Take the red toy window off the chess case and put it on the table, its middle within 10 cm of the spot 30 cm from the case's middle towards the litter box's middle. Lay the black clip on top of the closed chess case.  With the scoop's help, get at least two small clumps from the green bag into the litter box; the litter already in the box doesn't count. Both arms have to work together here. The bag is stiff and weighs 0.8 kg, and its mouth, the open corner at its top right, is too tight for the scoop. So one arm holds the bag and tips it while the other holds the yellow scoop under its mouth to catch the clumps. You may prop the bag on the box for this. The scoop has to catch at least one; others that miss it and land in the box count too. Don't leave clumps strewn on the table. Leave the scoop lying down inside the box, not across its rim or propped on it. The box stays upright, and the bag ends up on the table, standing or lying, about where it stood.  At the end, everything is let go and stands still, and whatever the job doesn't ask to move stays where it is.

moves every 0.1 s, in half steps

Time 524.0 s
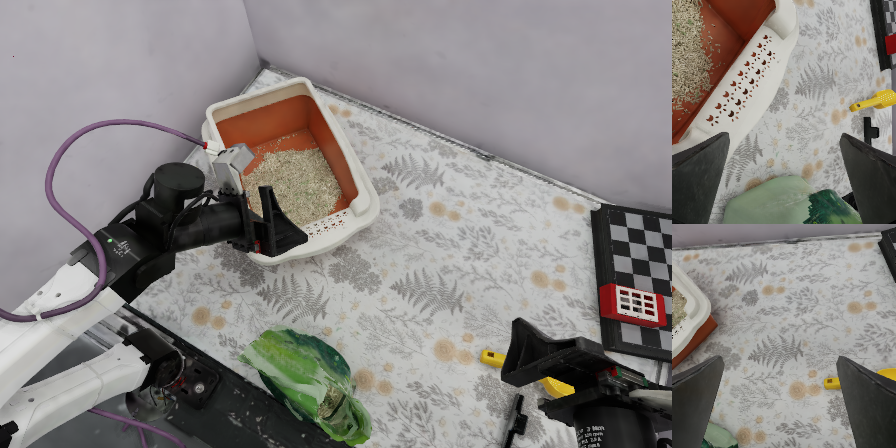C566 R562608264524534591592522468091 L479642310574551543567437460092

R508520498494510510500 L499480498507510496500
R514538497487520518500 L500460496514520492500
R521556498480530527493 L499442489522528490500
R529568496474538532493 L500424487527534488500
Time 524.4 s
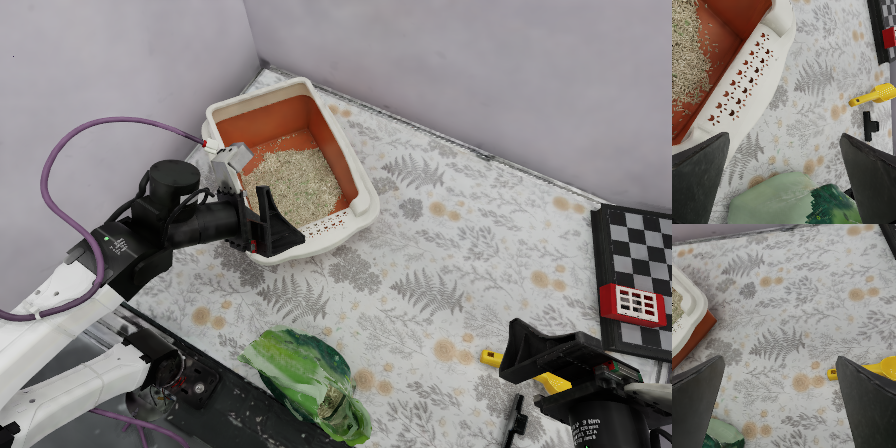C566 R562613264526542587588527461087 L478641310577550540564437455092

R535570493475542534491 L499408478533540485500
R537562489476546536495 L496404472536542483500
R541554487480548534493 L494410464534544484500
R539550488480548534495 L492416456534544484500
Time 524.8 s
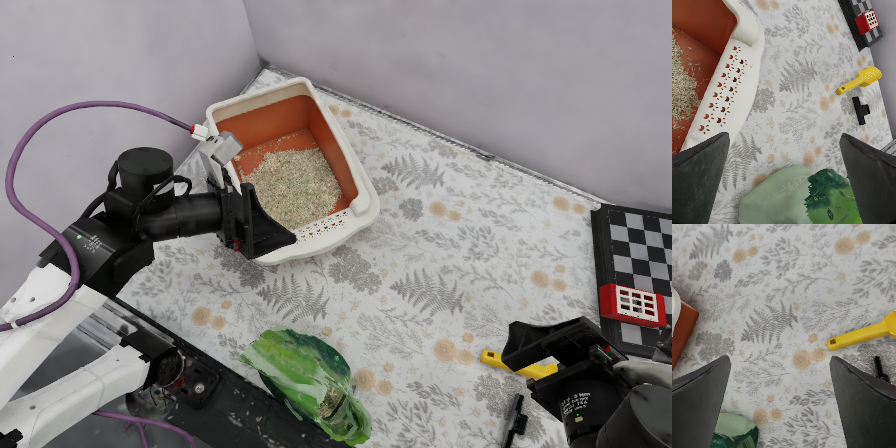C566 R566625263531559574575533443078 L477631308585540533552440439092

R539546488481548533493 L492420452534544486495
R537540489482548530495 L490422448535544485495
R537540489482548530493 L489426442534544484495
R537540489482546530495 L487430441534544484500
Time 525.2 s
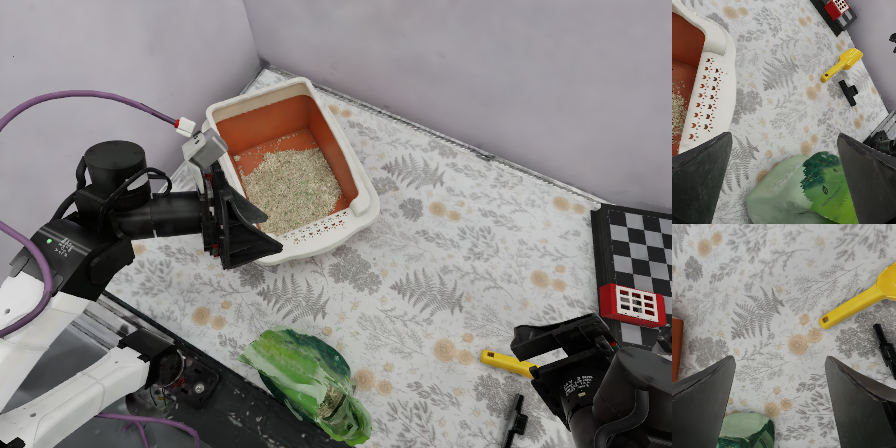C566 R569635262533573560557535426071 L475623302592531523537446425087

R537542489482546530493 L485434435533544485500
R535542490480546531495 L487436434533546485500
R527542492480544531493 L487440430533546485500
R524542494481542533495 L486444428533544485500
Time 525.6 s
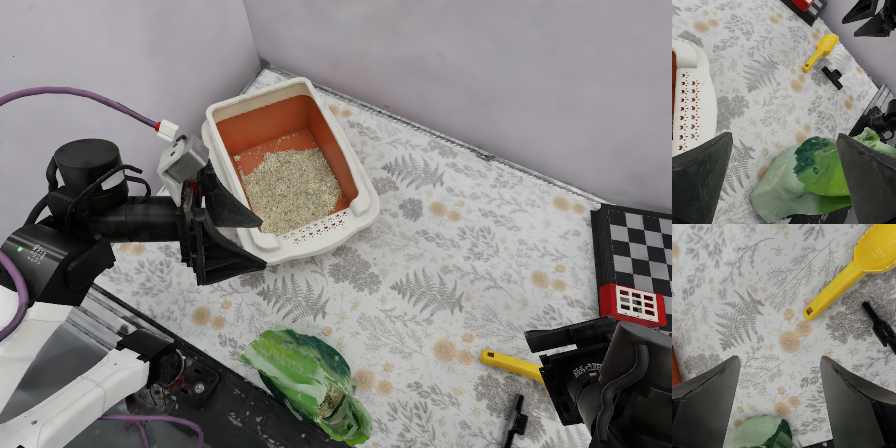C566 R574642261534583545538532413064 L474617296596524512522453414087

R522544490481542533493 L484448424533544485500
R522544490480542534495 L483450423532544483500
R520544491480542534500 L485452422532544483495
R519546492480542534500 L485458422530544484495
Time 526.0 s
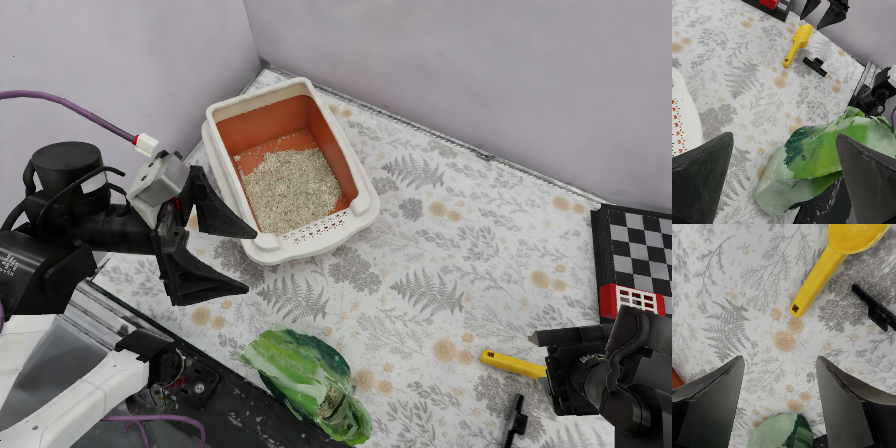C566 R578651260527592529517526405057 L472612288598518498505464407085

R515548490480542534500 L486462419530542484495
R515546490480542534500 L488464418527542483500
R513546491480540534500 L489470417527542483500
R513546491477540533500 L493470415525542482500
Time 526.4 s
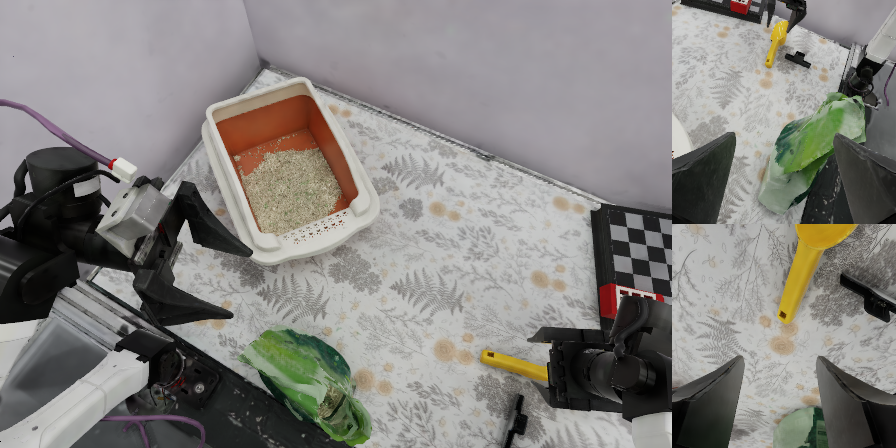C566 R581662259514598513493514401057 L470608278597515482485479403081

R509548491477542533500 L496474413525544482500
R504548491475542534500 L499476414524542480500
R500528491482532526500 L505480416524542480500
R498508492488522516500 L506480419525540480500
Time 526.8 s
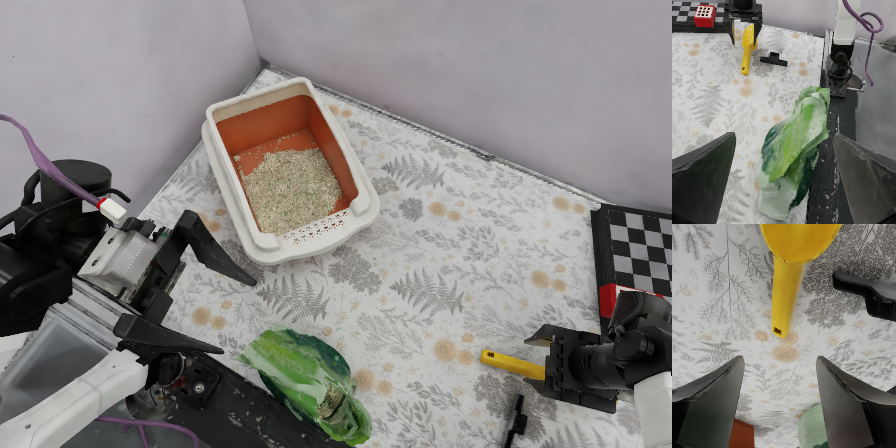C566 R582670259502600502477503403057 L471606266593513465466492406081

R496492493495512507500 L513488427524538480500
R496484493496508505500 L516492446518532483500
R498486492497508504500 L519496464514524488500
R500486491495508503500 L518498488508512493500
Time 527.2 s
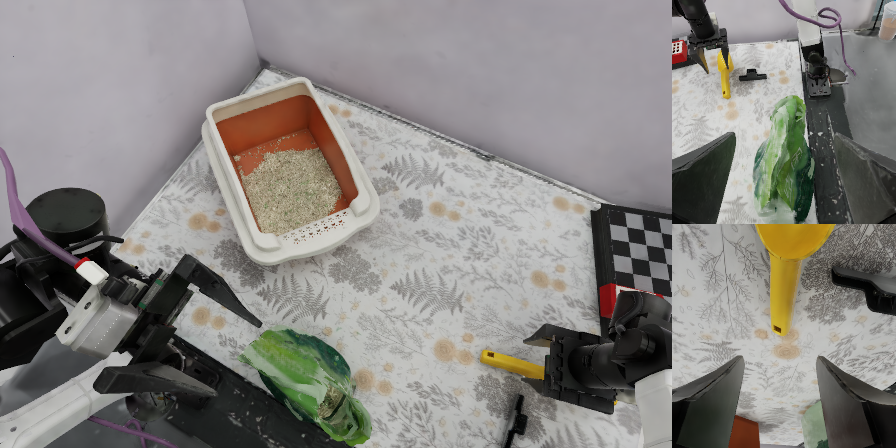C566 R582670259500600502474502403057 L472605256586510450449507414081

R501490493496506502500 L517500493507508496500
R501492493 L514502492505506497500
R499498494 L514504488505508497500
R500500496 L517506489505508497500
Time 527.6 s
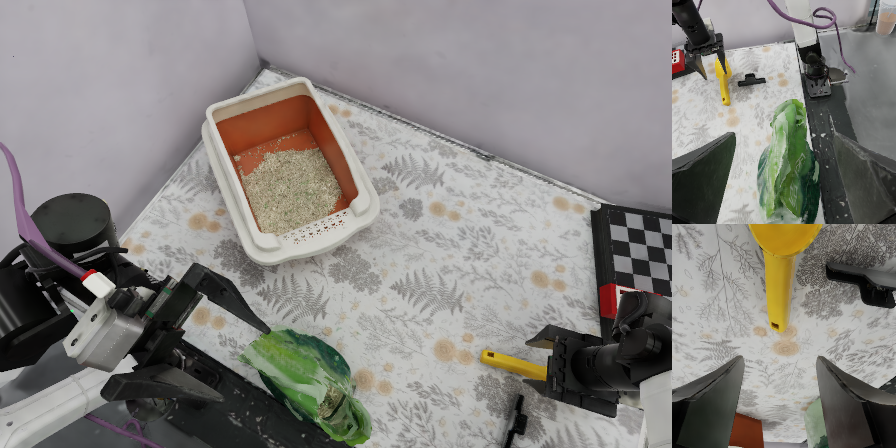C566 R582669258499600500472500404057 L474605254584510447446511417081

L515506490505508497500
L515504490507508496500
L513504495504506498500
L511506499
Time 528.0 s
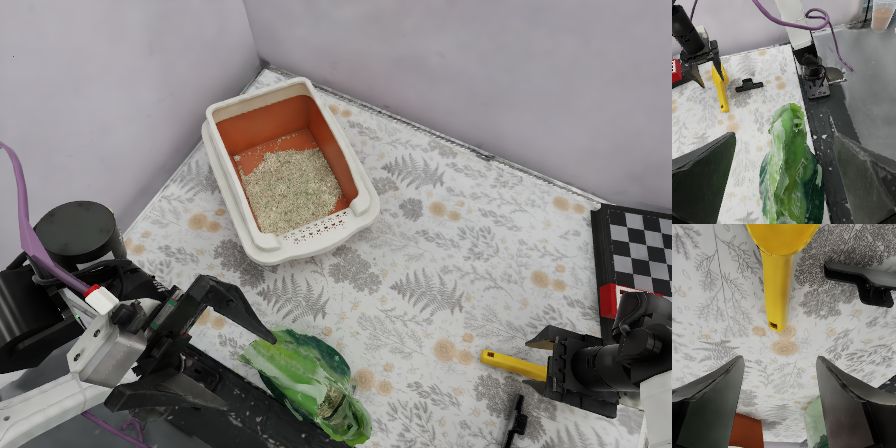C566 R582669258499600500472500404057 L476605252582510444443516420081

L509506504
L506508503
L504506503
L504506503
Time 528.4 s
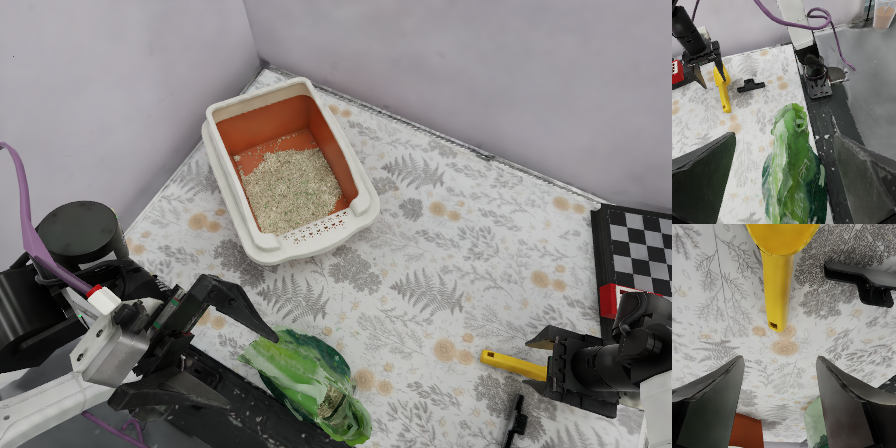C566 R582669258499600500472500404057 L476605252582510444443516420081

L504506503
L503504501
hold
hold
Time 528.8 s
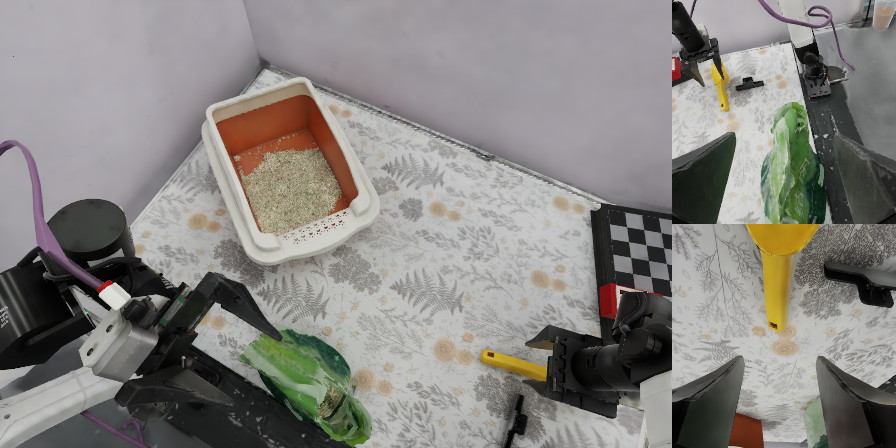C566 R582669258499600500472500404057 L477606253582511444443515419081

L498498496
hold
hold
hold
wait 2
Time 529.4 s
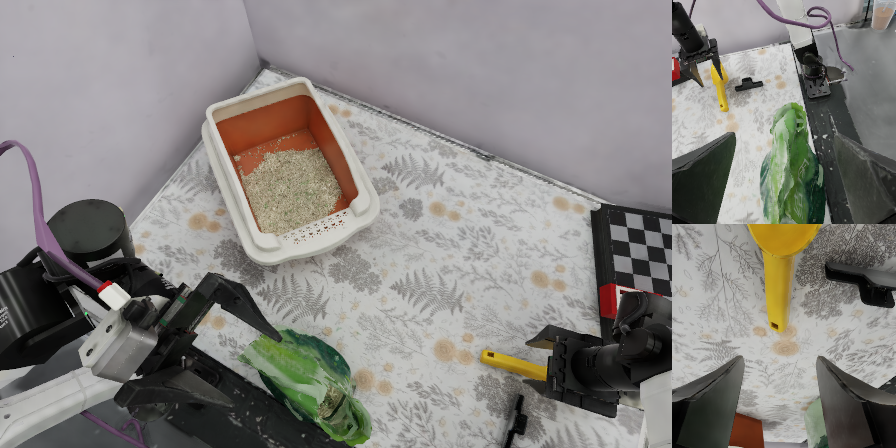C566 R582669258499600500472500404057 L477606252582510443442514420081

hold
hold
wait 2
R502530499 L506526499499500498500
R502560499 L512552498497500495500
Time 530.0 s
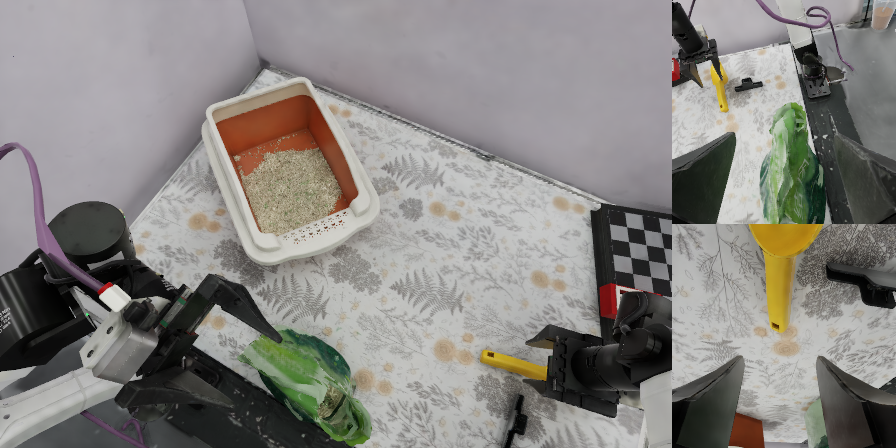C566 R582670259500600501472501404057 L477609252581510443442514420081

R501570497 L513556500
R501588497496498502493 L518552504498498492500
R504594500498498501493 L522538506502498487500
R504590500498498501495 L521536505502498487500
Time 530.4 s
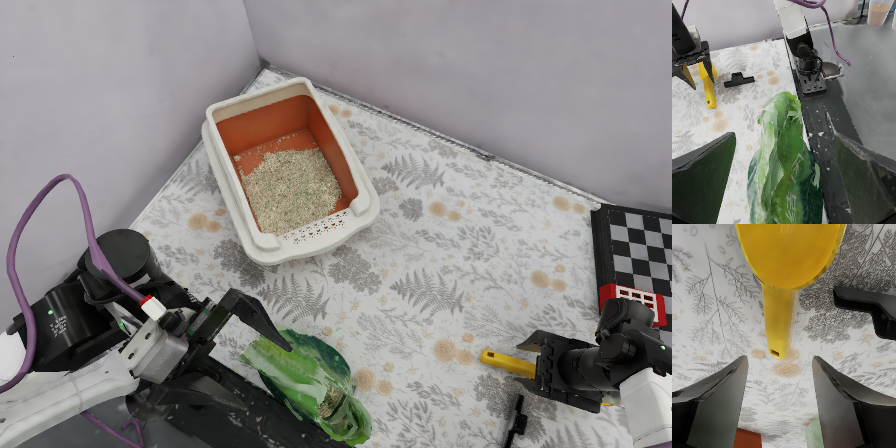C566 R582680258499600501472501404051 L479620251580508441441511420081

R502576499 L524544507501498488489
R503560501 L525546509501498486489
R500542500 L522544506501498486492
R497532495 L520532507502496487500
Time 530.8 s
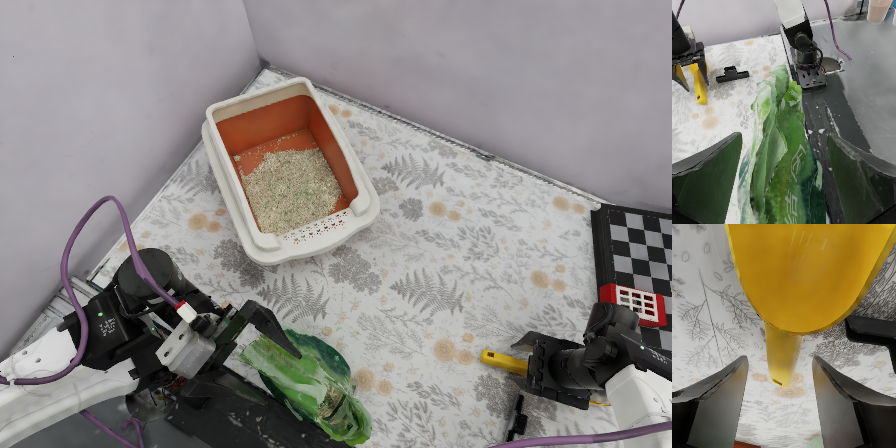C566 R583687259500600502472502404051 L481631250580505440440510421071

R495524491 L515502508505496488500
R493520488495498503500 L512488509505496488500
R493518488493500504500 L509488509503496494500
R495512491 L507494508503496496500
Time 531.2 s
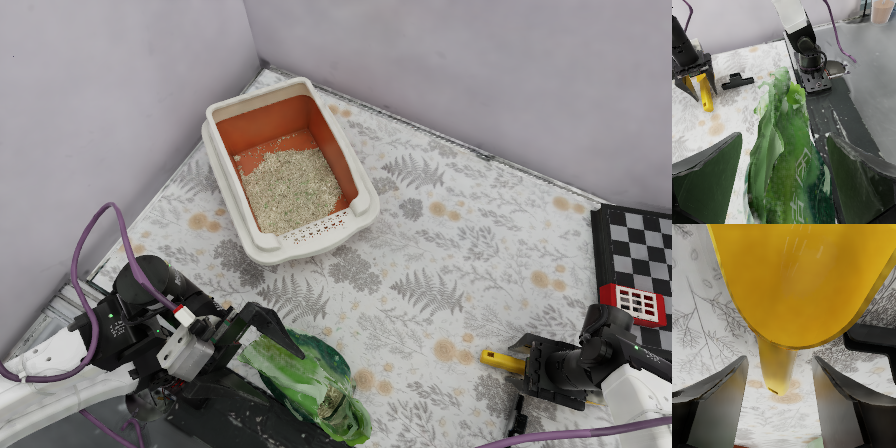C566 R583689258499600501473500404051 L482630250580502440440515421071

R497504495 L507498508
L507500508
R499498498500500500460 L506500506500496500460
R499498498500500500460 L504498507500496500460
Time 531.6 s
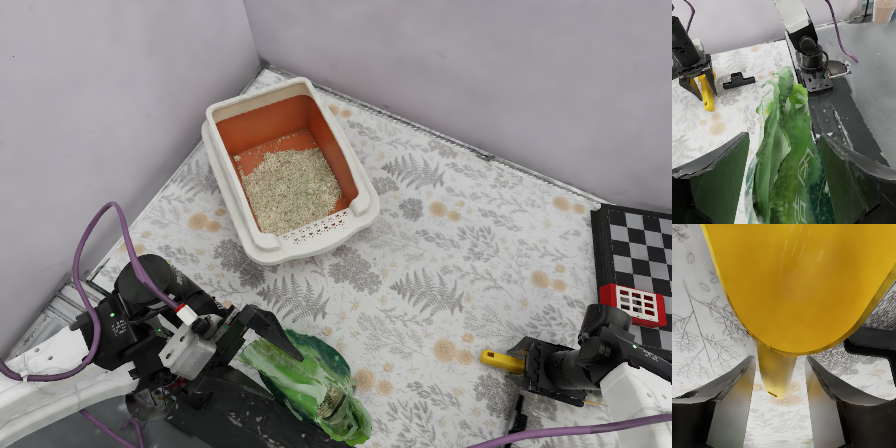C566 R583690258499600500473500404032 L482631251580502440441515421046

R499498498500500500462 L502498504500498500460
R499498498500500500476 L501498502500498500468
R499498498500500500476 L500498500500500500472
R499498498500500500476 L497500495500502500481
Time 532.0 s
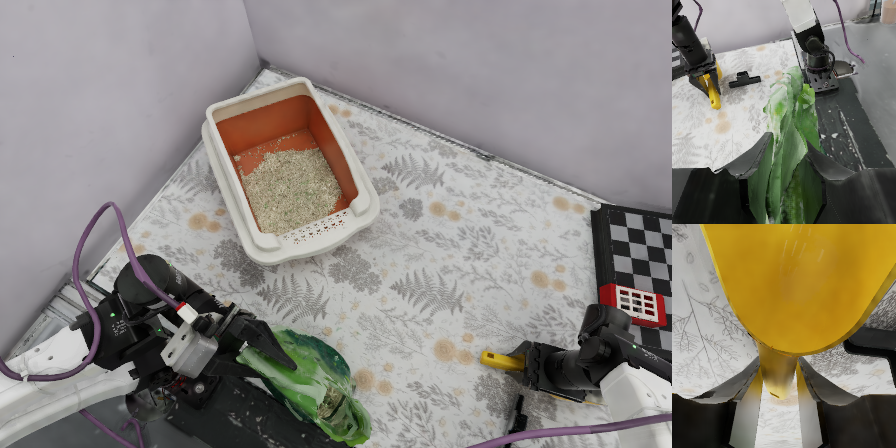C566 R583690258499600500473500404025 L483630252582502443443515419020

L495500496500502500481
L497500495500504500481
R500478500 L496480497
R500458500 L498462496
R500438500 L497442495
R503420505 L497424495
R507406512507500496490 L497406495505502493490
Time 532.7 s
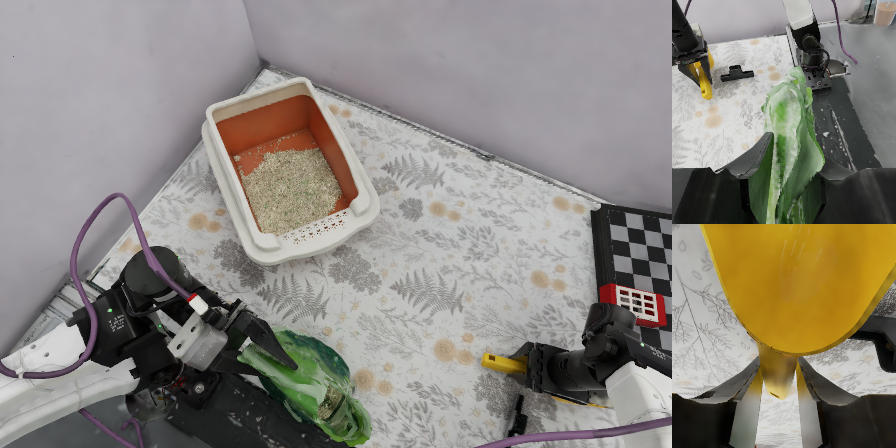C566 R582685257498600498473497404025 L483630252581505442442506419020

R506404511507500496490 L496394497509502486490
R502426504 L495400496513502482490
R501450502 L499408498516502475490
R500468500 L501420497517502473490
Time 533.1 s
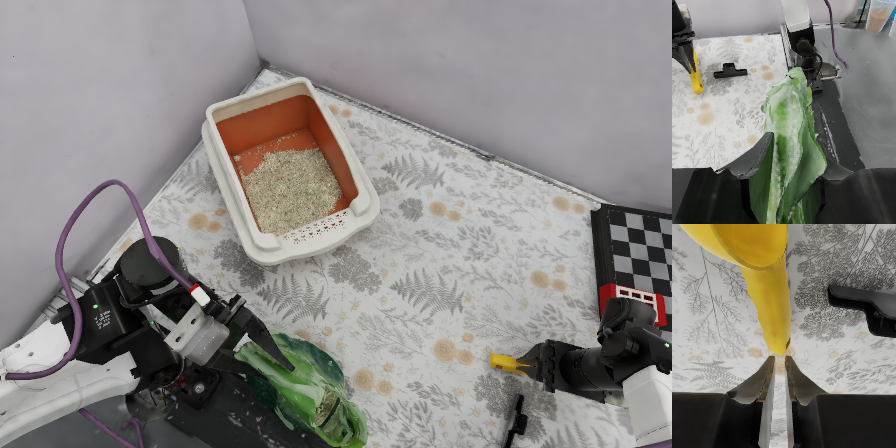C566 R582678258498600499473498404003 L483626252581507442442500419019

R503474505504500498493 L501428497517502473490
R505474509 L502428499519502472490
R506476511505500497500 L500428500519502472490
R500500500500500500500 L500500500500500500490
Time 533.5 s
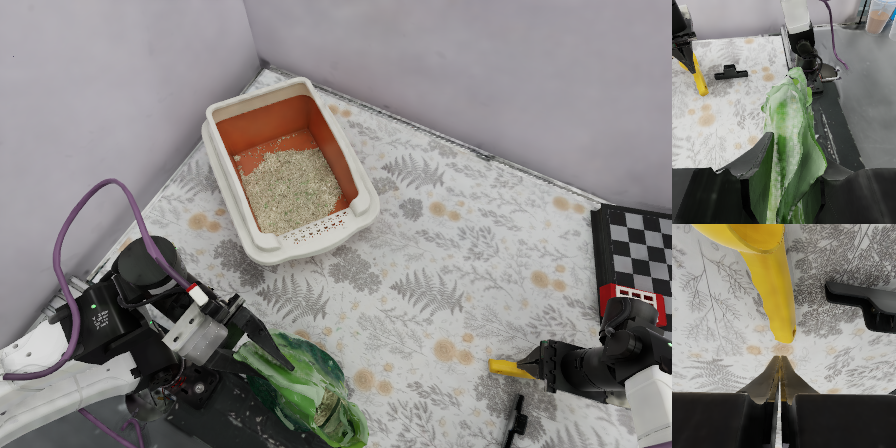C566 R582677258498600499473498404000 L483624252581507442442501419019

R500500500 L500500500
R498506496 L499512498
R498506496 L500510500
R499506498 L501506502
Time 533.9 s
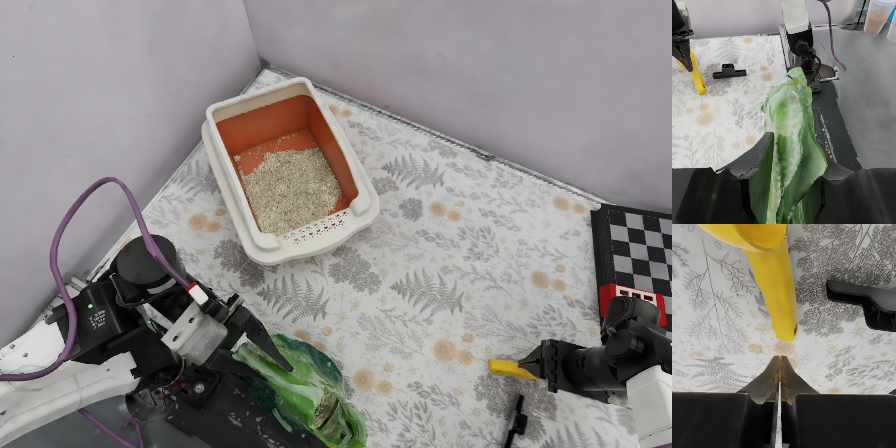C566 R582676258498600499473498404000 L483624252581507442442499419019

R499506498 L503504501
R499506498
R499506498
R507506496498494496517
R516506496498486492517
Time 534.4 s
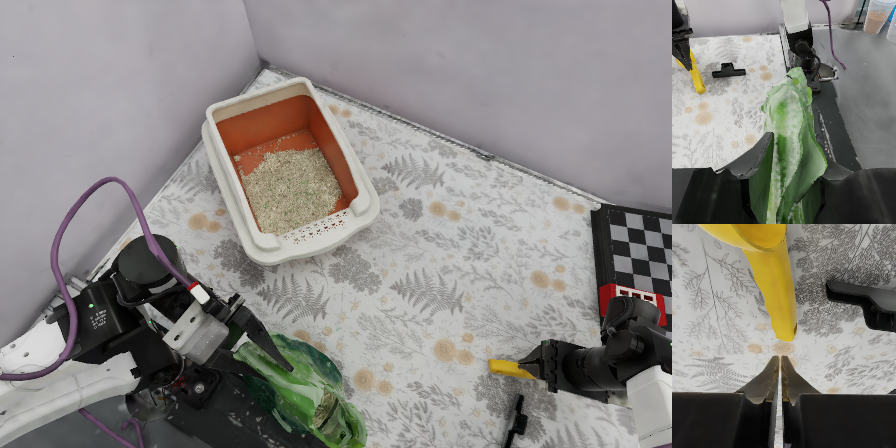C566 R582676258499600499474498404009 L483625252581508442442498419019

R524506494498480488533
R529506496499476485519
R534504500499476482531
R538504502501474481519
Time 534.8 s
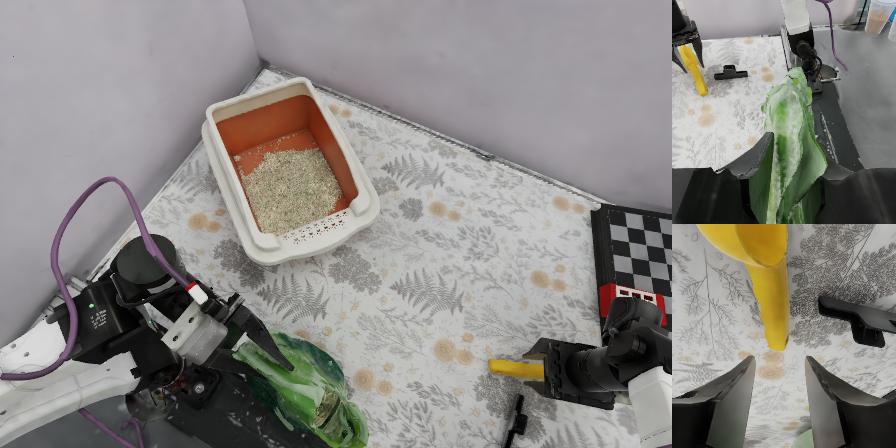C566 R585676256502600497482497402039 L483624252581507442442500419019

R531504506503480485513 L500506500
R524502507503488489500 L500506500
R516526509504494491500
R514550509503496494500
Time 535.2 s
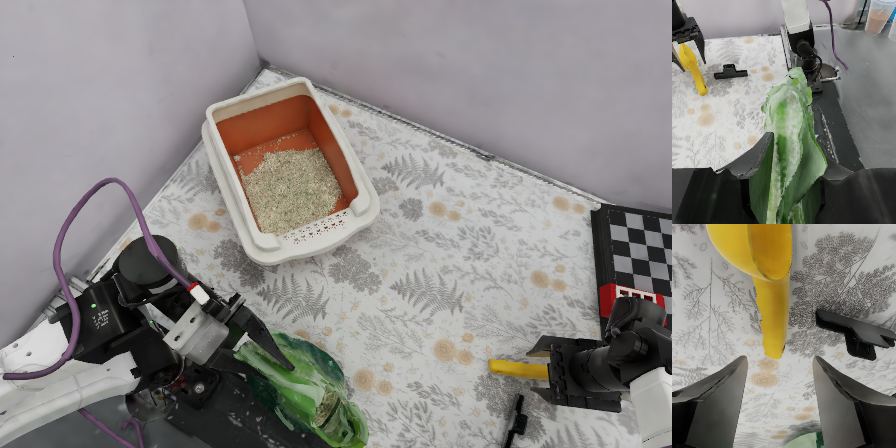C566 R587677256507600497489498401052 L483625252581507442442500419019

R511574508502498495500
R507588505
R507584505
R508574507
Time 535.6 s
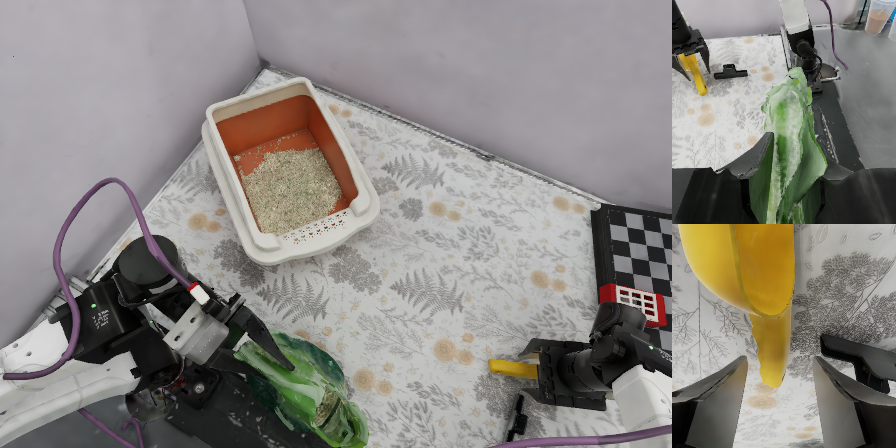C566 R587686255507600497490498401052 L483625252581507442442500419019

R509550509
R508534507
R505524504
R502524499
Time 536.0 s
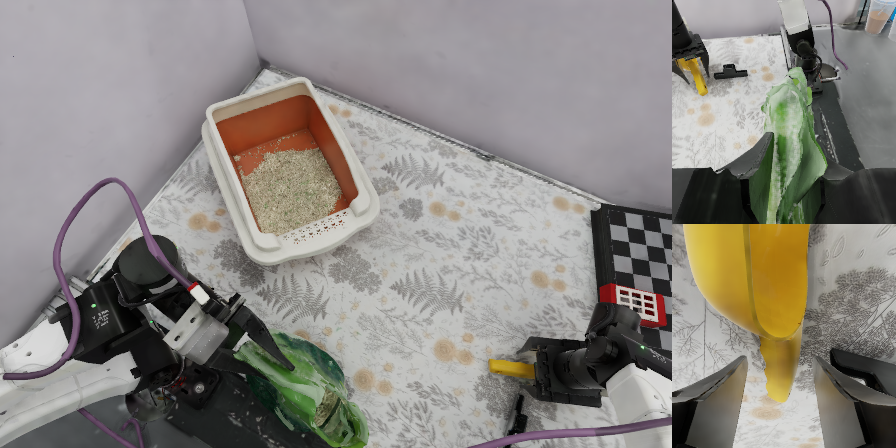C566 R588689257508600499490500401052 L483625252581507442442500419019

R500524496
R500524496
R500520496497498499460
R499512498499498498460
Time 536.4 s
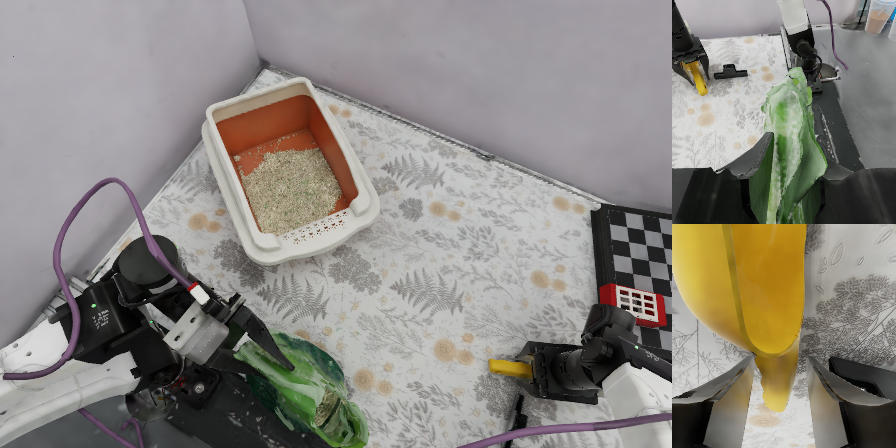C566 R588691256508600498490499401041 L483625252581507442442500419019

R500504500499498498460
R501502502502500499477
R501502502502500499477
R501502502502500499477
R500482500
R500462500
R501442502
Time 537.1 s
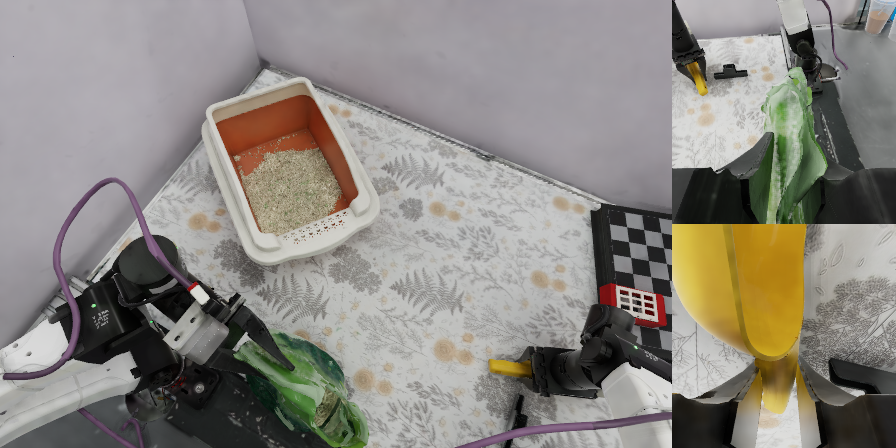C566 R588692256508600497490498401024 L483625252581507442442500419019

R502422504
R503404505
R501394506
R498412501
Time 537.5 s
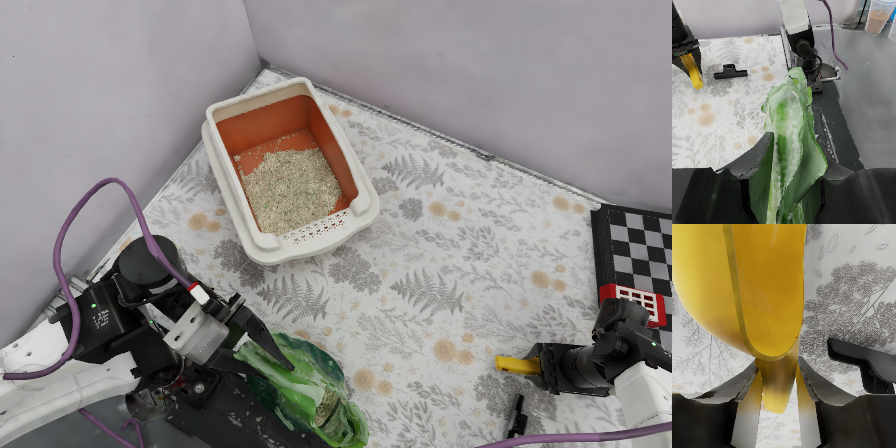C566 R589684257509600498490499401024 L483625252581507442442500419019

R496436497
R494456494
R496464497
R498464501
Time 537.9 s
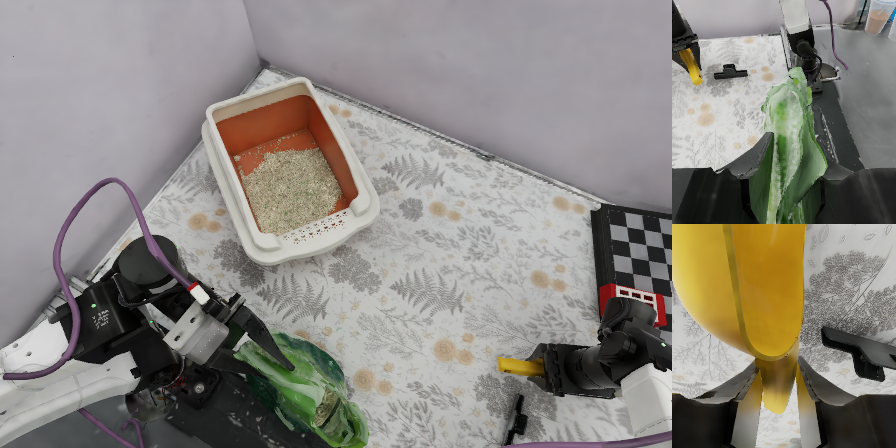C566 R588681256508600497490498401024 L483625252581507442442500419019

R500464504
R500468504
R500474504
R498486501
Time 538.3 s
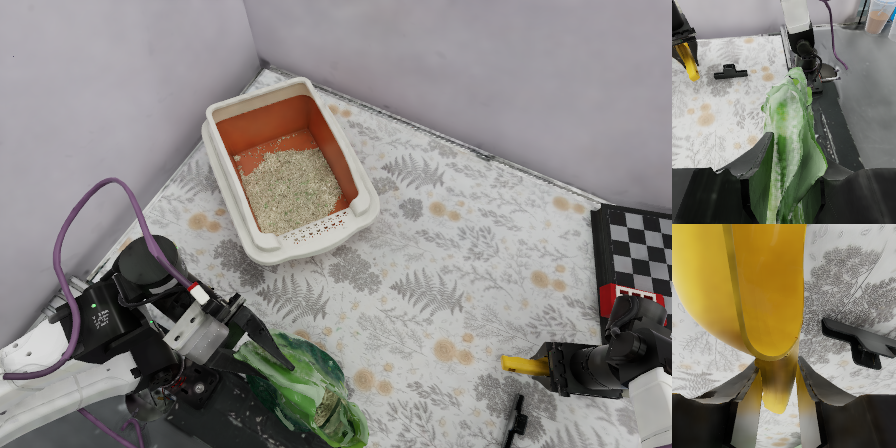C566 R589677257510600499490500401024 L483625252581507442442500419019

hold
R498504501
R499504503
R499504503
R499504503
R499504503
R499504503
R499504503
R501504502
R499504503
R499504503494460501490 L493488513496488502490
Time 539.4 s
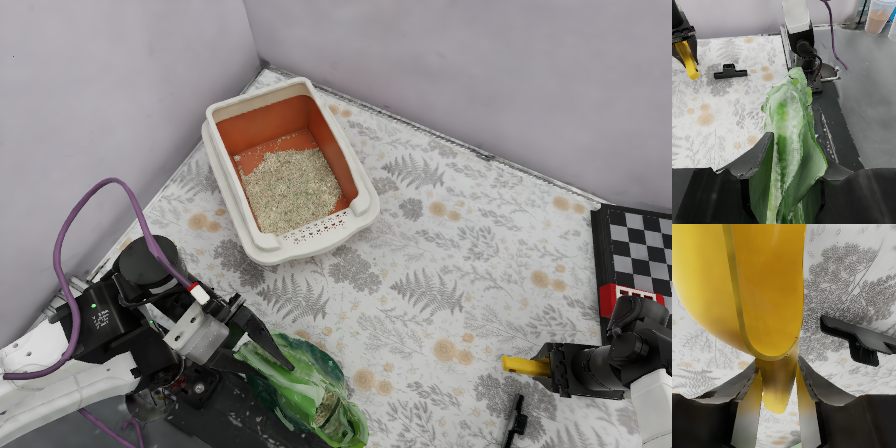C566 R589676256510600499491500400024 L483625252581507442442500419019

R501504502489420501490 L487478527492478507490
R501504502487384500490 L480468538487468509490
R495508496482366501490 L477456546483462511490
R491508491479356502490 L480446547482460512490
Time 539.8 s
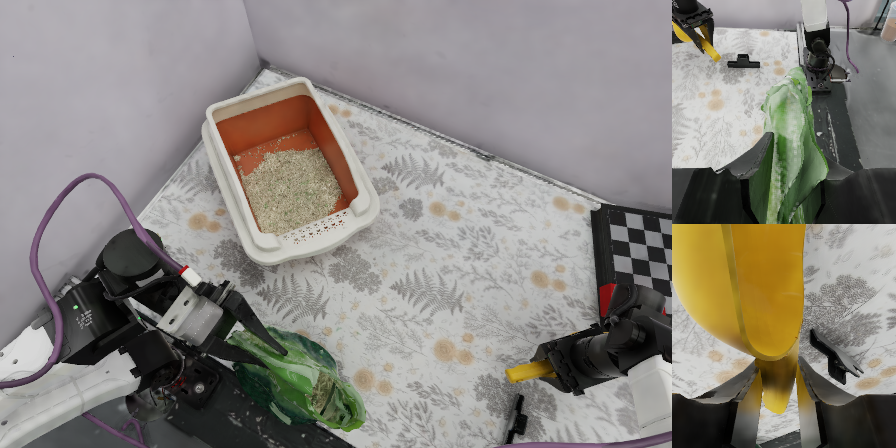C566 R589676257510599500529497404024 L481624256587508451451494413019

R495506491478352501490 L479444545477462512490
R500506491478350501490 L480450547474462514490
R501506490478350501490 L480458547470462516490
R504506491479350500490 L479462545467464515490
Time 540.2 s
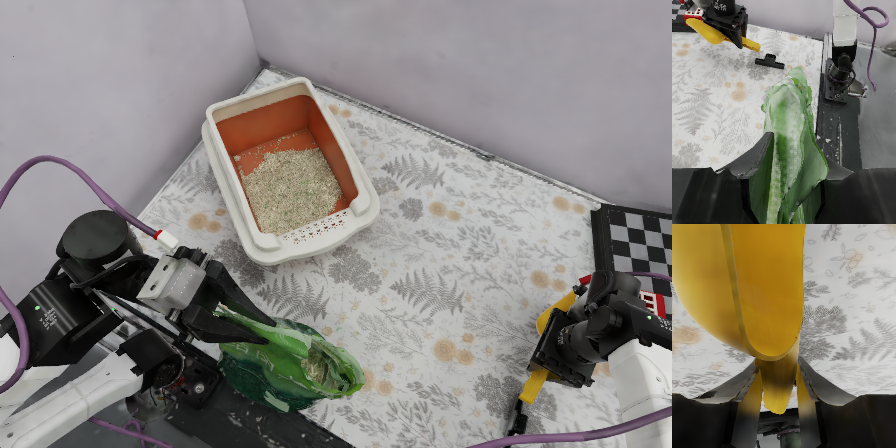C566 R588676256510600499588491453024 L478617265594509469470486406019

R505506493479350500490 L479464545465464515490
R505506493478350498490 L481470549460464515490
R502508492478350498490 L481472549457466514490
R518520499488388504490 L480474552455466513490
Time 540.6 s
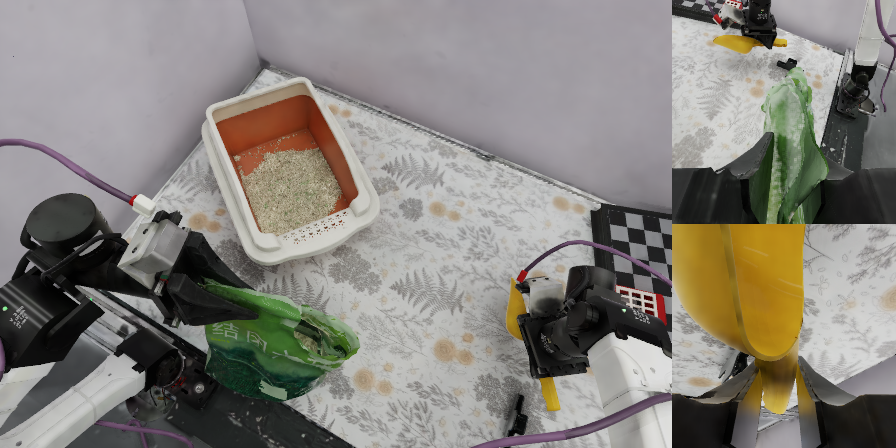C566 R589677256509600497597492521024 L475612274598510485487477404019

R539526513500428509490 L481480553450468513490
R556528529511462512490 L480484552447470511490
R562540535514482517490 L478486548446472509490
R552556538516488521490 L477488546442474506490
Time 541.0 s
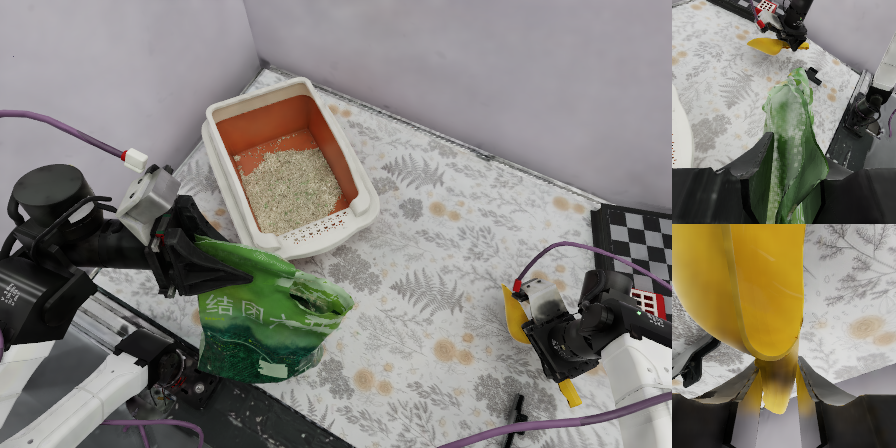C566 R597681258505600500591495540024 L472610285599513500505465407019

R537566539519490522490 L477488542438476504490
R516556530517492518490 L480490538437478502490
R506542524512494514490 L479490532434478499490
R498532517509496509490 L479488529430480497490
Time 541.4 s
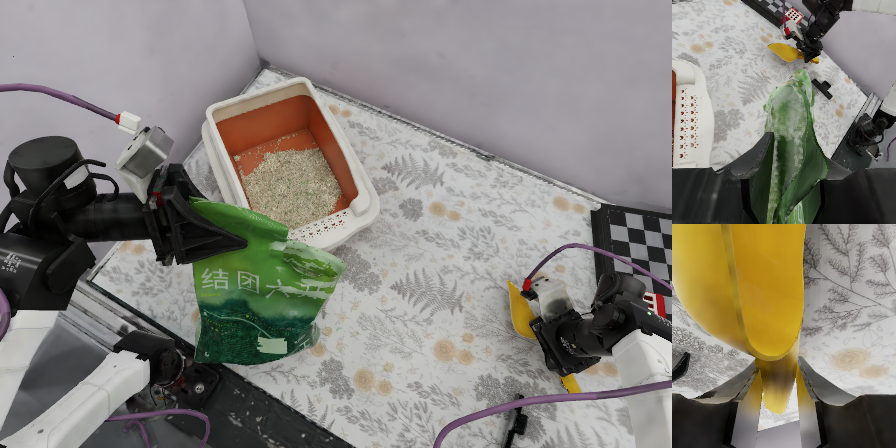C566 R601687261499600506591498542024 L469609296598515513518453414019

R494532510507496508490 L478490530426478494490
R494528506504498507490 L480494531423478492490
R490528499502498508490 L479496529422480490490
R490528494499500507539 L481496528421480488490
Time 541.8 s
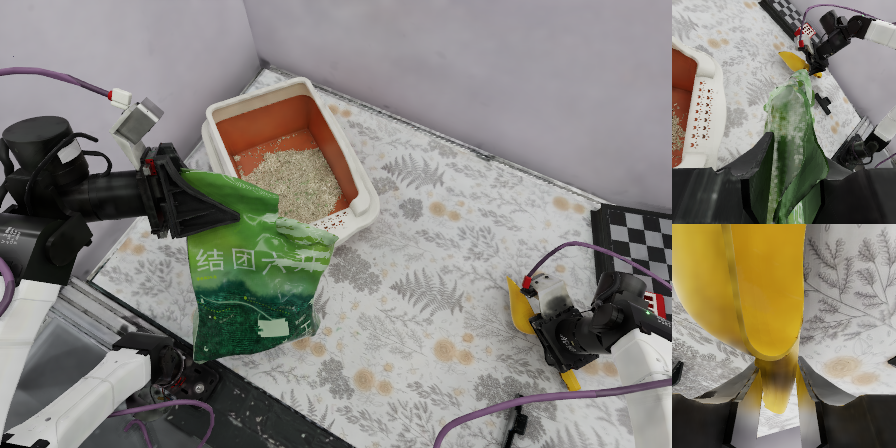C566 R602688263500600509590497544025 L465609306596516522528440425019

R489526492498500508539 L480492531420478486490
R489524492498500508536 L482494530418478483490
R488524491498500508500 L482496530417478481490
R489520492512500514500 L480498531413478479490
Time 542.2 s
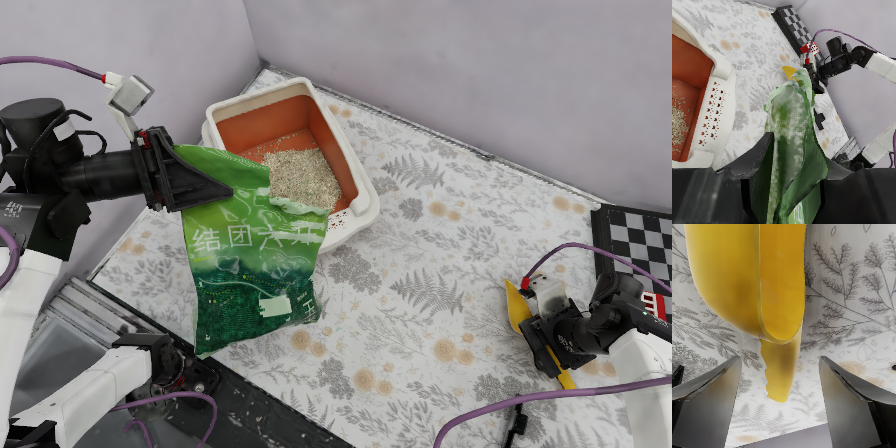C566 R601690262498600509590498544062 L462609314594517530533429437019

R492514493528500519500 L480498531412478477490
R498500501544500522500 L480498531412478475490
R504486512554500523500 L481500528410478471490
R502486512555498522500 L483500527407478471490
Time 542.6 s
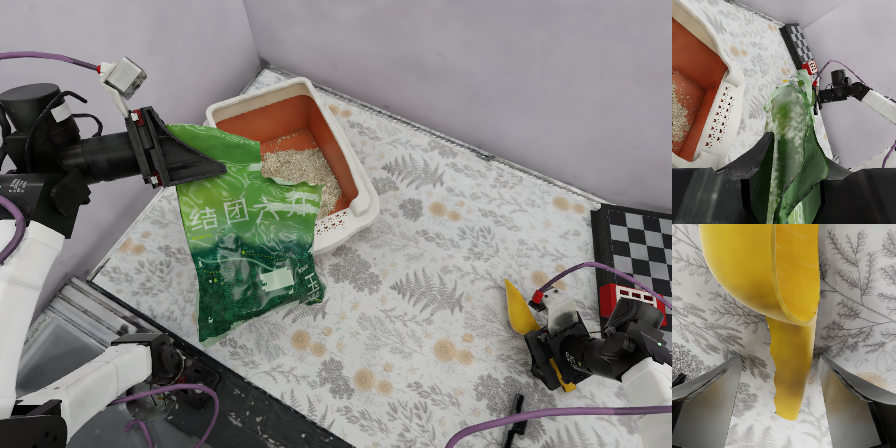C566 R600692260487596525591502542062 L458610324591518537536420452019

R500486516555496522500 L482502526405478467490
R496488518557496521500 L482502526404478465490
R496486518558496523500 L482502526402478462490
R494488519557494521500 L485502522402480462490
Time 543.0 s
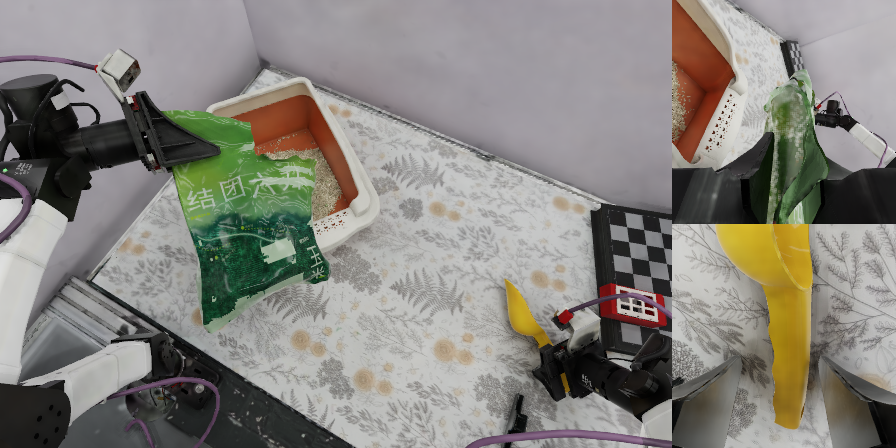C566 R601691260476584549591502541062 L454612332588519543535412469019

R495488521552494520500 L486502517404482461490
R493490520544494515500 L490500507409486463490
R492490518536494512500 L493500499414488462490
R490490515532494512500 L496498493416490461490
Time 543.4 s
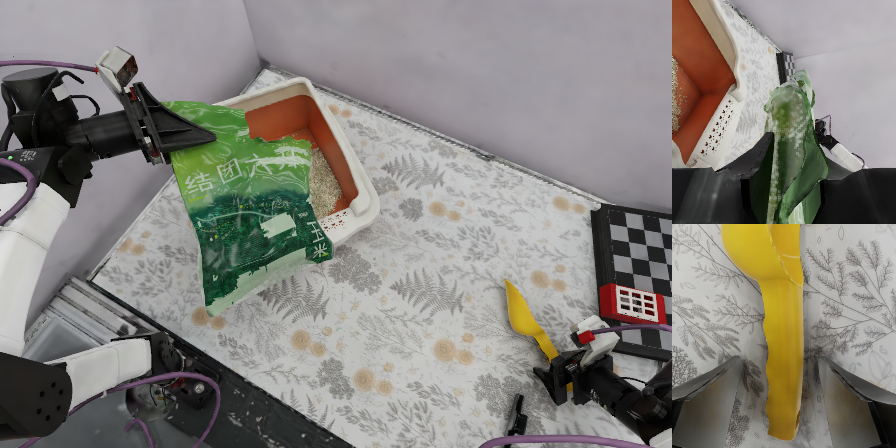C566 R601691261471572563591500541062 L452613337586520546532407480019

R489490513527494513500 L498498492418490462490
R490490510526496511500 L499498489418490462490
R491490509526496511500 L499500489418492462490
R491490509521496509500 L500502487419492464490
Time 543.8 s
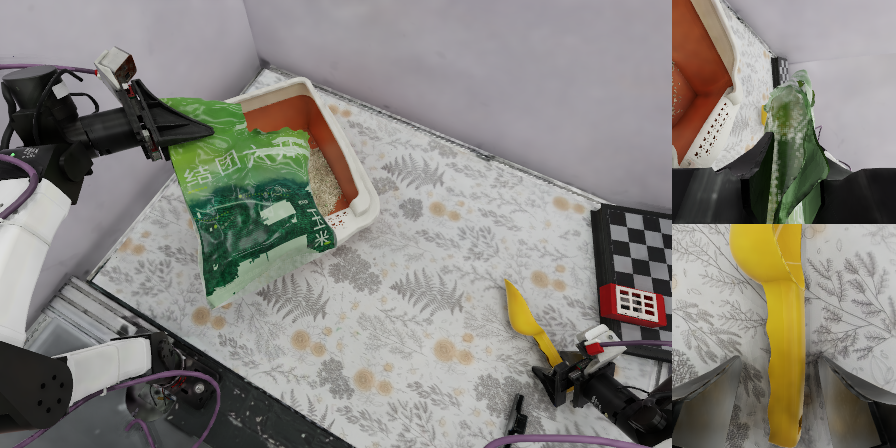C566 R601691262468563571591500542062 L450613340585520548529405488019

R493490508530496513500 L502502483425494466490
R494488510540496519500 L504498478427496466490
R495486507552496524500 L505496475430498467490
R495486507554496525500 L506496474430498467490
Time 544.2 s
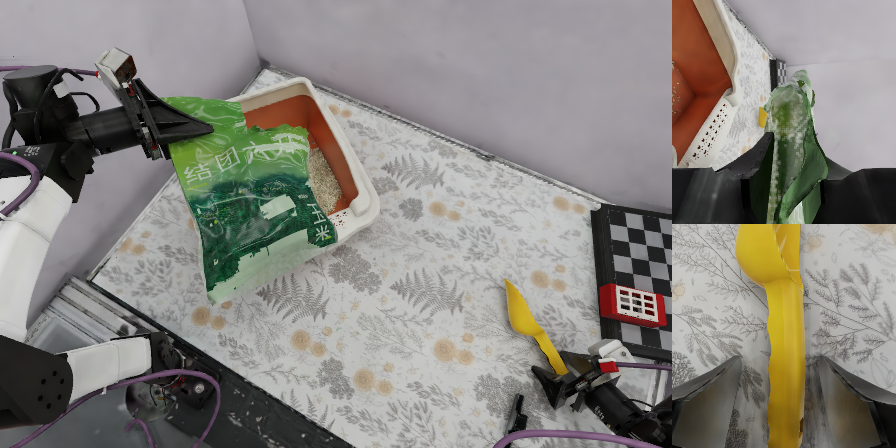C566 R600690262464550578591501542062 L450614341585520549528404490019

R493484508556496524500 L506498474430498467490
R493484508556496524500 L505498472431498469490
R493484508542496518500 L507498471435500472490
R493486508526496511500 L510496472442500472490
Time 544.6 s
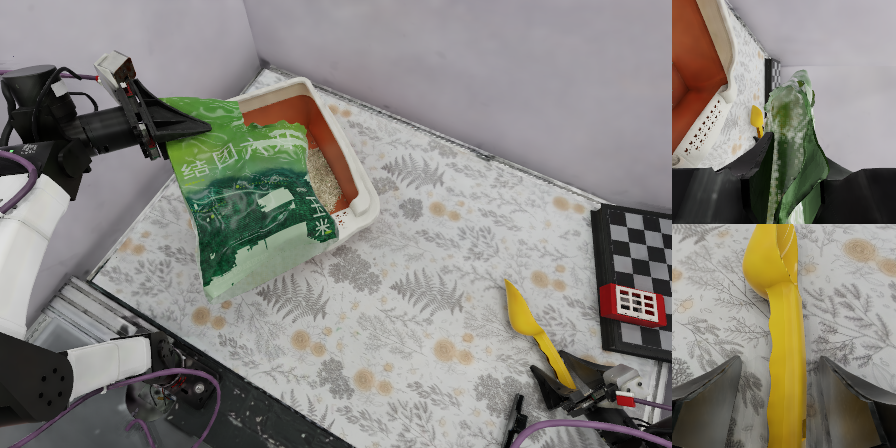C566 R600690262460523589591500541062 L449613341585521549525403498019

R496486509512496505500 L511498474447502474490
R497488506506496503500 L510502476452500478490
R494488506505496504500 L508504482458500482490
R494488506505496504500 L505504488467498486490
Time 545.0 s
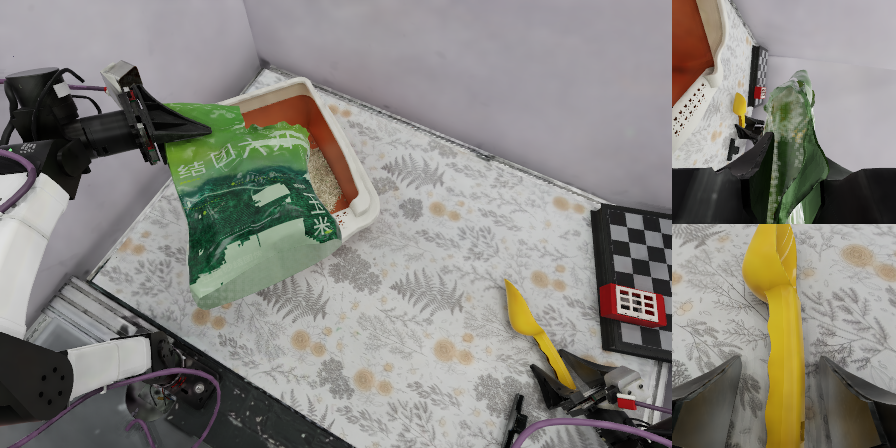C566 R600689263460521589591499541062 L450613338587521545518402510019

R496488505505496504500 L503502494476498490490
R497490504 L503502496483498493490
R499494503 L501504497489498497490
R502496504 L502502499494498497490
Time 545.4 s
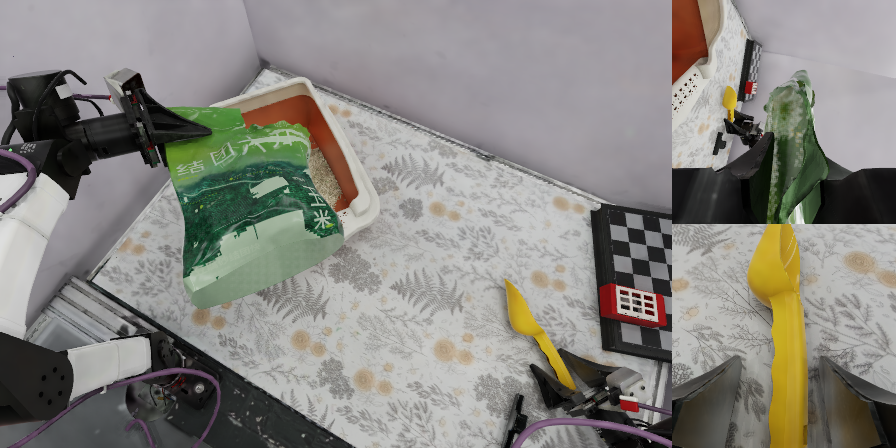C566 R599688263458519589591500542062 L451613338587522544515403518019

R504498503
R504498503
R503498501
R502500499
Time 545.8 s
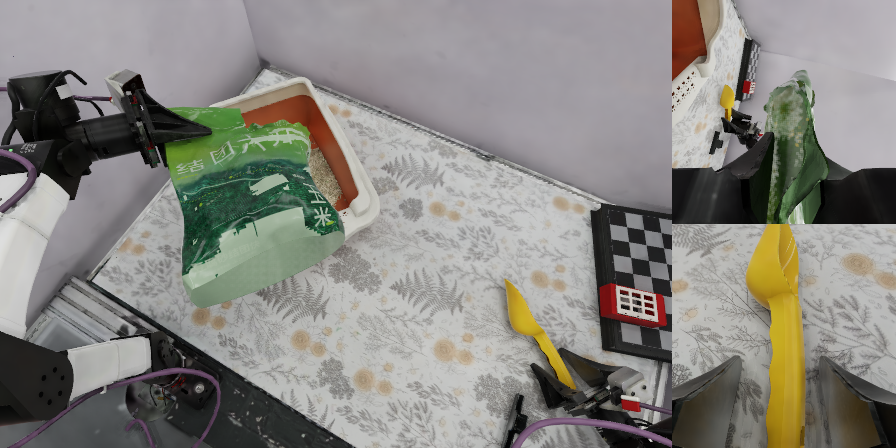C566 R600688263458518589590500543062 L451613338587522544514403519019

hold
hold
hold
hold
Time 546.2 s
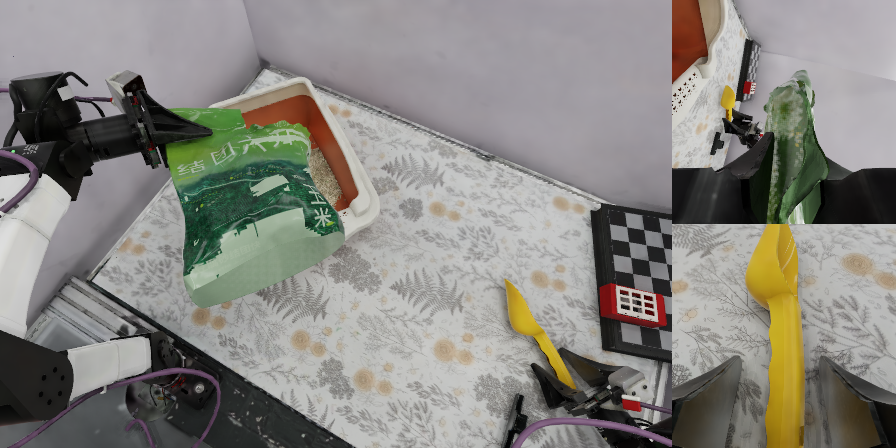C566 R600688263458518589590500543062 L451614338587522544514403519019

hold
hold
hold
R501500502501500497460
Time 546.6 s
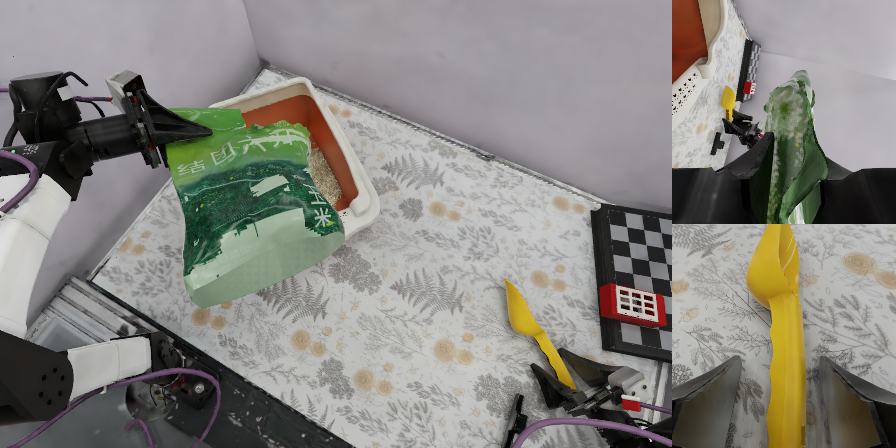C566 R600688263458518589590501543056 L451614338587521544514403519019

R501500502499500498460
R501500502499500498460
R502500499500500500476
R502500499500502500479
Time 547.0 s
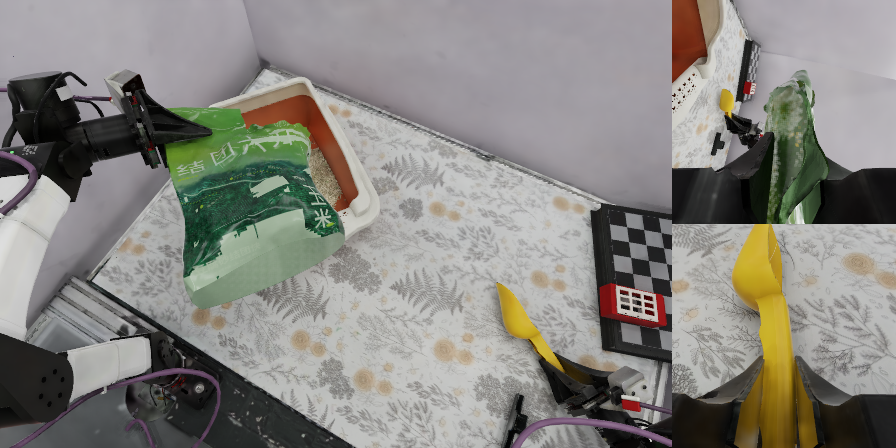C566 R600688263458518589590500543022 L451613338587521544515403518019

R501500502500502500479
R501500502500500500479
R492458502506500490490
R485414501513500482490
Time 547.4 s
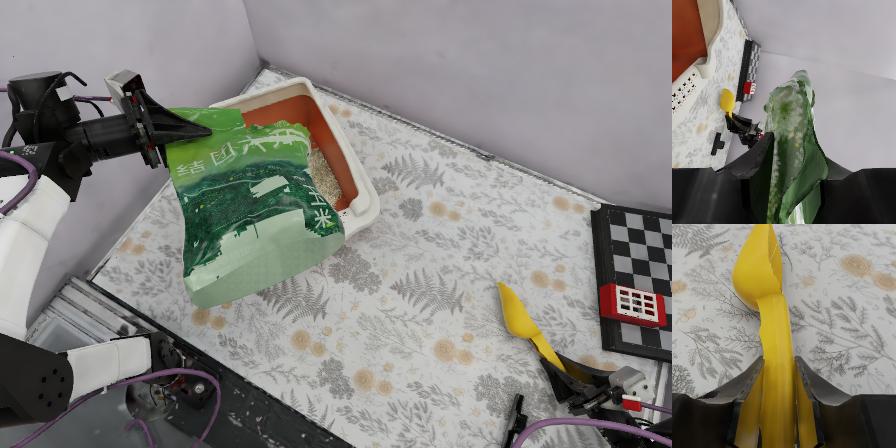C566 R600687263458518589591499542022 L451613338587521544515403518019

R466376509519498472490
R456350519526498463490
R435360531526498463490
R421382534523500467490
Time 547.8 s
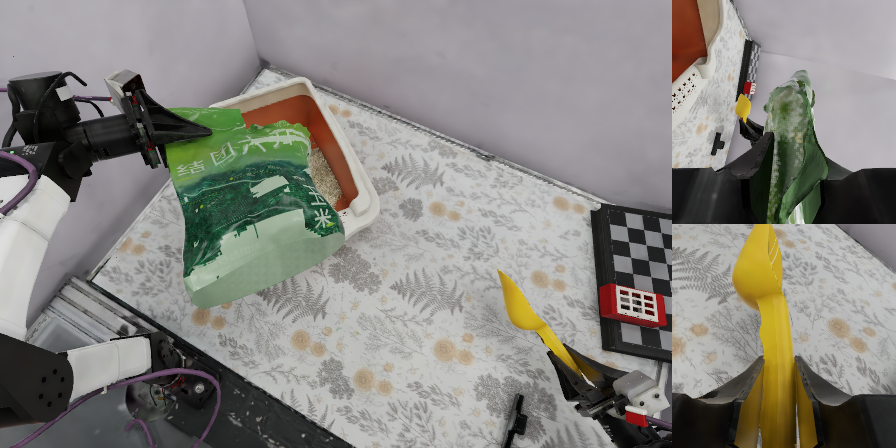C566 R592666266458514590587478544022 L451613338587521544515403518019

R411404541522504470490
R409412547524508469490
R418426546523510472490
R432438543522514474490
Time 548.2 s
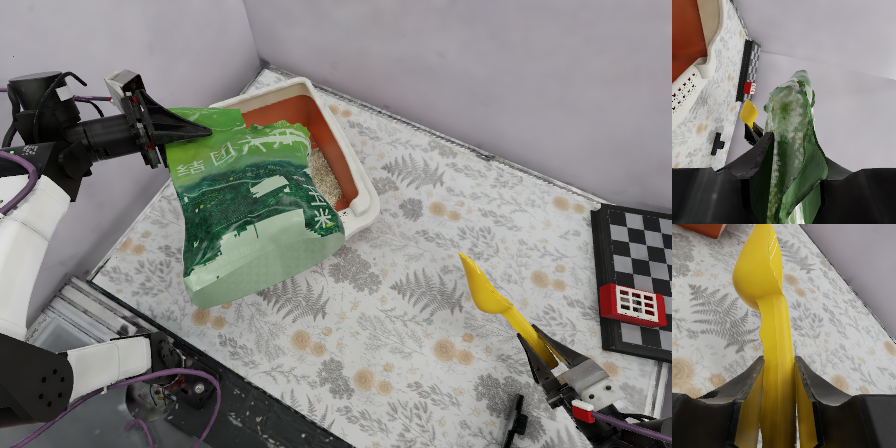C566 R574654272454511588580461546022 L451613338587521544514403518019

R445448541522516477490
R447462540520518478490
R445466541520518478490
R445466541522518477490
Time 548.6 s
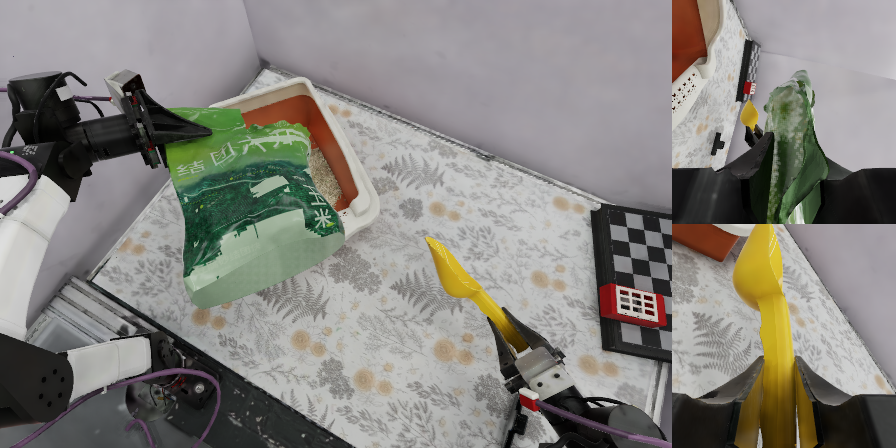C566 R560650278453509588575451545022 L451613338587521544514403518019

R449464544523520476490
R451464544525520475490
R451466544527520474490
R454464545529520473490
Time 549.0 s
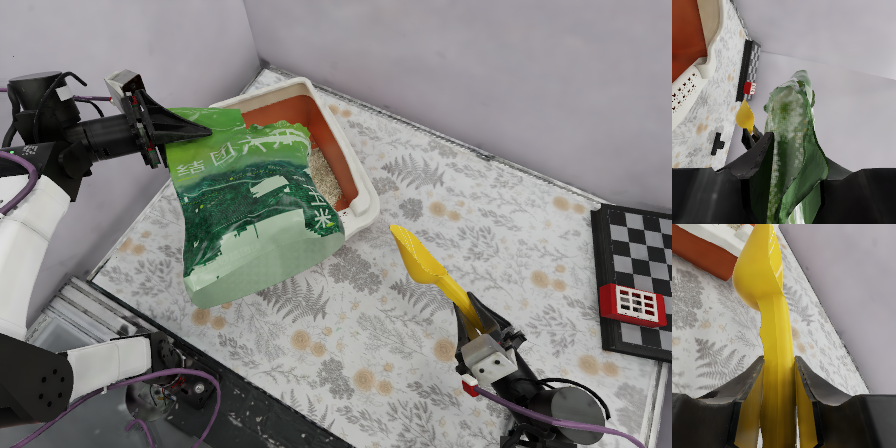C566 R547648283453508588569441542022 L451613338587521544514403518019

R454464550529522473490
R460466551528522476490
R481462544526522481490
R492450545530522484490
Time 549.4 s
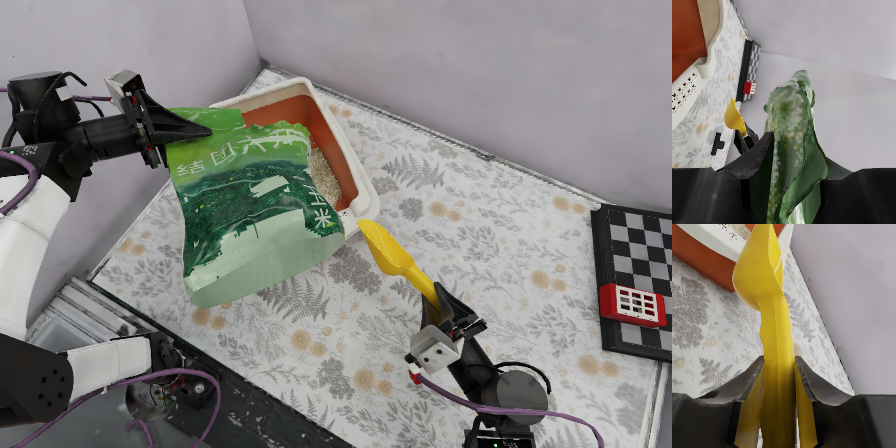C566 R536650287453510588562433541022 L451613338587521544514403518019

R498442542531520486490
R490444540529516487490
R487446534528514489490
R494448531527514490490
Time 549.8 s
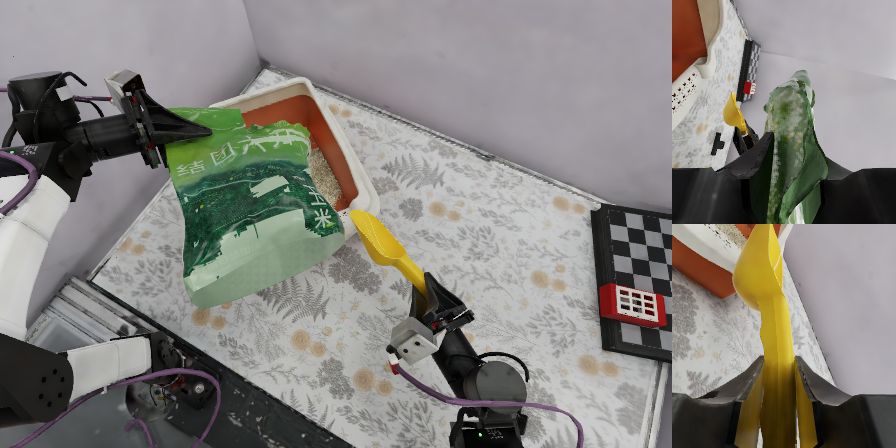C566 R532649292455508589558427536022 L451613338587521544514403518019

R499448528526514493490
R501448527524514494490
R502448524525512496490
R499448523523512497490
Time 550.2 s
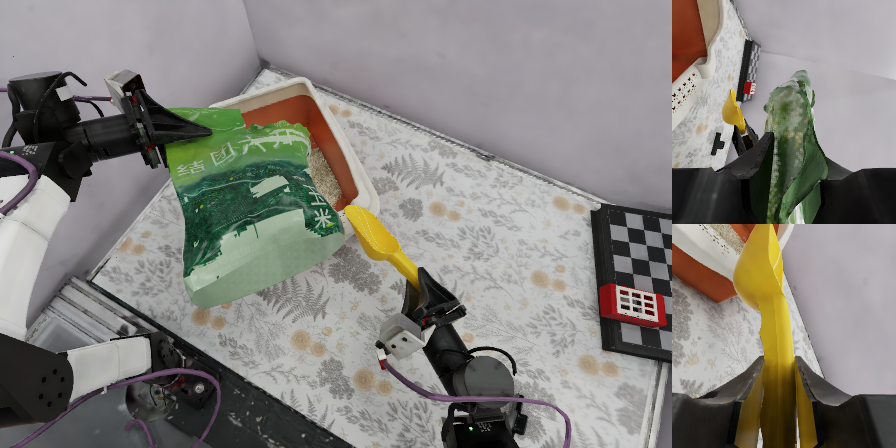C566 R530649293456507590556424534022 L451613338587521544514403518019

R499450523523512497490
R502450520521512498490
R507450517521512500490
R512452514519512501490
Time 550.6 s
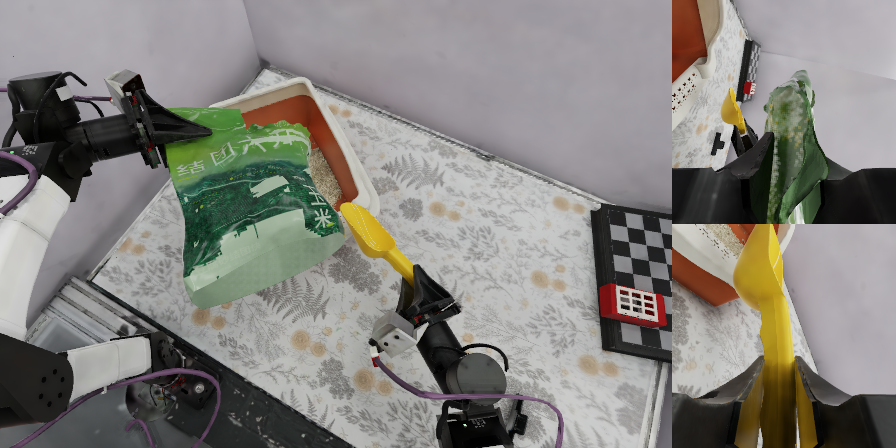C566 R528648294457507590555423532022 L451613338587521544514403518019

R514452513519512501490
R512452514519510501490
R512452514519510501490
R508456511519508501490
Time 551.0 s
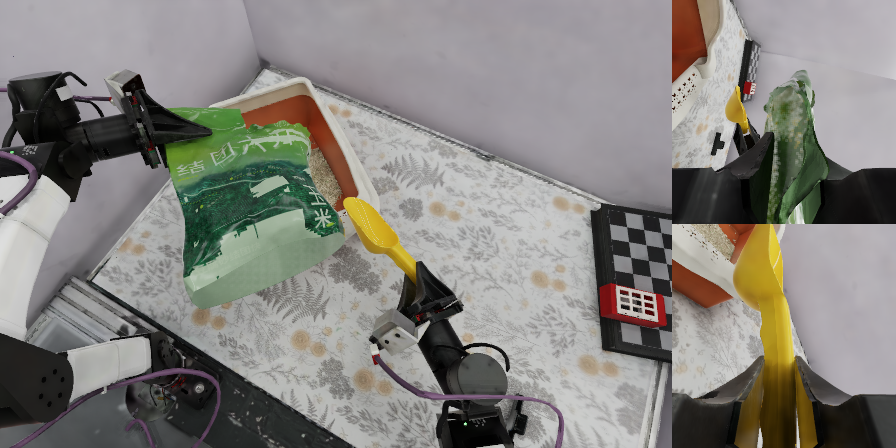C566 R529646296459504591555422528022 L451613338587521544514403518019

R507468508514506501490
R504482503507504501490
R501494502
hold
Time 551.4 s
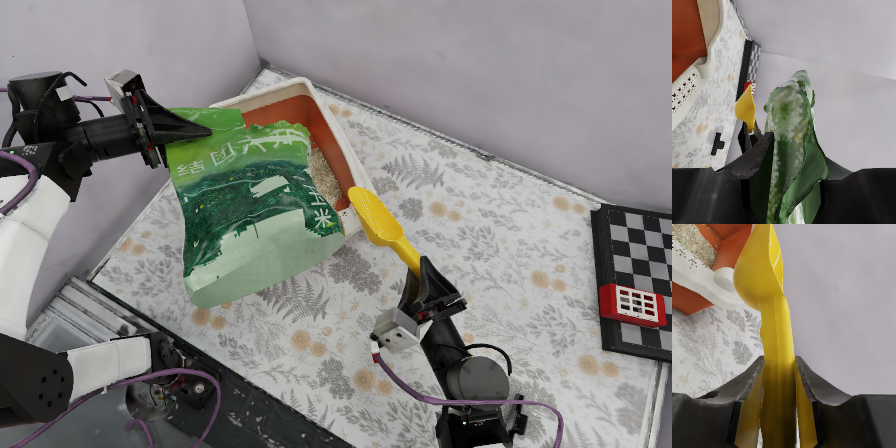C566 R530642296461499592556421523022 L451613338587521544514403518019

hold
R499504498
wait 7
R474502514507500492490 L498502501492500498490
R447500528516500483490 L499506503486500496490
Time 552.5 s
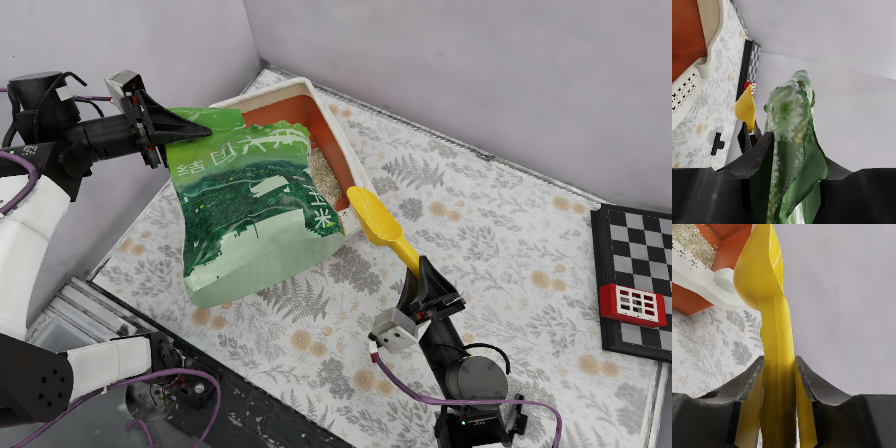C566 R528642297461499592555419522022 L451613338587521544514403518019

R443498533518502479490 L499506503485500497490
R439490539525506475490 L500506504481500494490
R448476542533510473490 L500506504478498494490
R457468539533510477490 L500500504481498494490
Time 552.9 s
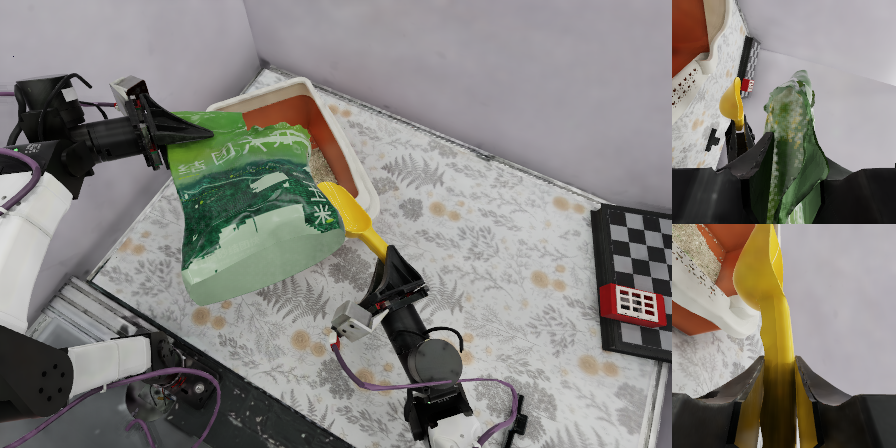C566 R516645303458497591544412517022 L451615338587523543513404525019

R452472542534510475490 L499500503478498494490
R452472542536512474490 L497500504478498494490
R457470539533512477490 L498498505481500494490
R449476541532510476490 L498496505481498494490
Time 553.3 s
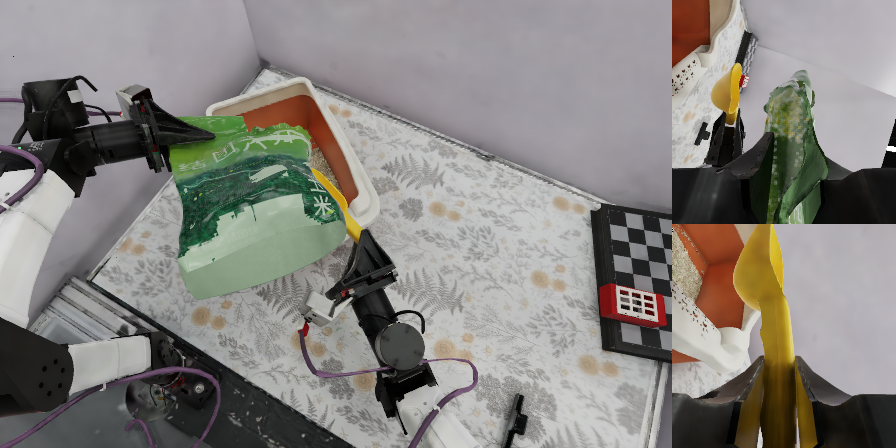C566 R506644309458491590532405505022 L451617338588525541511406534019

R451476544533510473490 L498494505481498494490
R461476541531510477490 L497488504486500494490
R459482542529510478490 L499488503486500494490
R464486538526510477490 L499486503487500493490
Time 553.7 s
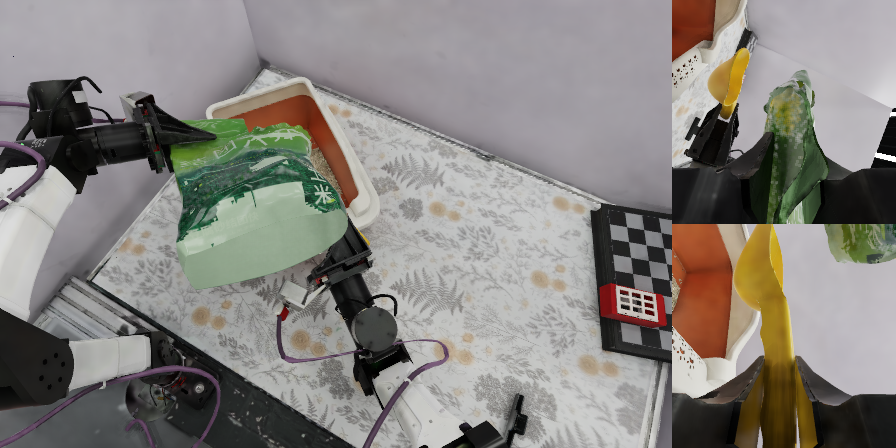C566 R499643315458485589522403494022 L450619339587527541509409541019

R463484541527508479490 L498486501487500493490
R473488530521508484490 L498484501490502494490
R478492523515506490490 L498486501490502494490
R484490520509506495490 L498486501490502494490
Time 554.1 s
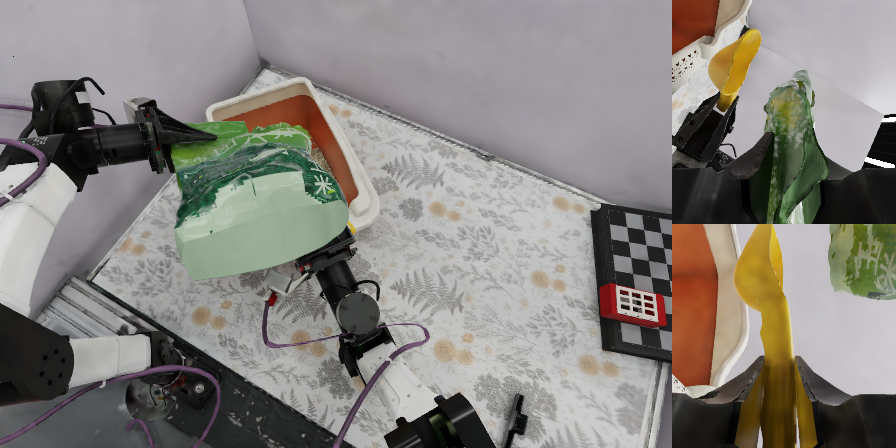C566 R493641322458480588512402484022 L450620339587529540508412548019

R484488520506504499490 L500484500490500494490
R489494513 L499482498494502494490
R492508511 L499480498494502494490
R491516514 L499480498496504493490
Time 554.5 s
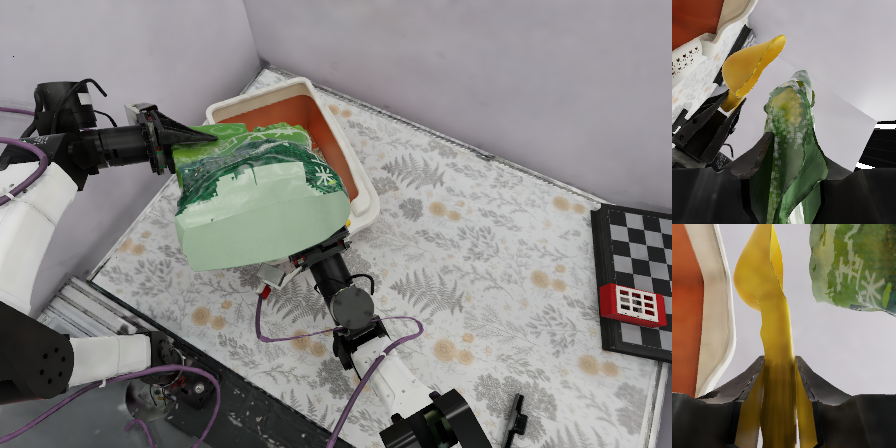C566 R491638324458477588512403480022 L450621339587531539506415553019

R489518517 L500480500496504493490
R487518518 L500480500496504493490
R486518517 L500478500496504493490
R491518512 L499474498501504493490
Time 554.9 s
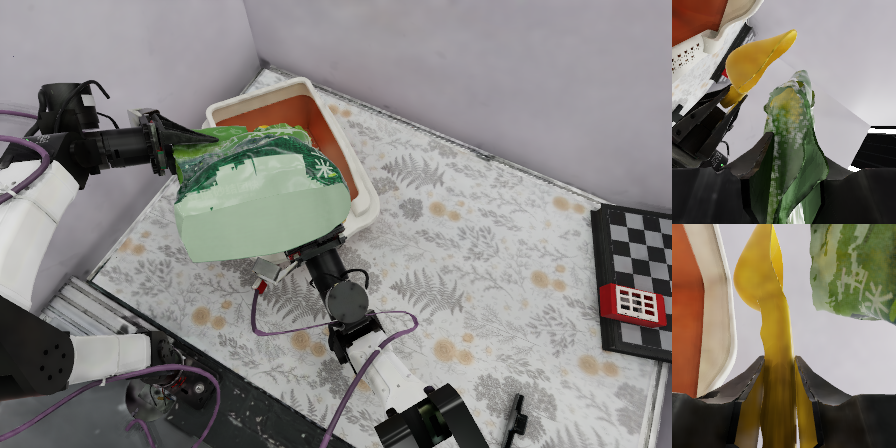C566 R489638326458476588512403480022 L450622339586532538505418558019

R496518509 L499472498503504494490
R498518505 L499472498506506494490
R500516504 L499472498508506493490
R501514506 L501474497509506495490
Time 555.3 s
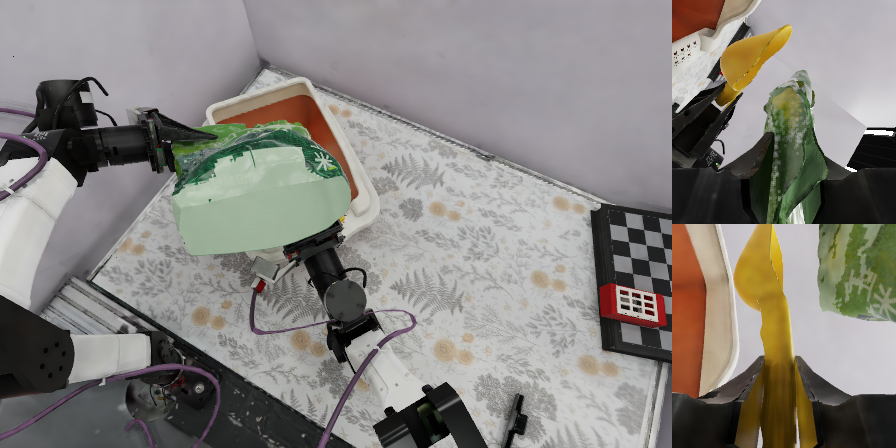C566 R488639326458477588512403480022 L450621339586532539504419558019

R500514504 L502482495509506495490
R500514504 L502486492506506494490
R501510502 L502488492506506494490
R500504500 L502488492506506494490
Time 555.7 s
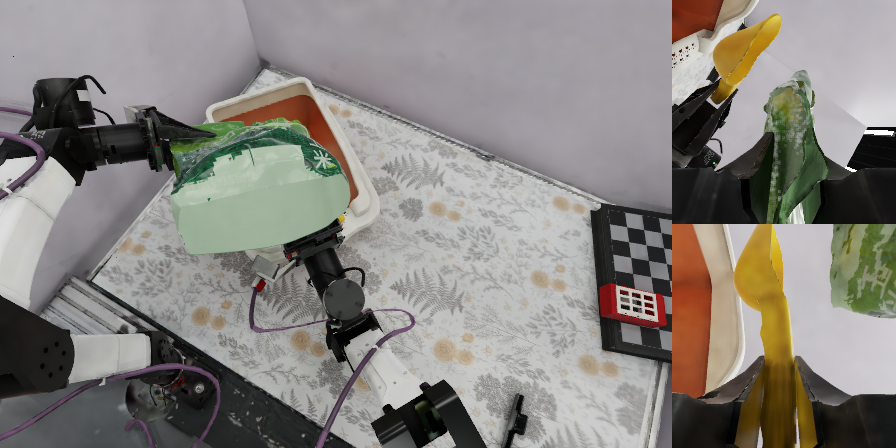C566 R488641327459479589511402482022 L450621340586532539504419558019

L504488491506506494490
L504488491506506494490
L504488491506508494490
L506488490504508495490
L506488490503506494490
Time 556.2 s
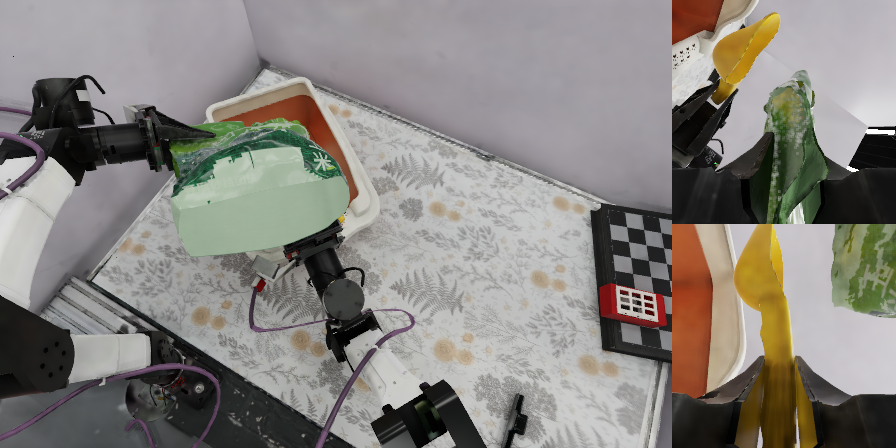C566 R488641327459479589511402482022 L450621340586532539504418557019

L505488493503506494490
L505488493501506493490
L506490490499506494490
L506490490499506494490
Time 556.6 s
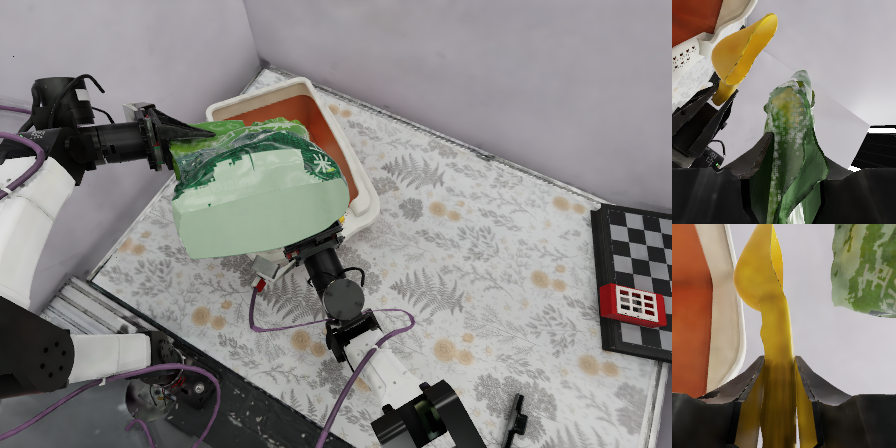C566 R488641327459479589511402482022 L449620340586532540505417556019

L506490490499506494490
R497498504 L504492491494506489490
R496500509 L504494491489504488490
R496500509 L502496492485504485490
R497502506 L503500494482504483490
R497514504 L502502495476502481490
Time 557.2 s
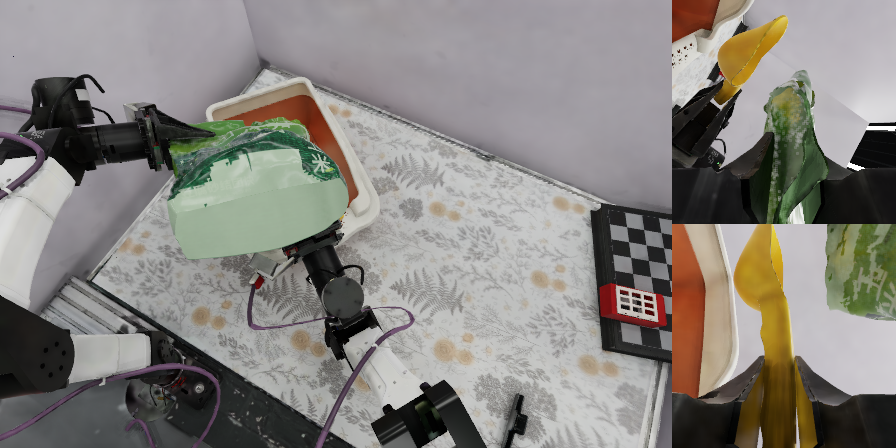C566 R488639327459477588512403480022 L450620340587531539504417556019

R499518503 L501506497473502480490
R499518503 L499510498471502479490
R499518503 L499514498469502480490
R499516503 L500514496469502480490
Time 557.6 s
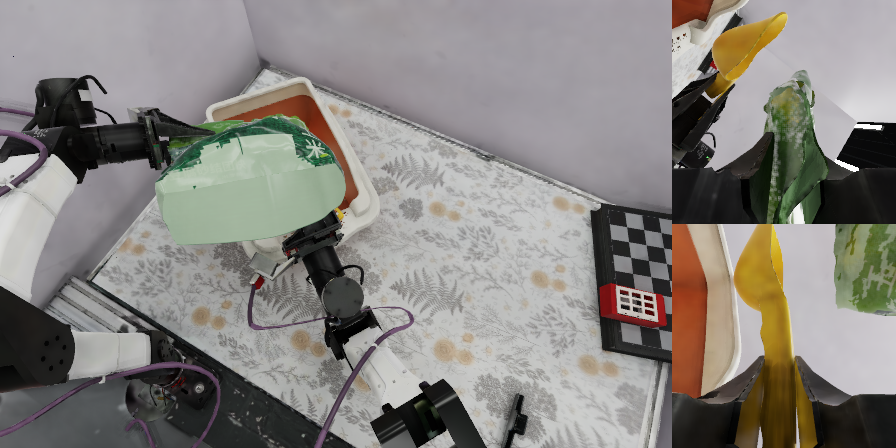C566 R488640327459478589512403481022 L450620340588529537500421562019

R499510503 L499514494469500480490
R501504502 L500514491469500480490
L501516490468502479490
L501518490468502479490
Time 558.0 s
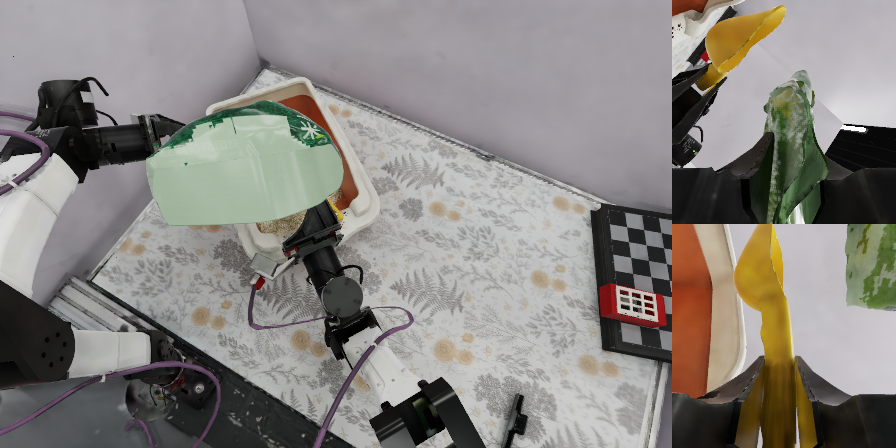C566 R488641328459479589511402482022 L449620341589528536496427568019

L501520490468504479490
L501520490469502480490
L500520491471502479490
L501520488472502481490
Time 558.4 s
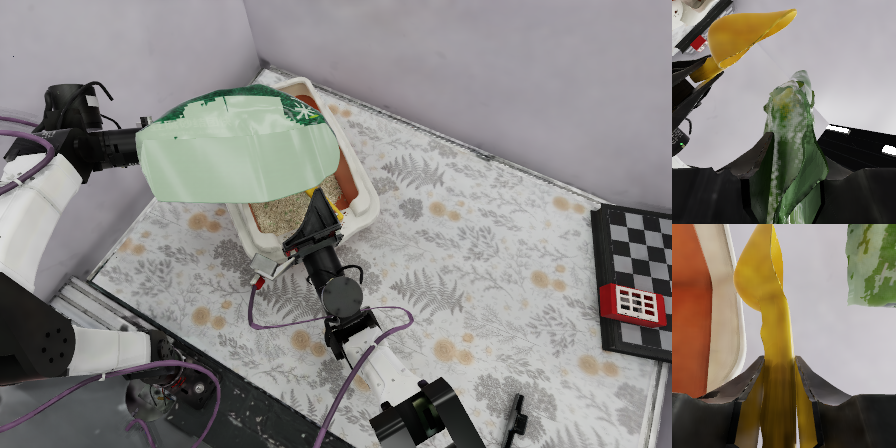C566 R488641328459479589511402482022 L450622341590527534492433574019

L501518488473504480490
L501516488476504481490
L501516488476504481490
L501518486476504481490
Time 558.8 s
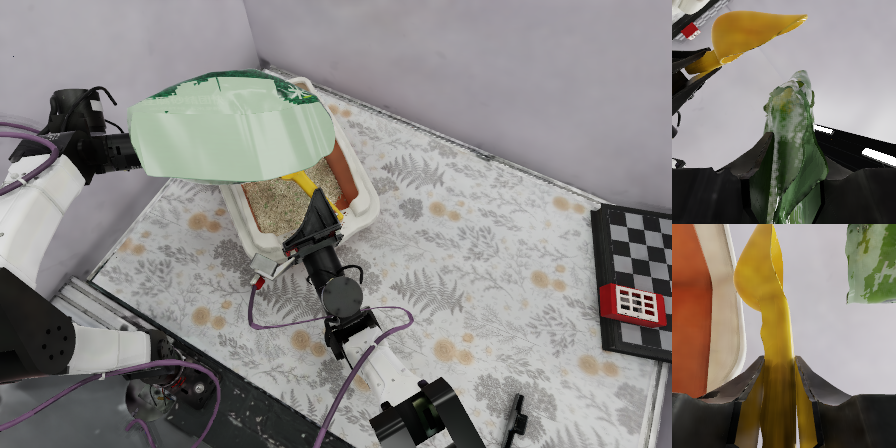C566 R488641328459479589511402482022 L450623340591526532488443581019

L501516488476504481490
L501516488479504482490
L501514488482504483490
R499496498 L501514486484504483490
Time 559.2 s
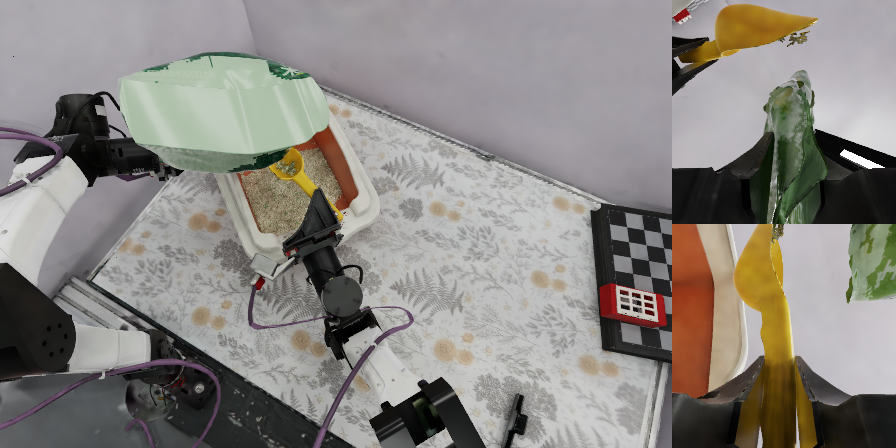C566 R488641328459480589511402483022 L450624340592526530484454587019

R499496498 L501514486484506483490
R499496498 L502510487492506486490
R500496500 L501506488501506488490
R499496498 L501504488507508492490
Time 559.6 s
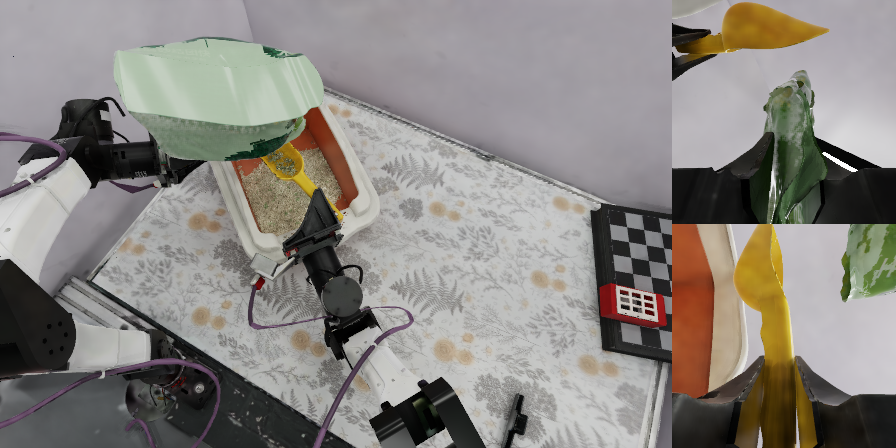C566 R488641328459480589511402483022 L450626340592525529481465592019

R500496500 L501502488512508493490
R500496500 L501500488517508493490
R500496500 L501496488520508496490
R500496500 L501494488522508495490
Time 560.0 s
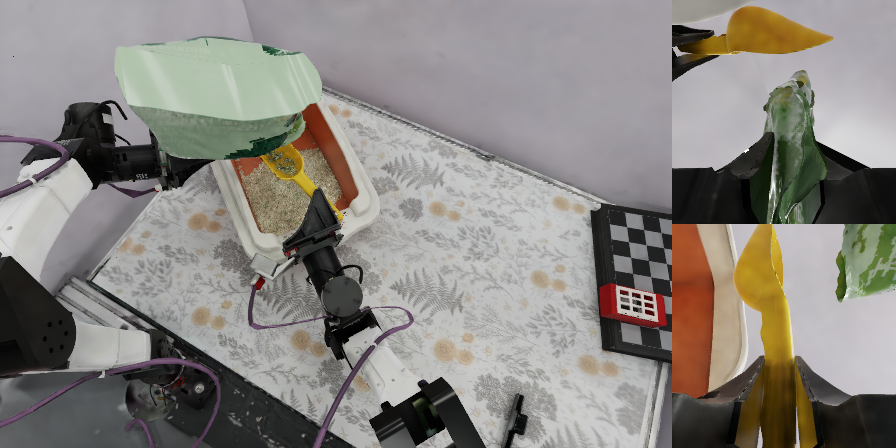C566 R488641328459480589511402483022 L450627340592526528481468593019

R500496500 L501490490522508495490
R500496500 L503488489520508494490
R500496500 L503484489515508494490
R500496500 L503482489510508493490
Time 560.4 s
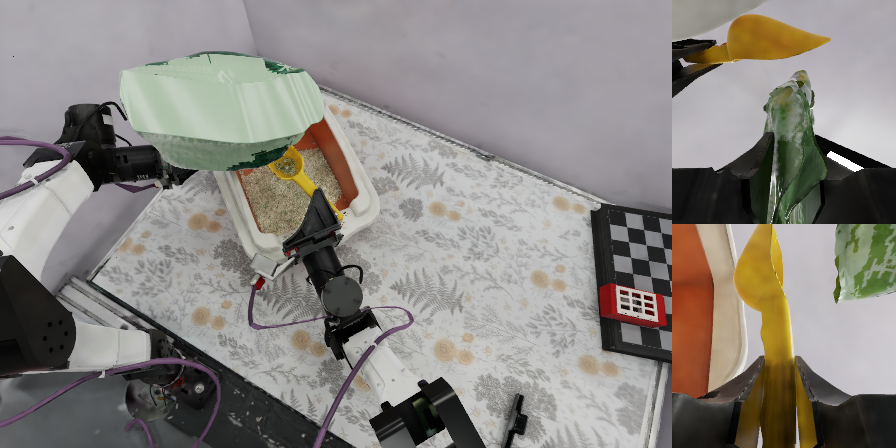C566 R488641328459479589511402482022 L449628340592525529483459590019

L503482489504506491490
L503482489499506489490
L504480491496504488490
L503482489493504488490
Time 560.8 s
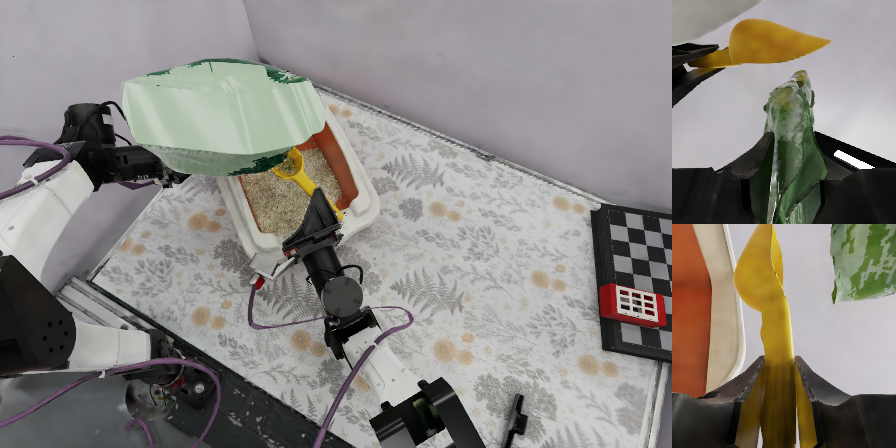C566 R488641328459479589511402482022 L449628340592525529484456588019

L503482489493504488490
L503482489493506488490
L503482489494506489490
L503482489496506488490
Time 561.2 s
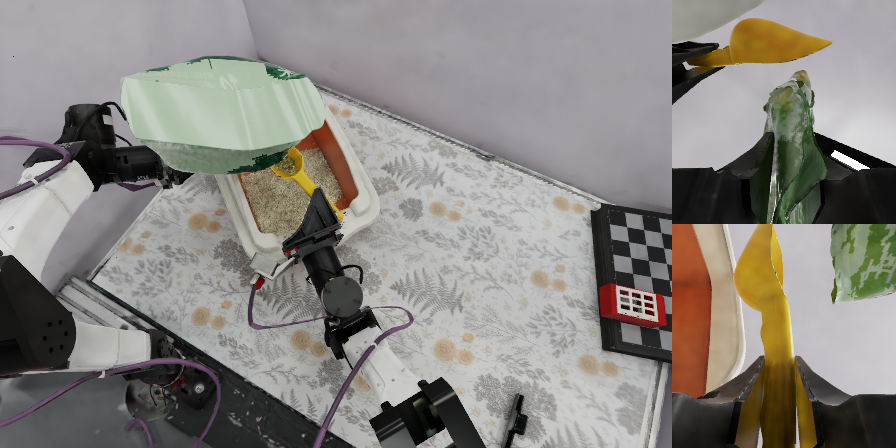C566 R488641328459479589511402482022 L449628339592525529483459590019

L502480492499506489490
L503480494501506490490
L503480494503506489490
L502480495504506491490
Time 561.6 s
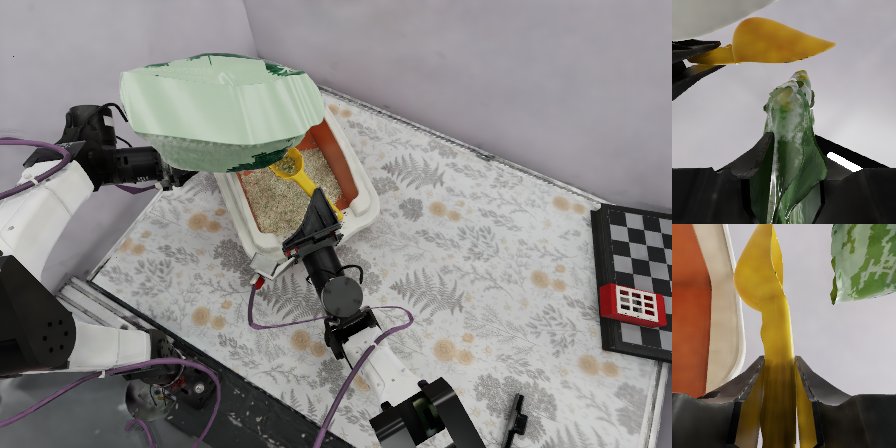C566 R488641328459479589511402482022 L449629339592525529483461590019

L502480495506506490490
L502480495506506490490
L502478495506506490490
R496508509490500499490 L502450495515506494490
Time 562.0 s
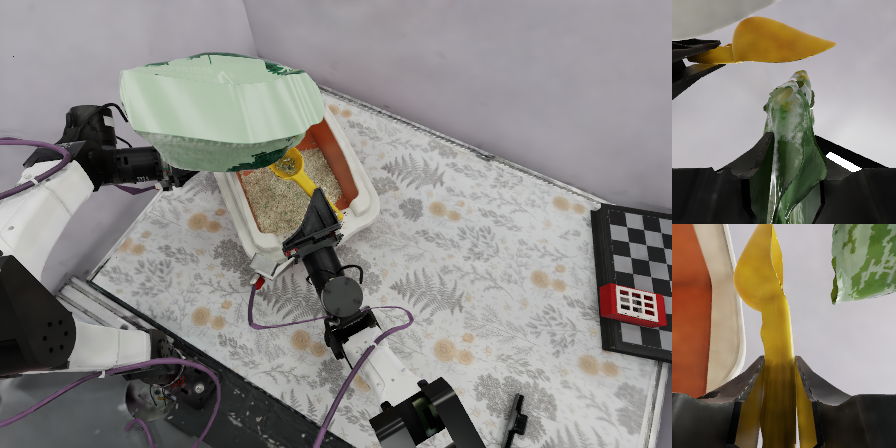C566 R488641328459479589511402482022 L449628339592525529483461591019

R493518517479500495490 L503420496523506497490
R491522521475498495490 L502408495526506497490
R490528528465498494490 L503400489530508502490
R488528532459498492490 L505400484533508503490
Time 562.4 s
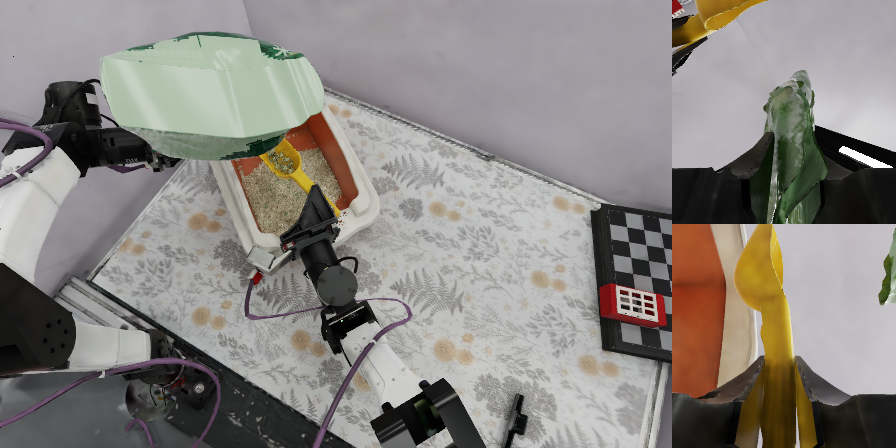C566 R486643330459486590510401489022 L449619342592524531484452586019

R489518526465498494490 L506416481529508503490
R490516528460498494490 L506426481531510503490
R491520530455498492490 L507434480532510505490
R492522536451498493490 L508436482536512508490
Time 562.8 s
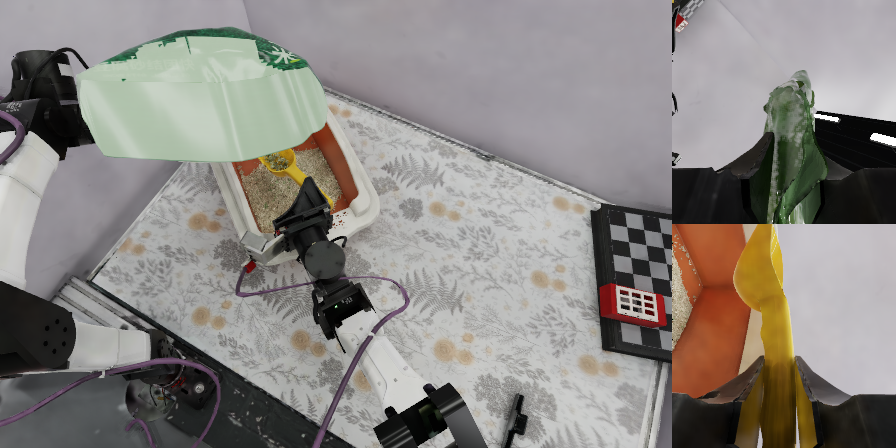C566 R483646336457503590506400507022 L449605342592522533490432572019

R495528537448498492490 L508442485536512508490
R499550532444500489490 L509452486532512508490
R503578530439500488490 L507464492526510506490
R505606522432500484490 L506472494519508506490
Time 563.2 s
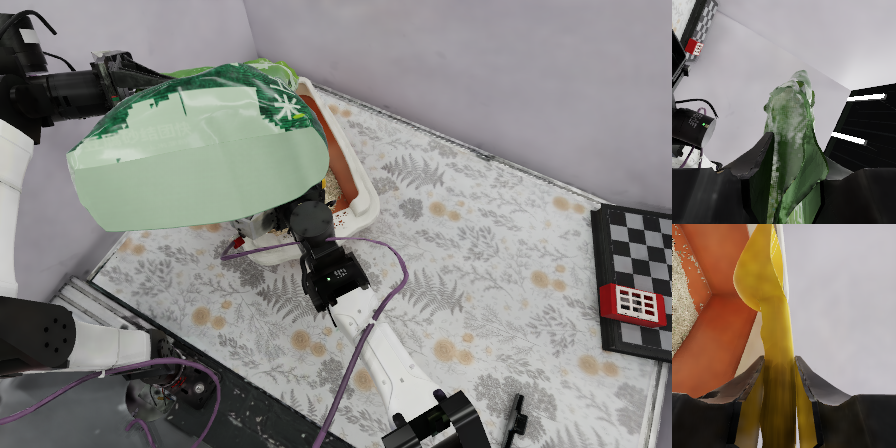C566 R480641342456515588505402520022 L449594341592518535498413549019

R506620515430500483490 L506476499514504506490
R513604502427512517490 L506474499512502505490
R516580491426526552490 L507474501510500506490
R521558484426540581490 L509472500508500507490
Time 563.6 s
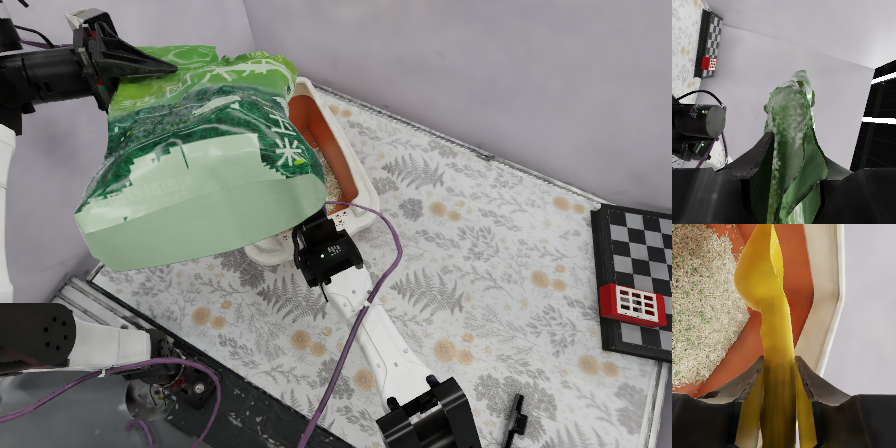C566 R478652346457537582510411545022 L449586339592515536505404526019

R519538485427548596490 L507472501509498509490
R518528488428552602490 L506494506494496506490
R515526490428554607490 L505518513475494500490
R514530488426556608490 L502540521460490497490
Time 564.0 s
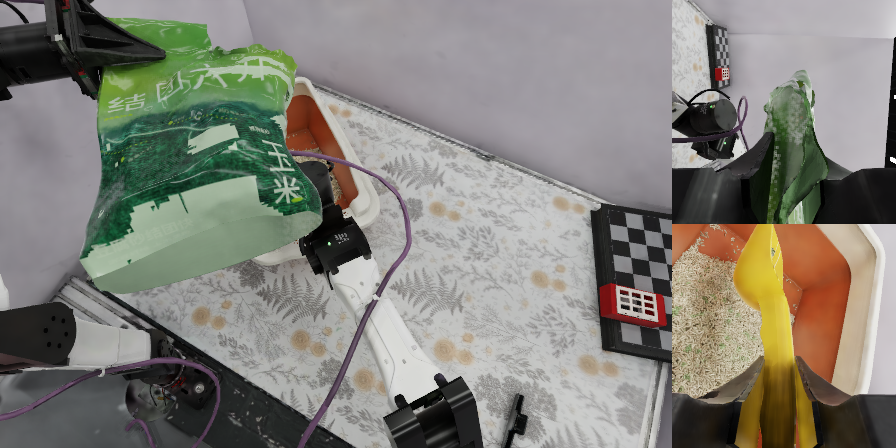C566 R479653345457540581556442559022 L450577336593511535511401501019

R511532487426556608490 L501544527452488496490
R509530486427556610490 L501544527452486496490
R507526487427556610490 L499544528452486496490
R507520487428556611490 L499544528452486496490
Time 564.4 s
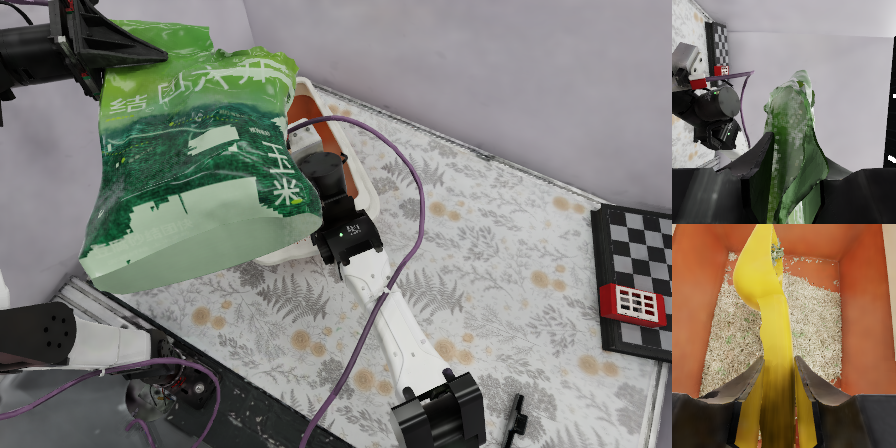C566 R479655344457542580587497549022 L450577336594511534511401502019

R506514490430556610490 L498538526455486497490
R507512492448542580490 L498528522462486498490
R505514493464526551490 L497516515473488501490
R504518491478514526490 L498504505484492500490
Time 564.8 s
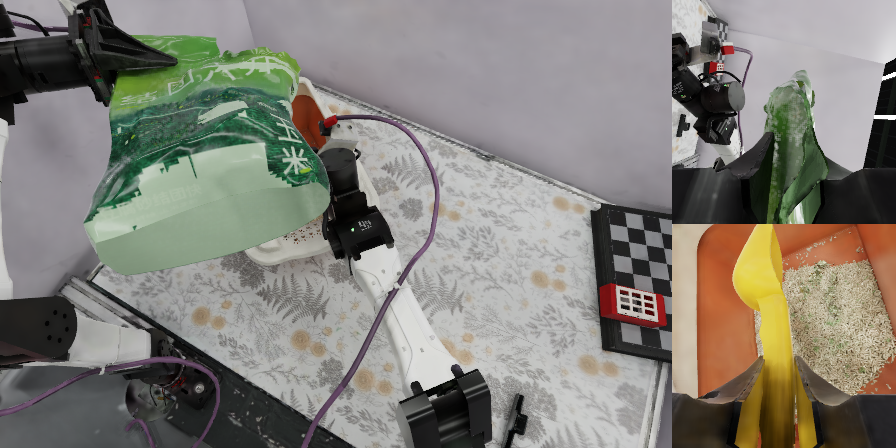C566 R479654344457542580586545523022 L450583340592517536509403521019

R504518491484506513490 L500494500495496498490
R507520492502490478490 L502488495
R510522493520476448490 L502484492
R510522493533464423490 L502486492506504499490
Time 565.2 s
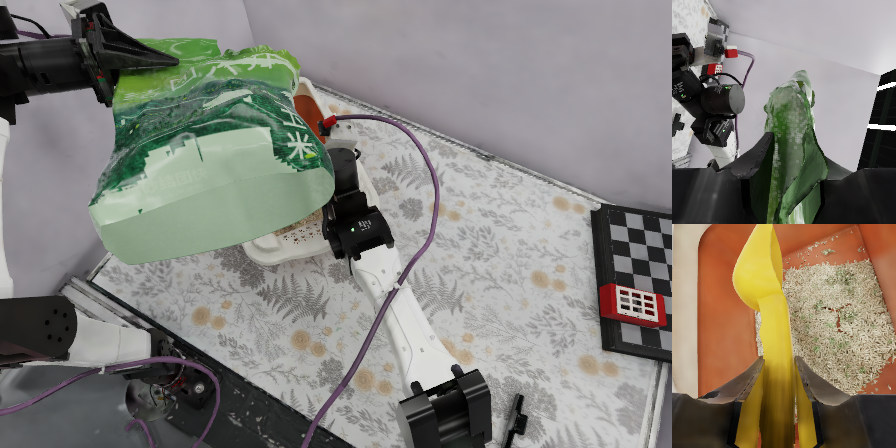C566 R479654344456542579588539528022 L450584341591518538509404525019

R508518493542456409490 L502484492508504498490
R497534511536472428490 L501486490508504498490
R482550526529488453490 L501486490508504498490
R479568536517502473490 L501486490506504499490
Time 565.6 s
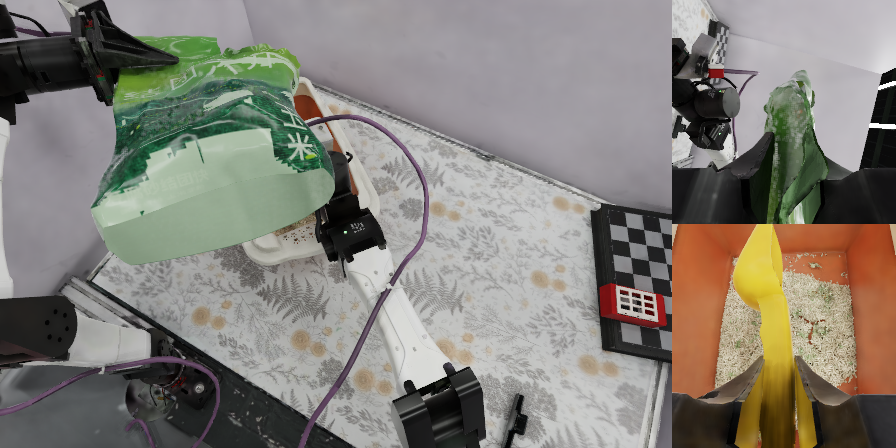C566 R478658346456542580589509544022 L450584341591518538509403523019

R484572538509508484490 L503488489
R495552528508508489490 L503490489
R501528518504508491490 L503490489
R502506512505506493490 L501490490
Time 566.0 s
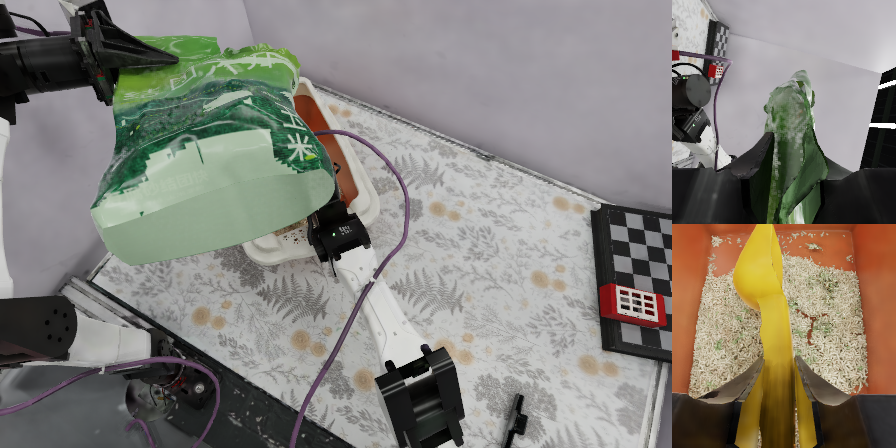C566 R477671349460544580590505542022 L450584341591518538509403523019

R499502512504504491490 L501490490
R500514504500502491490 L502492492
R500524500499502489490 L502496495
R502534495497502490490
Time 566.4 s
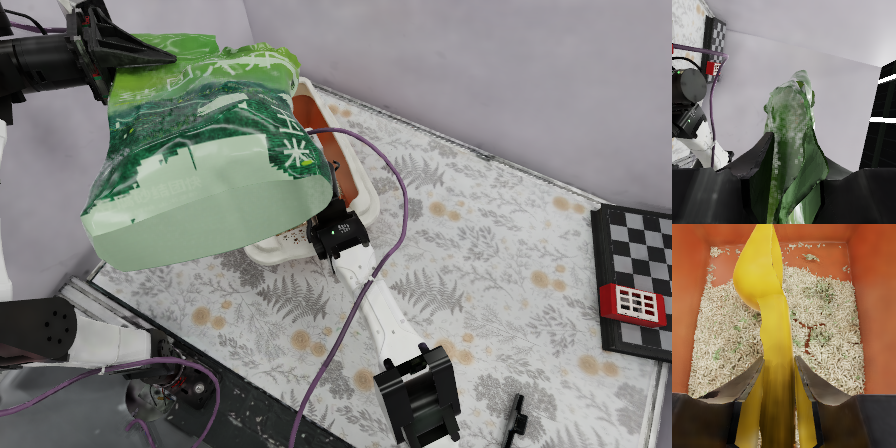C566 R477670351460542581591505542022 L450582340592516537509403521019

R503534494497502490490 L498504501
R503536494497502490490 L497506504
R503540494497502490490 L498506505
R503538494497502490490 L498504505
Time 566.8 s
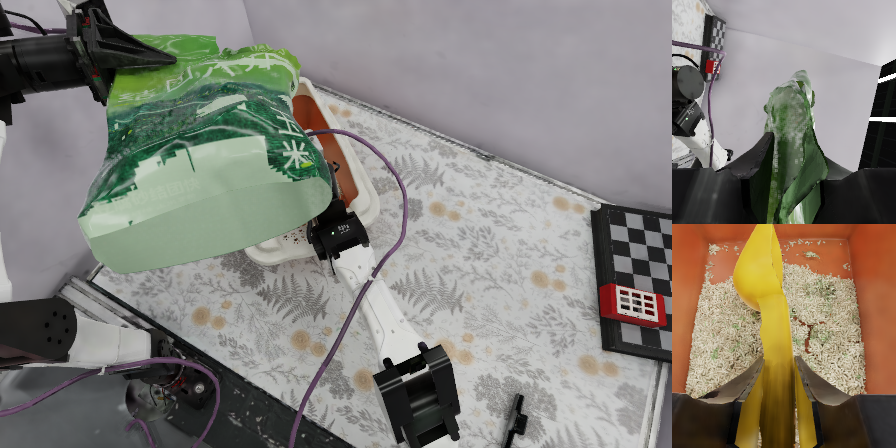C566 R477671351460542581591505542022 L450582339592516536509403521019

R502536495497502490490 L498504505
R502532495497502490524 L498504505
R502530495497502490524 L498504505
R502526495498502492522 L498504505
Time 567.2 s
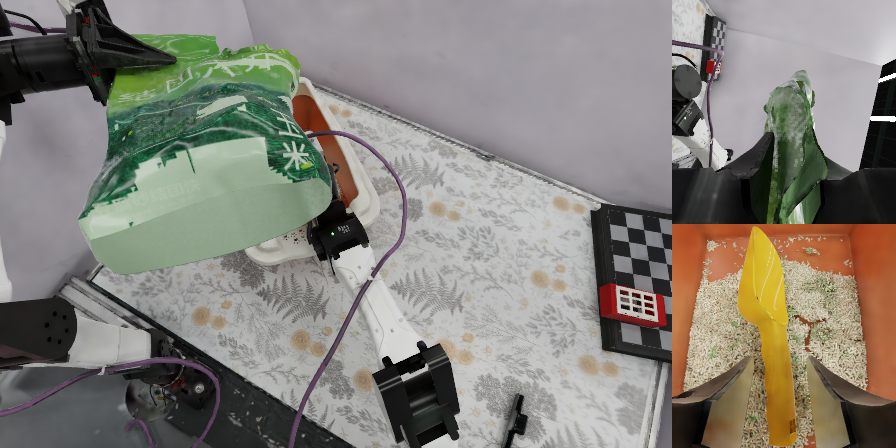C566 R477672351461543581591504542043 L450582339592516536509403521019

R502524495498502492500 L498504505
R502524495498502492500 L498504505
R501524493496502493500 L498504505
R502520495 L498504505
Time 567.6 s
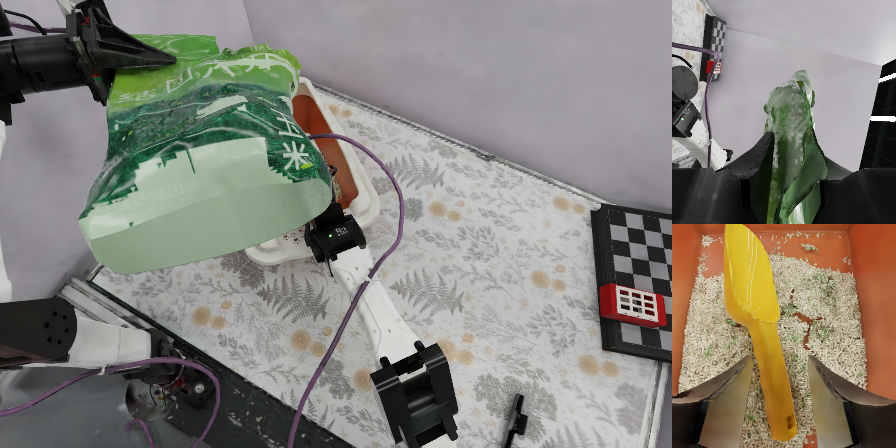C566 R477674351462544582591502541044 L450582339592516536509403521019

R503514496 L498504505
R504508498 L498504505
R504502498 L498504505
L500504504
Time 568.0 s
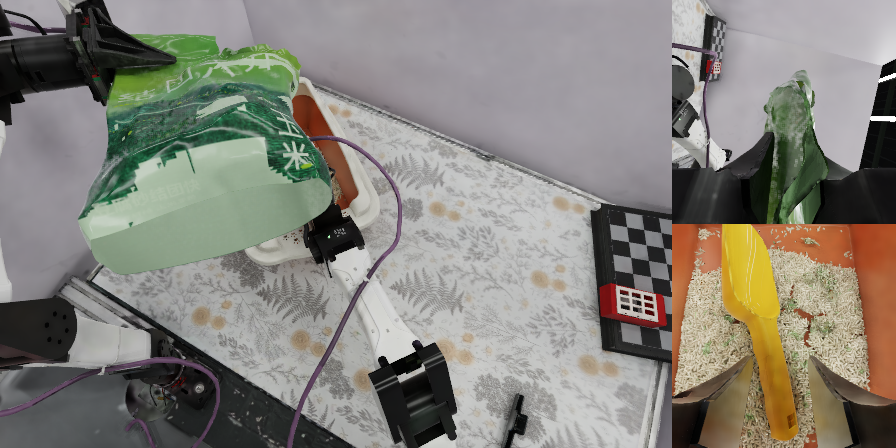C566 R477675350463545582591501541044 L450582339592516536509403521019

L500504504
L500504504
L498504505
L498504505
L498504505
L500504504
L500504504
L499502503
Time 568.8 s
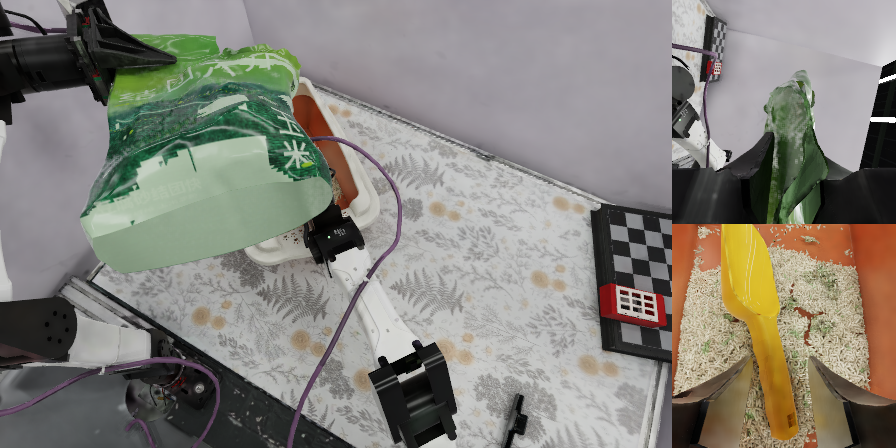C566 R477676350463545581591501541044 L450582339592516537509403521019

hold
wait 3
R500496500
R500464500506498503500
R500434500510498506500
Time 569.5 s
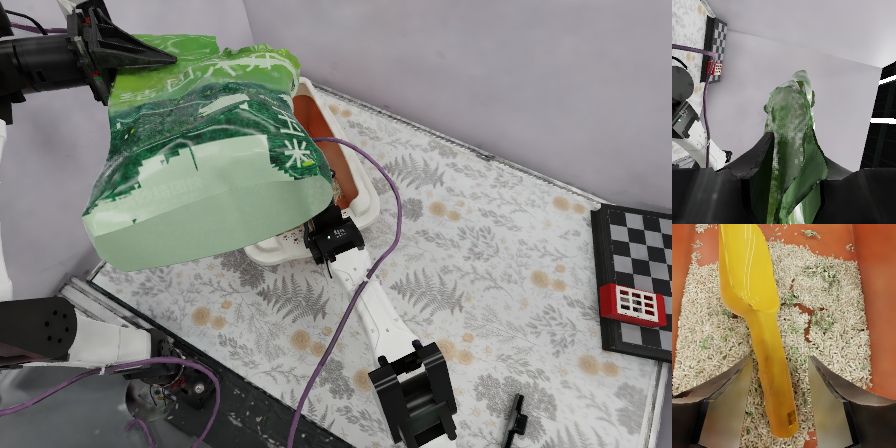C566 R477678349464547580591501541044 L450582340591517537509403521019

R498418501513498507500
R493374504522498511500
R492342507527498513500
R494352506525498514500
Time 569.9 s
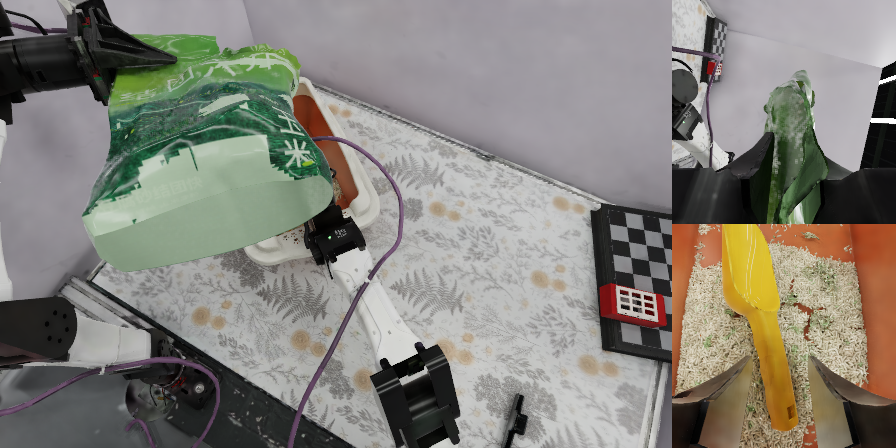C566 R477673349463545581591501541044 L450582340591517537509403521019

R492360507525498512500
R494362506525498514500
R494356506525498514500
R496354505528498514500
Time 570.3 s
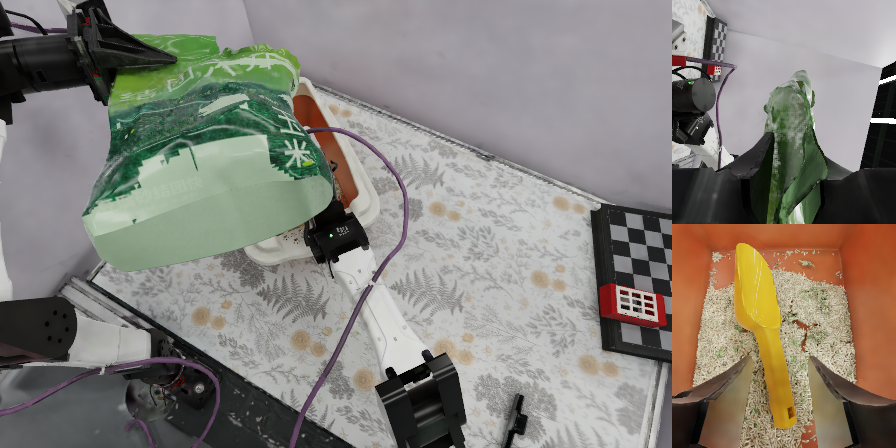C566 R477664349462541583591501541044 L450582340591517537509403521019

R509356479525498514500
R524364453523498513500
R538376432522498511500
R526380456523498513500
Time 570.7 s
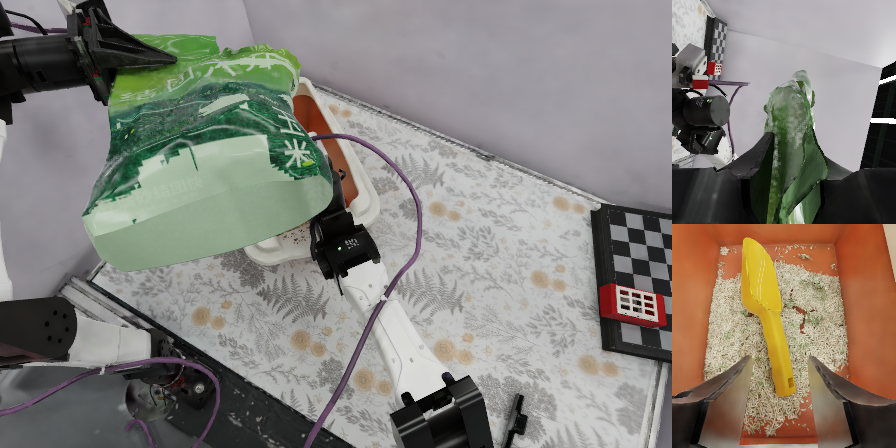C566 R481657340462540583591501541044 L450582340591517537509403521019

R535390468525500514507
R546408468523504513507
R565436451515506510506
R574430451511518512500 L509504479511506503490
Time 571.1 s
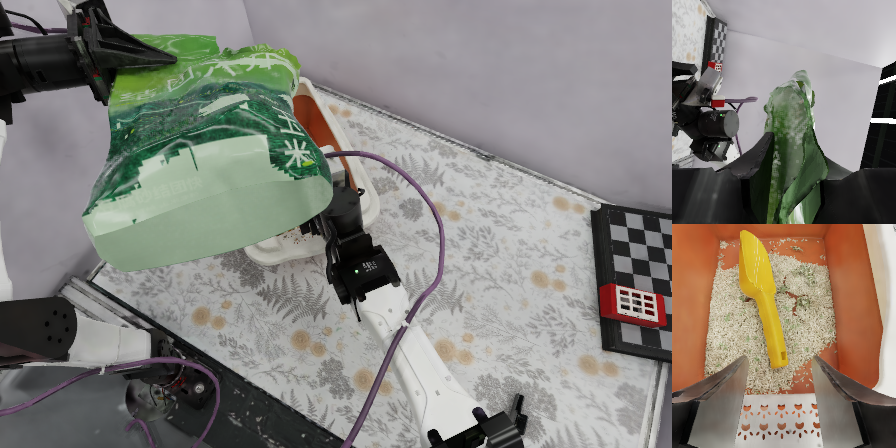C566 R488654332464539585592501539051 L450582340591517537509403521019

R575414457513528516500 L518508458522512506490
R560412472516528517500 L520510453524512507490
R568424475513536516506 L528510435533518510490
R581440477509542516506 L530506425540520510490
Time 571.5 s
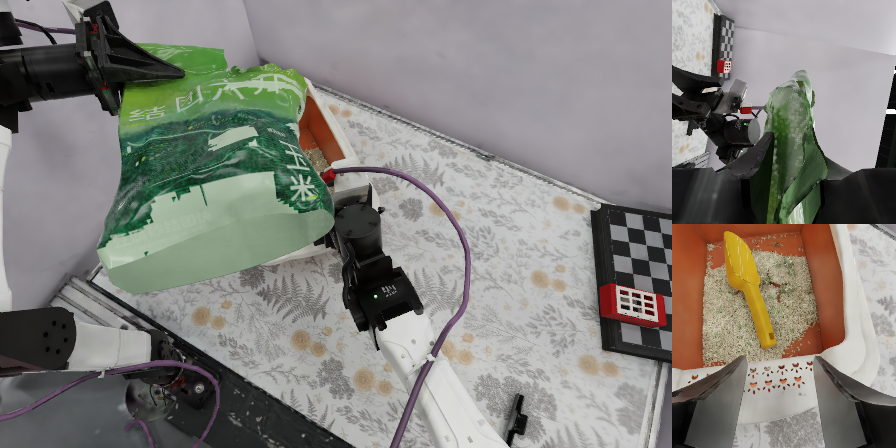C566 R496649325472537588596504529054 L453584335593517534514402512019

R577456479505540513500 L526504431536518508490
R589456479505544513500 L526512427536520508490
R594456476502546512500 L526514427535522506490
R585464477501542511500 L523514438530520504490
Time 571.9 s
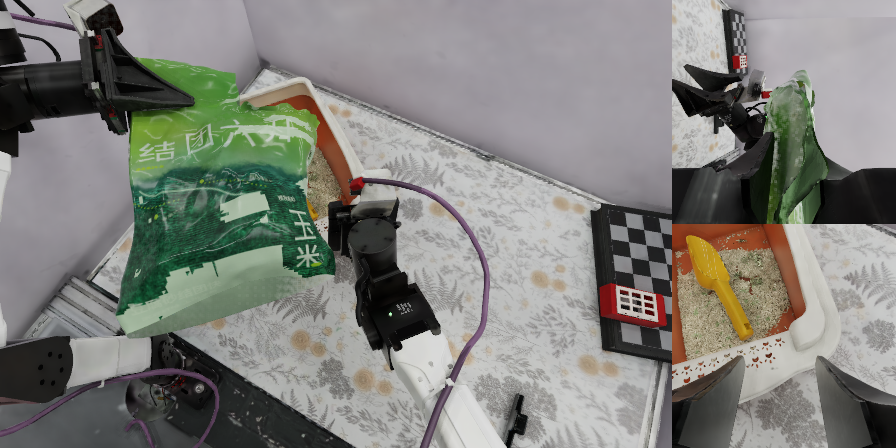C566 R506647320486538591599508511056 L457585326594517530519402494019

R593466475499544512506 L526516434532522505490
R597474473499546512506 L527516428534524504490
R589482475499542510500 L525516437530522502490
R595484474496544509500 L525516432533524503490
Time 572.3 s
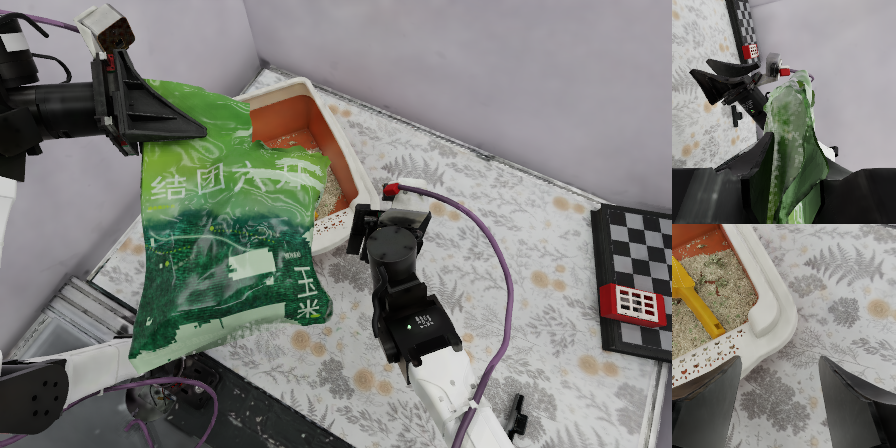C566 R517647317502540591599511493062 L461587318596517524522405479019

R598482472496546509500 L524516430537524501490
R589484475498540508500 L521514441532524501490
R596486471498544508506 L523518438534524500490
R600488471496546509506 L525516437538526500490
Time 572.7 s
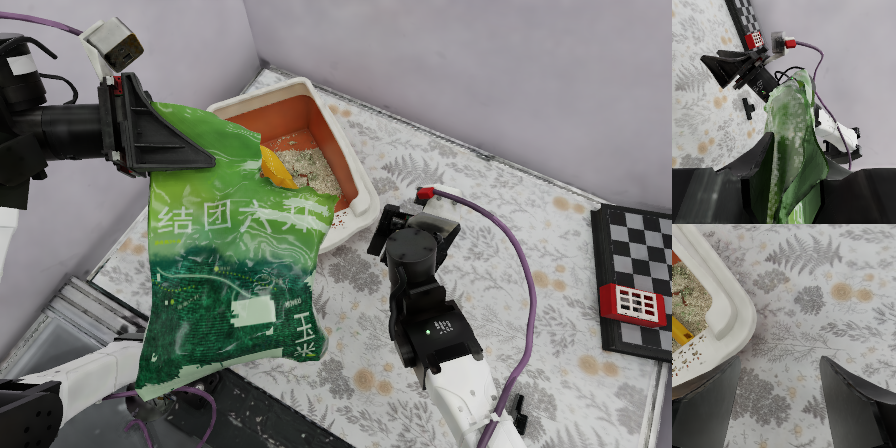C566 R529647314516544588596513476065 L464589309597516517521409464019

R588490473498542508500 L521522446531524499490
R594492472496544509500 L521520443538524498490
R598492470495546507500 L521520443540524499490
R588490473497540506500 L520522453536522499490
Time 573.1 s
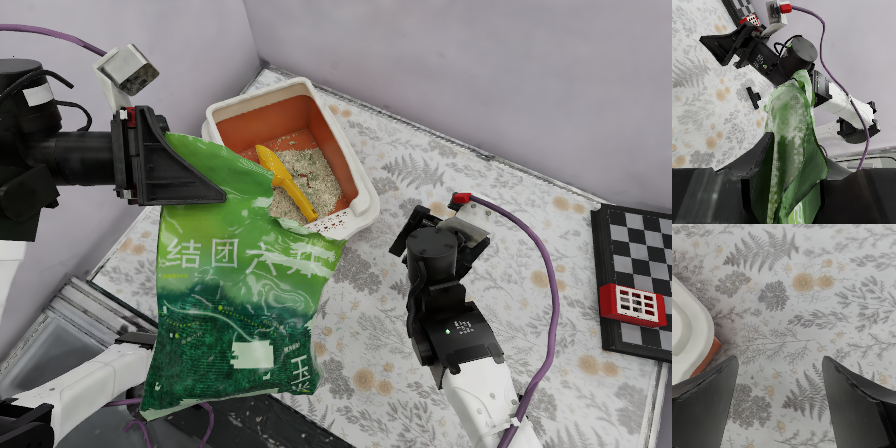C566 R540649310530549582590514459067 L468591300599514508516415451019

R595490474497544506506 L522520452540524499490
R598484475498546508506 L521522455542522498490
R585480477499542507505 L519524464538520500490
R592476480501544506500 L520524462542522498490
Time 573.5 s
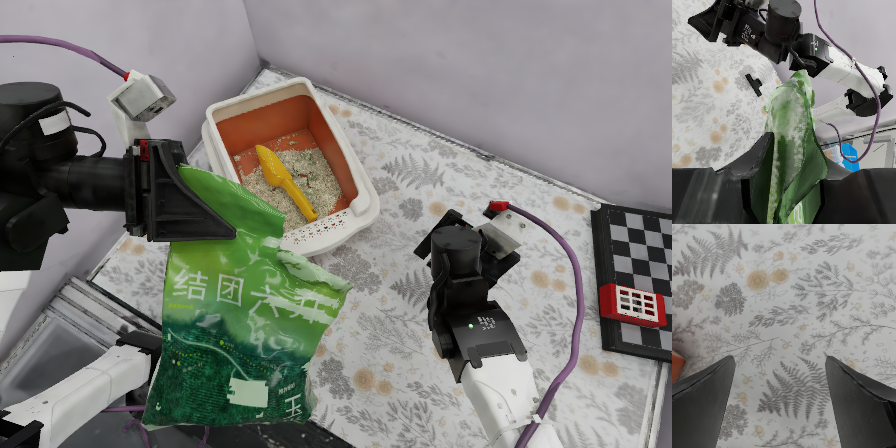C566 R553652306542554572581514442073 L471593290599513498509421439019

R594474481501546506500 L519522464546522496490
R585476486502540504500 L518526474541518496490
R593482484499544503506 L520526473545520494490
R595496483496546505506 L521524475548520492490
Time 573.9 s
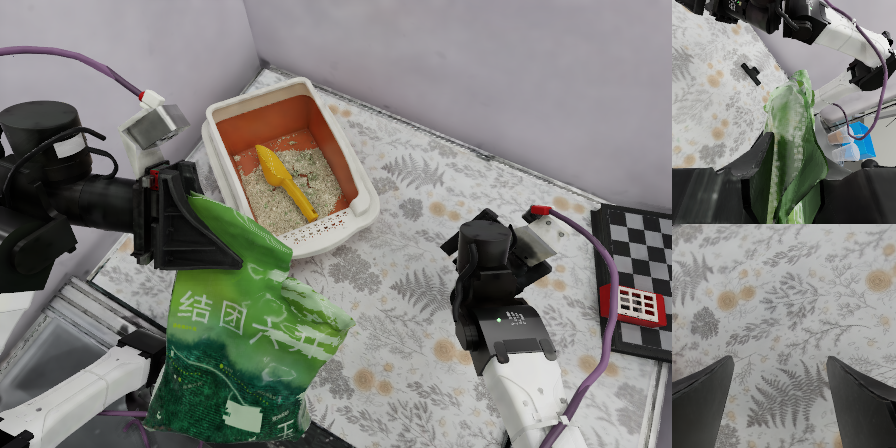C566 R563650304551556565571516431074 L473596283599513489502427432019

R583500485495540503500 L520520482545518491490
R591508483493544504500 L522522481549520490490
R593514479490544503500 L522522481550520487490
R584508482492540502500 L522520486550518487490
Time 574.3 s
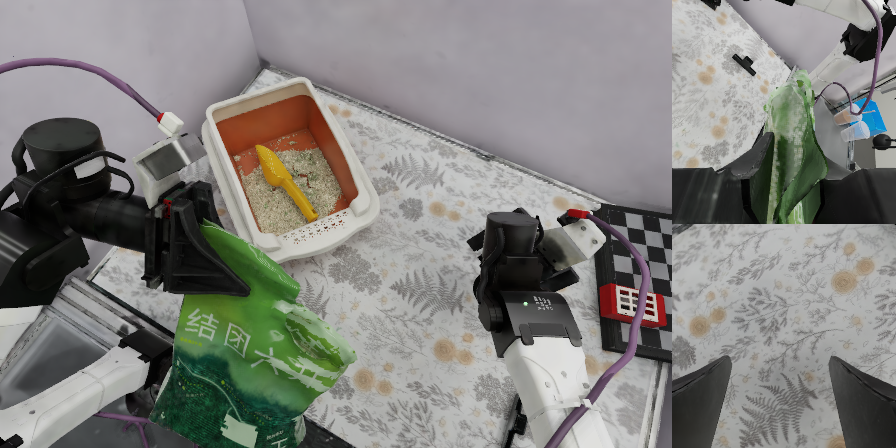C566 R574652302560560553557515419078 L476598276597513478492434425019

R592508480492544502500 L523522483552520483490
R594510476490546503500 L523522483555520479490
R583506480492540502500 L524520489553516480490
R591512476489544501500 L525522487556518477490
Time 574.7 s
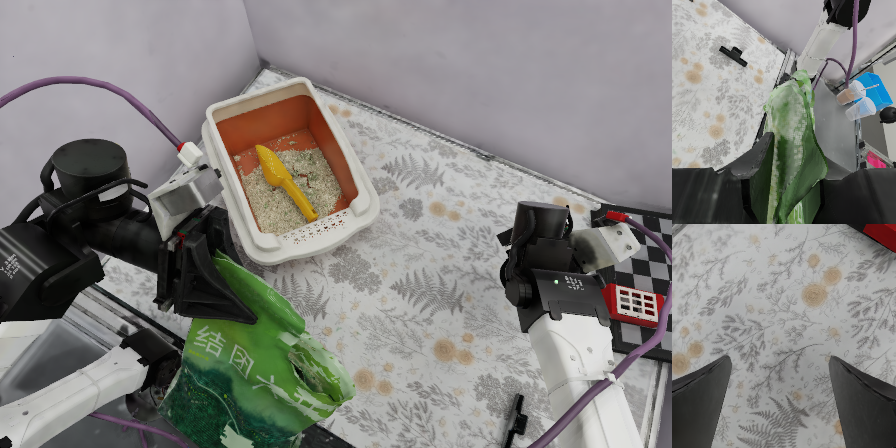C566 R587654300567564538539514409078 L478603269593513465478442421019

R592516468488544502500 L526520486558518473490
R582512474489540501500 L526520493557514471490
R589516470489544501500 L528524489560514468490
R590516465487546500500 L530524488562512464490
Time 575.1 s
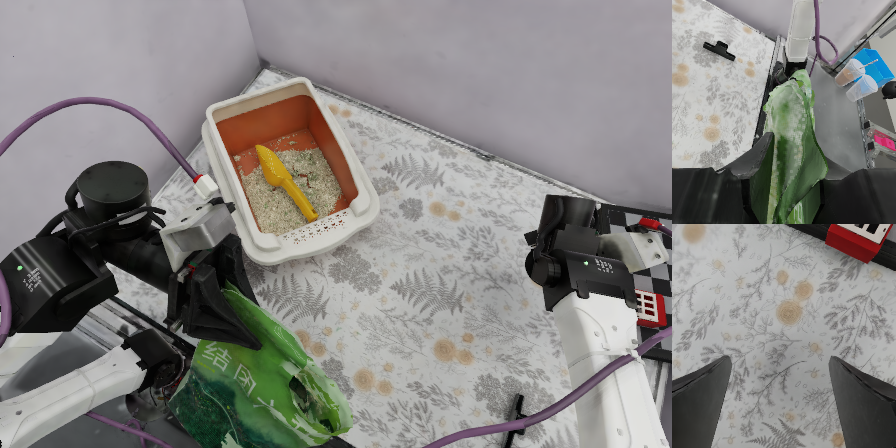C566 R598657298570568524522511403078 L479608261588512455466450420019

R580512471488540499500 L531520495561510462490
R587516464487542500500 L533526494564508459490
R588520457485544501500 L537530493568504454490
R578514463487540500500 L538526500567500452490
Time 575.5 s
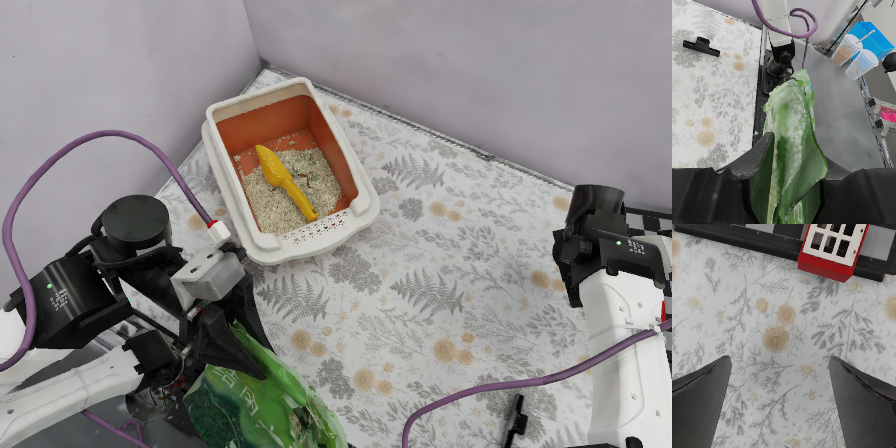C566 R608659297570570511507509401078 L480614254583512446455457422019

R579518457484540500500 L540532499569498447490
R575522453482540501500 L541532505567496443490
R574518456482540501500 L545536508570494440490
R554514457486530499500 L544510519564490443490
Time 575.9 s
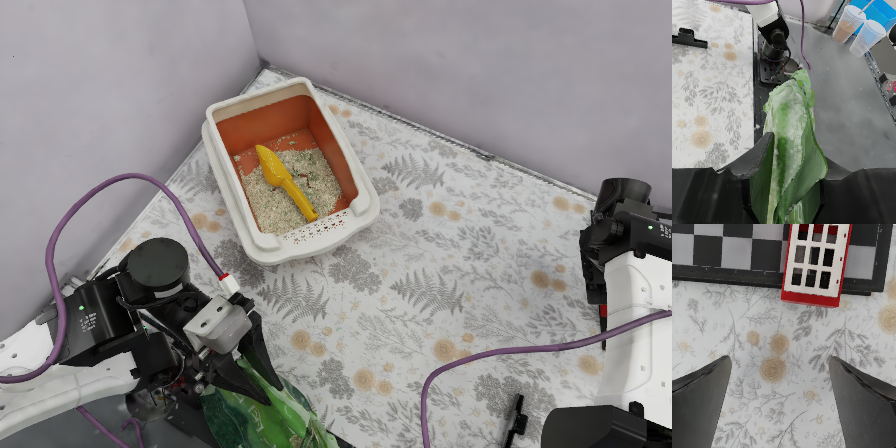C566 R619662296569572498490506401078 L480626246579514440446467422019

R549516451484522500500 L546480534558486444490
R540514451485516497500 L544456544554484444490
R544510460488512495500 L544452547552482445490
R547512465490512494500 L544452547552482445490
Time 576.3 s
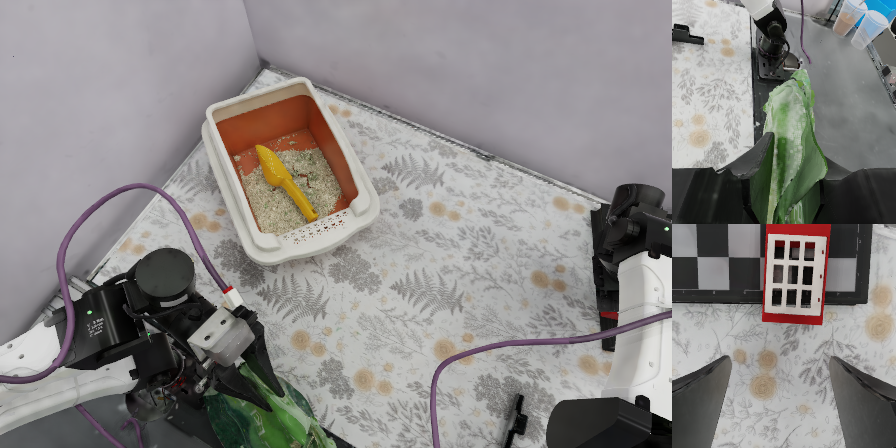C566 R625664291567574489482503402078 L480629244577515438444469423019

R546512471490510494500 L544452547552482445490
R541512475491508496500 L544452547552484445490
R537512480491506496500 L543452545550484446490
R534508484493504495500 L542454543548486447490
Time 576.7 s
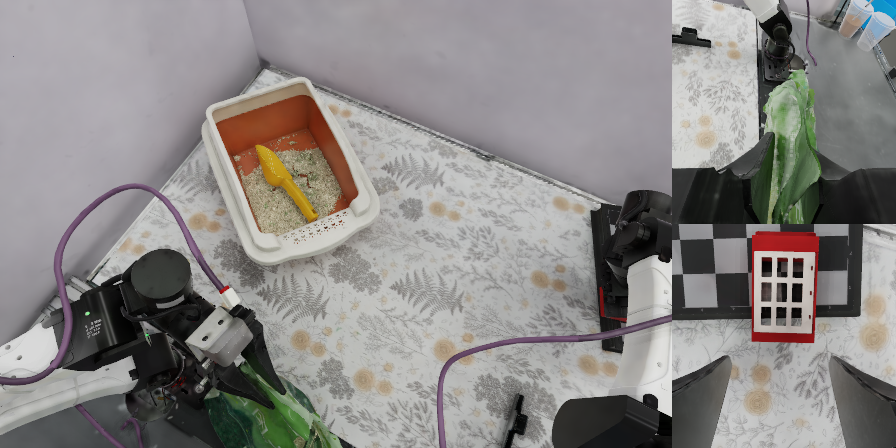C566 R629667289566574486479501402078 L481629245579514441446472421018

R534502484494504494500 L538456541548488449490
R535502485494504494500 L534456534545492453490
R529502487494504494500 L530458530541494458490
R525504487493504495500 L524462523535496460490
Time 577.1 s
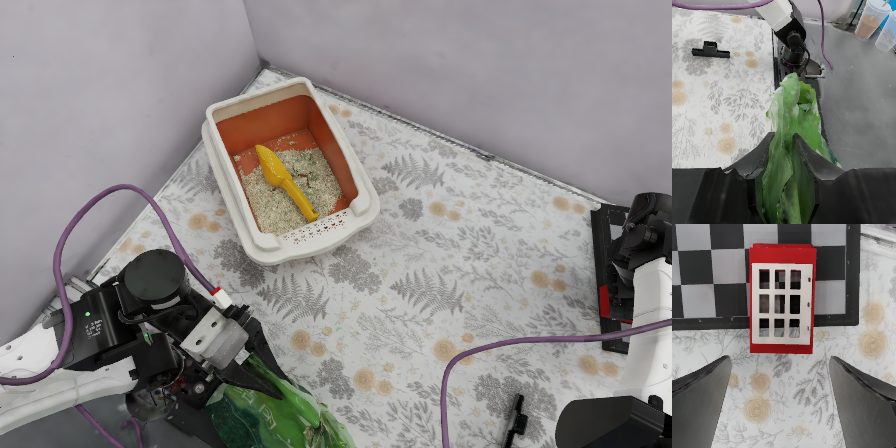C566 R631667288566574486478501402078 L483627248582513444447482417015

R519502490494504494500 L519464519529498466486
R518502491494502494500 L517468516527498470486
R518500491494502494500 L516470517524498473486
R518500491494502494500 L511478512517498482490
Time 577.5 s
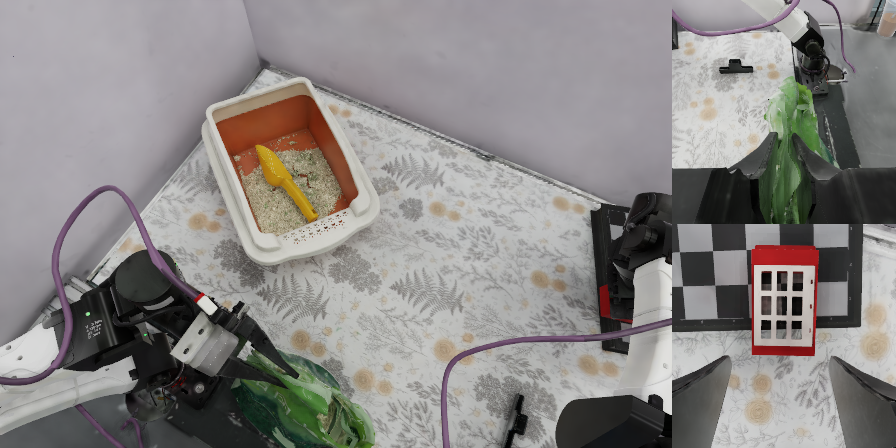C566 R631667288566573486478501402078 L486624251586509449449501414012

R516500487493504495500 L502486499505504493488
R515500490494504497500 L491494484490508503490
R510500493 L484502470483514511491
R501498493 L484502470483514511491
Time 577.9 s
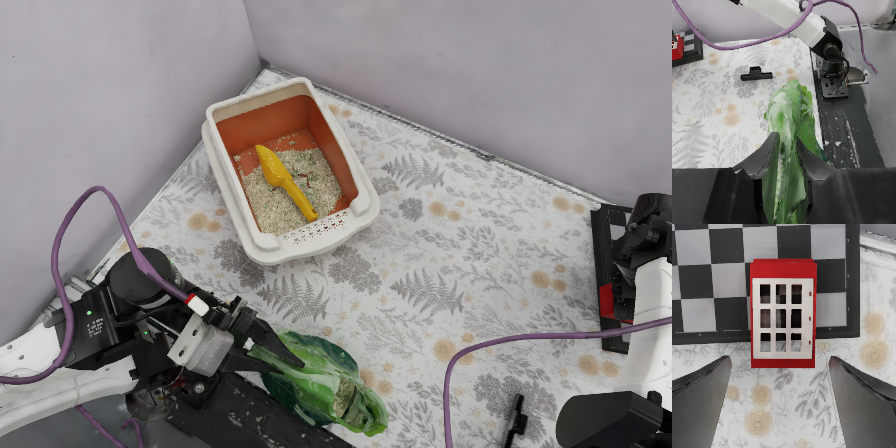C566 R634668287568572484477500403078 L487623253587508451451506413011

R496496493 L488502477487512509491
R495496496 L491500484491508505491
R496496500 L495498491496504502491
R496494502 L499496498
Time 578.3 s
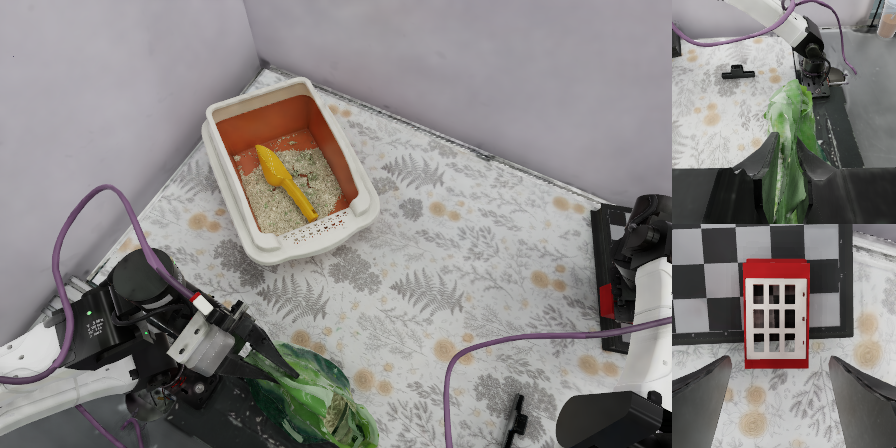C566 R634668286567572482476498403078 L485624250584508447446500416011

R497494504
R497496504 L502498504
R497498504 L502498504
L502496504
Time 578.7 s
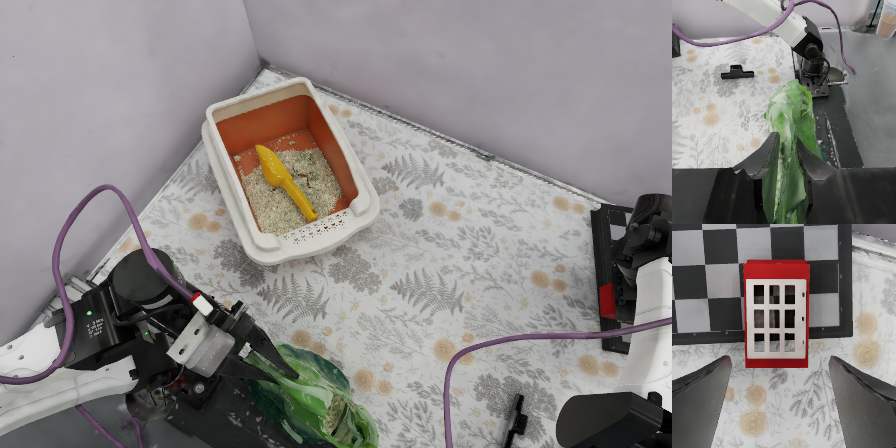C566 R634667286567572482476498403078 L485624250584508447446500416011

L502496504
L502498504
L502496504
L502496504
L501496502
L501496502
L500496500
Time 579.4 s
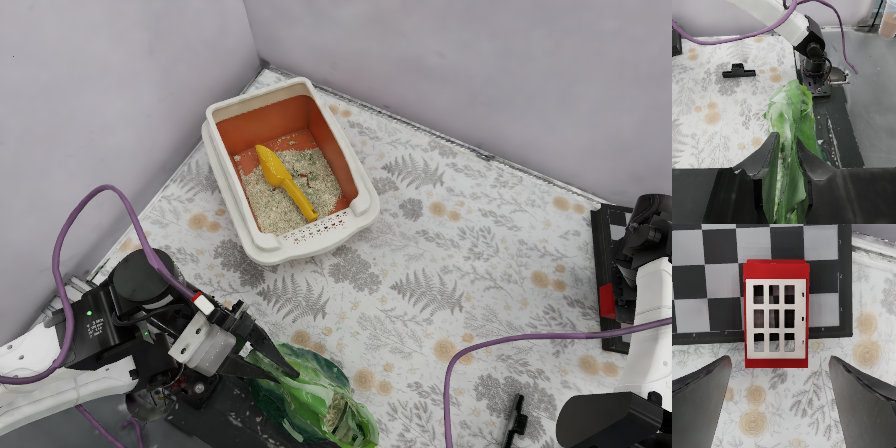C566 R634667286567572482476498403078 L486624251585509447447500415011

L500496500
L500494500
R501496502 L500496500
R501496502 L499496498
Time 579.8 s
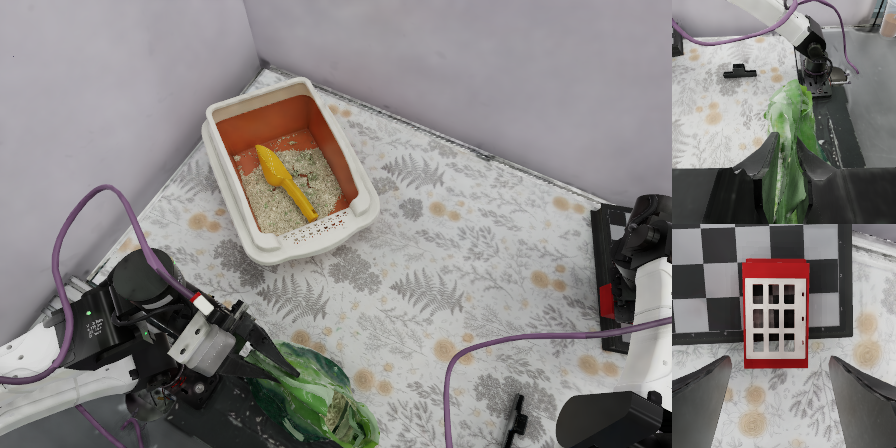C566 R634668286567572482476498403078 L486624251585509448447500415011

R501496502
R499496503
R499496503
R499496503 L500484500
R500496500 L500472500504500498491
L499468503508502498491
L502472508512502496491
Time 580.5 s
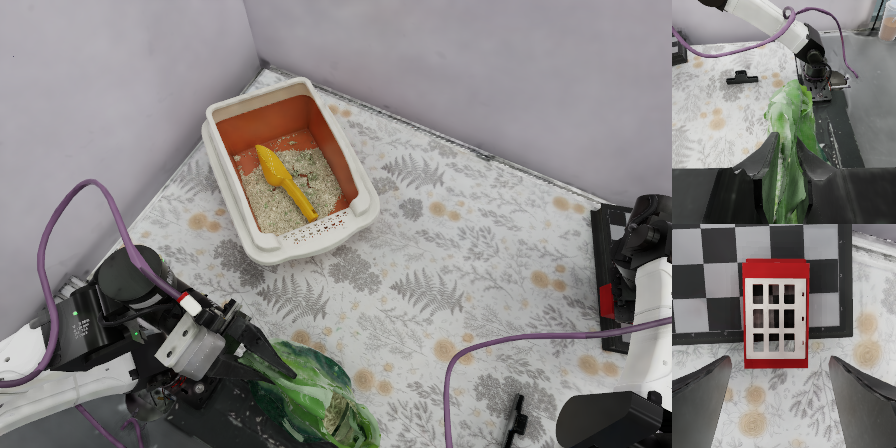C566 R634668286567572482476498403078 L485618250585508447447504415011

R499496503 L506494515515502499491
L505514518514504501491
L504528520513506502491
L502532520512506501491
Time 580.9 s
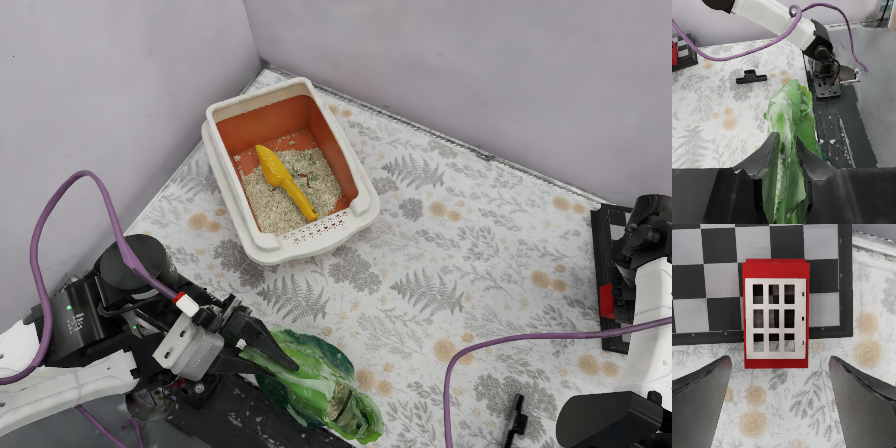C566 R634668286567572482476498403078 L486618253585511448447509415011

L501526511511508499491
L499524503508508498491
L499526498504508498491
L498530496502508499491
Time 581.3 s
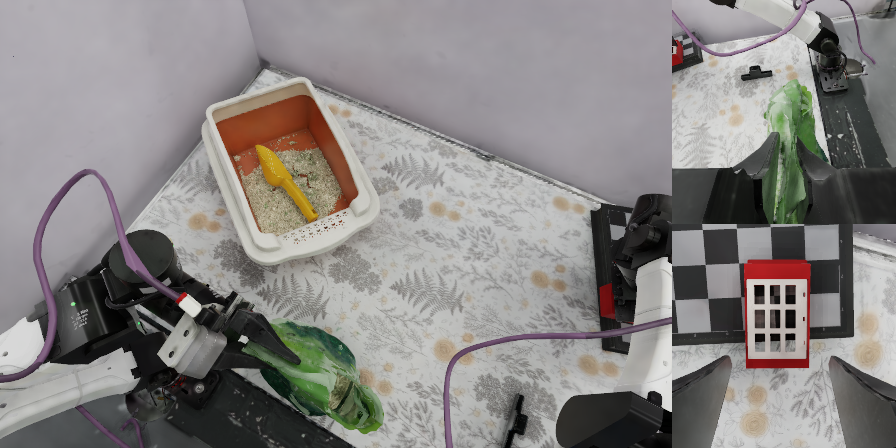C566 R634667287568572482476499403078 L486619254585512448447513416011

L498536496500508500491
L498540496501508502491
L499536498500506500491
L499528498502506499491
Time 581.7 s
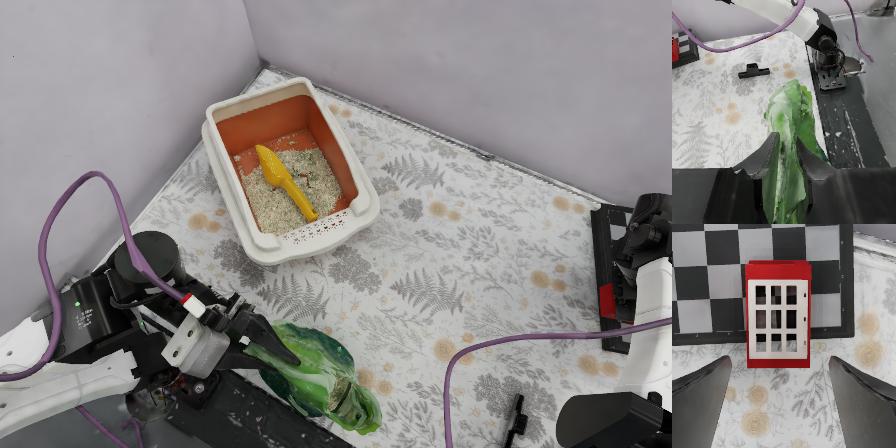C566 R634667287568572483476499403078 L486621254584512448447512416011

L499526498502506499491
L499524498502506499491
L499524498502506499491
L497522499
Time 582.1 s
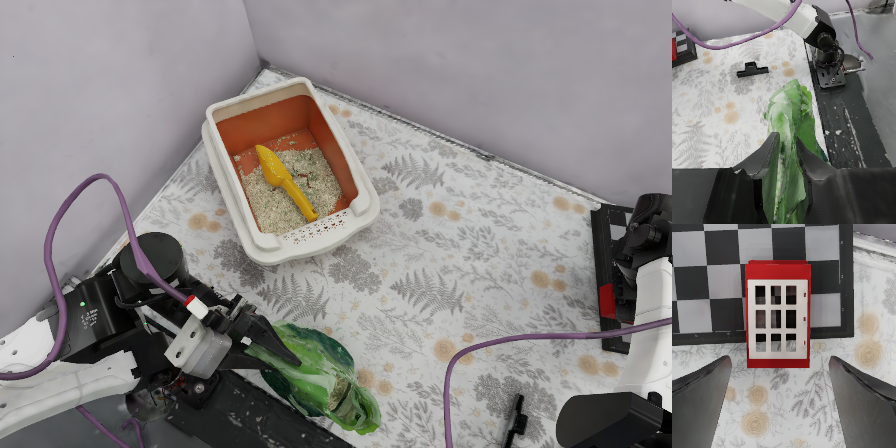C566 R634667287568572482476499403078 L486623254584513447446512417011

L497512499
L499502498
hold
hold
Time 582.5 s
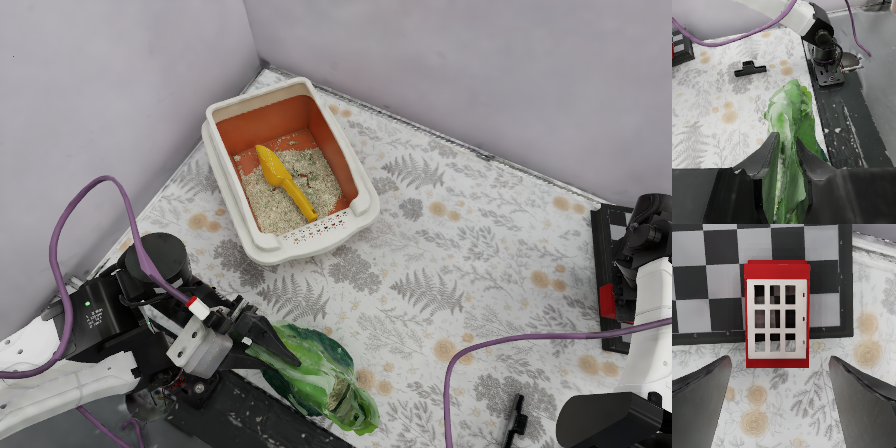C566 R634667287568572482476498403078 L486624254583512446445513418011

hold
hold
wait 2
R510514497 L501510502496500502504
R519526497 L501518502496500505500
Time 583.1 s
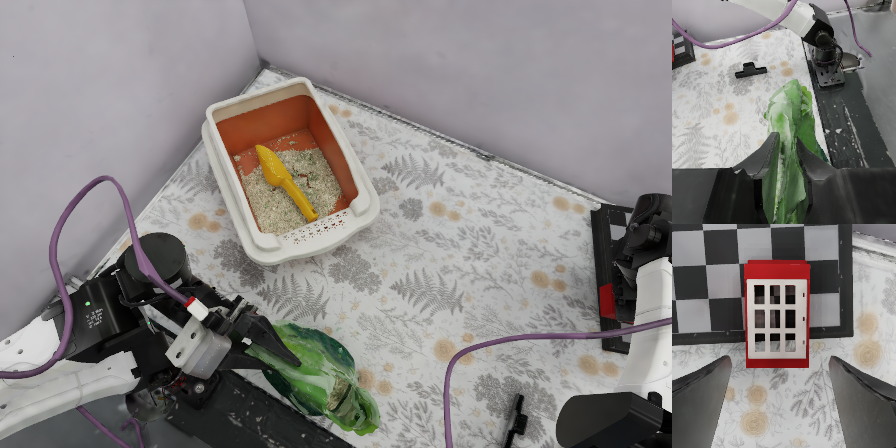C566 R634667287568572483476499403078 L486624254583512446444513418011

R526538497 L501516502
R531548495 L501514502
R539550493 L502508504
R541554492 L502506504
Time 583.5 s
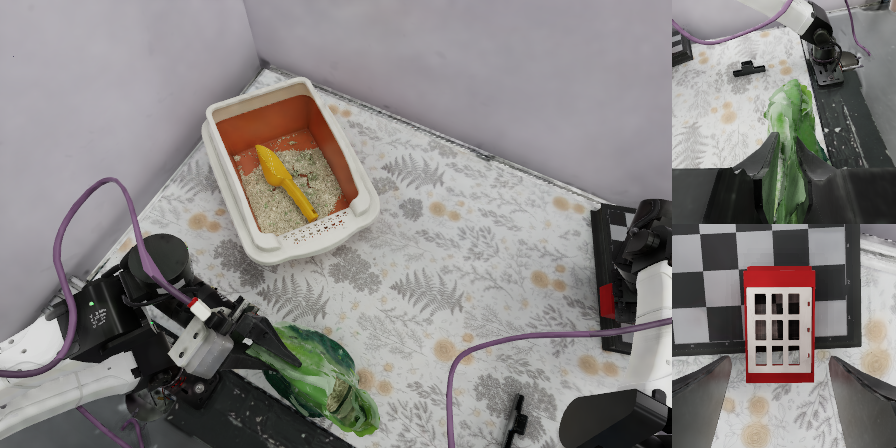C566 R637671286568572483476500403078 L486625254583512445444513418011

R540556494 L502506504
R537564493 L501506502
R529558496 L501508502
R520552496495498503500 L500510500496498505500
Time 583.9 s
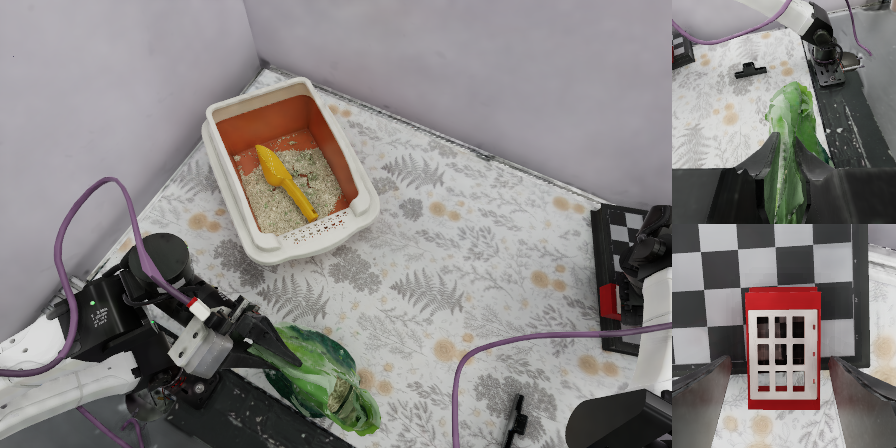C566 R641673286568571484475502403078 L486625254583512445444514418009

R513548495495498503500 L500508500496498505500
R508546493493498504500 L500508500496498505500
R507546492493498504500 L498508501496498505500
R507542492493498504500 L498508501496498505500
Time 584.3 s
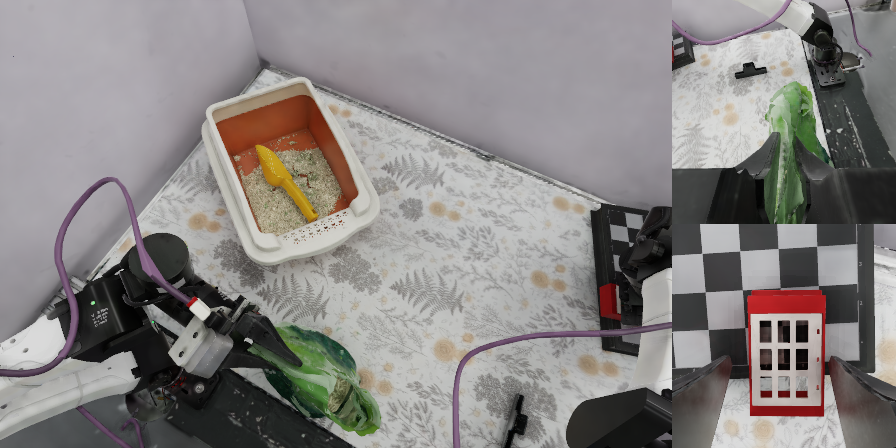C566 R642675286569571485476502403078 L486625254583512445444514418009

R505538493493498504494 L500508500496498505540
R506528494495498503494 L500508500496500505540
R503514496496500502488 L498514501497498506540
R500502500500500500488 L498524501493498513524
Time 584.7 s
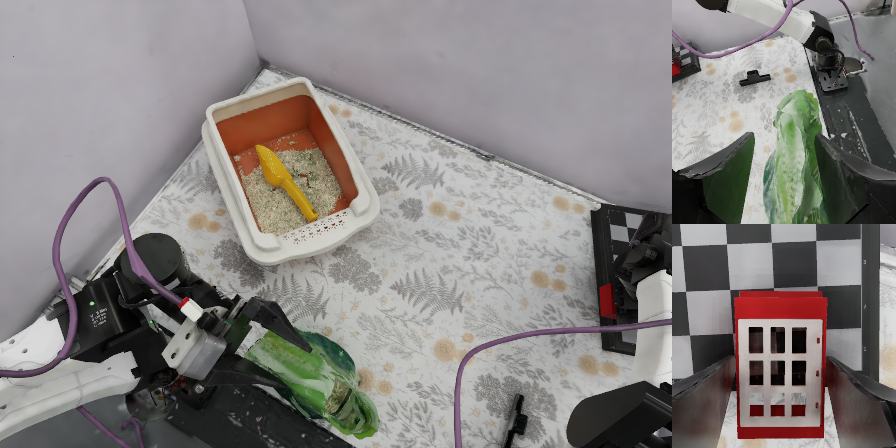C566 R643680285567572483477498403068 L487622254583509445444518419056

R498496501502500499488 L496526502493496513519
R498494501502500499488 L496526502493496513509
R498494501500500500488 L498524501493496513500
R498490501502500499488 L499522503494496510500
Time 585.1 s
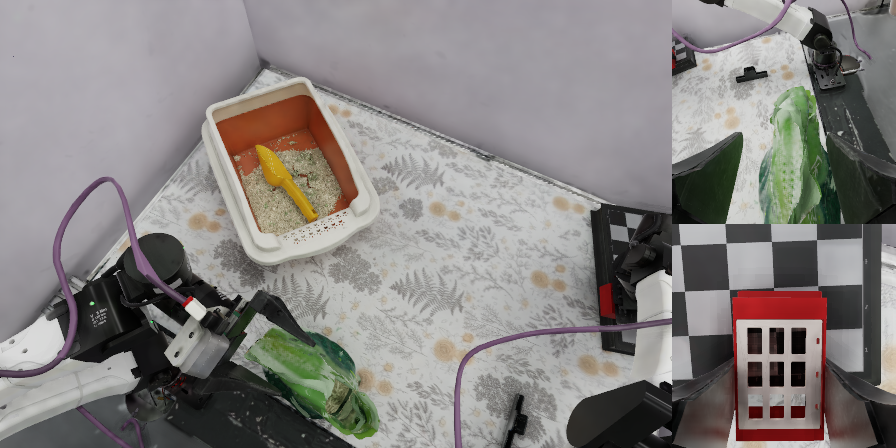C566 R643680285567572483477499403059 L486624254583510445444514418070

R498490501502500499494 L499516503498498508500
R498492501502500499494 L501512502
R486466499500500500494 L499470498499496503500
R473442496500500500504 L497426495502494499500
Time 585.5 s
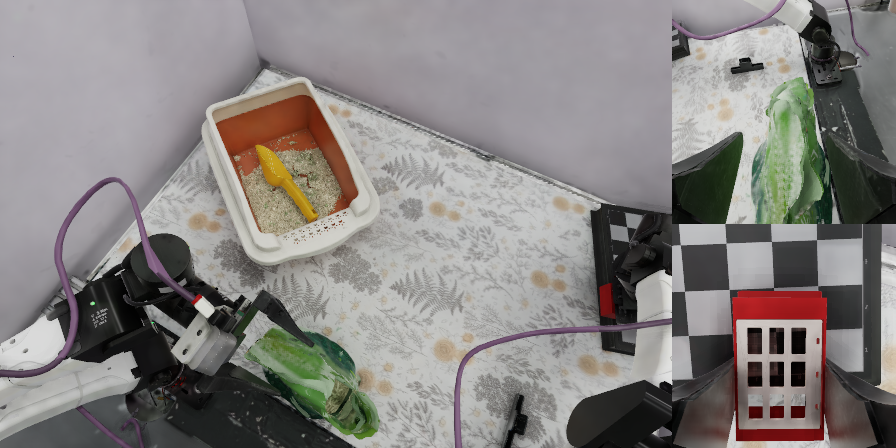C566 R642680285567572482477498403059 L486625254583513446445509417070

R463418495 L494382497504492495500
R457394496 L492354498503492494500
R463398504506500494500 L488384502501490497500
R472412506508500493500 L485424506498490501500
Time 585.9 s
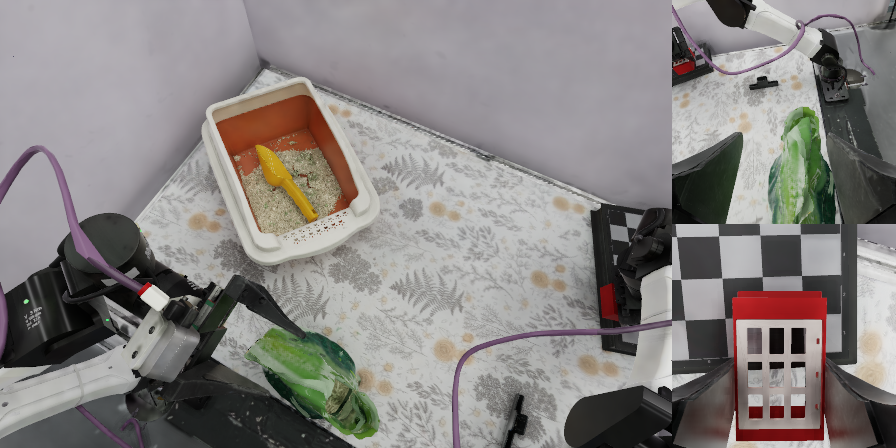C566 R639674284566573480477495403059 L485606254586511450449515415070

R481434503508500493500 L486456508497490504500
R491450500508502493500 L490470510496490505500
R495454503508502493500 L492466511498492501500
R495454503508502493500 L491462509501494497500
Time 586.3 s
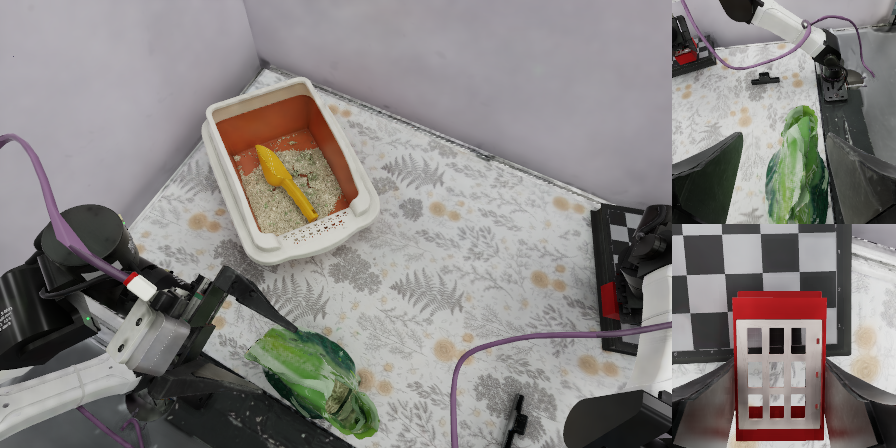C566 R637672284566573481477495403059 L483604256588513454453511413070

R495458503508502493500 L493460508502494495500
R496466505506500494500 L492460507502494495500
R498480505 L493460504502496495500
R499496503 L493462504503496494500
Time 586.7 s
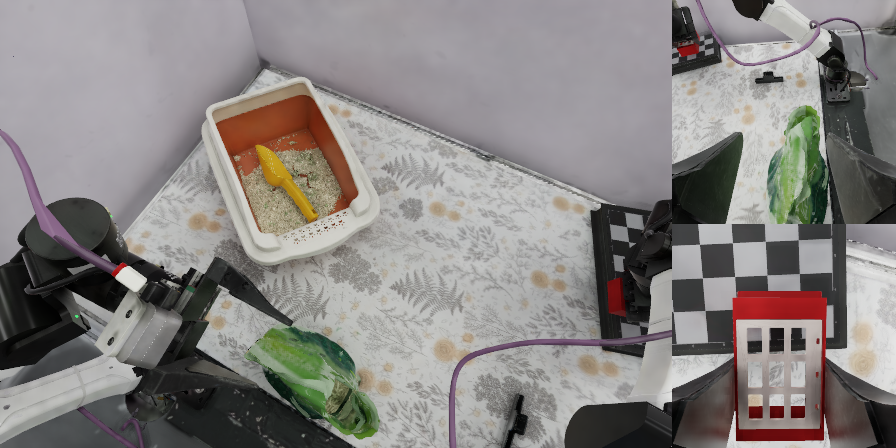C566 R637666284567572484477500403059 L482601257589513457455510411070

R503506501 L496466502503498494500
R504508500 L498474501503500494500
R504508500 L498476501503500494500
R504508498 L500474500503500494500
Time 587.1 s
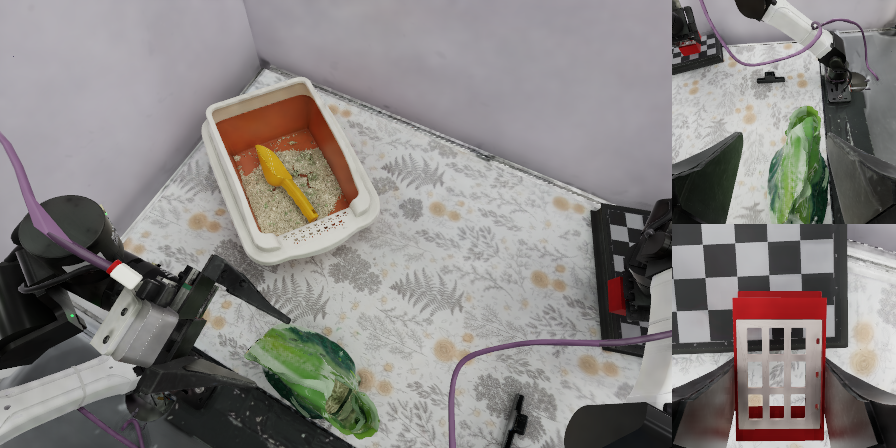C566 R636666284567572484477500403059 L482601257590513457456510411070

R504510498 L499474498503500494500
R504510498 L499476498503500494500
R504510498 L499484498
R504510498 L499492498
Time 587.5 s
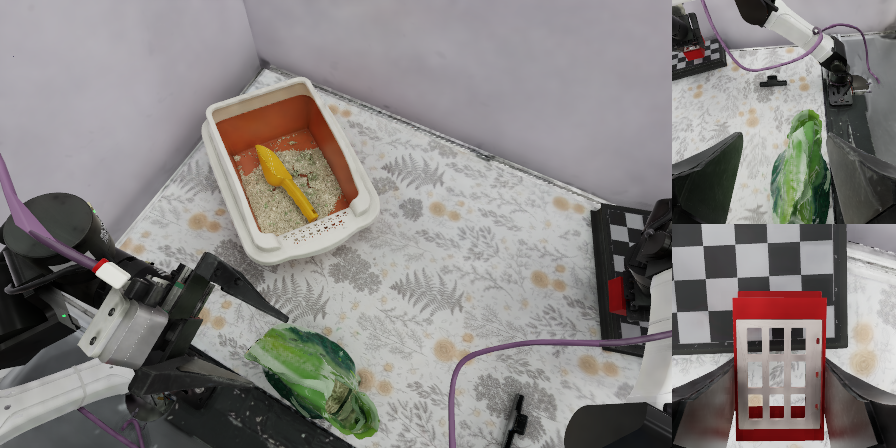C566 R637665284568572484477500403059 L482598257590512458456512411070

R502510499 L500494500
R502510499 L500494500
R502510499 L500496500
R502512499 L500496500
R500510500
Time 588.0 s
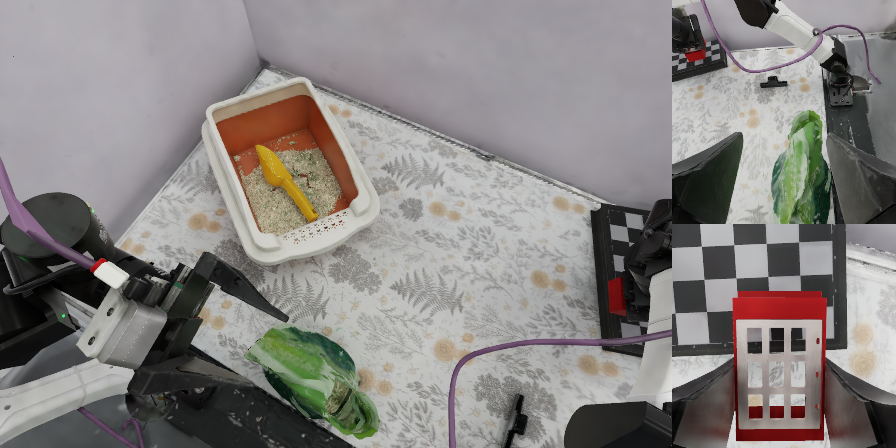C566 R637666284568572483477500403059 L482598257590512458457512411070

R500508500
R502504499
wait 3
R474496514500490500500
R448492530500480500500
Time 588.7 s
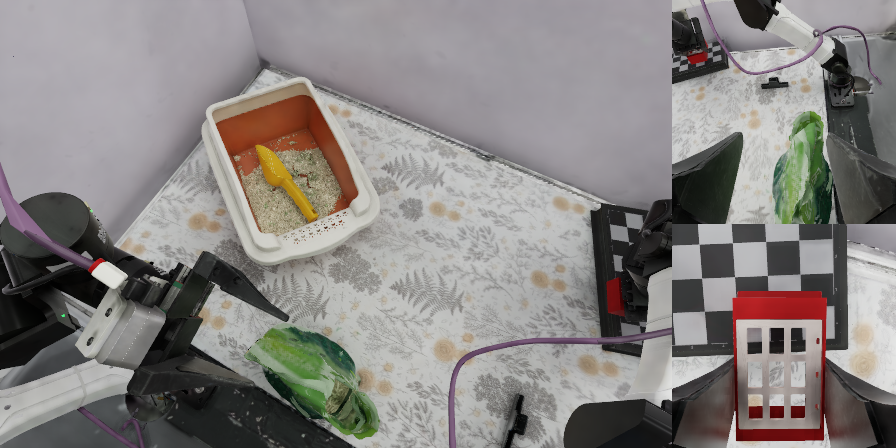C566 R636668284567572483477498403059 L482598257590511458457513411070

R424488544500472500500
R429474541504474498500
R431454549510472497500
R436446550514474497500
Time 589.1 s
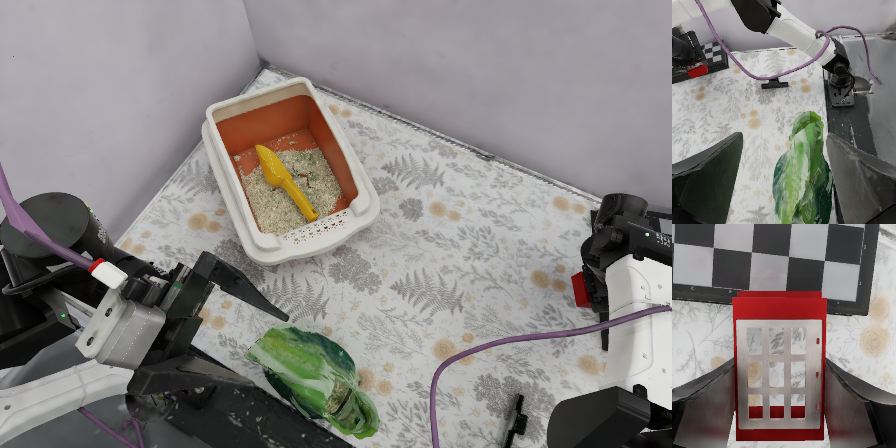C566 R625671291569572489491493401059 L482598257590511458457513411070

R432454555512470498500
R445464541512476501500
R434476549510472501500
R429478554511470503500
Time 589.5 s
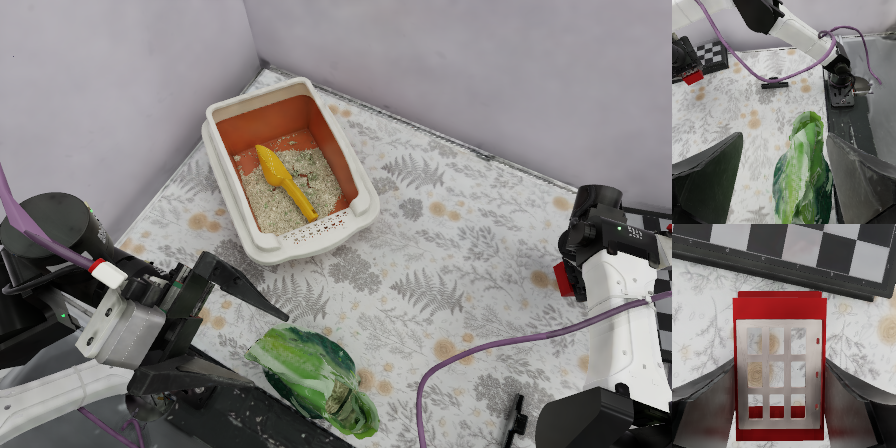C566 R618671296570571496501494400059 L482598257590511458457513411070

R424478561511468503500
R435474553512472505500
R430480556512470505500
R431488558510470506500
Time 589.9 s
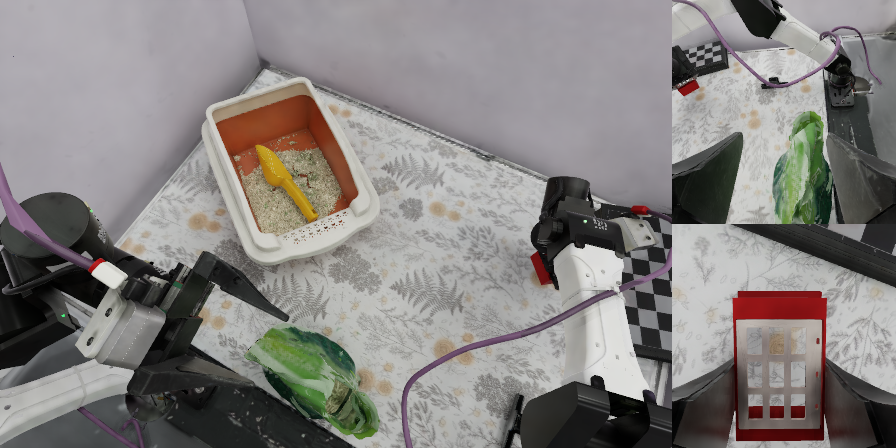C566 R608671304571571506515494401059 L482598257590511458457513411070

R423496564510466506500
R434496554511470508500
R429510559509468509500
R432522559507468510500
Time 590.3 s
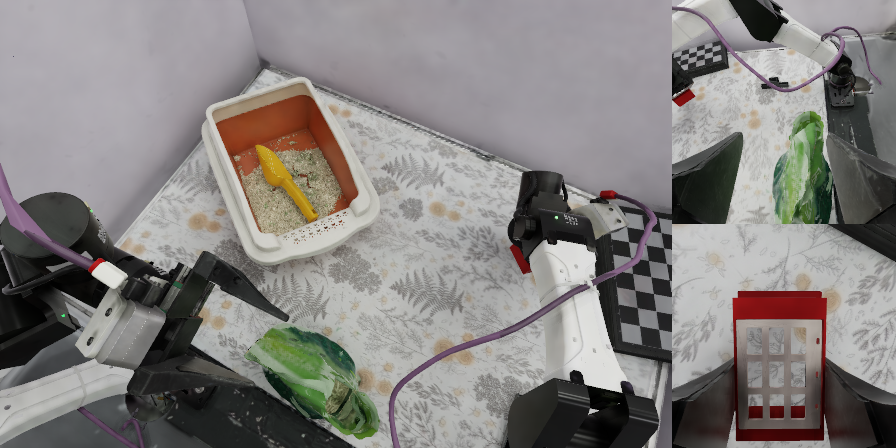C566 R600672311569570517528496404059 L482598257590511458457513411070

R429530566507464508500
R437530557505470509500
R441552550503474510500
R451564540500480509500
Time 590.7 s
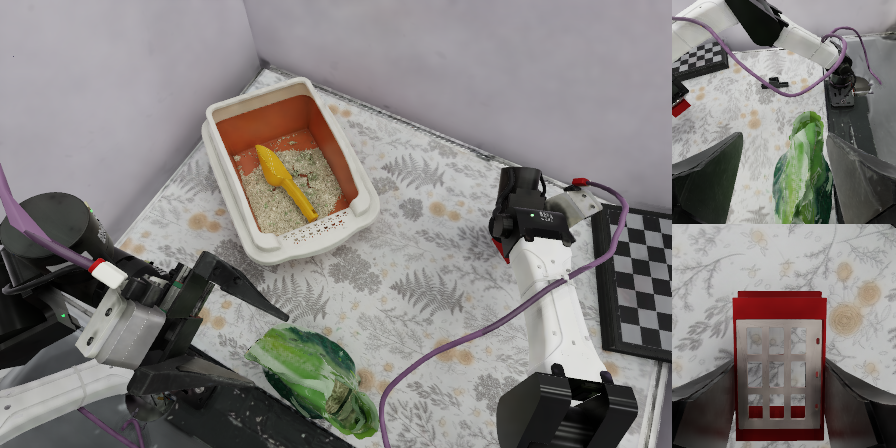C566 R593674318567570525538497408059 L482598257590511458457513411070

R458566536500484509500
R461562533500484509500
R462554530503486510500
R464540526503486510500
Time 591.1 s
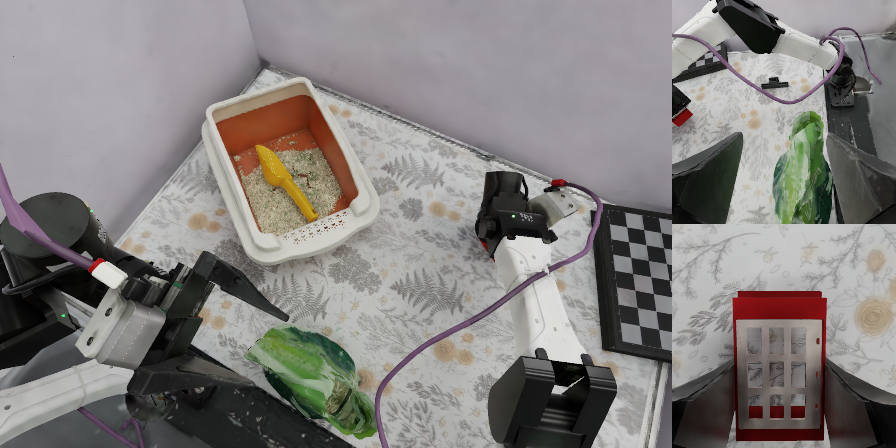C566 R590682321566570527542496409059 L482598257590511458457513411070

R472534520505490509500
R476534515503492510500
R478536510503492510500
R478538510502492508500
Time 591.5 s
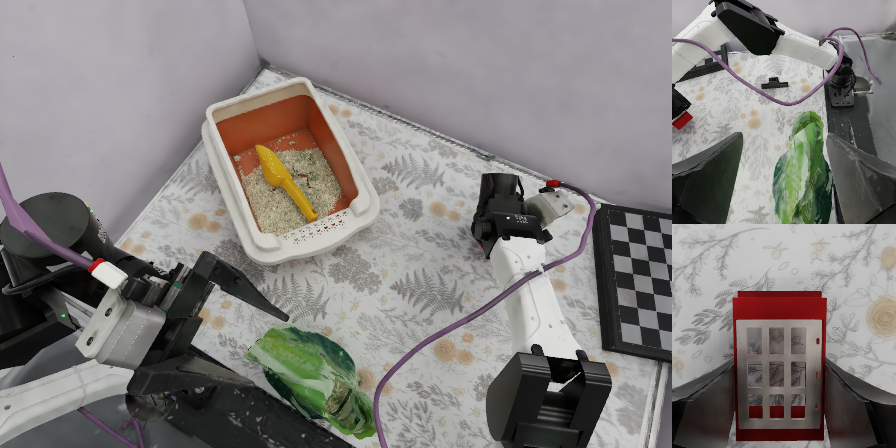C566 R589685322565570529543497410059 L482598257590511458457513411070

R477538508500492509500
R479534511502492508500
R479530511503492510500
R478526510502492508500
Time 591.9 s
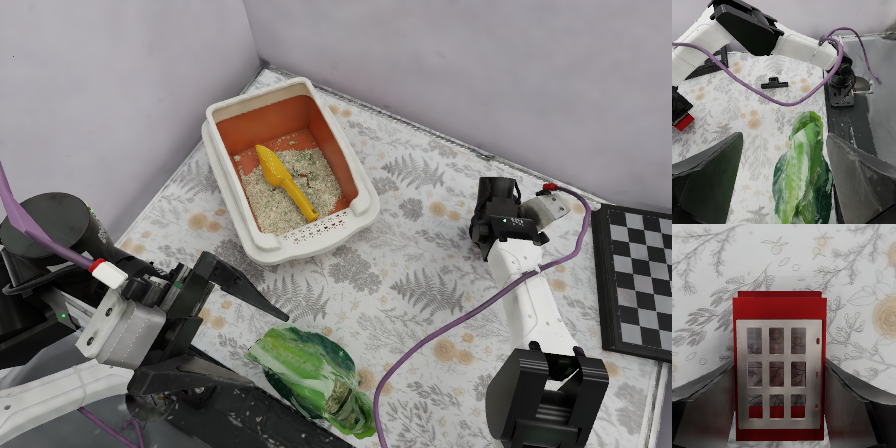C566 R589687323565570529543497410059 L482598257590511458457513411070

R479522507500492509500
R479520507500492509528
R479520507500494509528
R479520507500494509522
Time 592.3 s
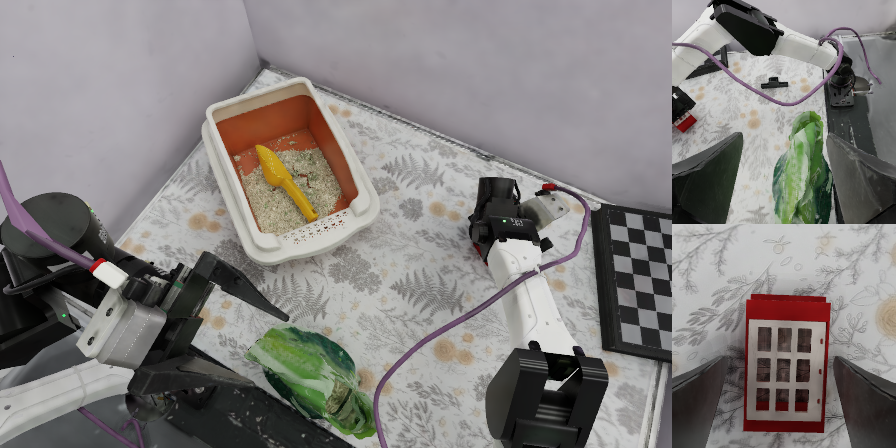C566 R589688323565570530544498410085 L482598257590512458457513411070

R480518504500494509500
R483516502499494507500
R489510501
hold
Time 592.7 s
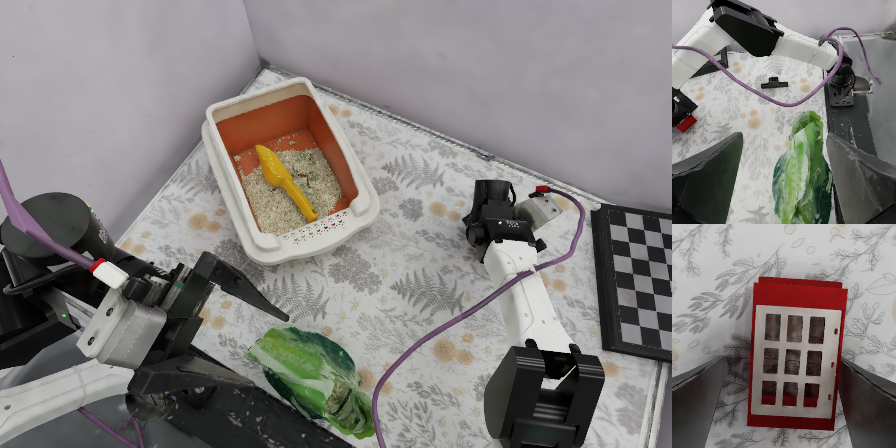C566 R586690323561573531547499411086 L482598257590512458457513411070

hold
R503496501
R503496501
R504496500
R504496500
R503496501
R503496501
R503496501
R503496501
R503496501
R503496501
R503496501
R503498501
R492478489
R479458477
R468438465
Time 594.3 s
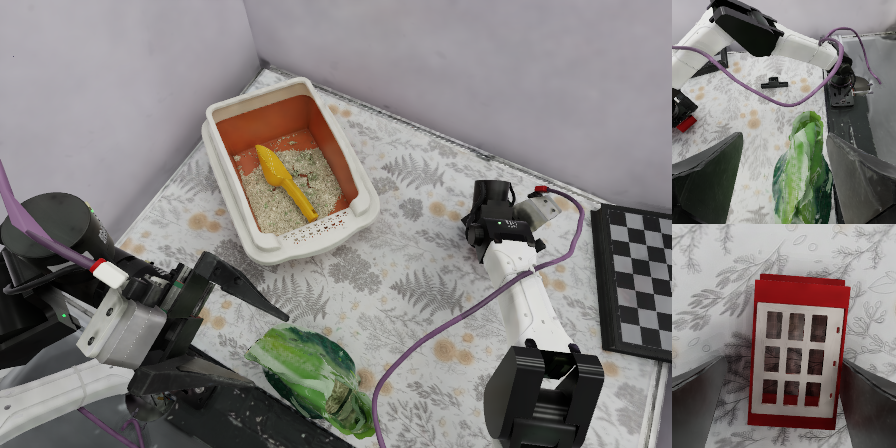C566 R586690323561573531547498412086 L482598257590512458457513411070

R457418455
R463408436502496499494
R475408420504492500494
R490420410503488501495
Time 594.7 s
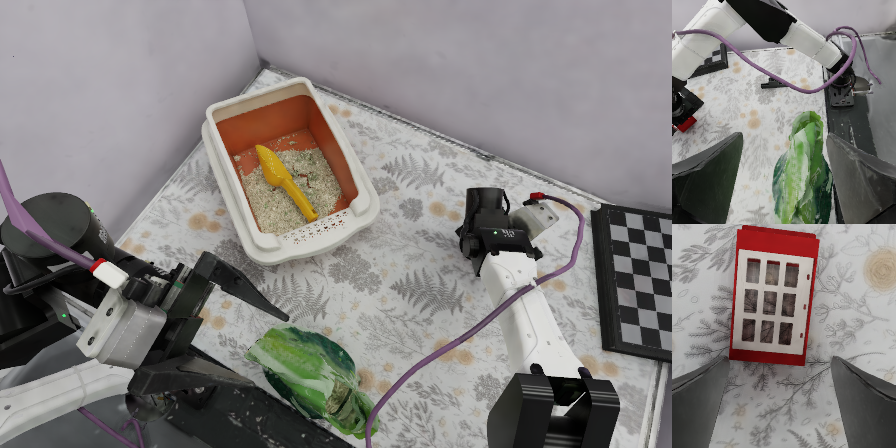C566 R580683312559575530550495414081 L482598257590512458457513411070

R498430417505484502493
R502442424506480503494
R507456421506480506495
R513460418506478506493
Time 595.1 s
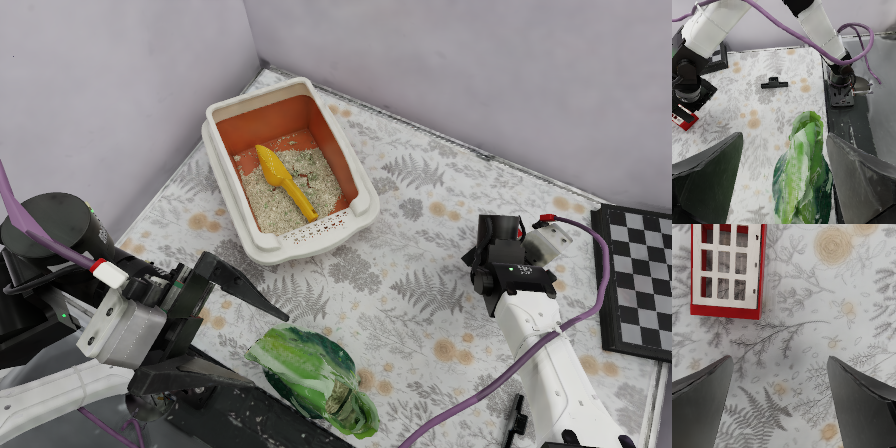C566 R579678298556576534557494418074 L482598257590512458457513411070

R514460420506478506494
R510462422506476506495
R508464423506476506493
R506470419506474506494
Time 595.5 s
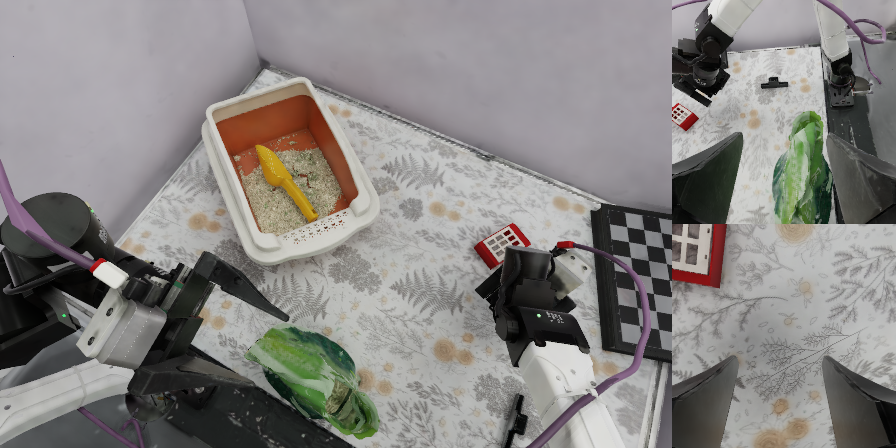C566 R581674285551578538565495424065 L482598257590512458457513411070

R505474418504476507495
R505478416503474505492
R501478418503474505494
R500484416503474505495
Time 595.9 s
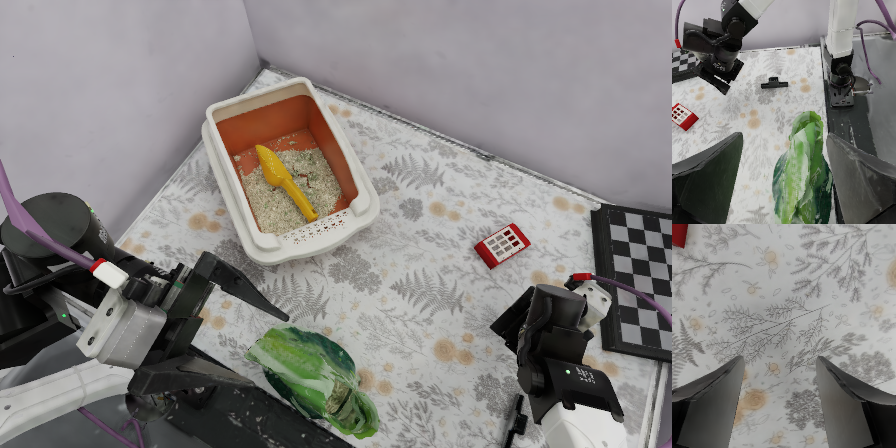C566 R583671271545579542572495431057 L482598257590512458457513411070

R496488413501474506495
R495490412501472506495
R494496413499472507500
R488502406498472508500
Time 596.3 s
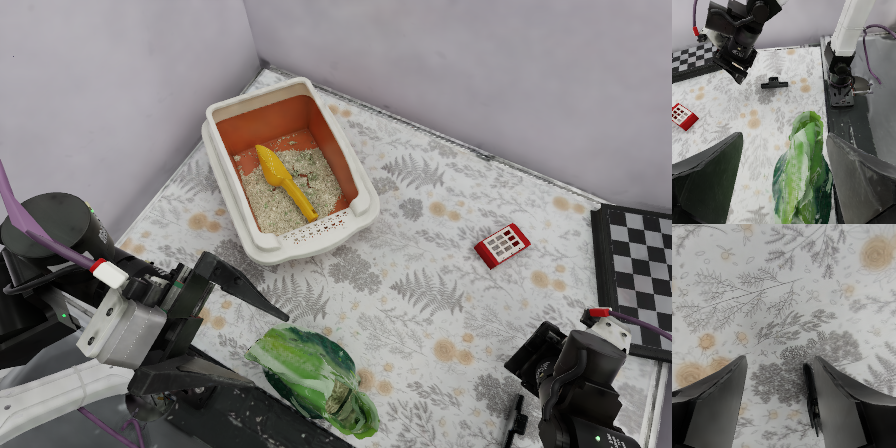C566 R584669258540579547578497438053 L482598257590512458457513411070

R483508405494472510500
R477514408493472508500
R476514431493476508500
R471520443493478508500
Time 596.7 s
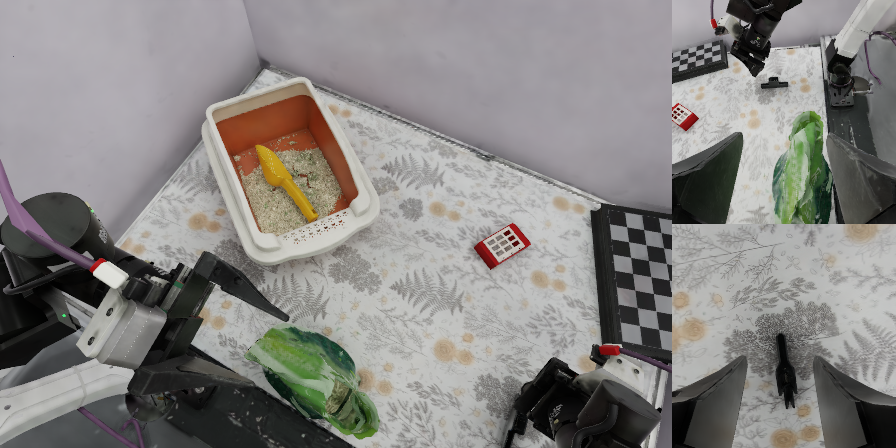C566 R584668247536580549583497444053 L482598257590512458457513411070

R469522451494480510500
R469526451494484510500
R471522454496486509500
R473518462498488508500
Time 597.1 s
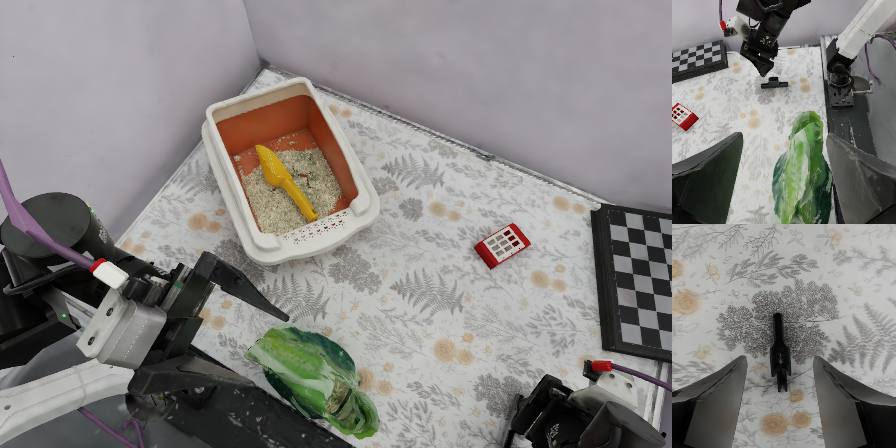C566 R581669240531581550587497450053 L482598257590512458457513411070

R476520468498490508500
R479520470498490508500
R480520472498492508500
R480518472498492508500
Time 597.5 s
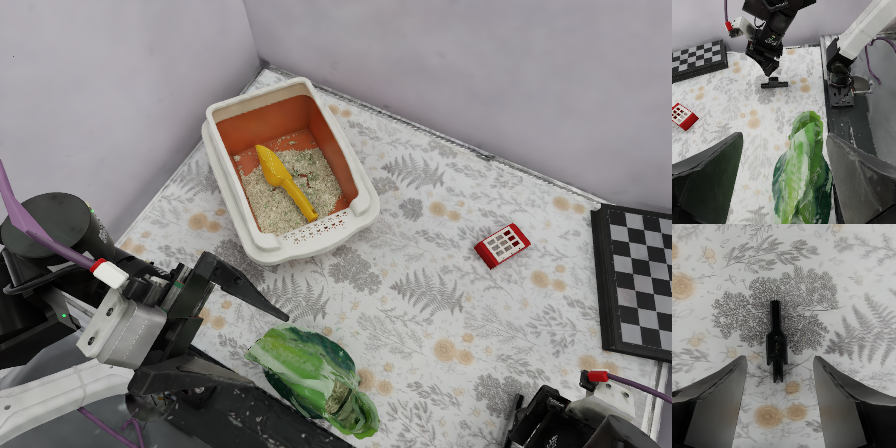C566 R581670237530582550588497453053 L482598257590512458457513411070

R480518475498492508500
R481516481499494507500
R483516484499496507500
R484514488499496507500
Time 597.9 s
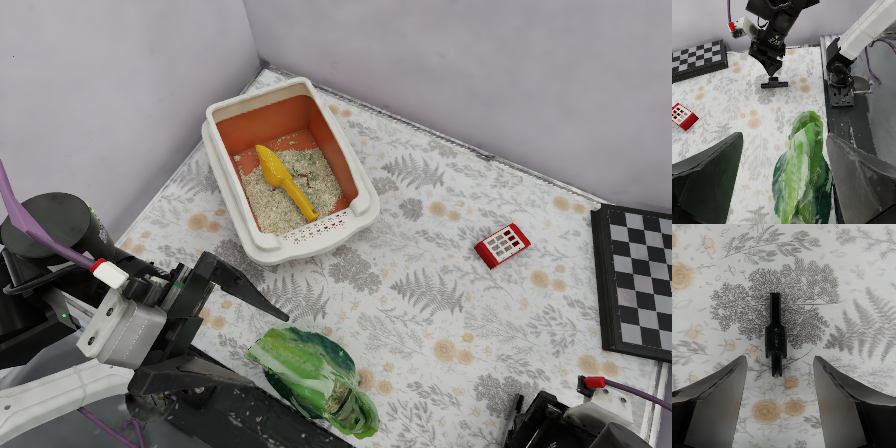C566 R580671235529582550589497454053 L482598257590512458457513411070

R485514490499496507500
R486514491499496507500
R486512491499498507500
R489510492498498505500
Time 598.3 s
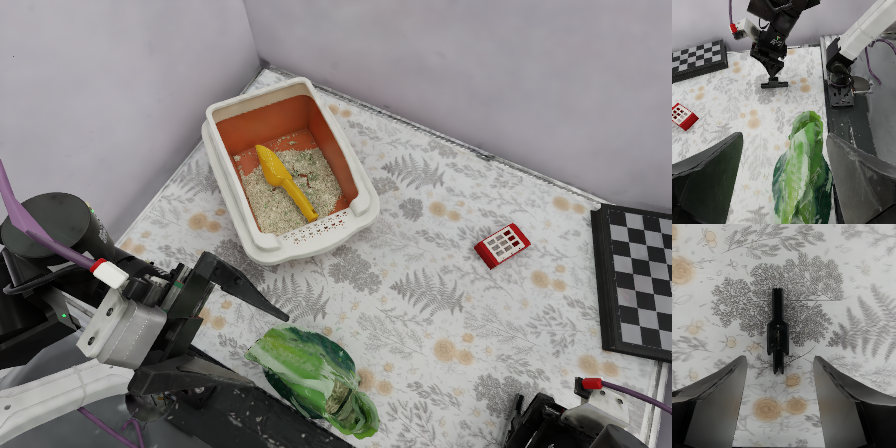C566 R579672235527583550589498455053 L482598257590512458457513411070

R493506495
R496504497
hold
hold
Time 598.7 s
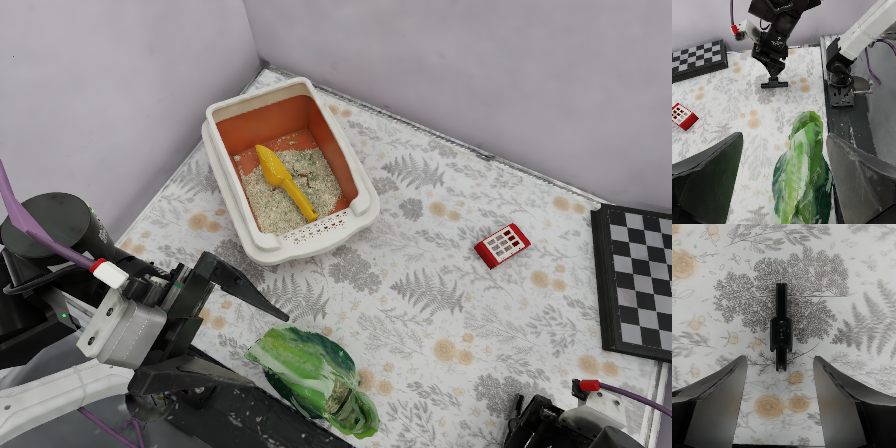C566 R578672234525583550590499456053 L482598257590512458457513411070

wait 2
R506520506
R508542511
R512560518
R517562527
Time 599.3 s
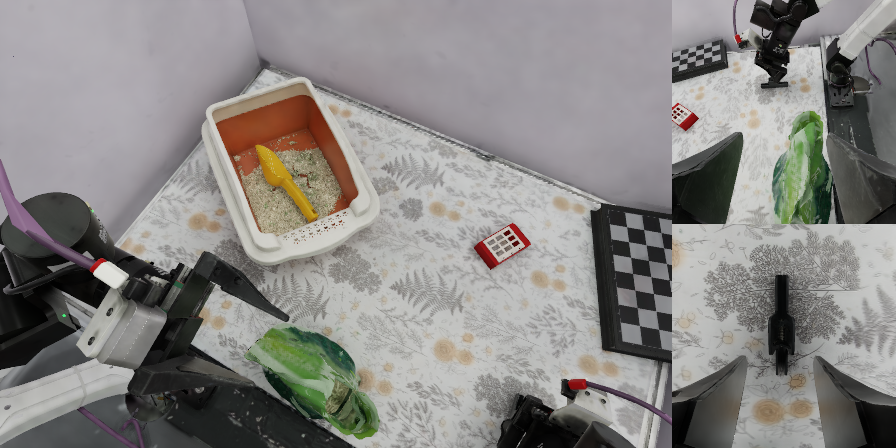C566 R577680233523586546590500456053 L482598257590512458457513411070

R521548534509502495500
R523536538512502493500
R521526534513500491500
R520520532511500492500
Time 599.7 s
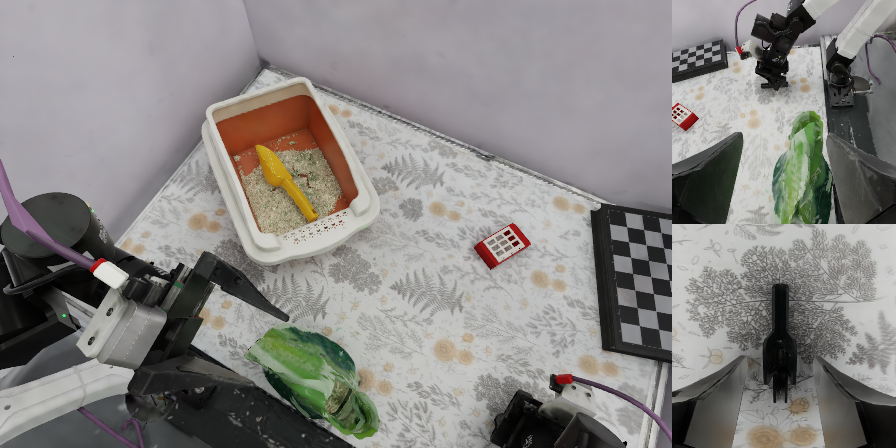C566 R578688234523586546590500456053 L482598257590512458457513411070

R515510528511500494500
R513500525509500495500
R510494519509500495500
R509494516507500496500
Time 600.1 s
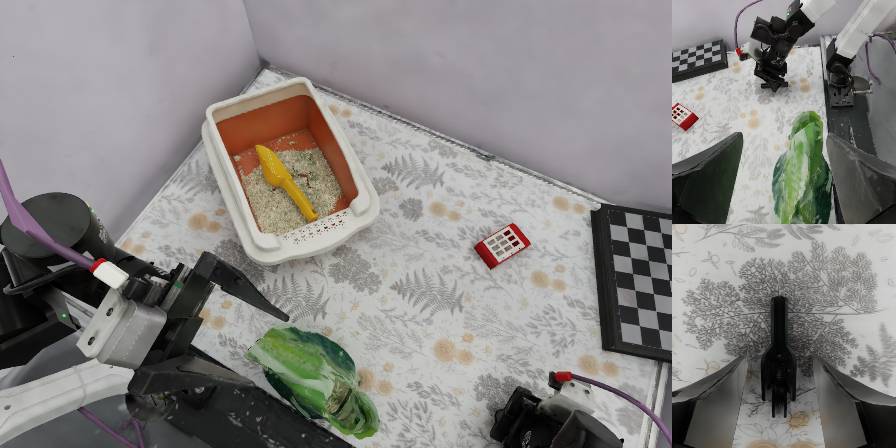C566 R579689236524584548590500456053 L482598257590512458457513411070

R507496512505502497494
R507496512505500497494
R505498509504500498488
R503498505502500499488
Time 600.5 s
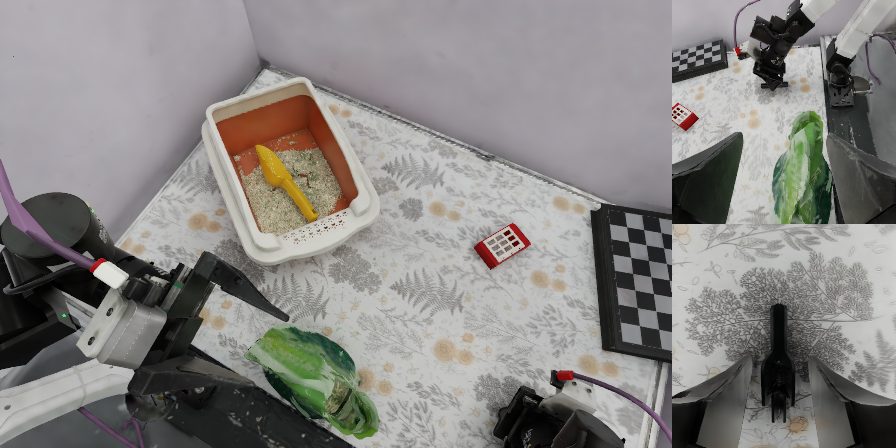C566 R580689237525583550590499456042 L482598257590512458457513411070

R501500502500502500488
R500500500500502500488
R500500500500502500488
R498500501500500500488
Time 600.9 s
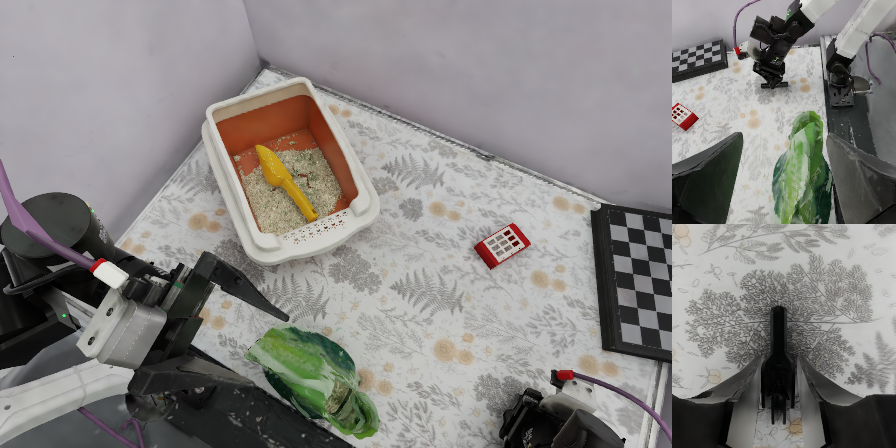C566 R580689238525583550590499456025 L482598257590512458457513411070

R498502501500500500488
R498502501500500500488
R499502498500500500489
R498502496498500501490
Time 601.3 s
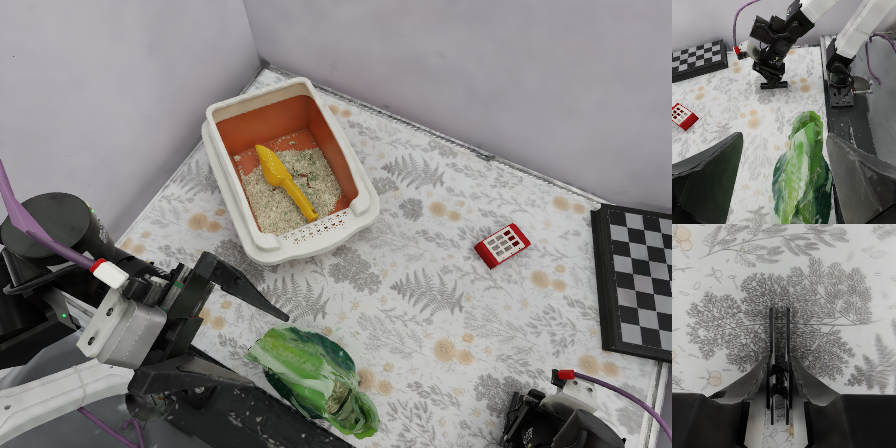C566 R580689238525582551590500456016 L482598257590512458457513411070

R498502496498500501491
R498502496498500501492
R498502496498500501495
R498502496498500501504
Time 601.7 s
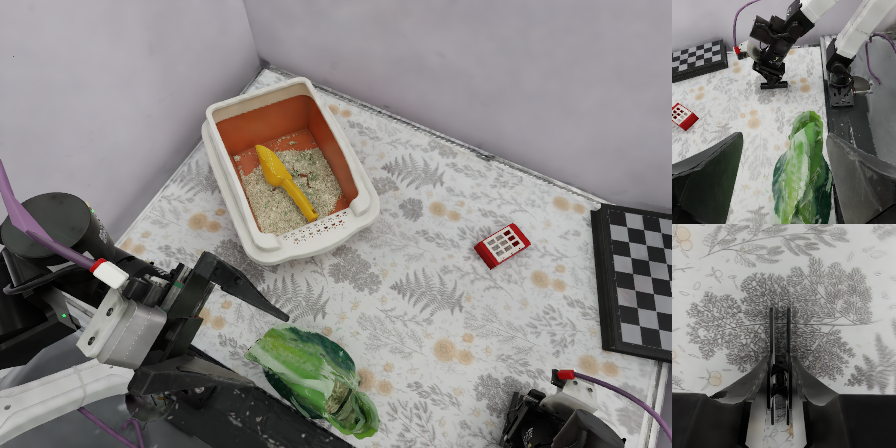C566 R580689238525582551590500456015 L482598257590512458457513411070

R498472496
R498442496
R498412496
R503388505
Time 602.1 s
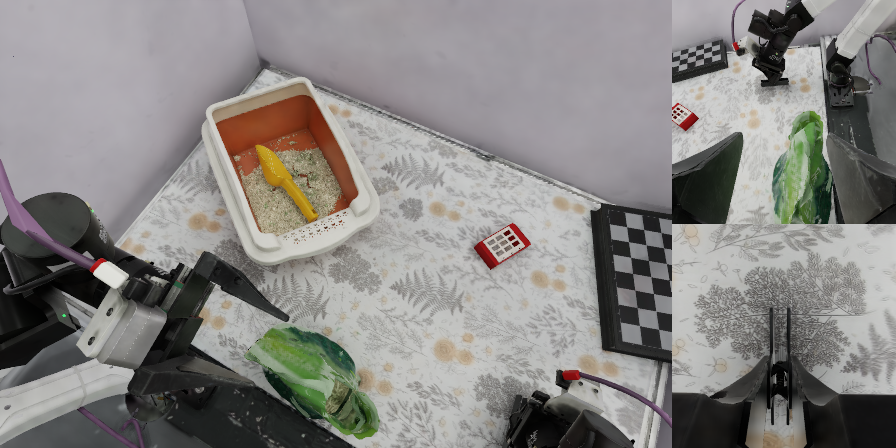C566 R580682238525583550590500456015 L482598257590512458457513411070

R503414505
R498452496
R493484490
R495488496
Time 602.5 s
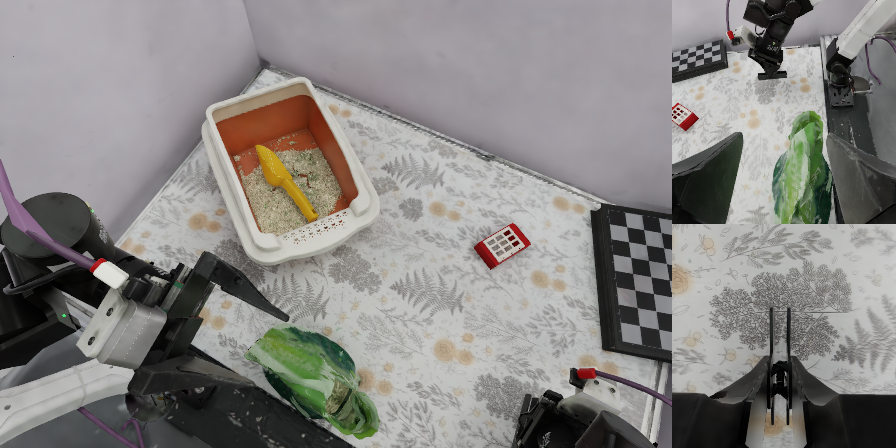C566 R580676237525584549590500455015 L482598257590512458457513411070

R499482503
R503480505
R505480509
R506480511505500497500
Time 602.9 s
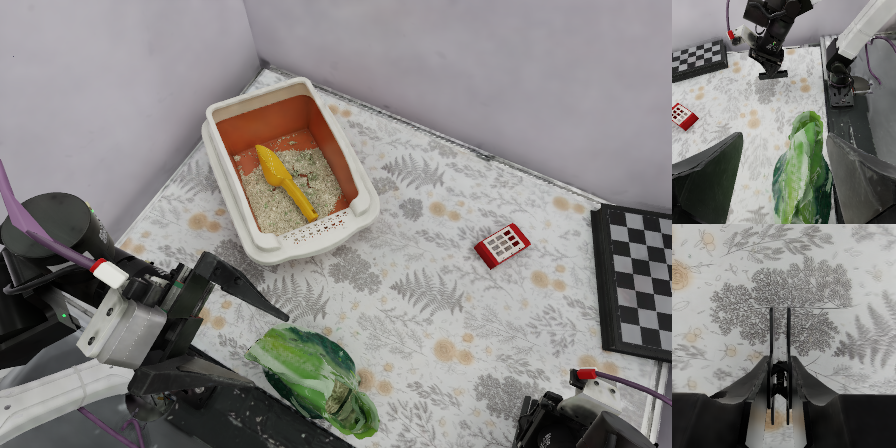C566 R580675237524584549590500455015 L482598257590512458457513411070

R505486509
R502492504
hold
hold
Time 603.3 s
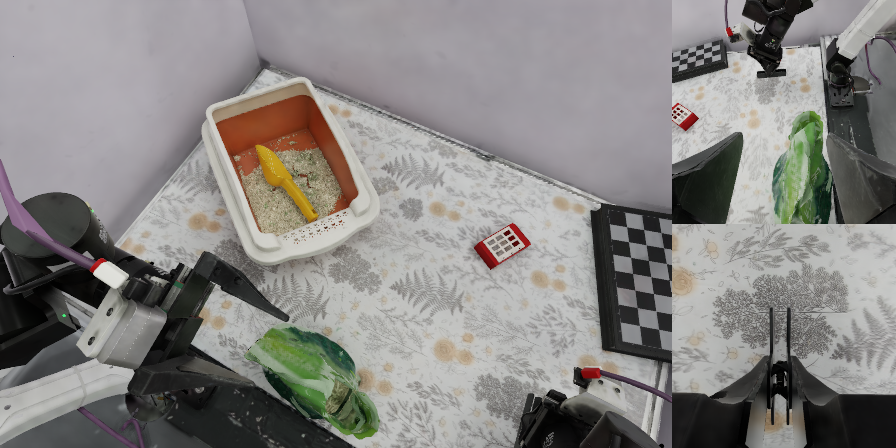C566 R580674238525583550590500455015 L482598257590512458457513411070

hold
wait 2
R523492517500502500500
R547484536500504500500
R567478552500506500500
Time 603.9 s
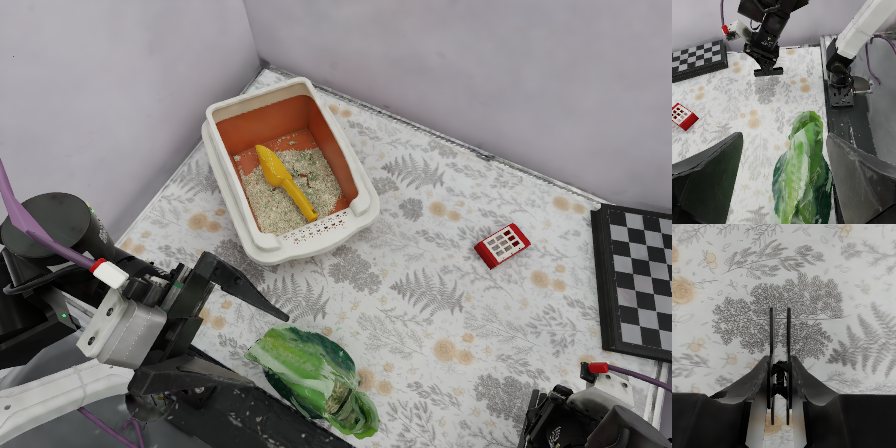C566 R582672239525583549589500454015 L482598257590512458457513411070

R556486540
R559486541503502496500
R562484544503502496500
R580482555
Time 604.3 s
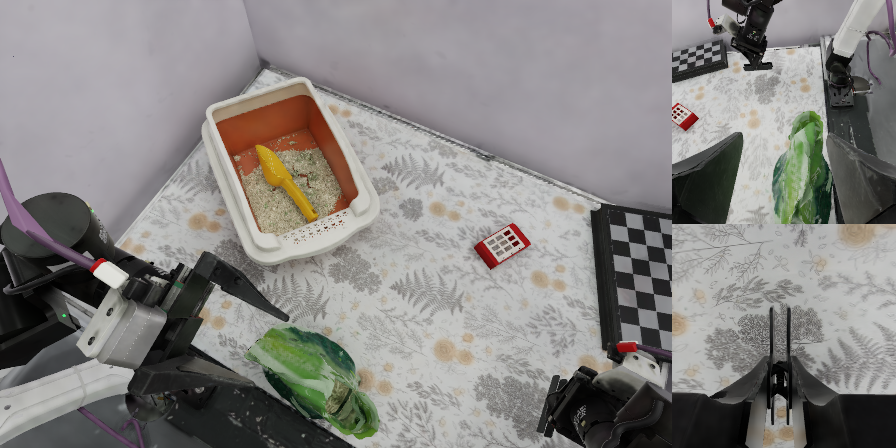C566 R592670246527584547587500450015 L482598257590512458457513411070

R563488545
R561492542504500495500
R563492541503502496500
R580488552
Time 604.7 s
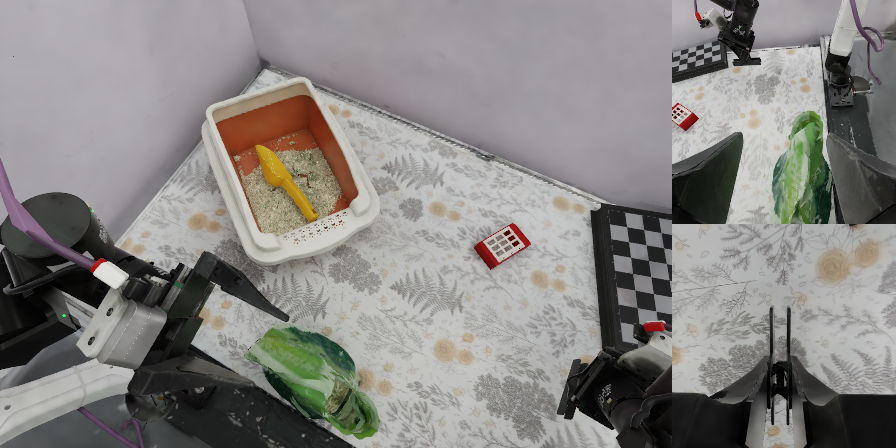C566 R601667253528584547585500448015 L482598257590512458457513411070

R566492542
R564496538503502496500
R563498537
R580494548501504497500
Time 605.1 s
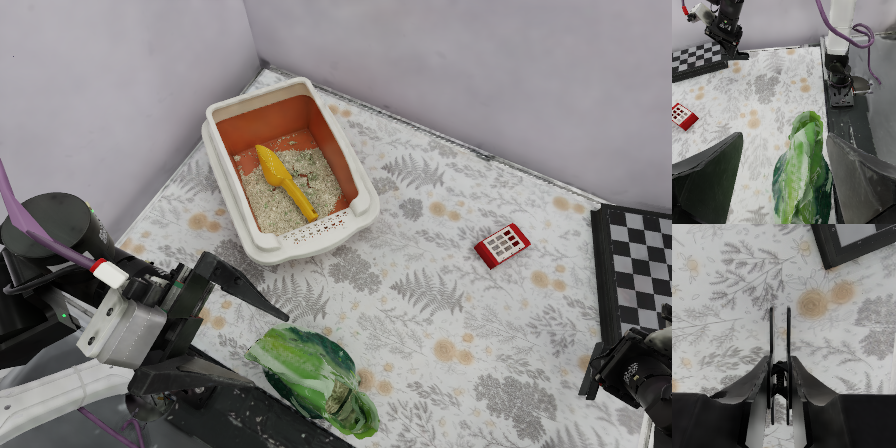C566 R611665260531583547584500446015 L482598257590512458457513411070

R565500536
R560506531498502501500
R561508529496502502500
R577506538498504501500
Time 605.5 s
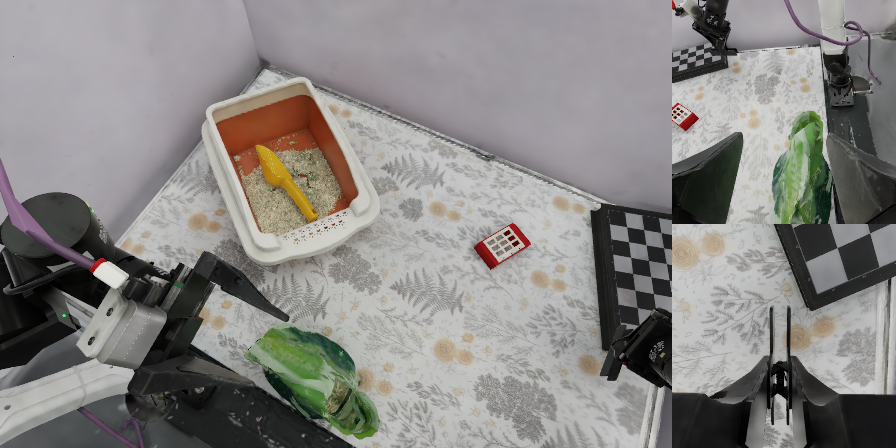C566 R622664267533582547582500443015 L482598257590512458457513411070

R560510527
R556518524496502502500
R557516526495502503500
R575514539496504502500
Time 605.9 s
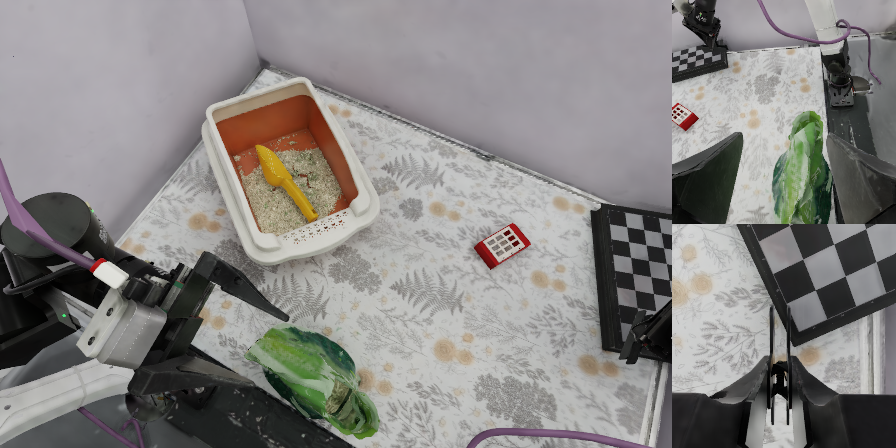C566 R632663274534581547581500441015 L482598257590512458457513411070

R559518525496504502500
R554528521493504504500
R554530521493504504500
R574528535495506503500
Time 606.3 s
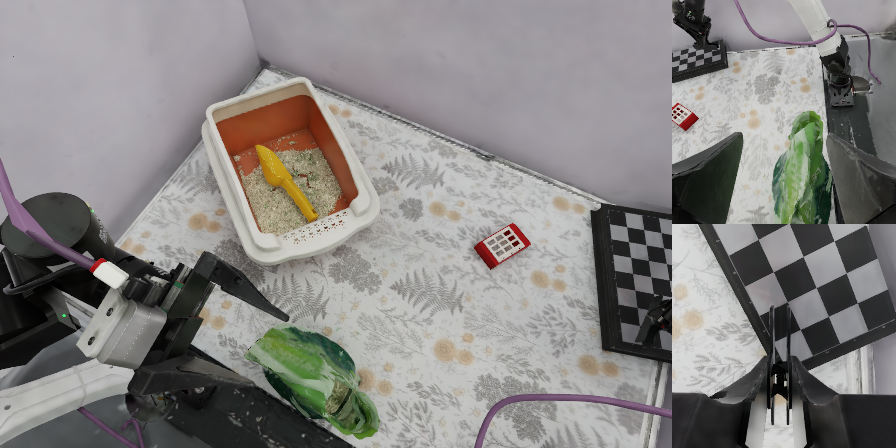C566 R641664280535581547580500440015 L482598257590512458457513411070

R557530521495506503500
R548546513494506506500
R538550507494506506500
R542548514496506505500
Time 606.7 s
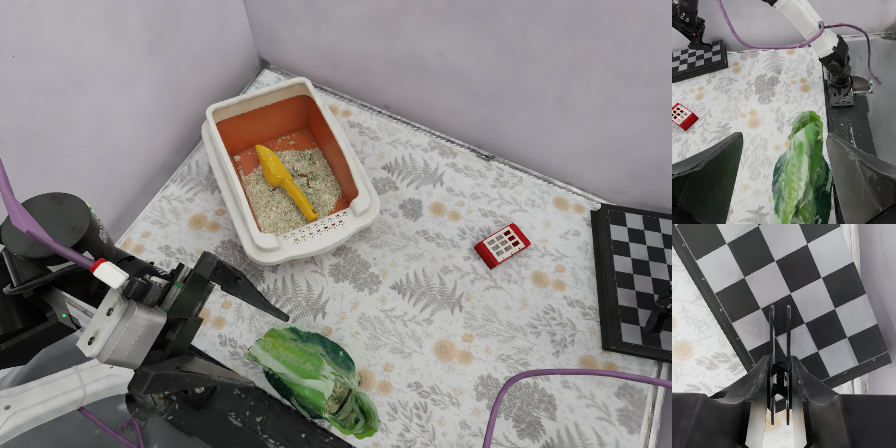C566 R649668285536581546579500439015 L482598257590512458457513411070

R540548515496508505500
R534546509496508505500
R526538502495506503500
R517536493495506503500
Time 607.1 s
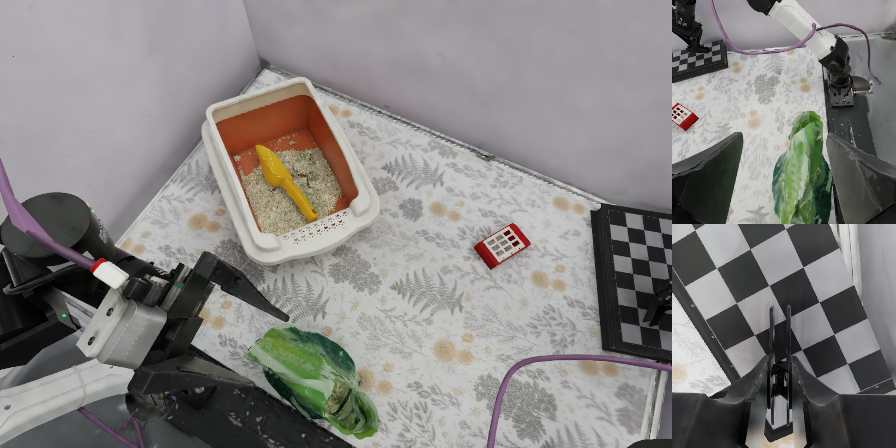C566 R653672289535582546579501438015 L482598257590512458457513411070

R512534489496506502500
R511534487496506500500
R511538487496504500500
R511544487496504500500
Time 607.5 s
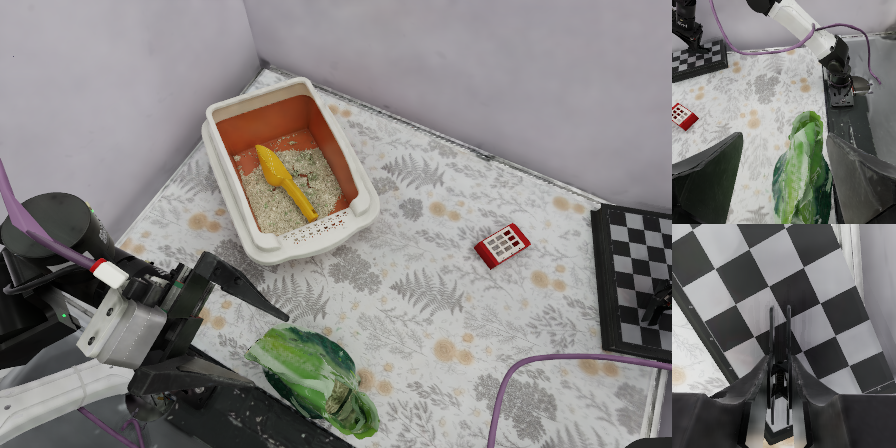C566 R653673289535582545578501438015 L482598257590512458457513411070

R511548487496504500500
R512542489
R512536489
R515530490
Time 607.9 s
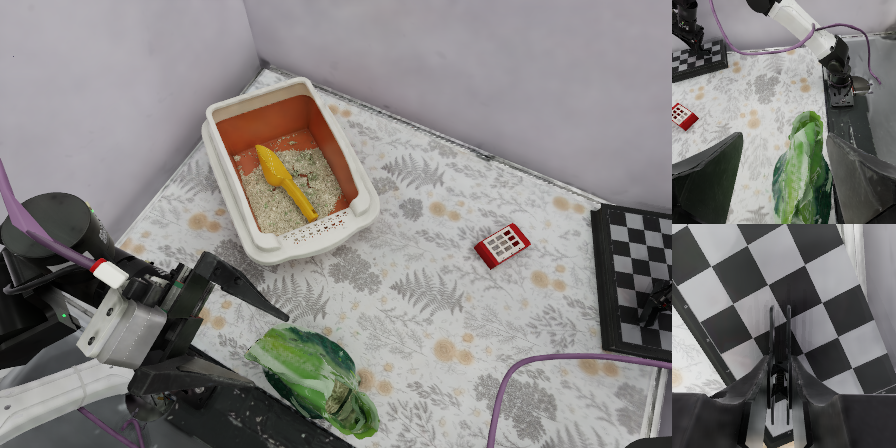C566 R653675289535582545578501438015 L482598257590512458457513411070

R512530489497504499538
R512530489496504500538
R511532487496504500529
R509528488496504500500
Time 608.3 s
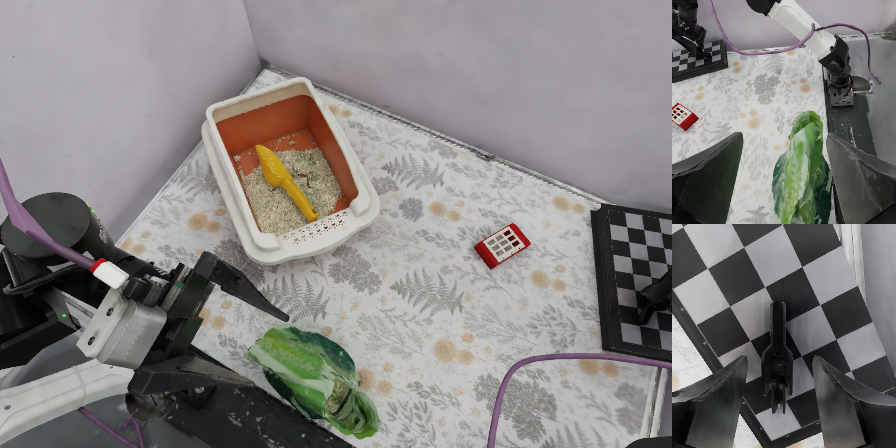C566 R654676288535582545578501437052 L482598257590512458457513411070

R508524489
R504516495
R502506499
hold
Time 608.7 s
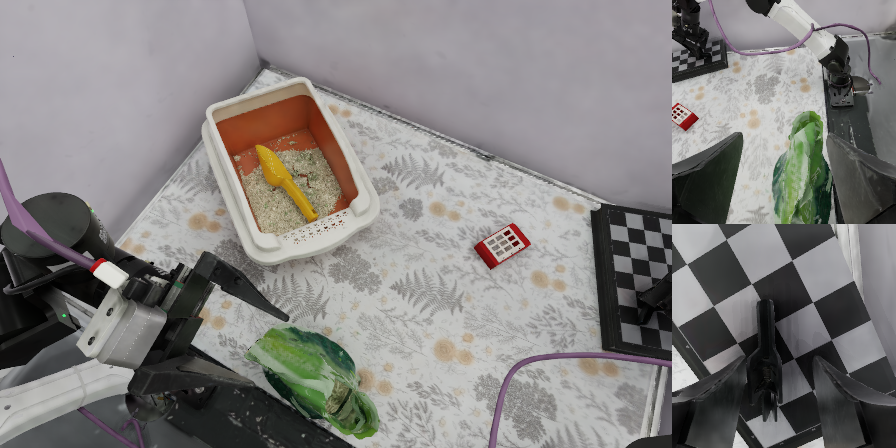C566 R655679287536583543577500436052 L482598257590512458457513411070

R498496501
hold
R496498502
hold
R498496501
R498496501
R498496501
R498496501
R498496501
R498496501
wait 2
R485470485
R472442470
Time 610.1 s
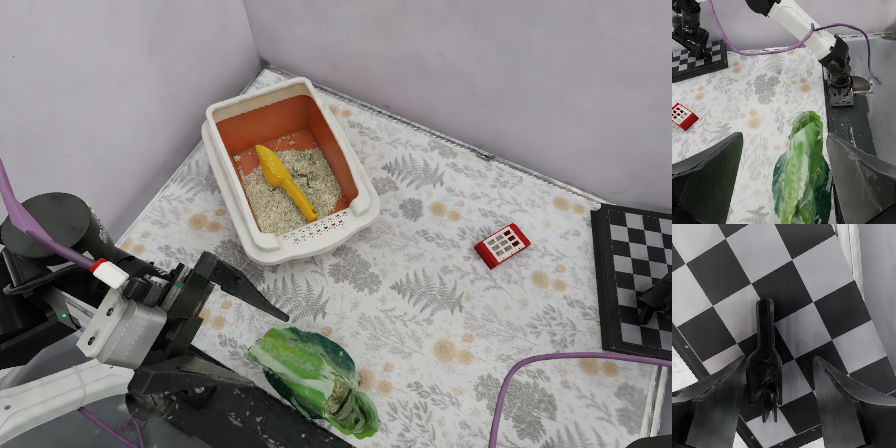C566 R654680286535584542577500436052 L482598257590512458457513411070

R456412453
R454372448
R454350445507500492500
R454354441508500493500
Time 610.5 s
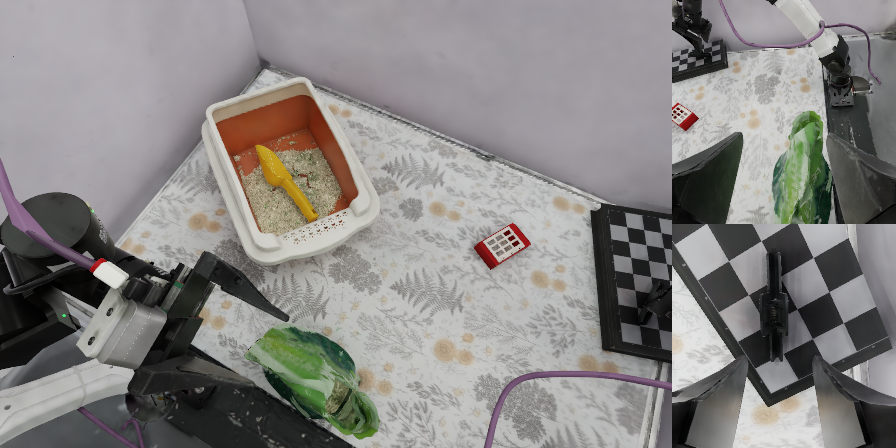C566 R648670281535584542577500436052 L482598257590512458457513411070

R464406451
R477454465
R488492477496498505500
R490506485494498506500
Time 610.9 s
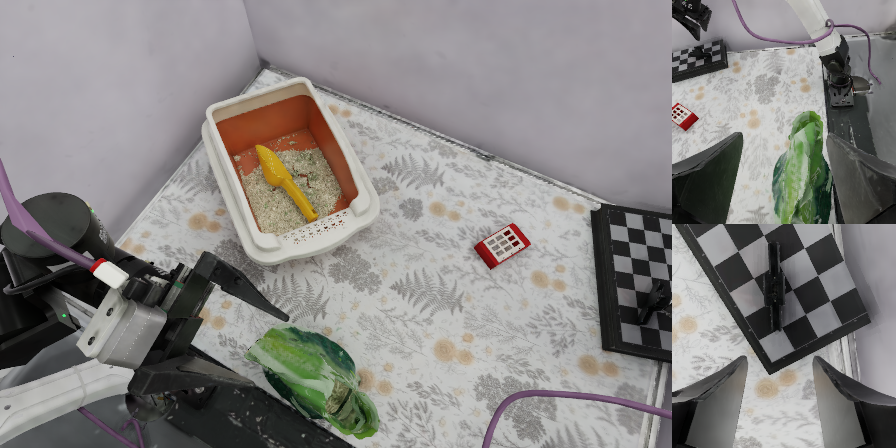C566 R644657276538582544576499436052 L482598257590512458457513411070

R492504489496498505500
R494502489
R496500493
R497498495
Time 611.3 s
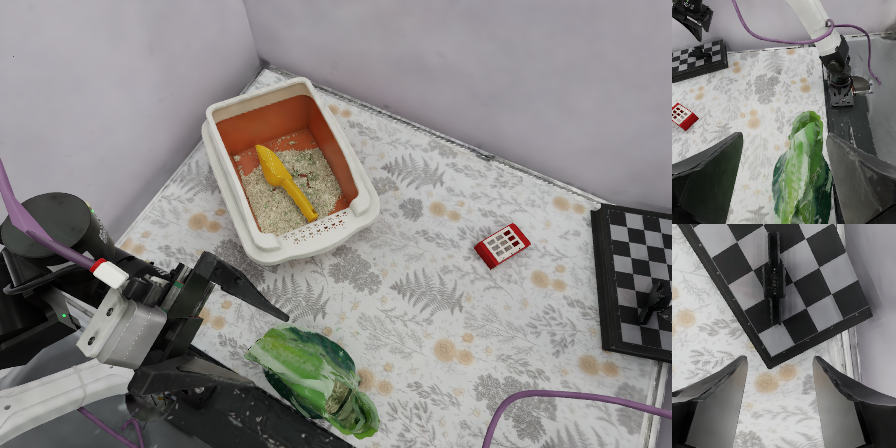C566 R644658275536583542577499436052 L482598257590512458457513411070

R500498496
hold
R500496500
R499496503
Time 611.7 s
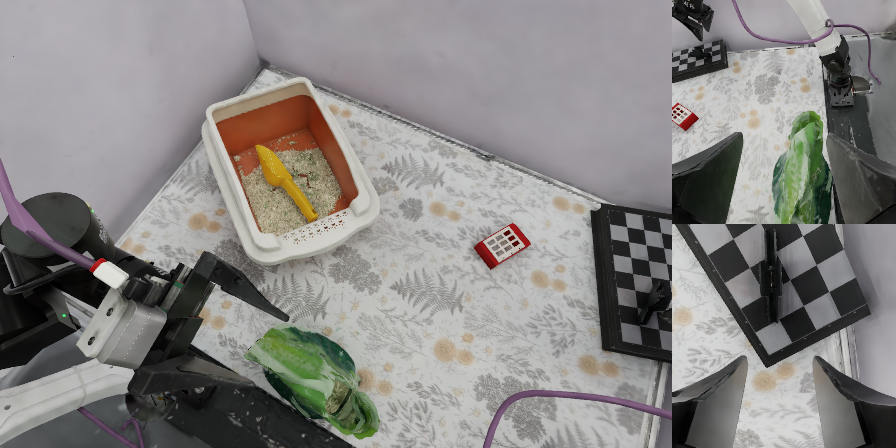C566 R644658274536583542577499436052 L482598257590512458457513411070

R499496503
R499496503
R499496503
R499496503
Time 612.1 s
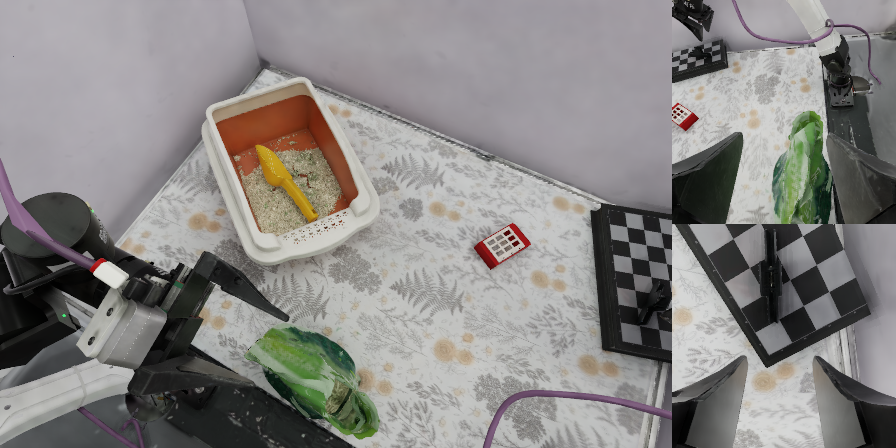C566 R644658274536583542577499436052 L482598257590512458457513411070

R499496503
R499496503
R499496503
R499496503
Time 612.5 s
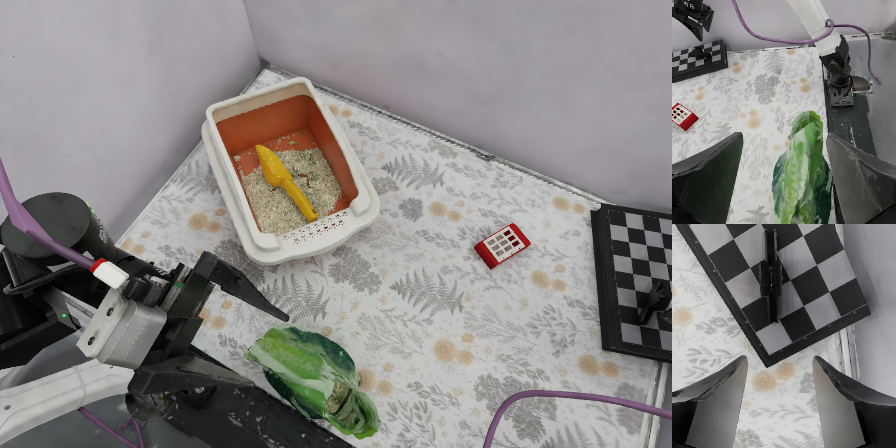C566 R644658274536583542577499436052 L482598257590512458457513411070

hold
hold
hold
hold
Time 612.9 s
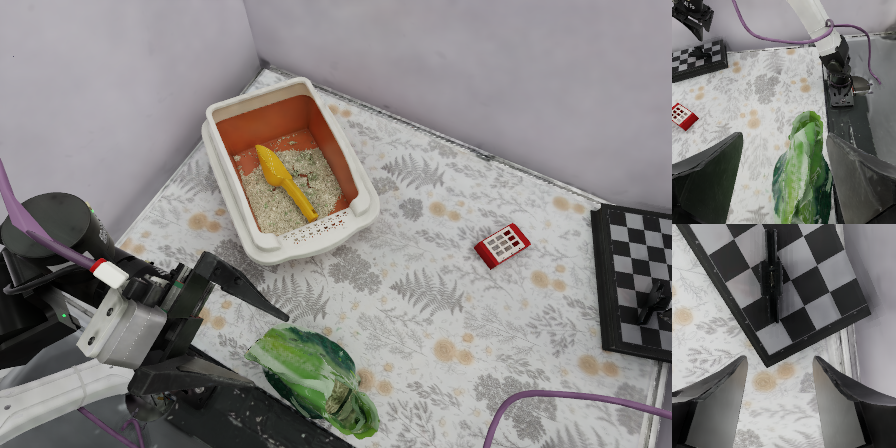C566 R644658274536583542577499436052 L482598257590512458457513411070

done
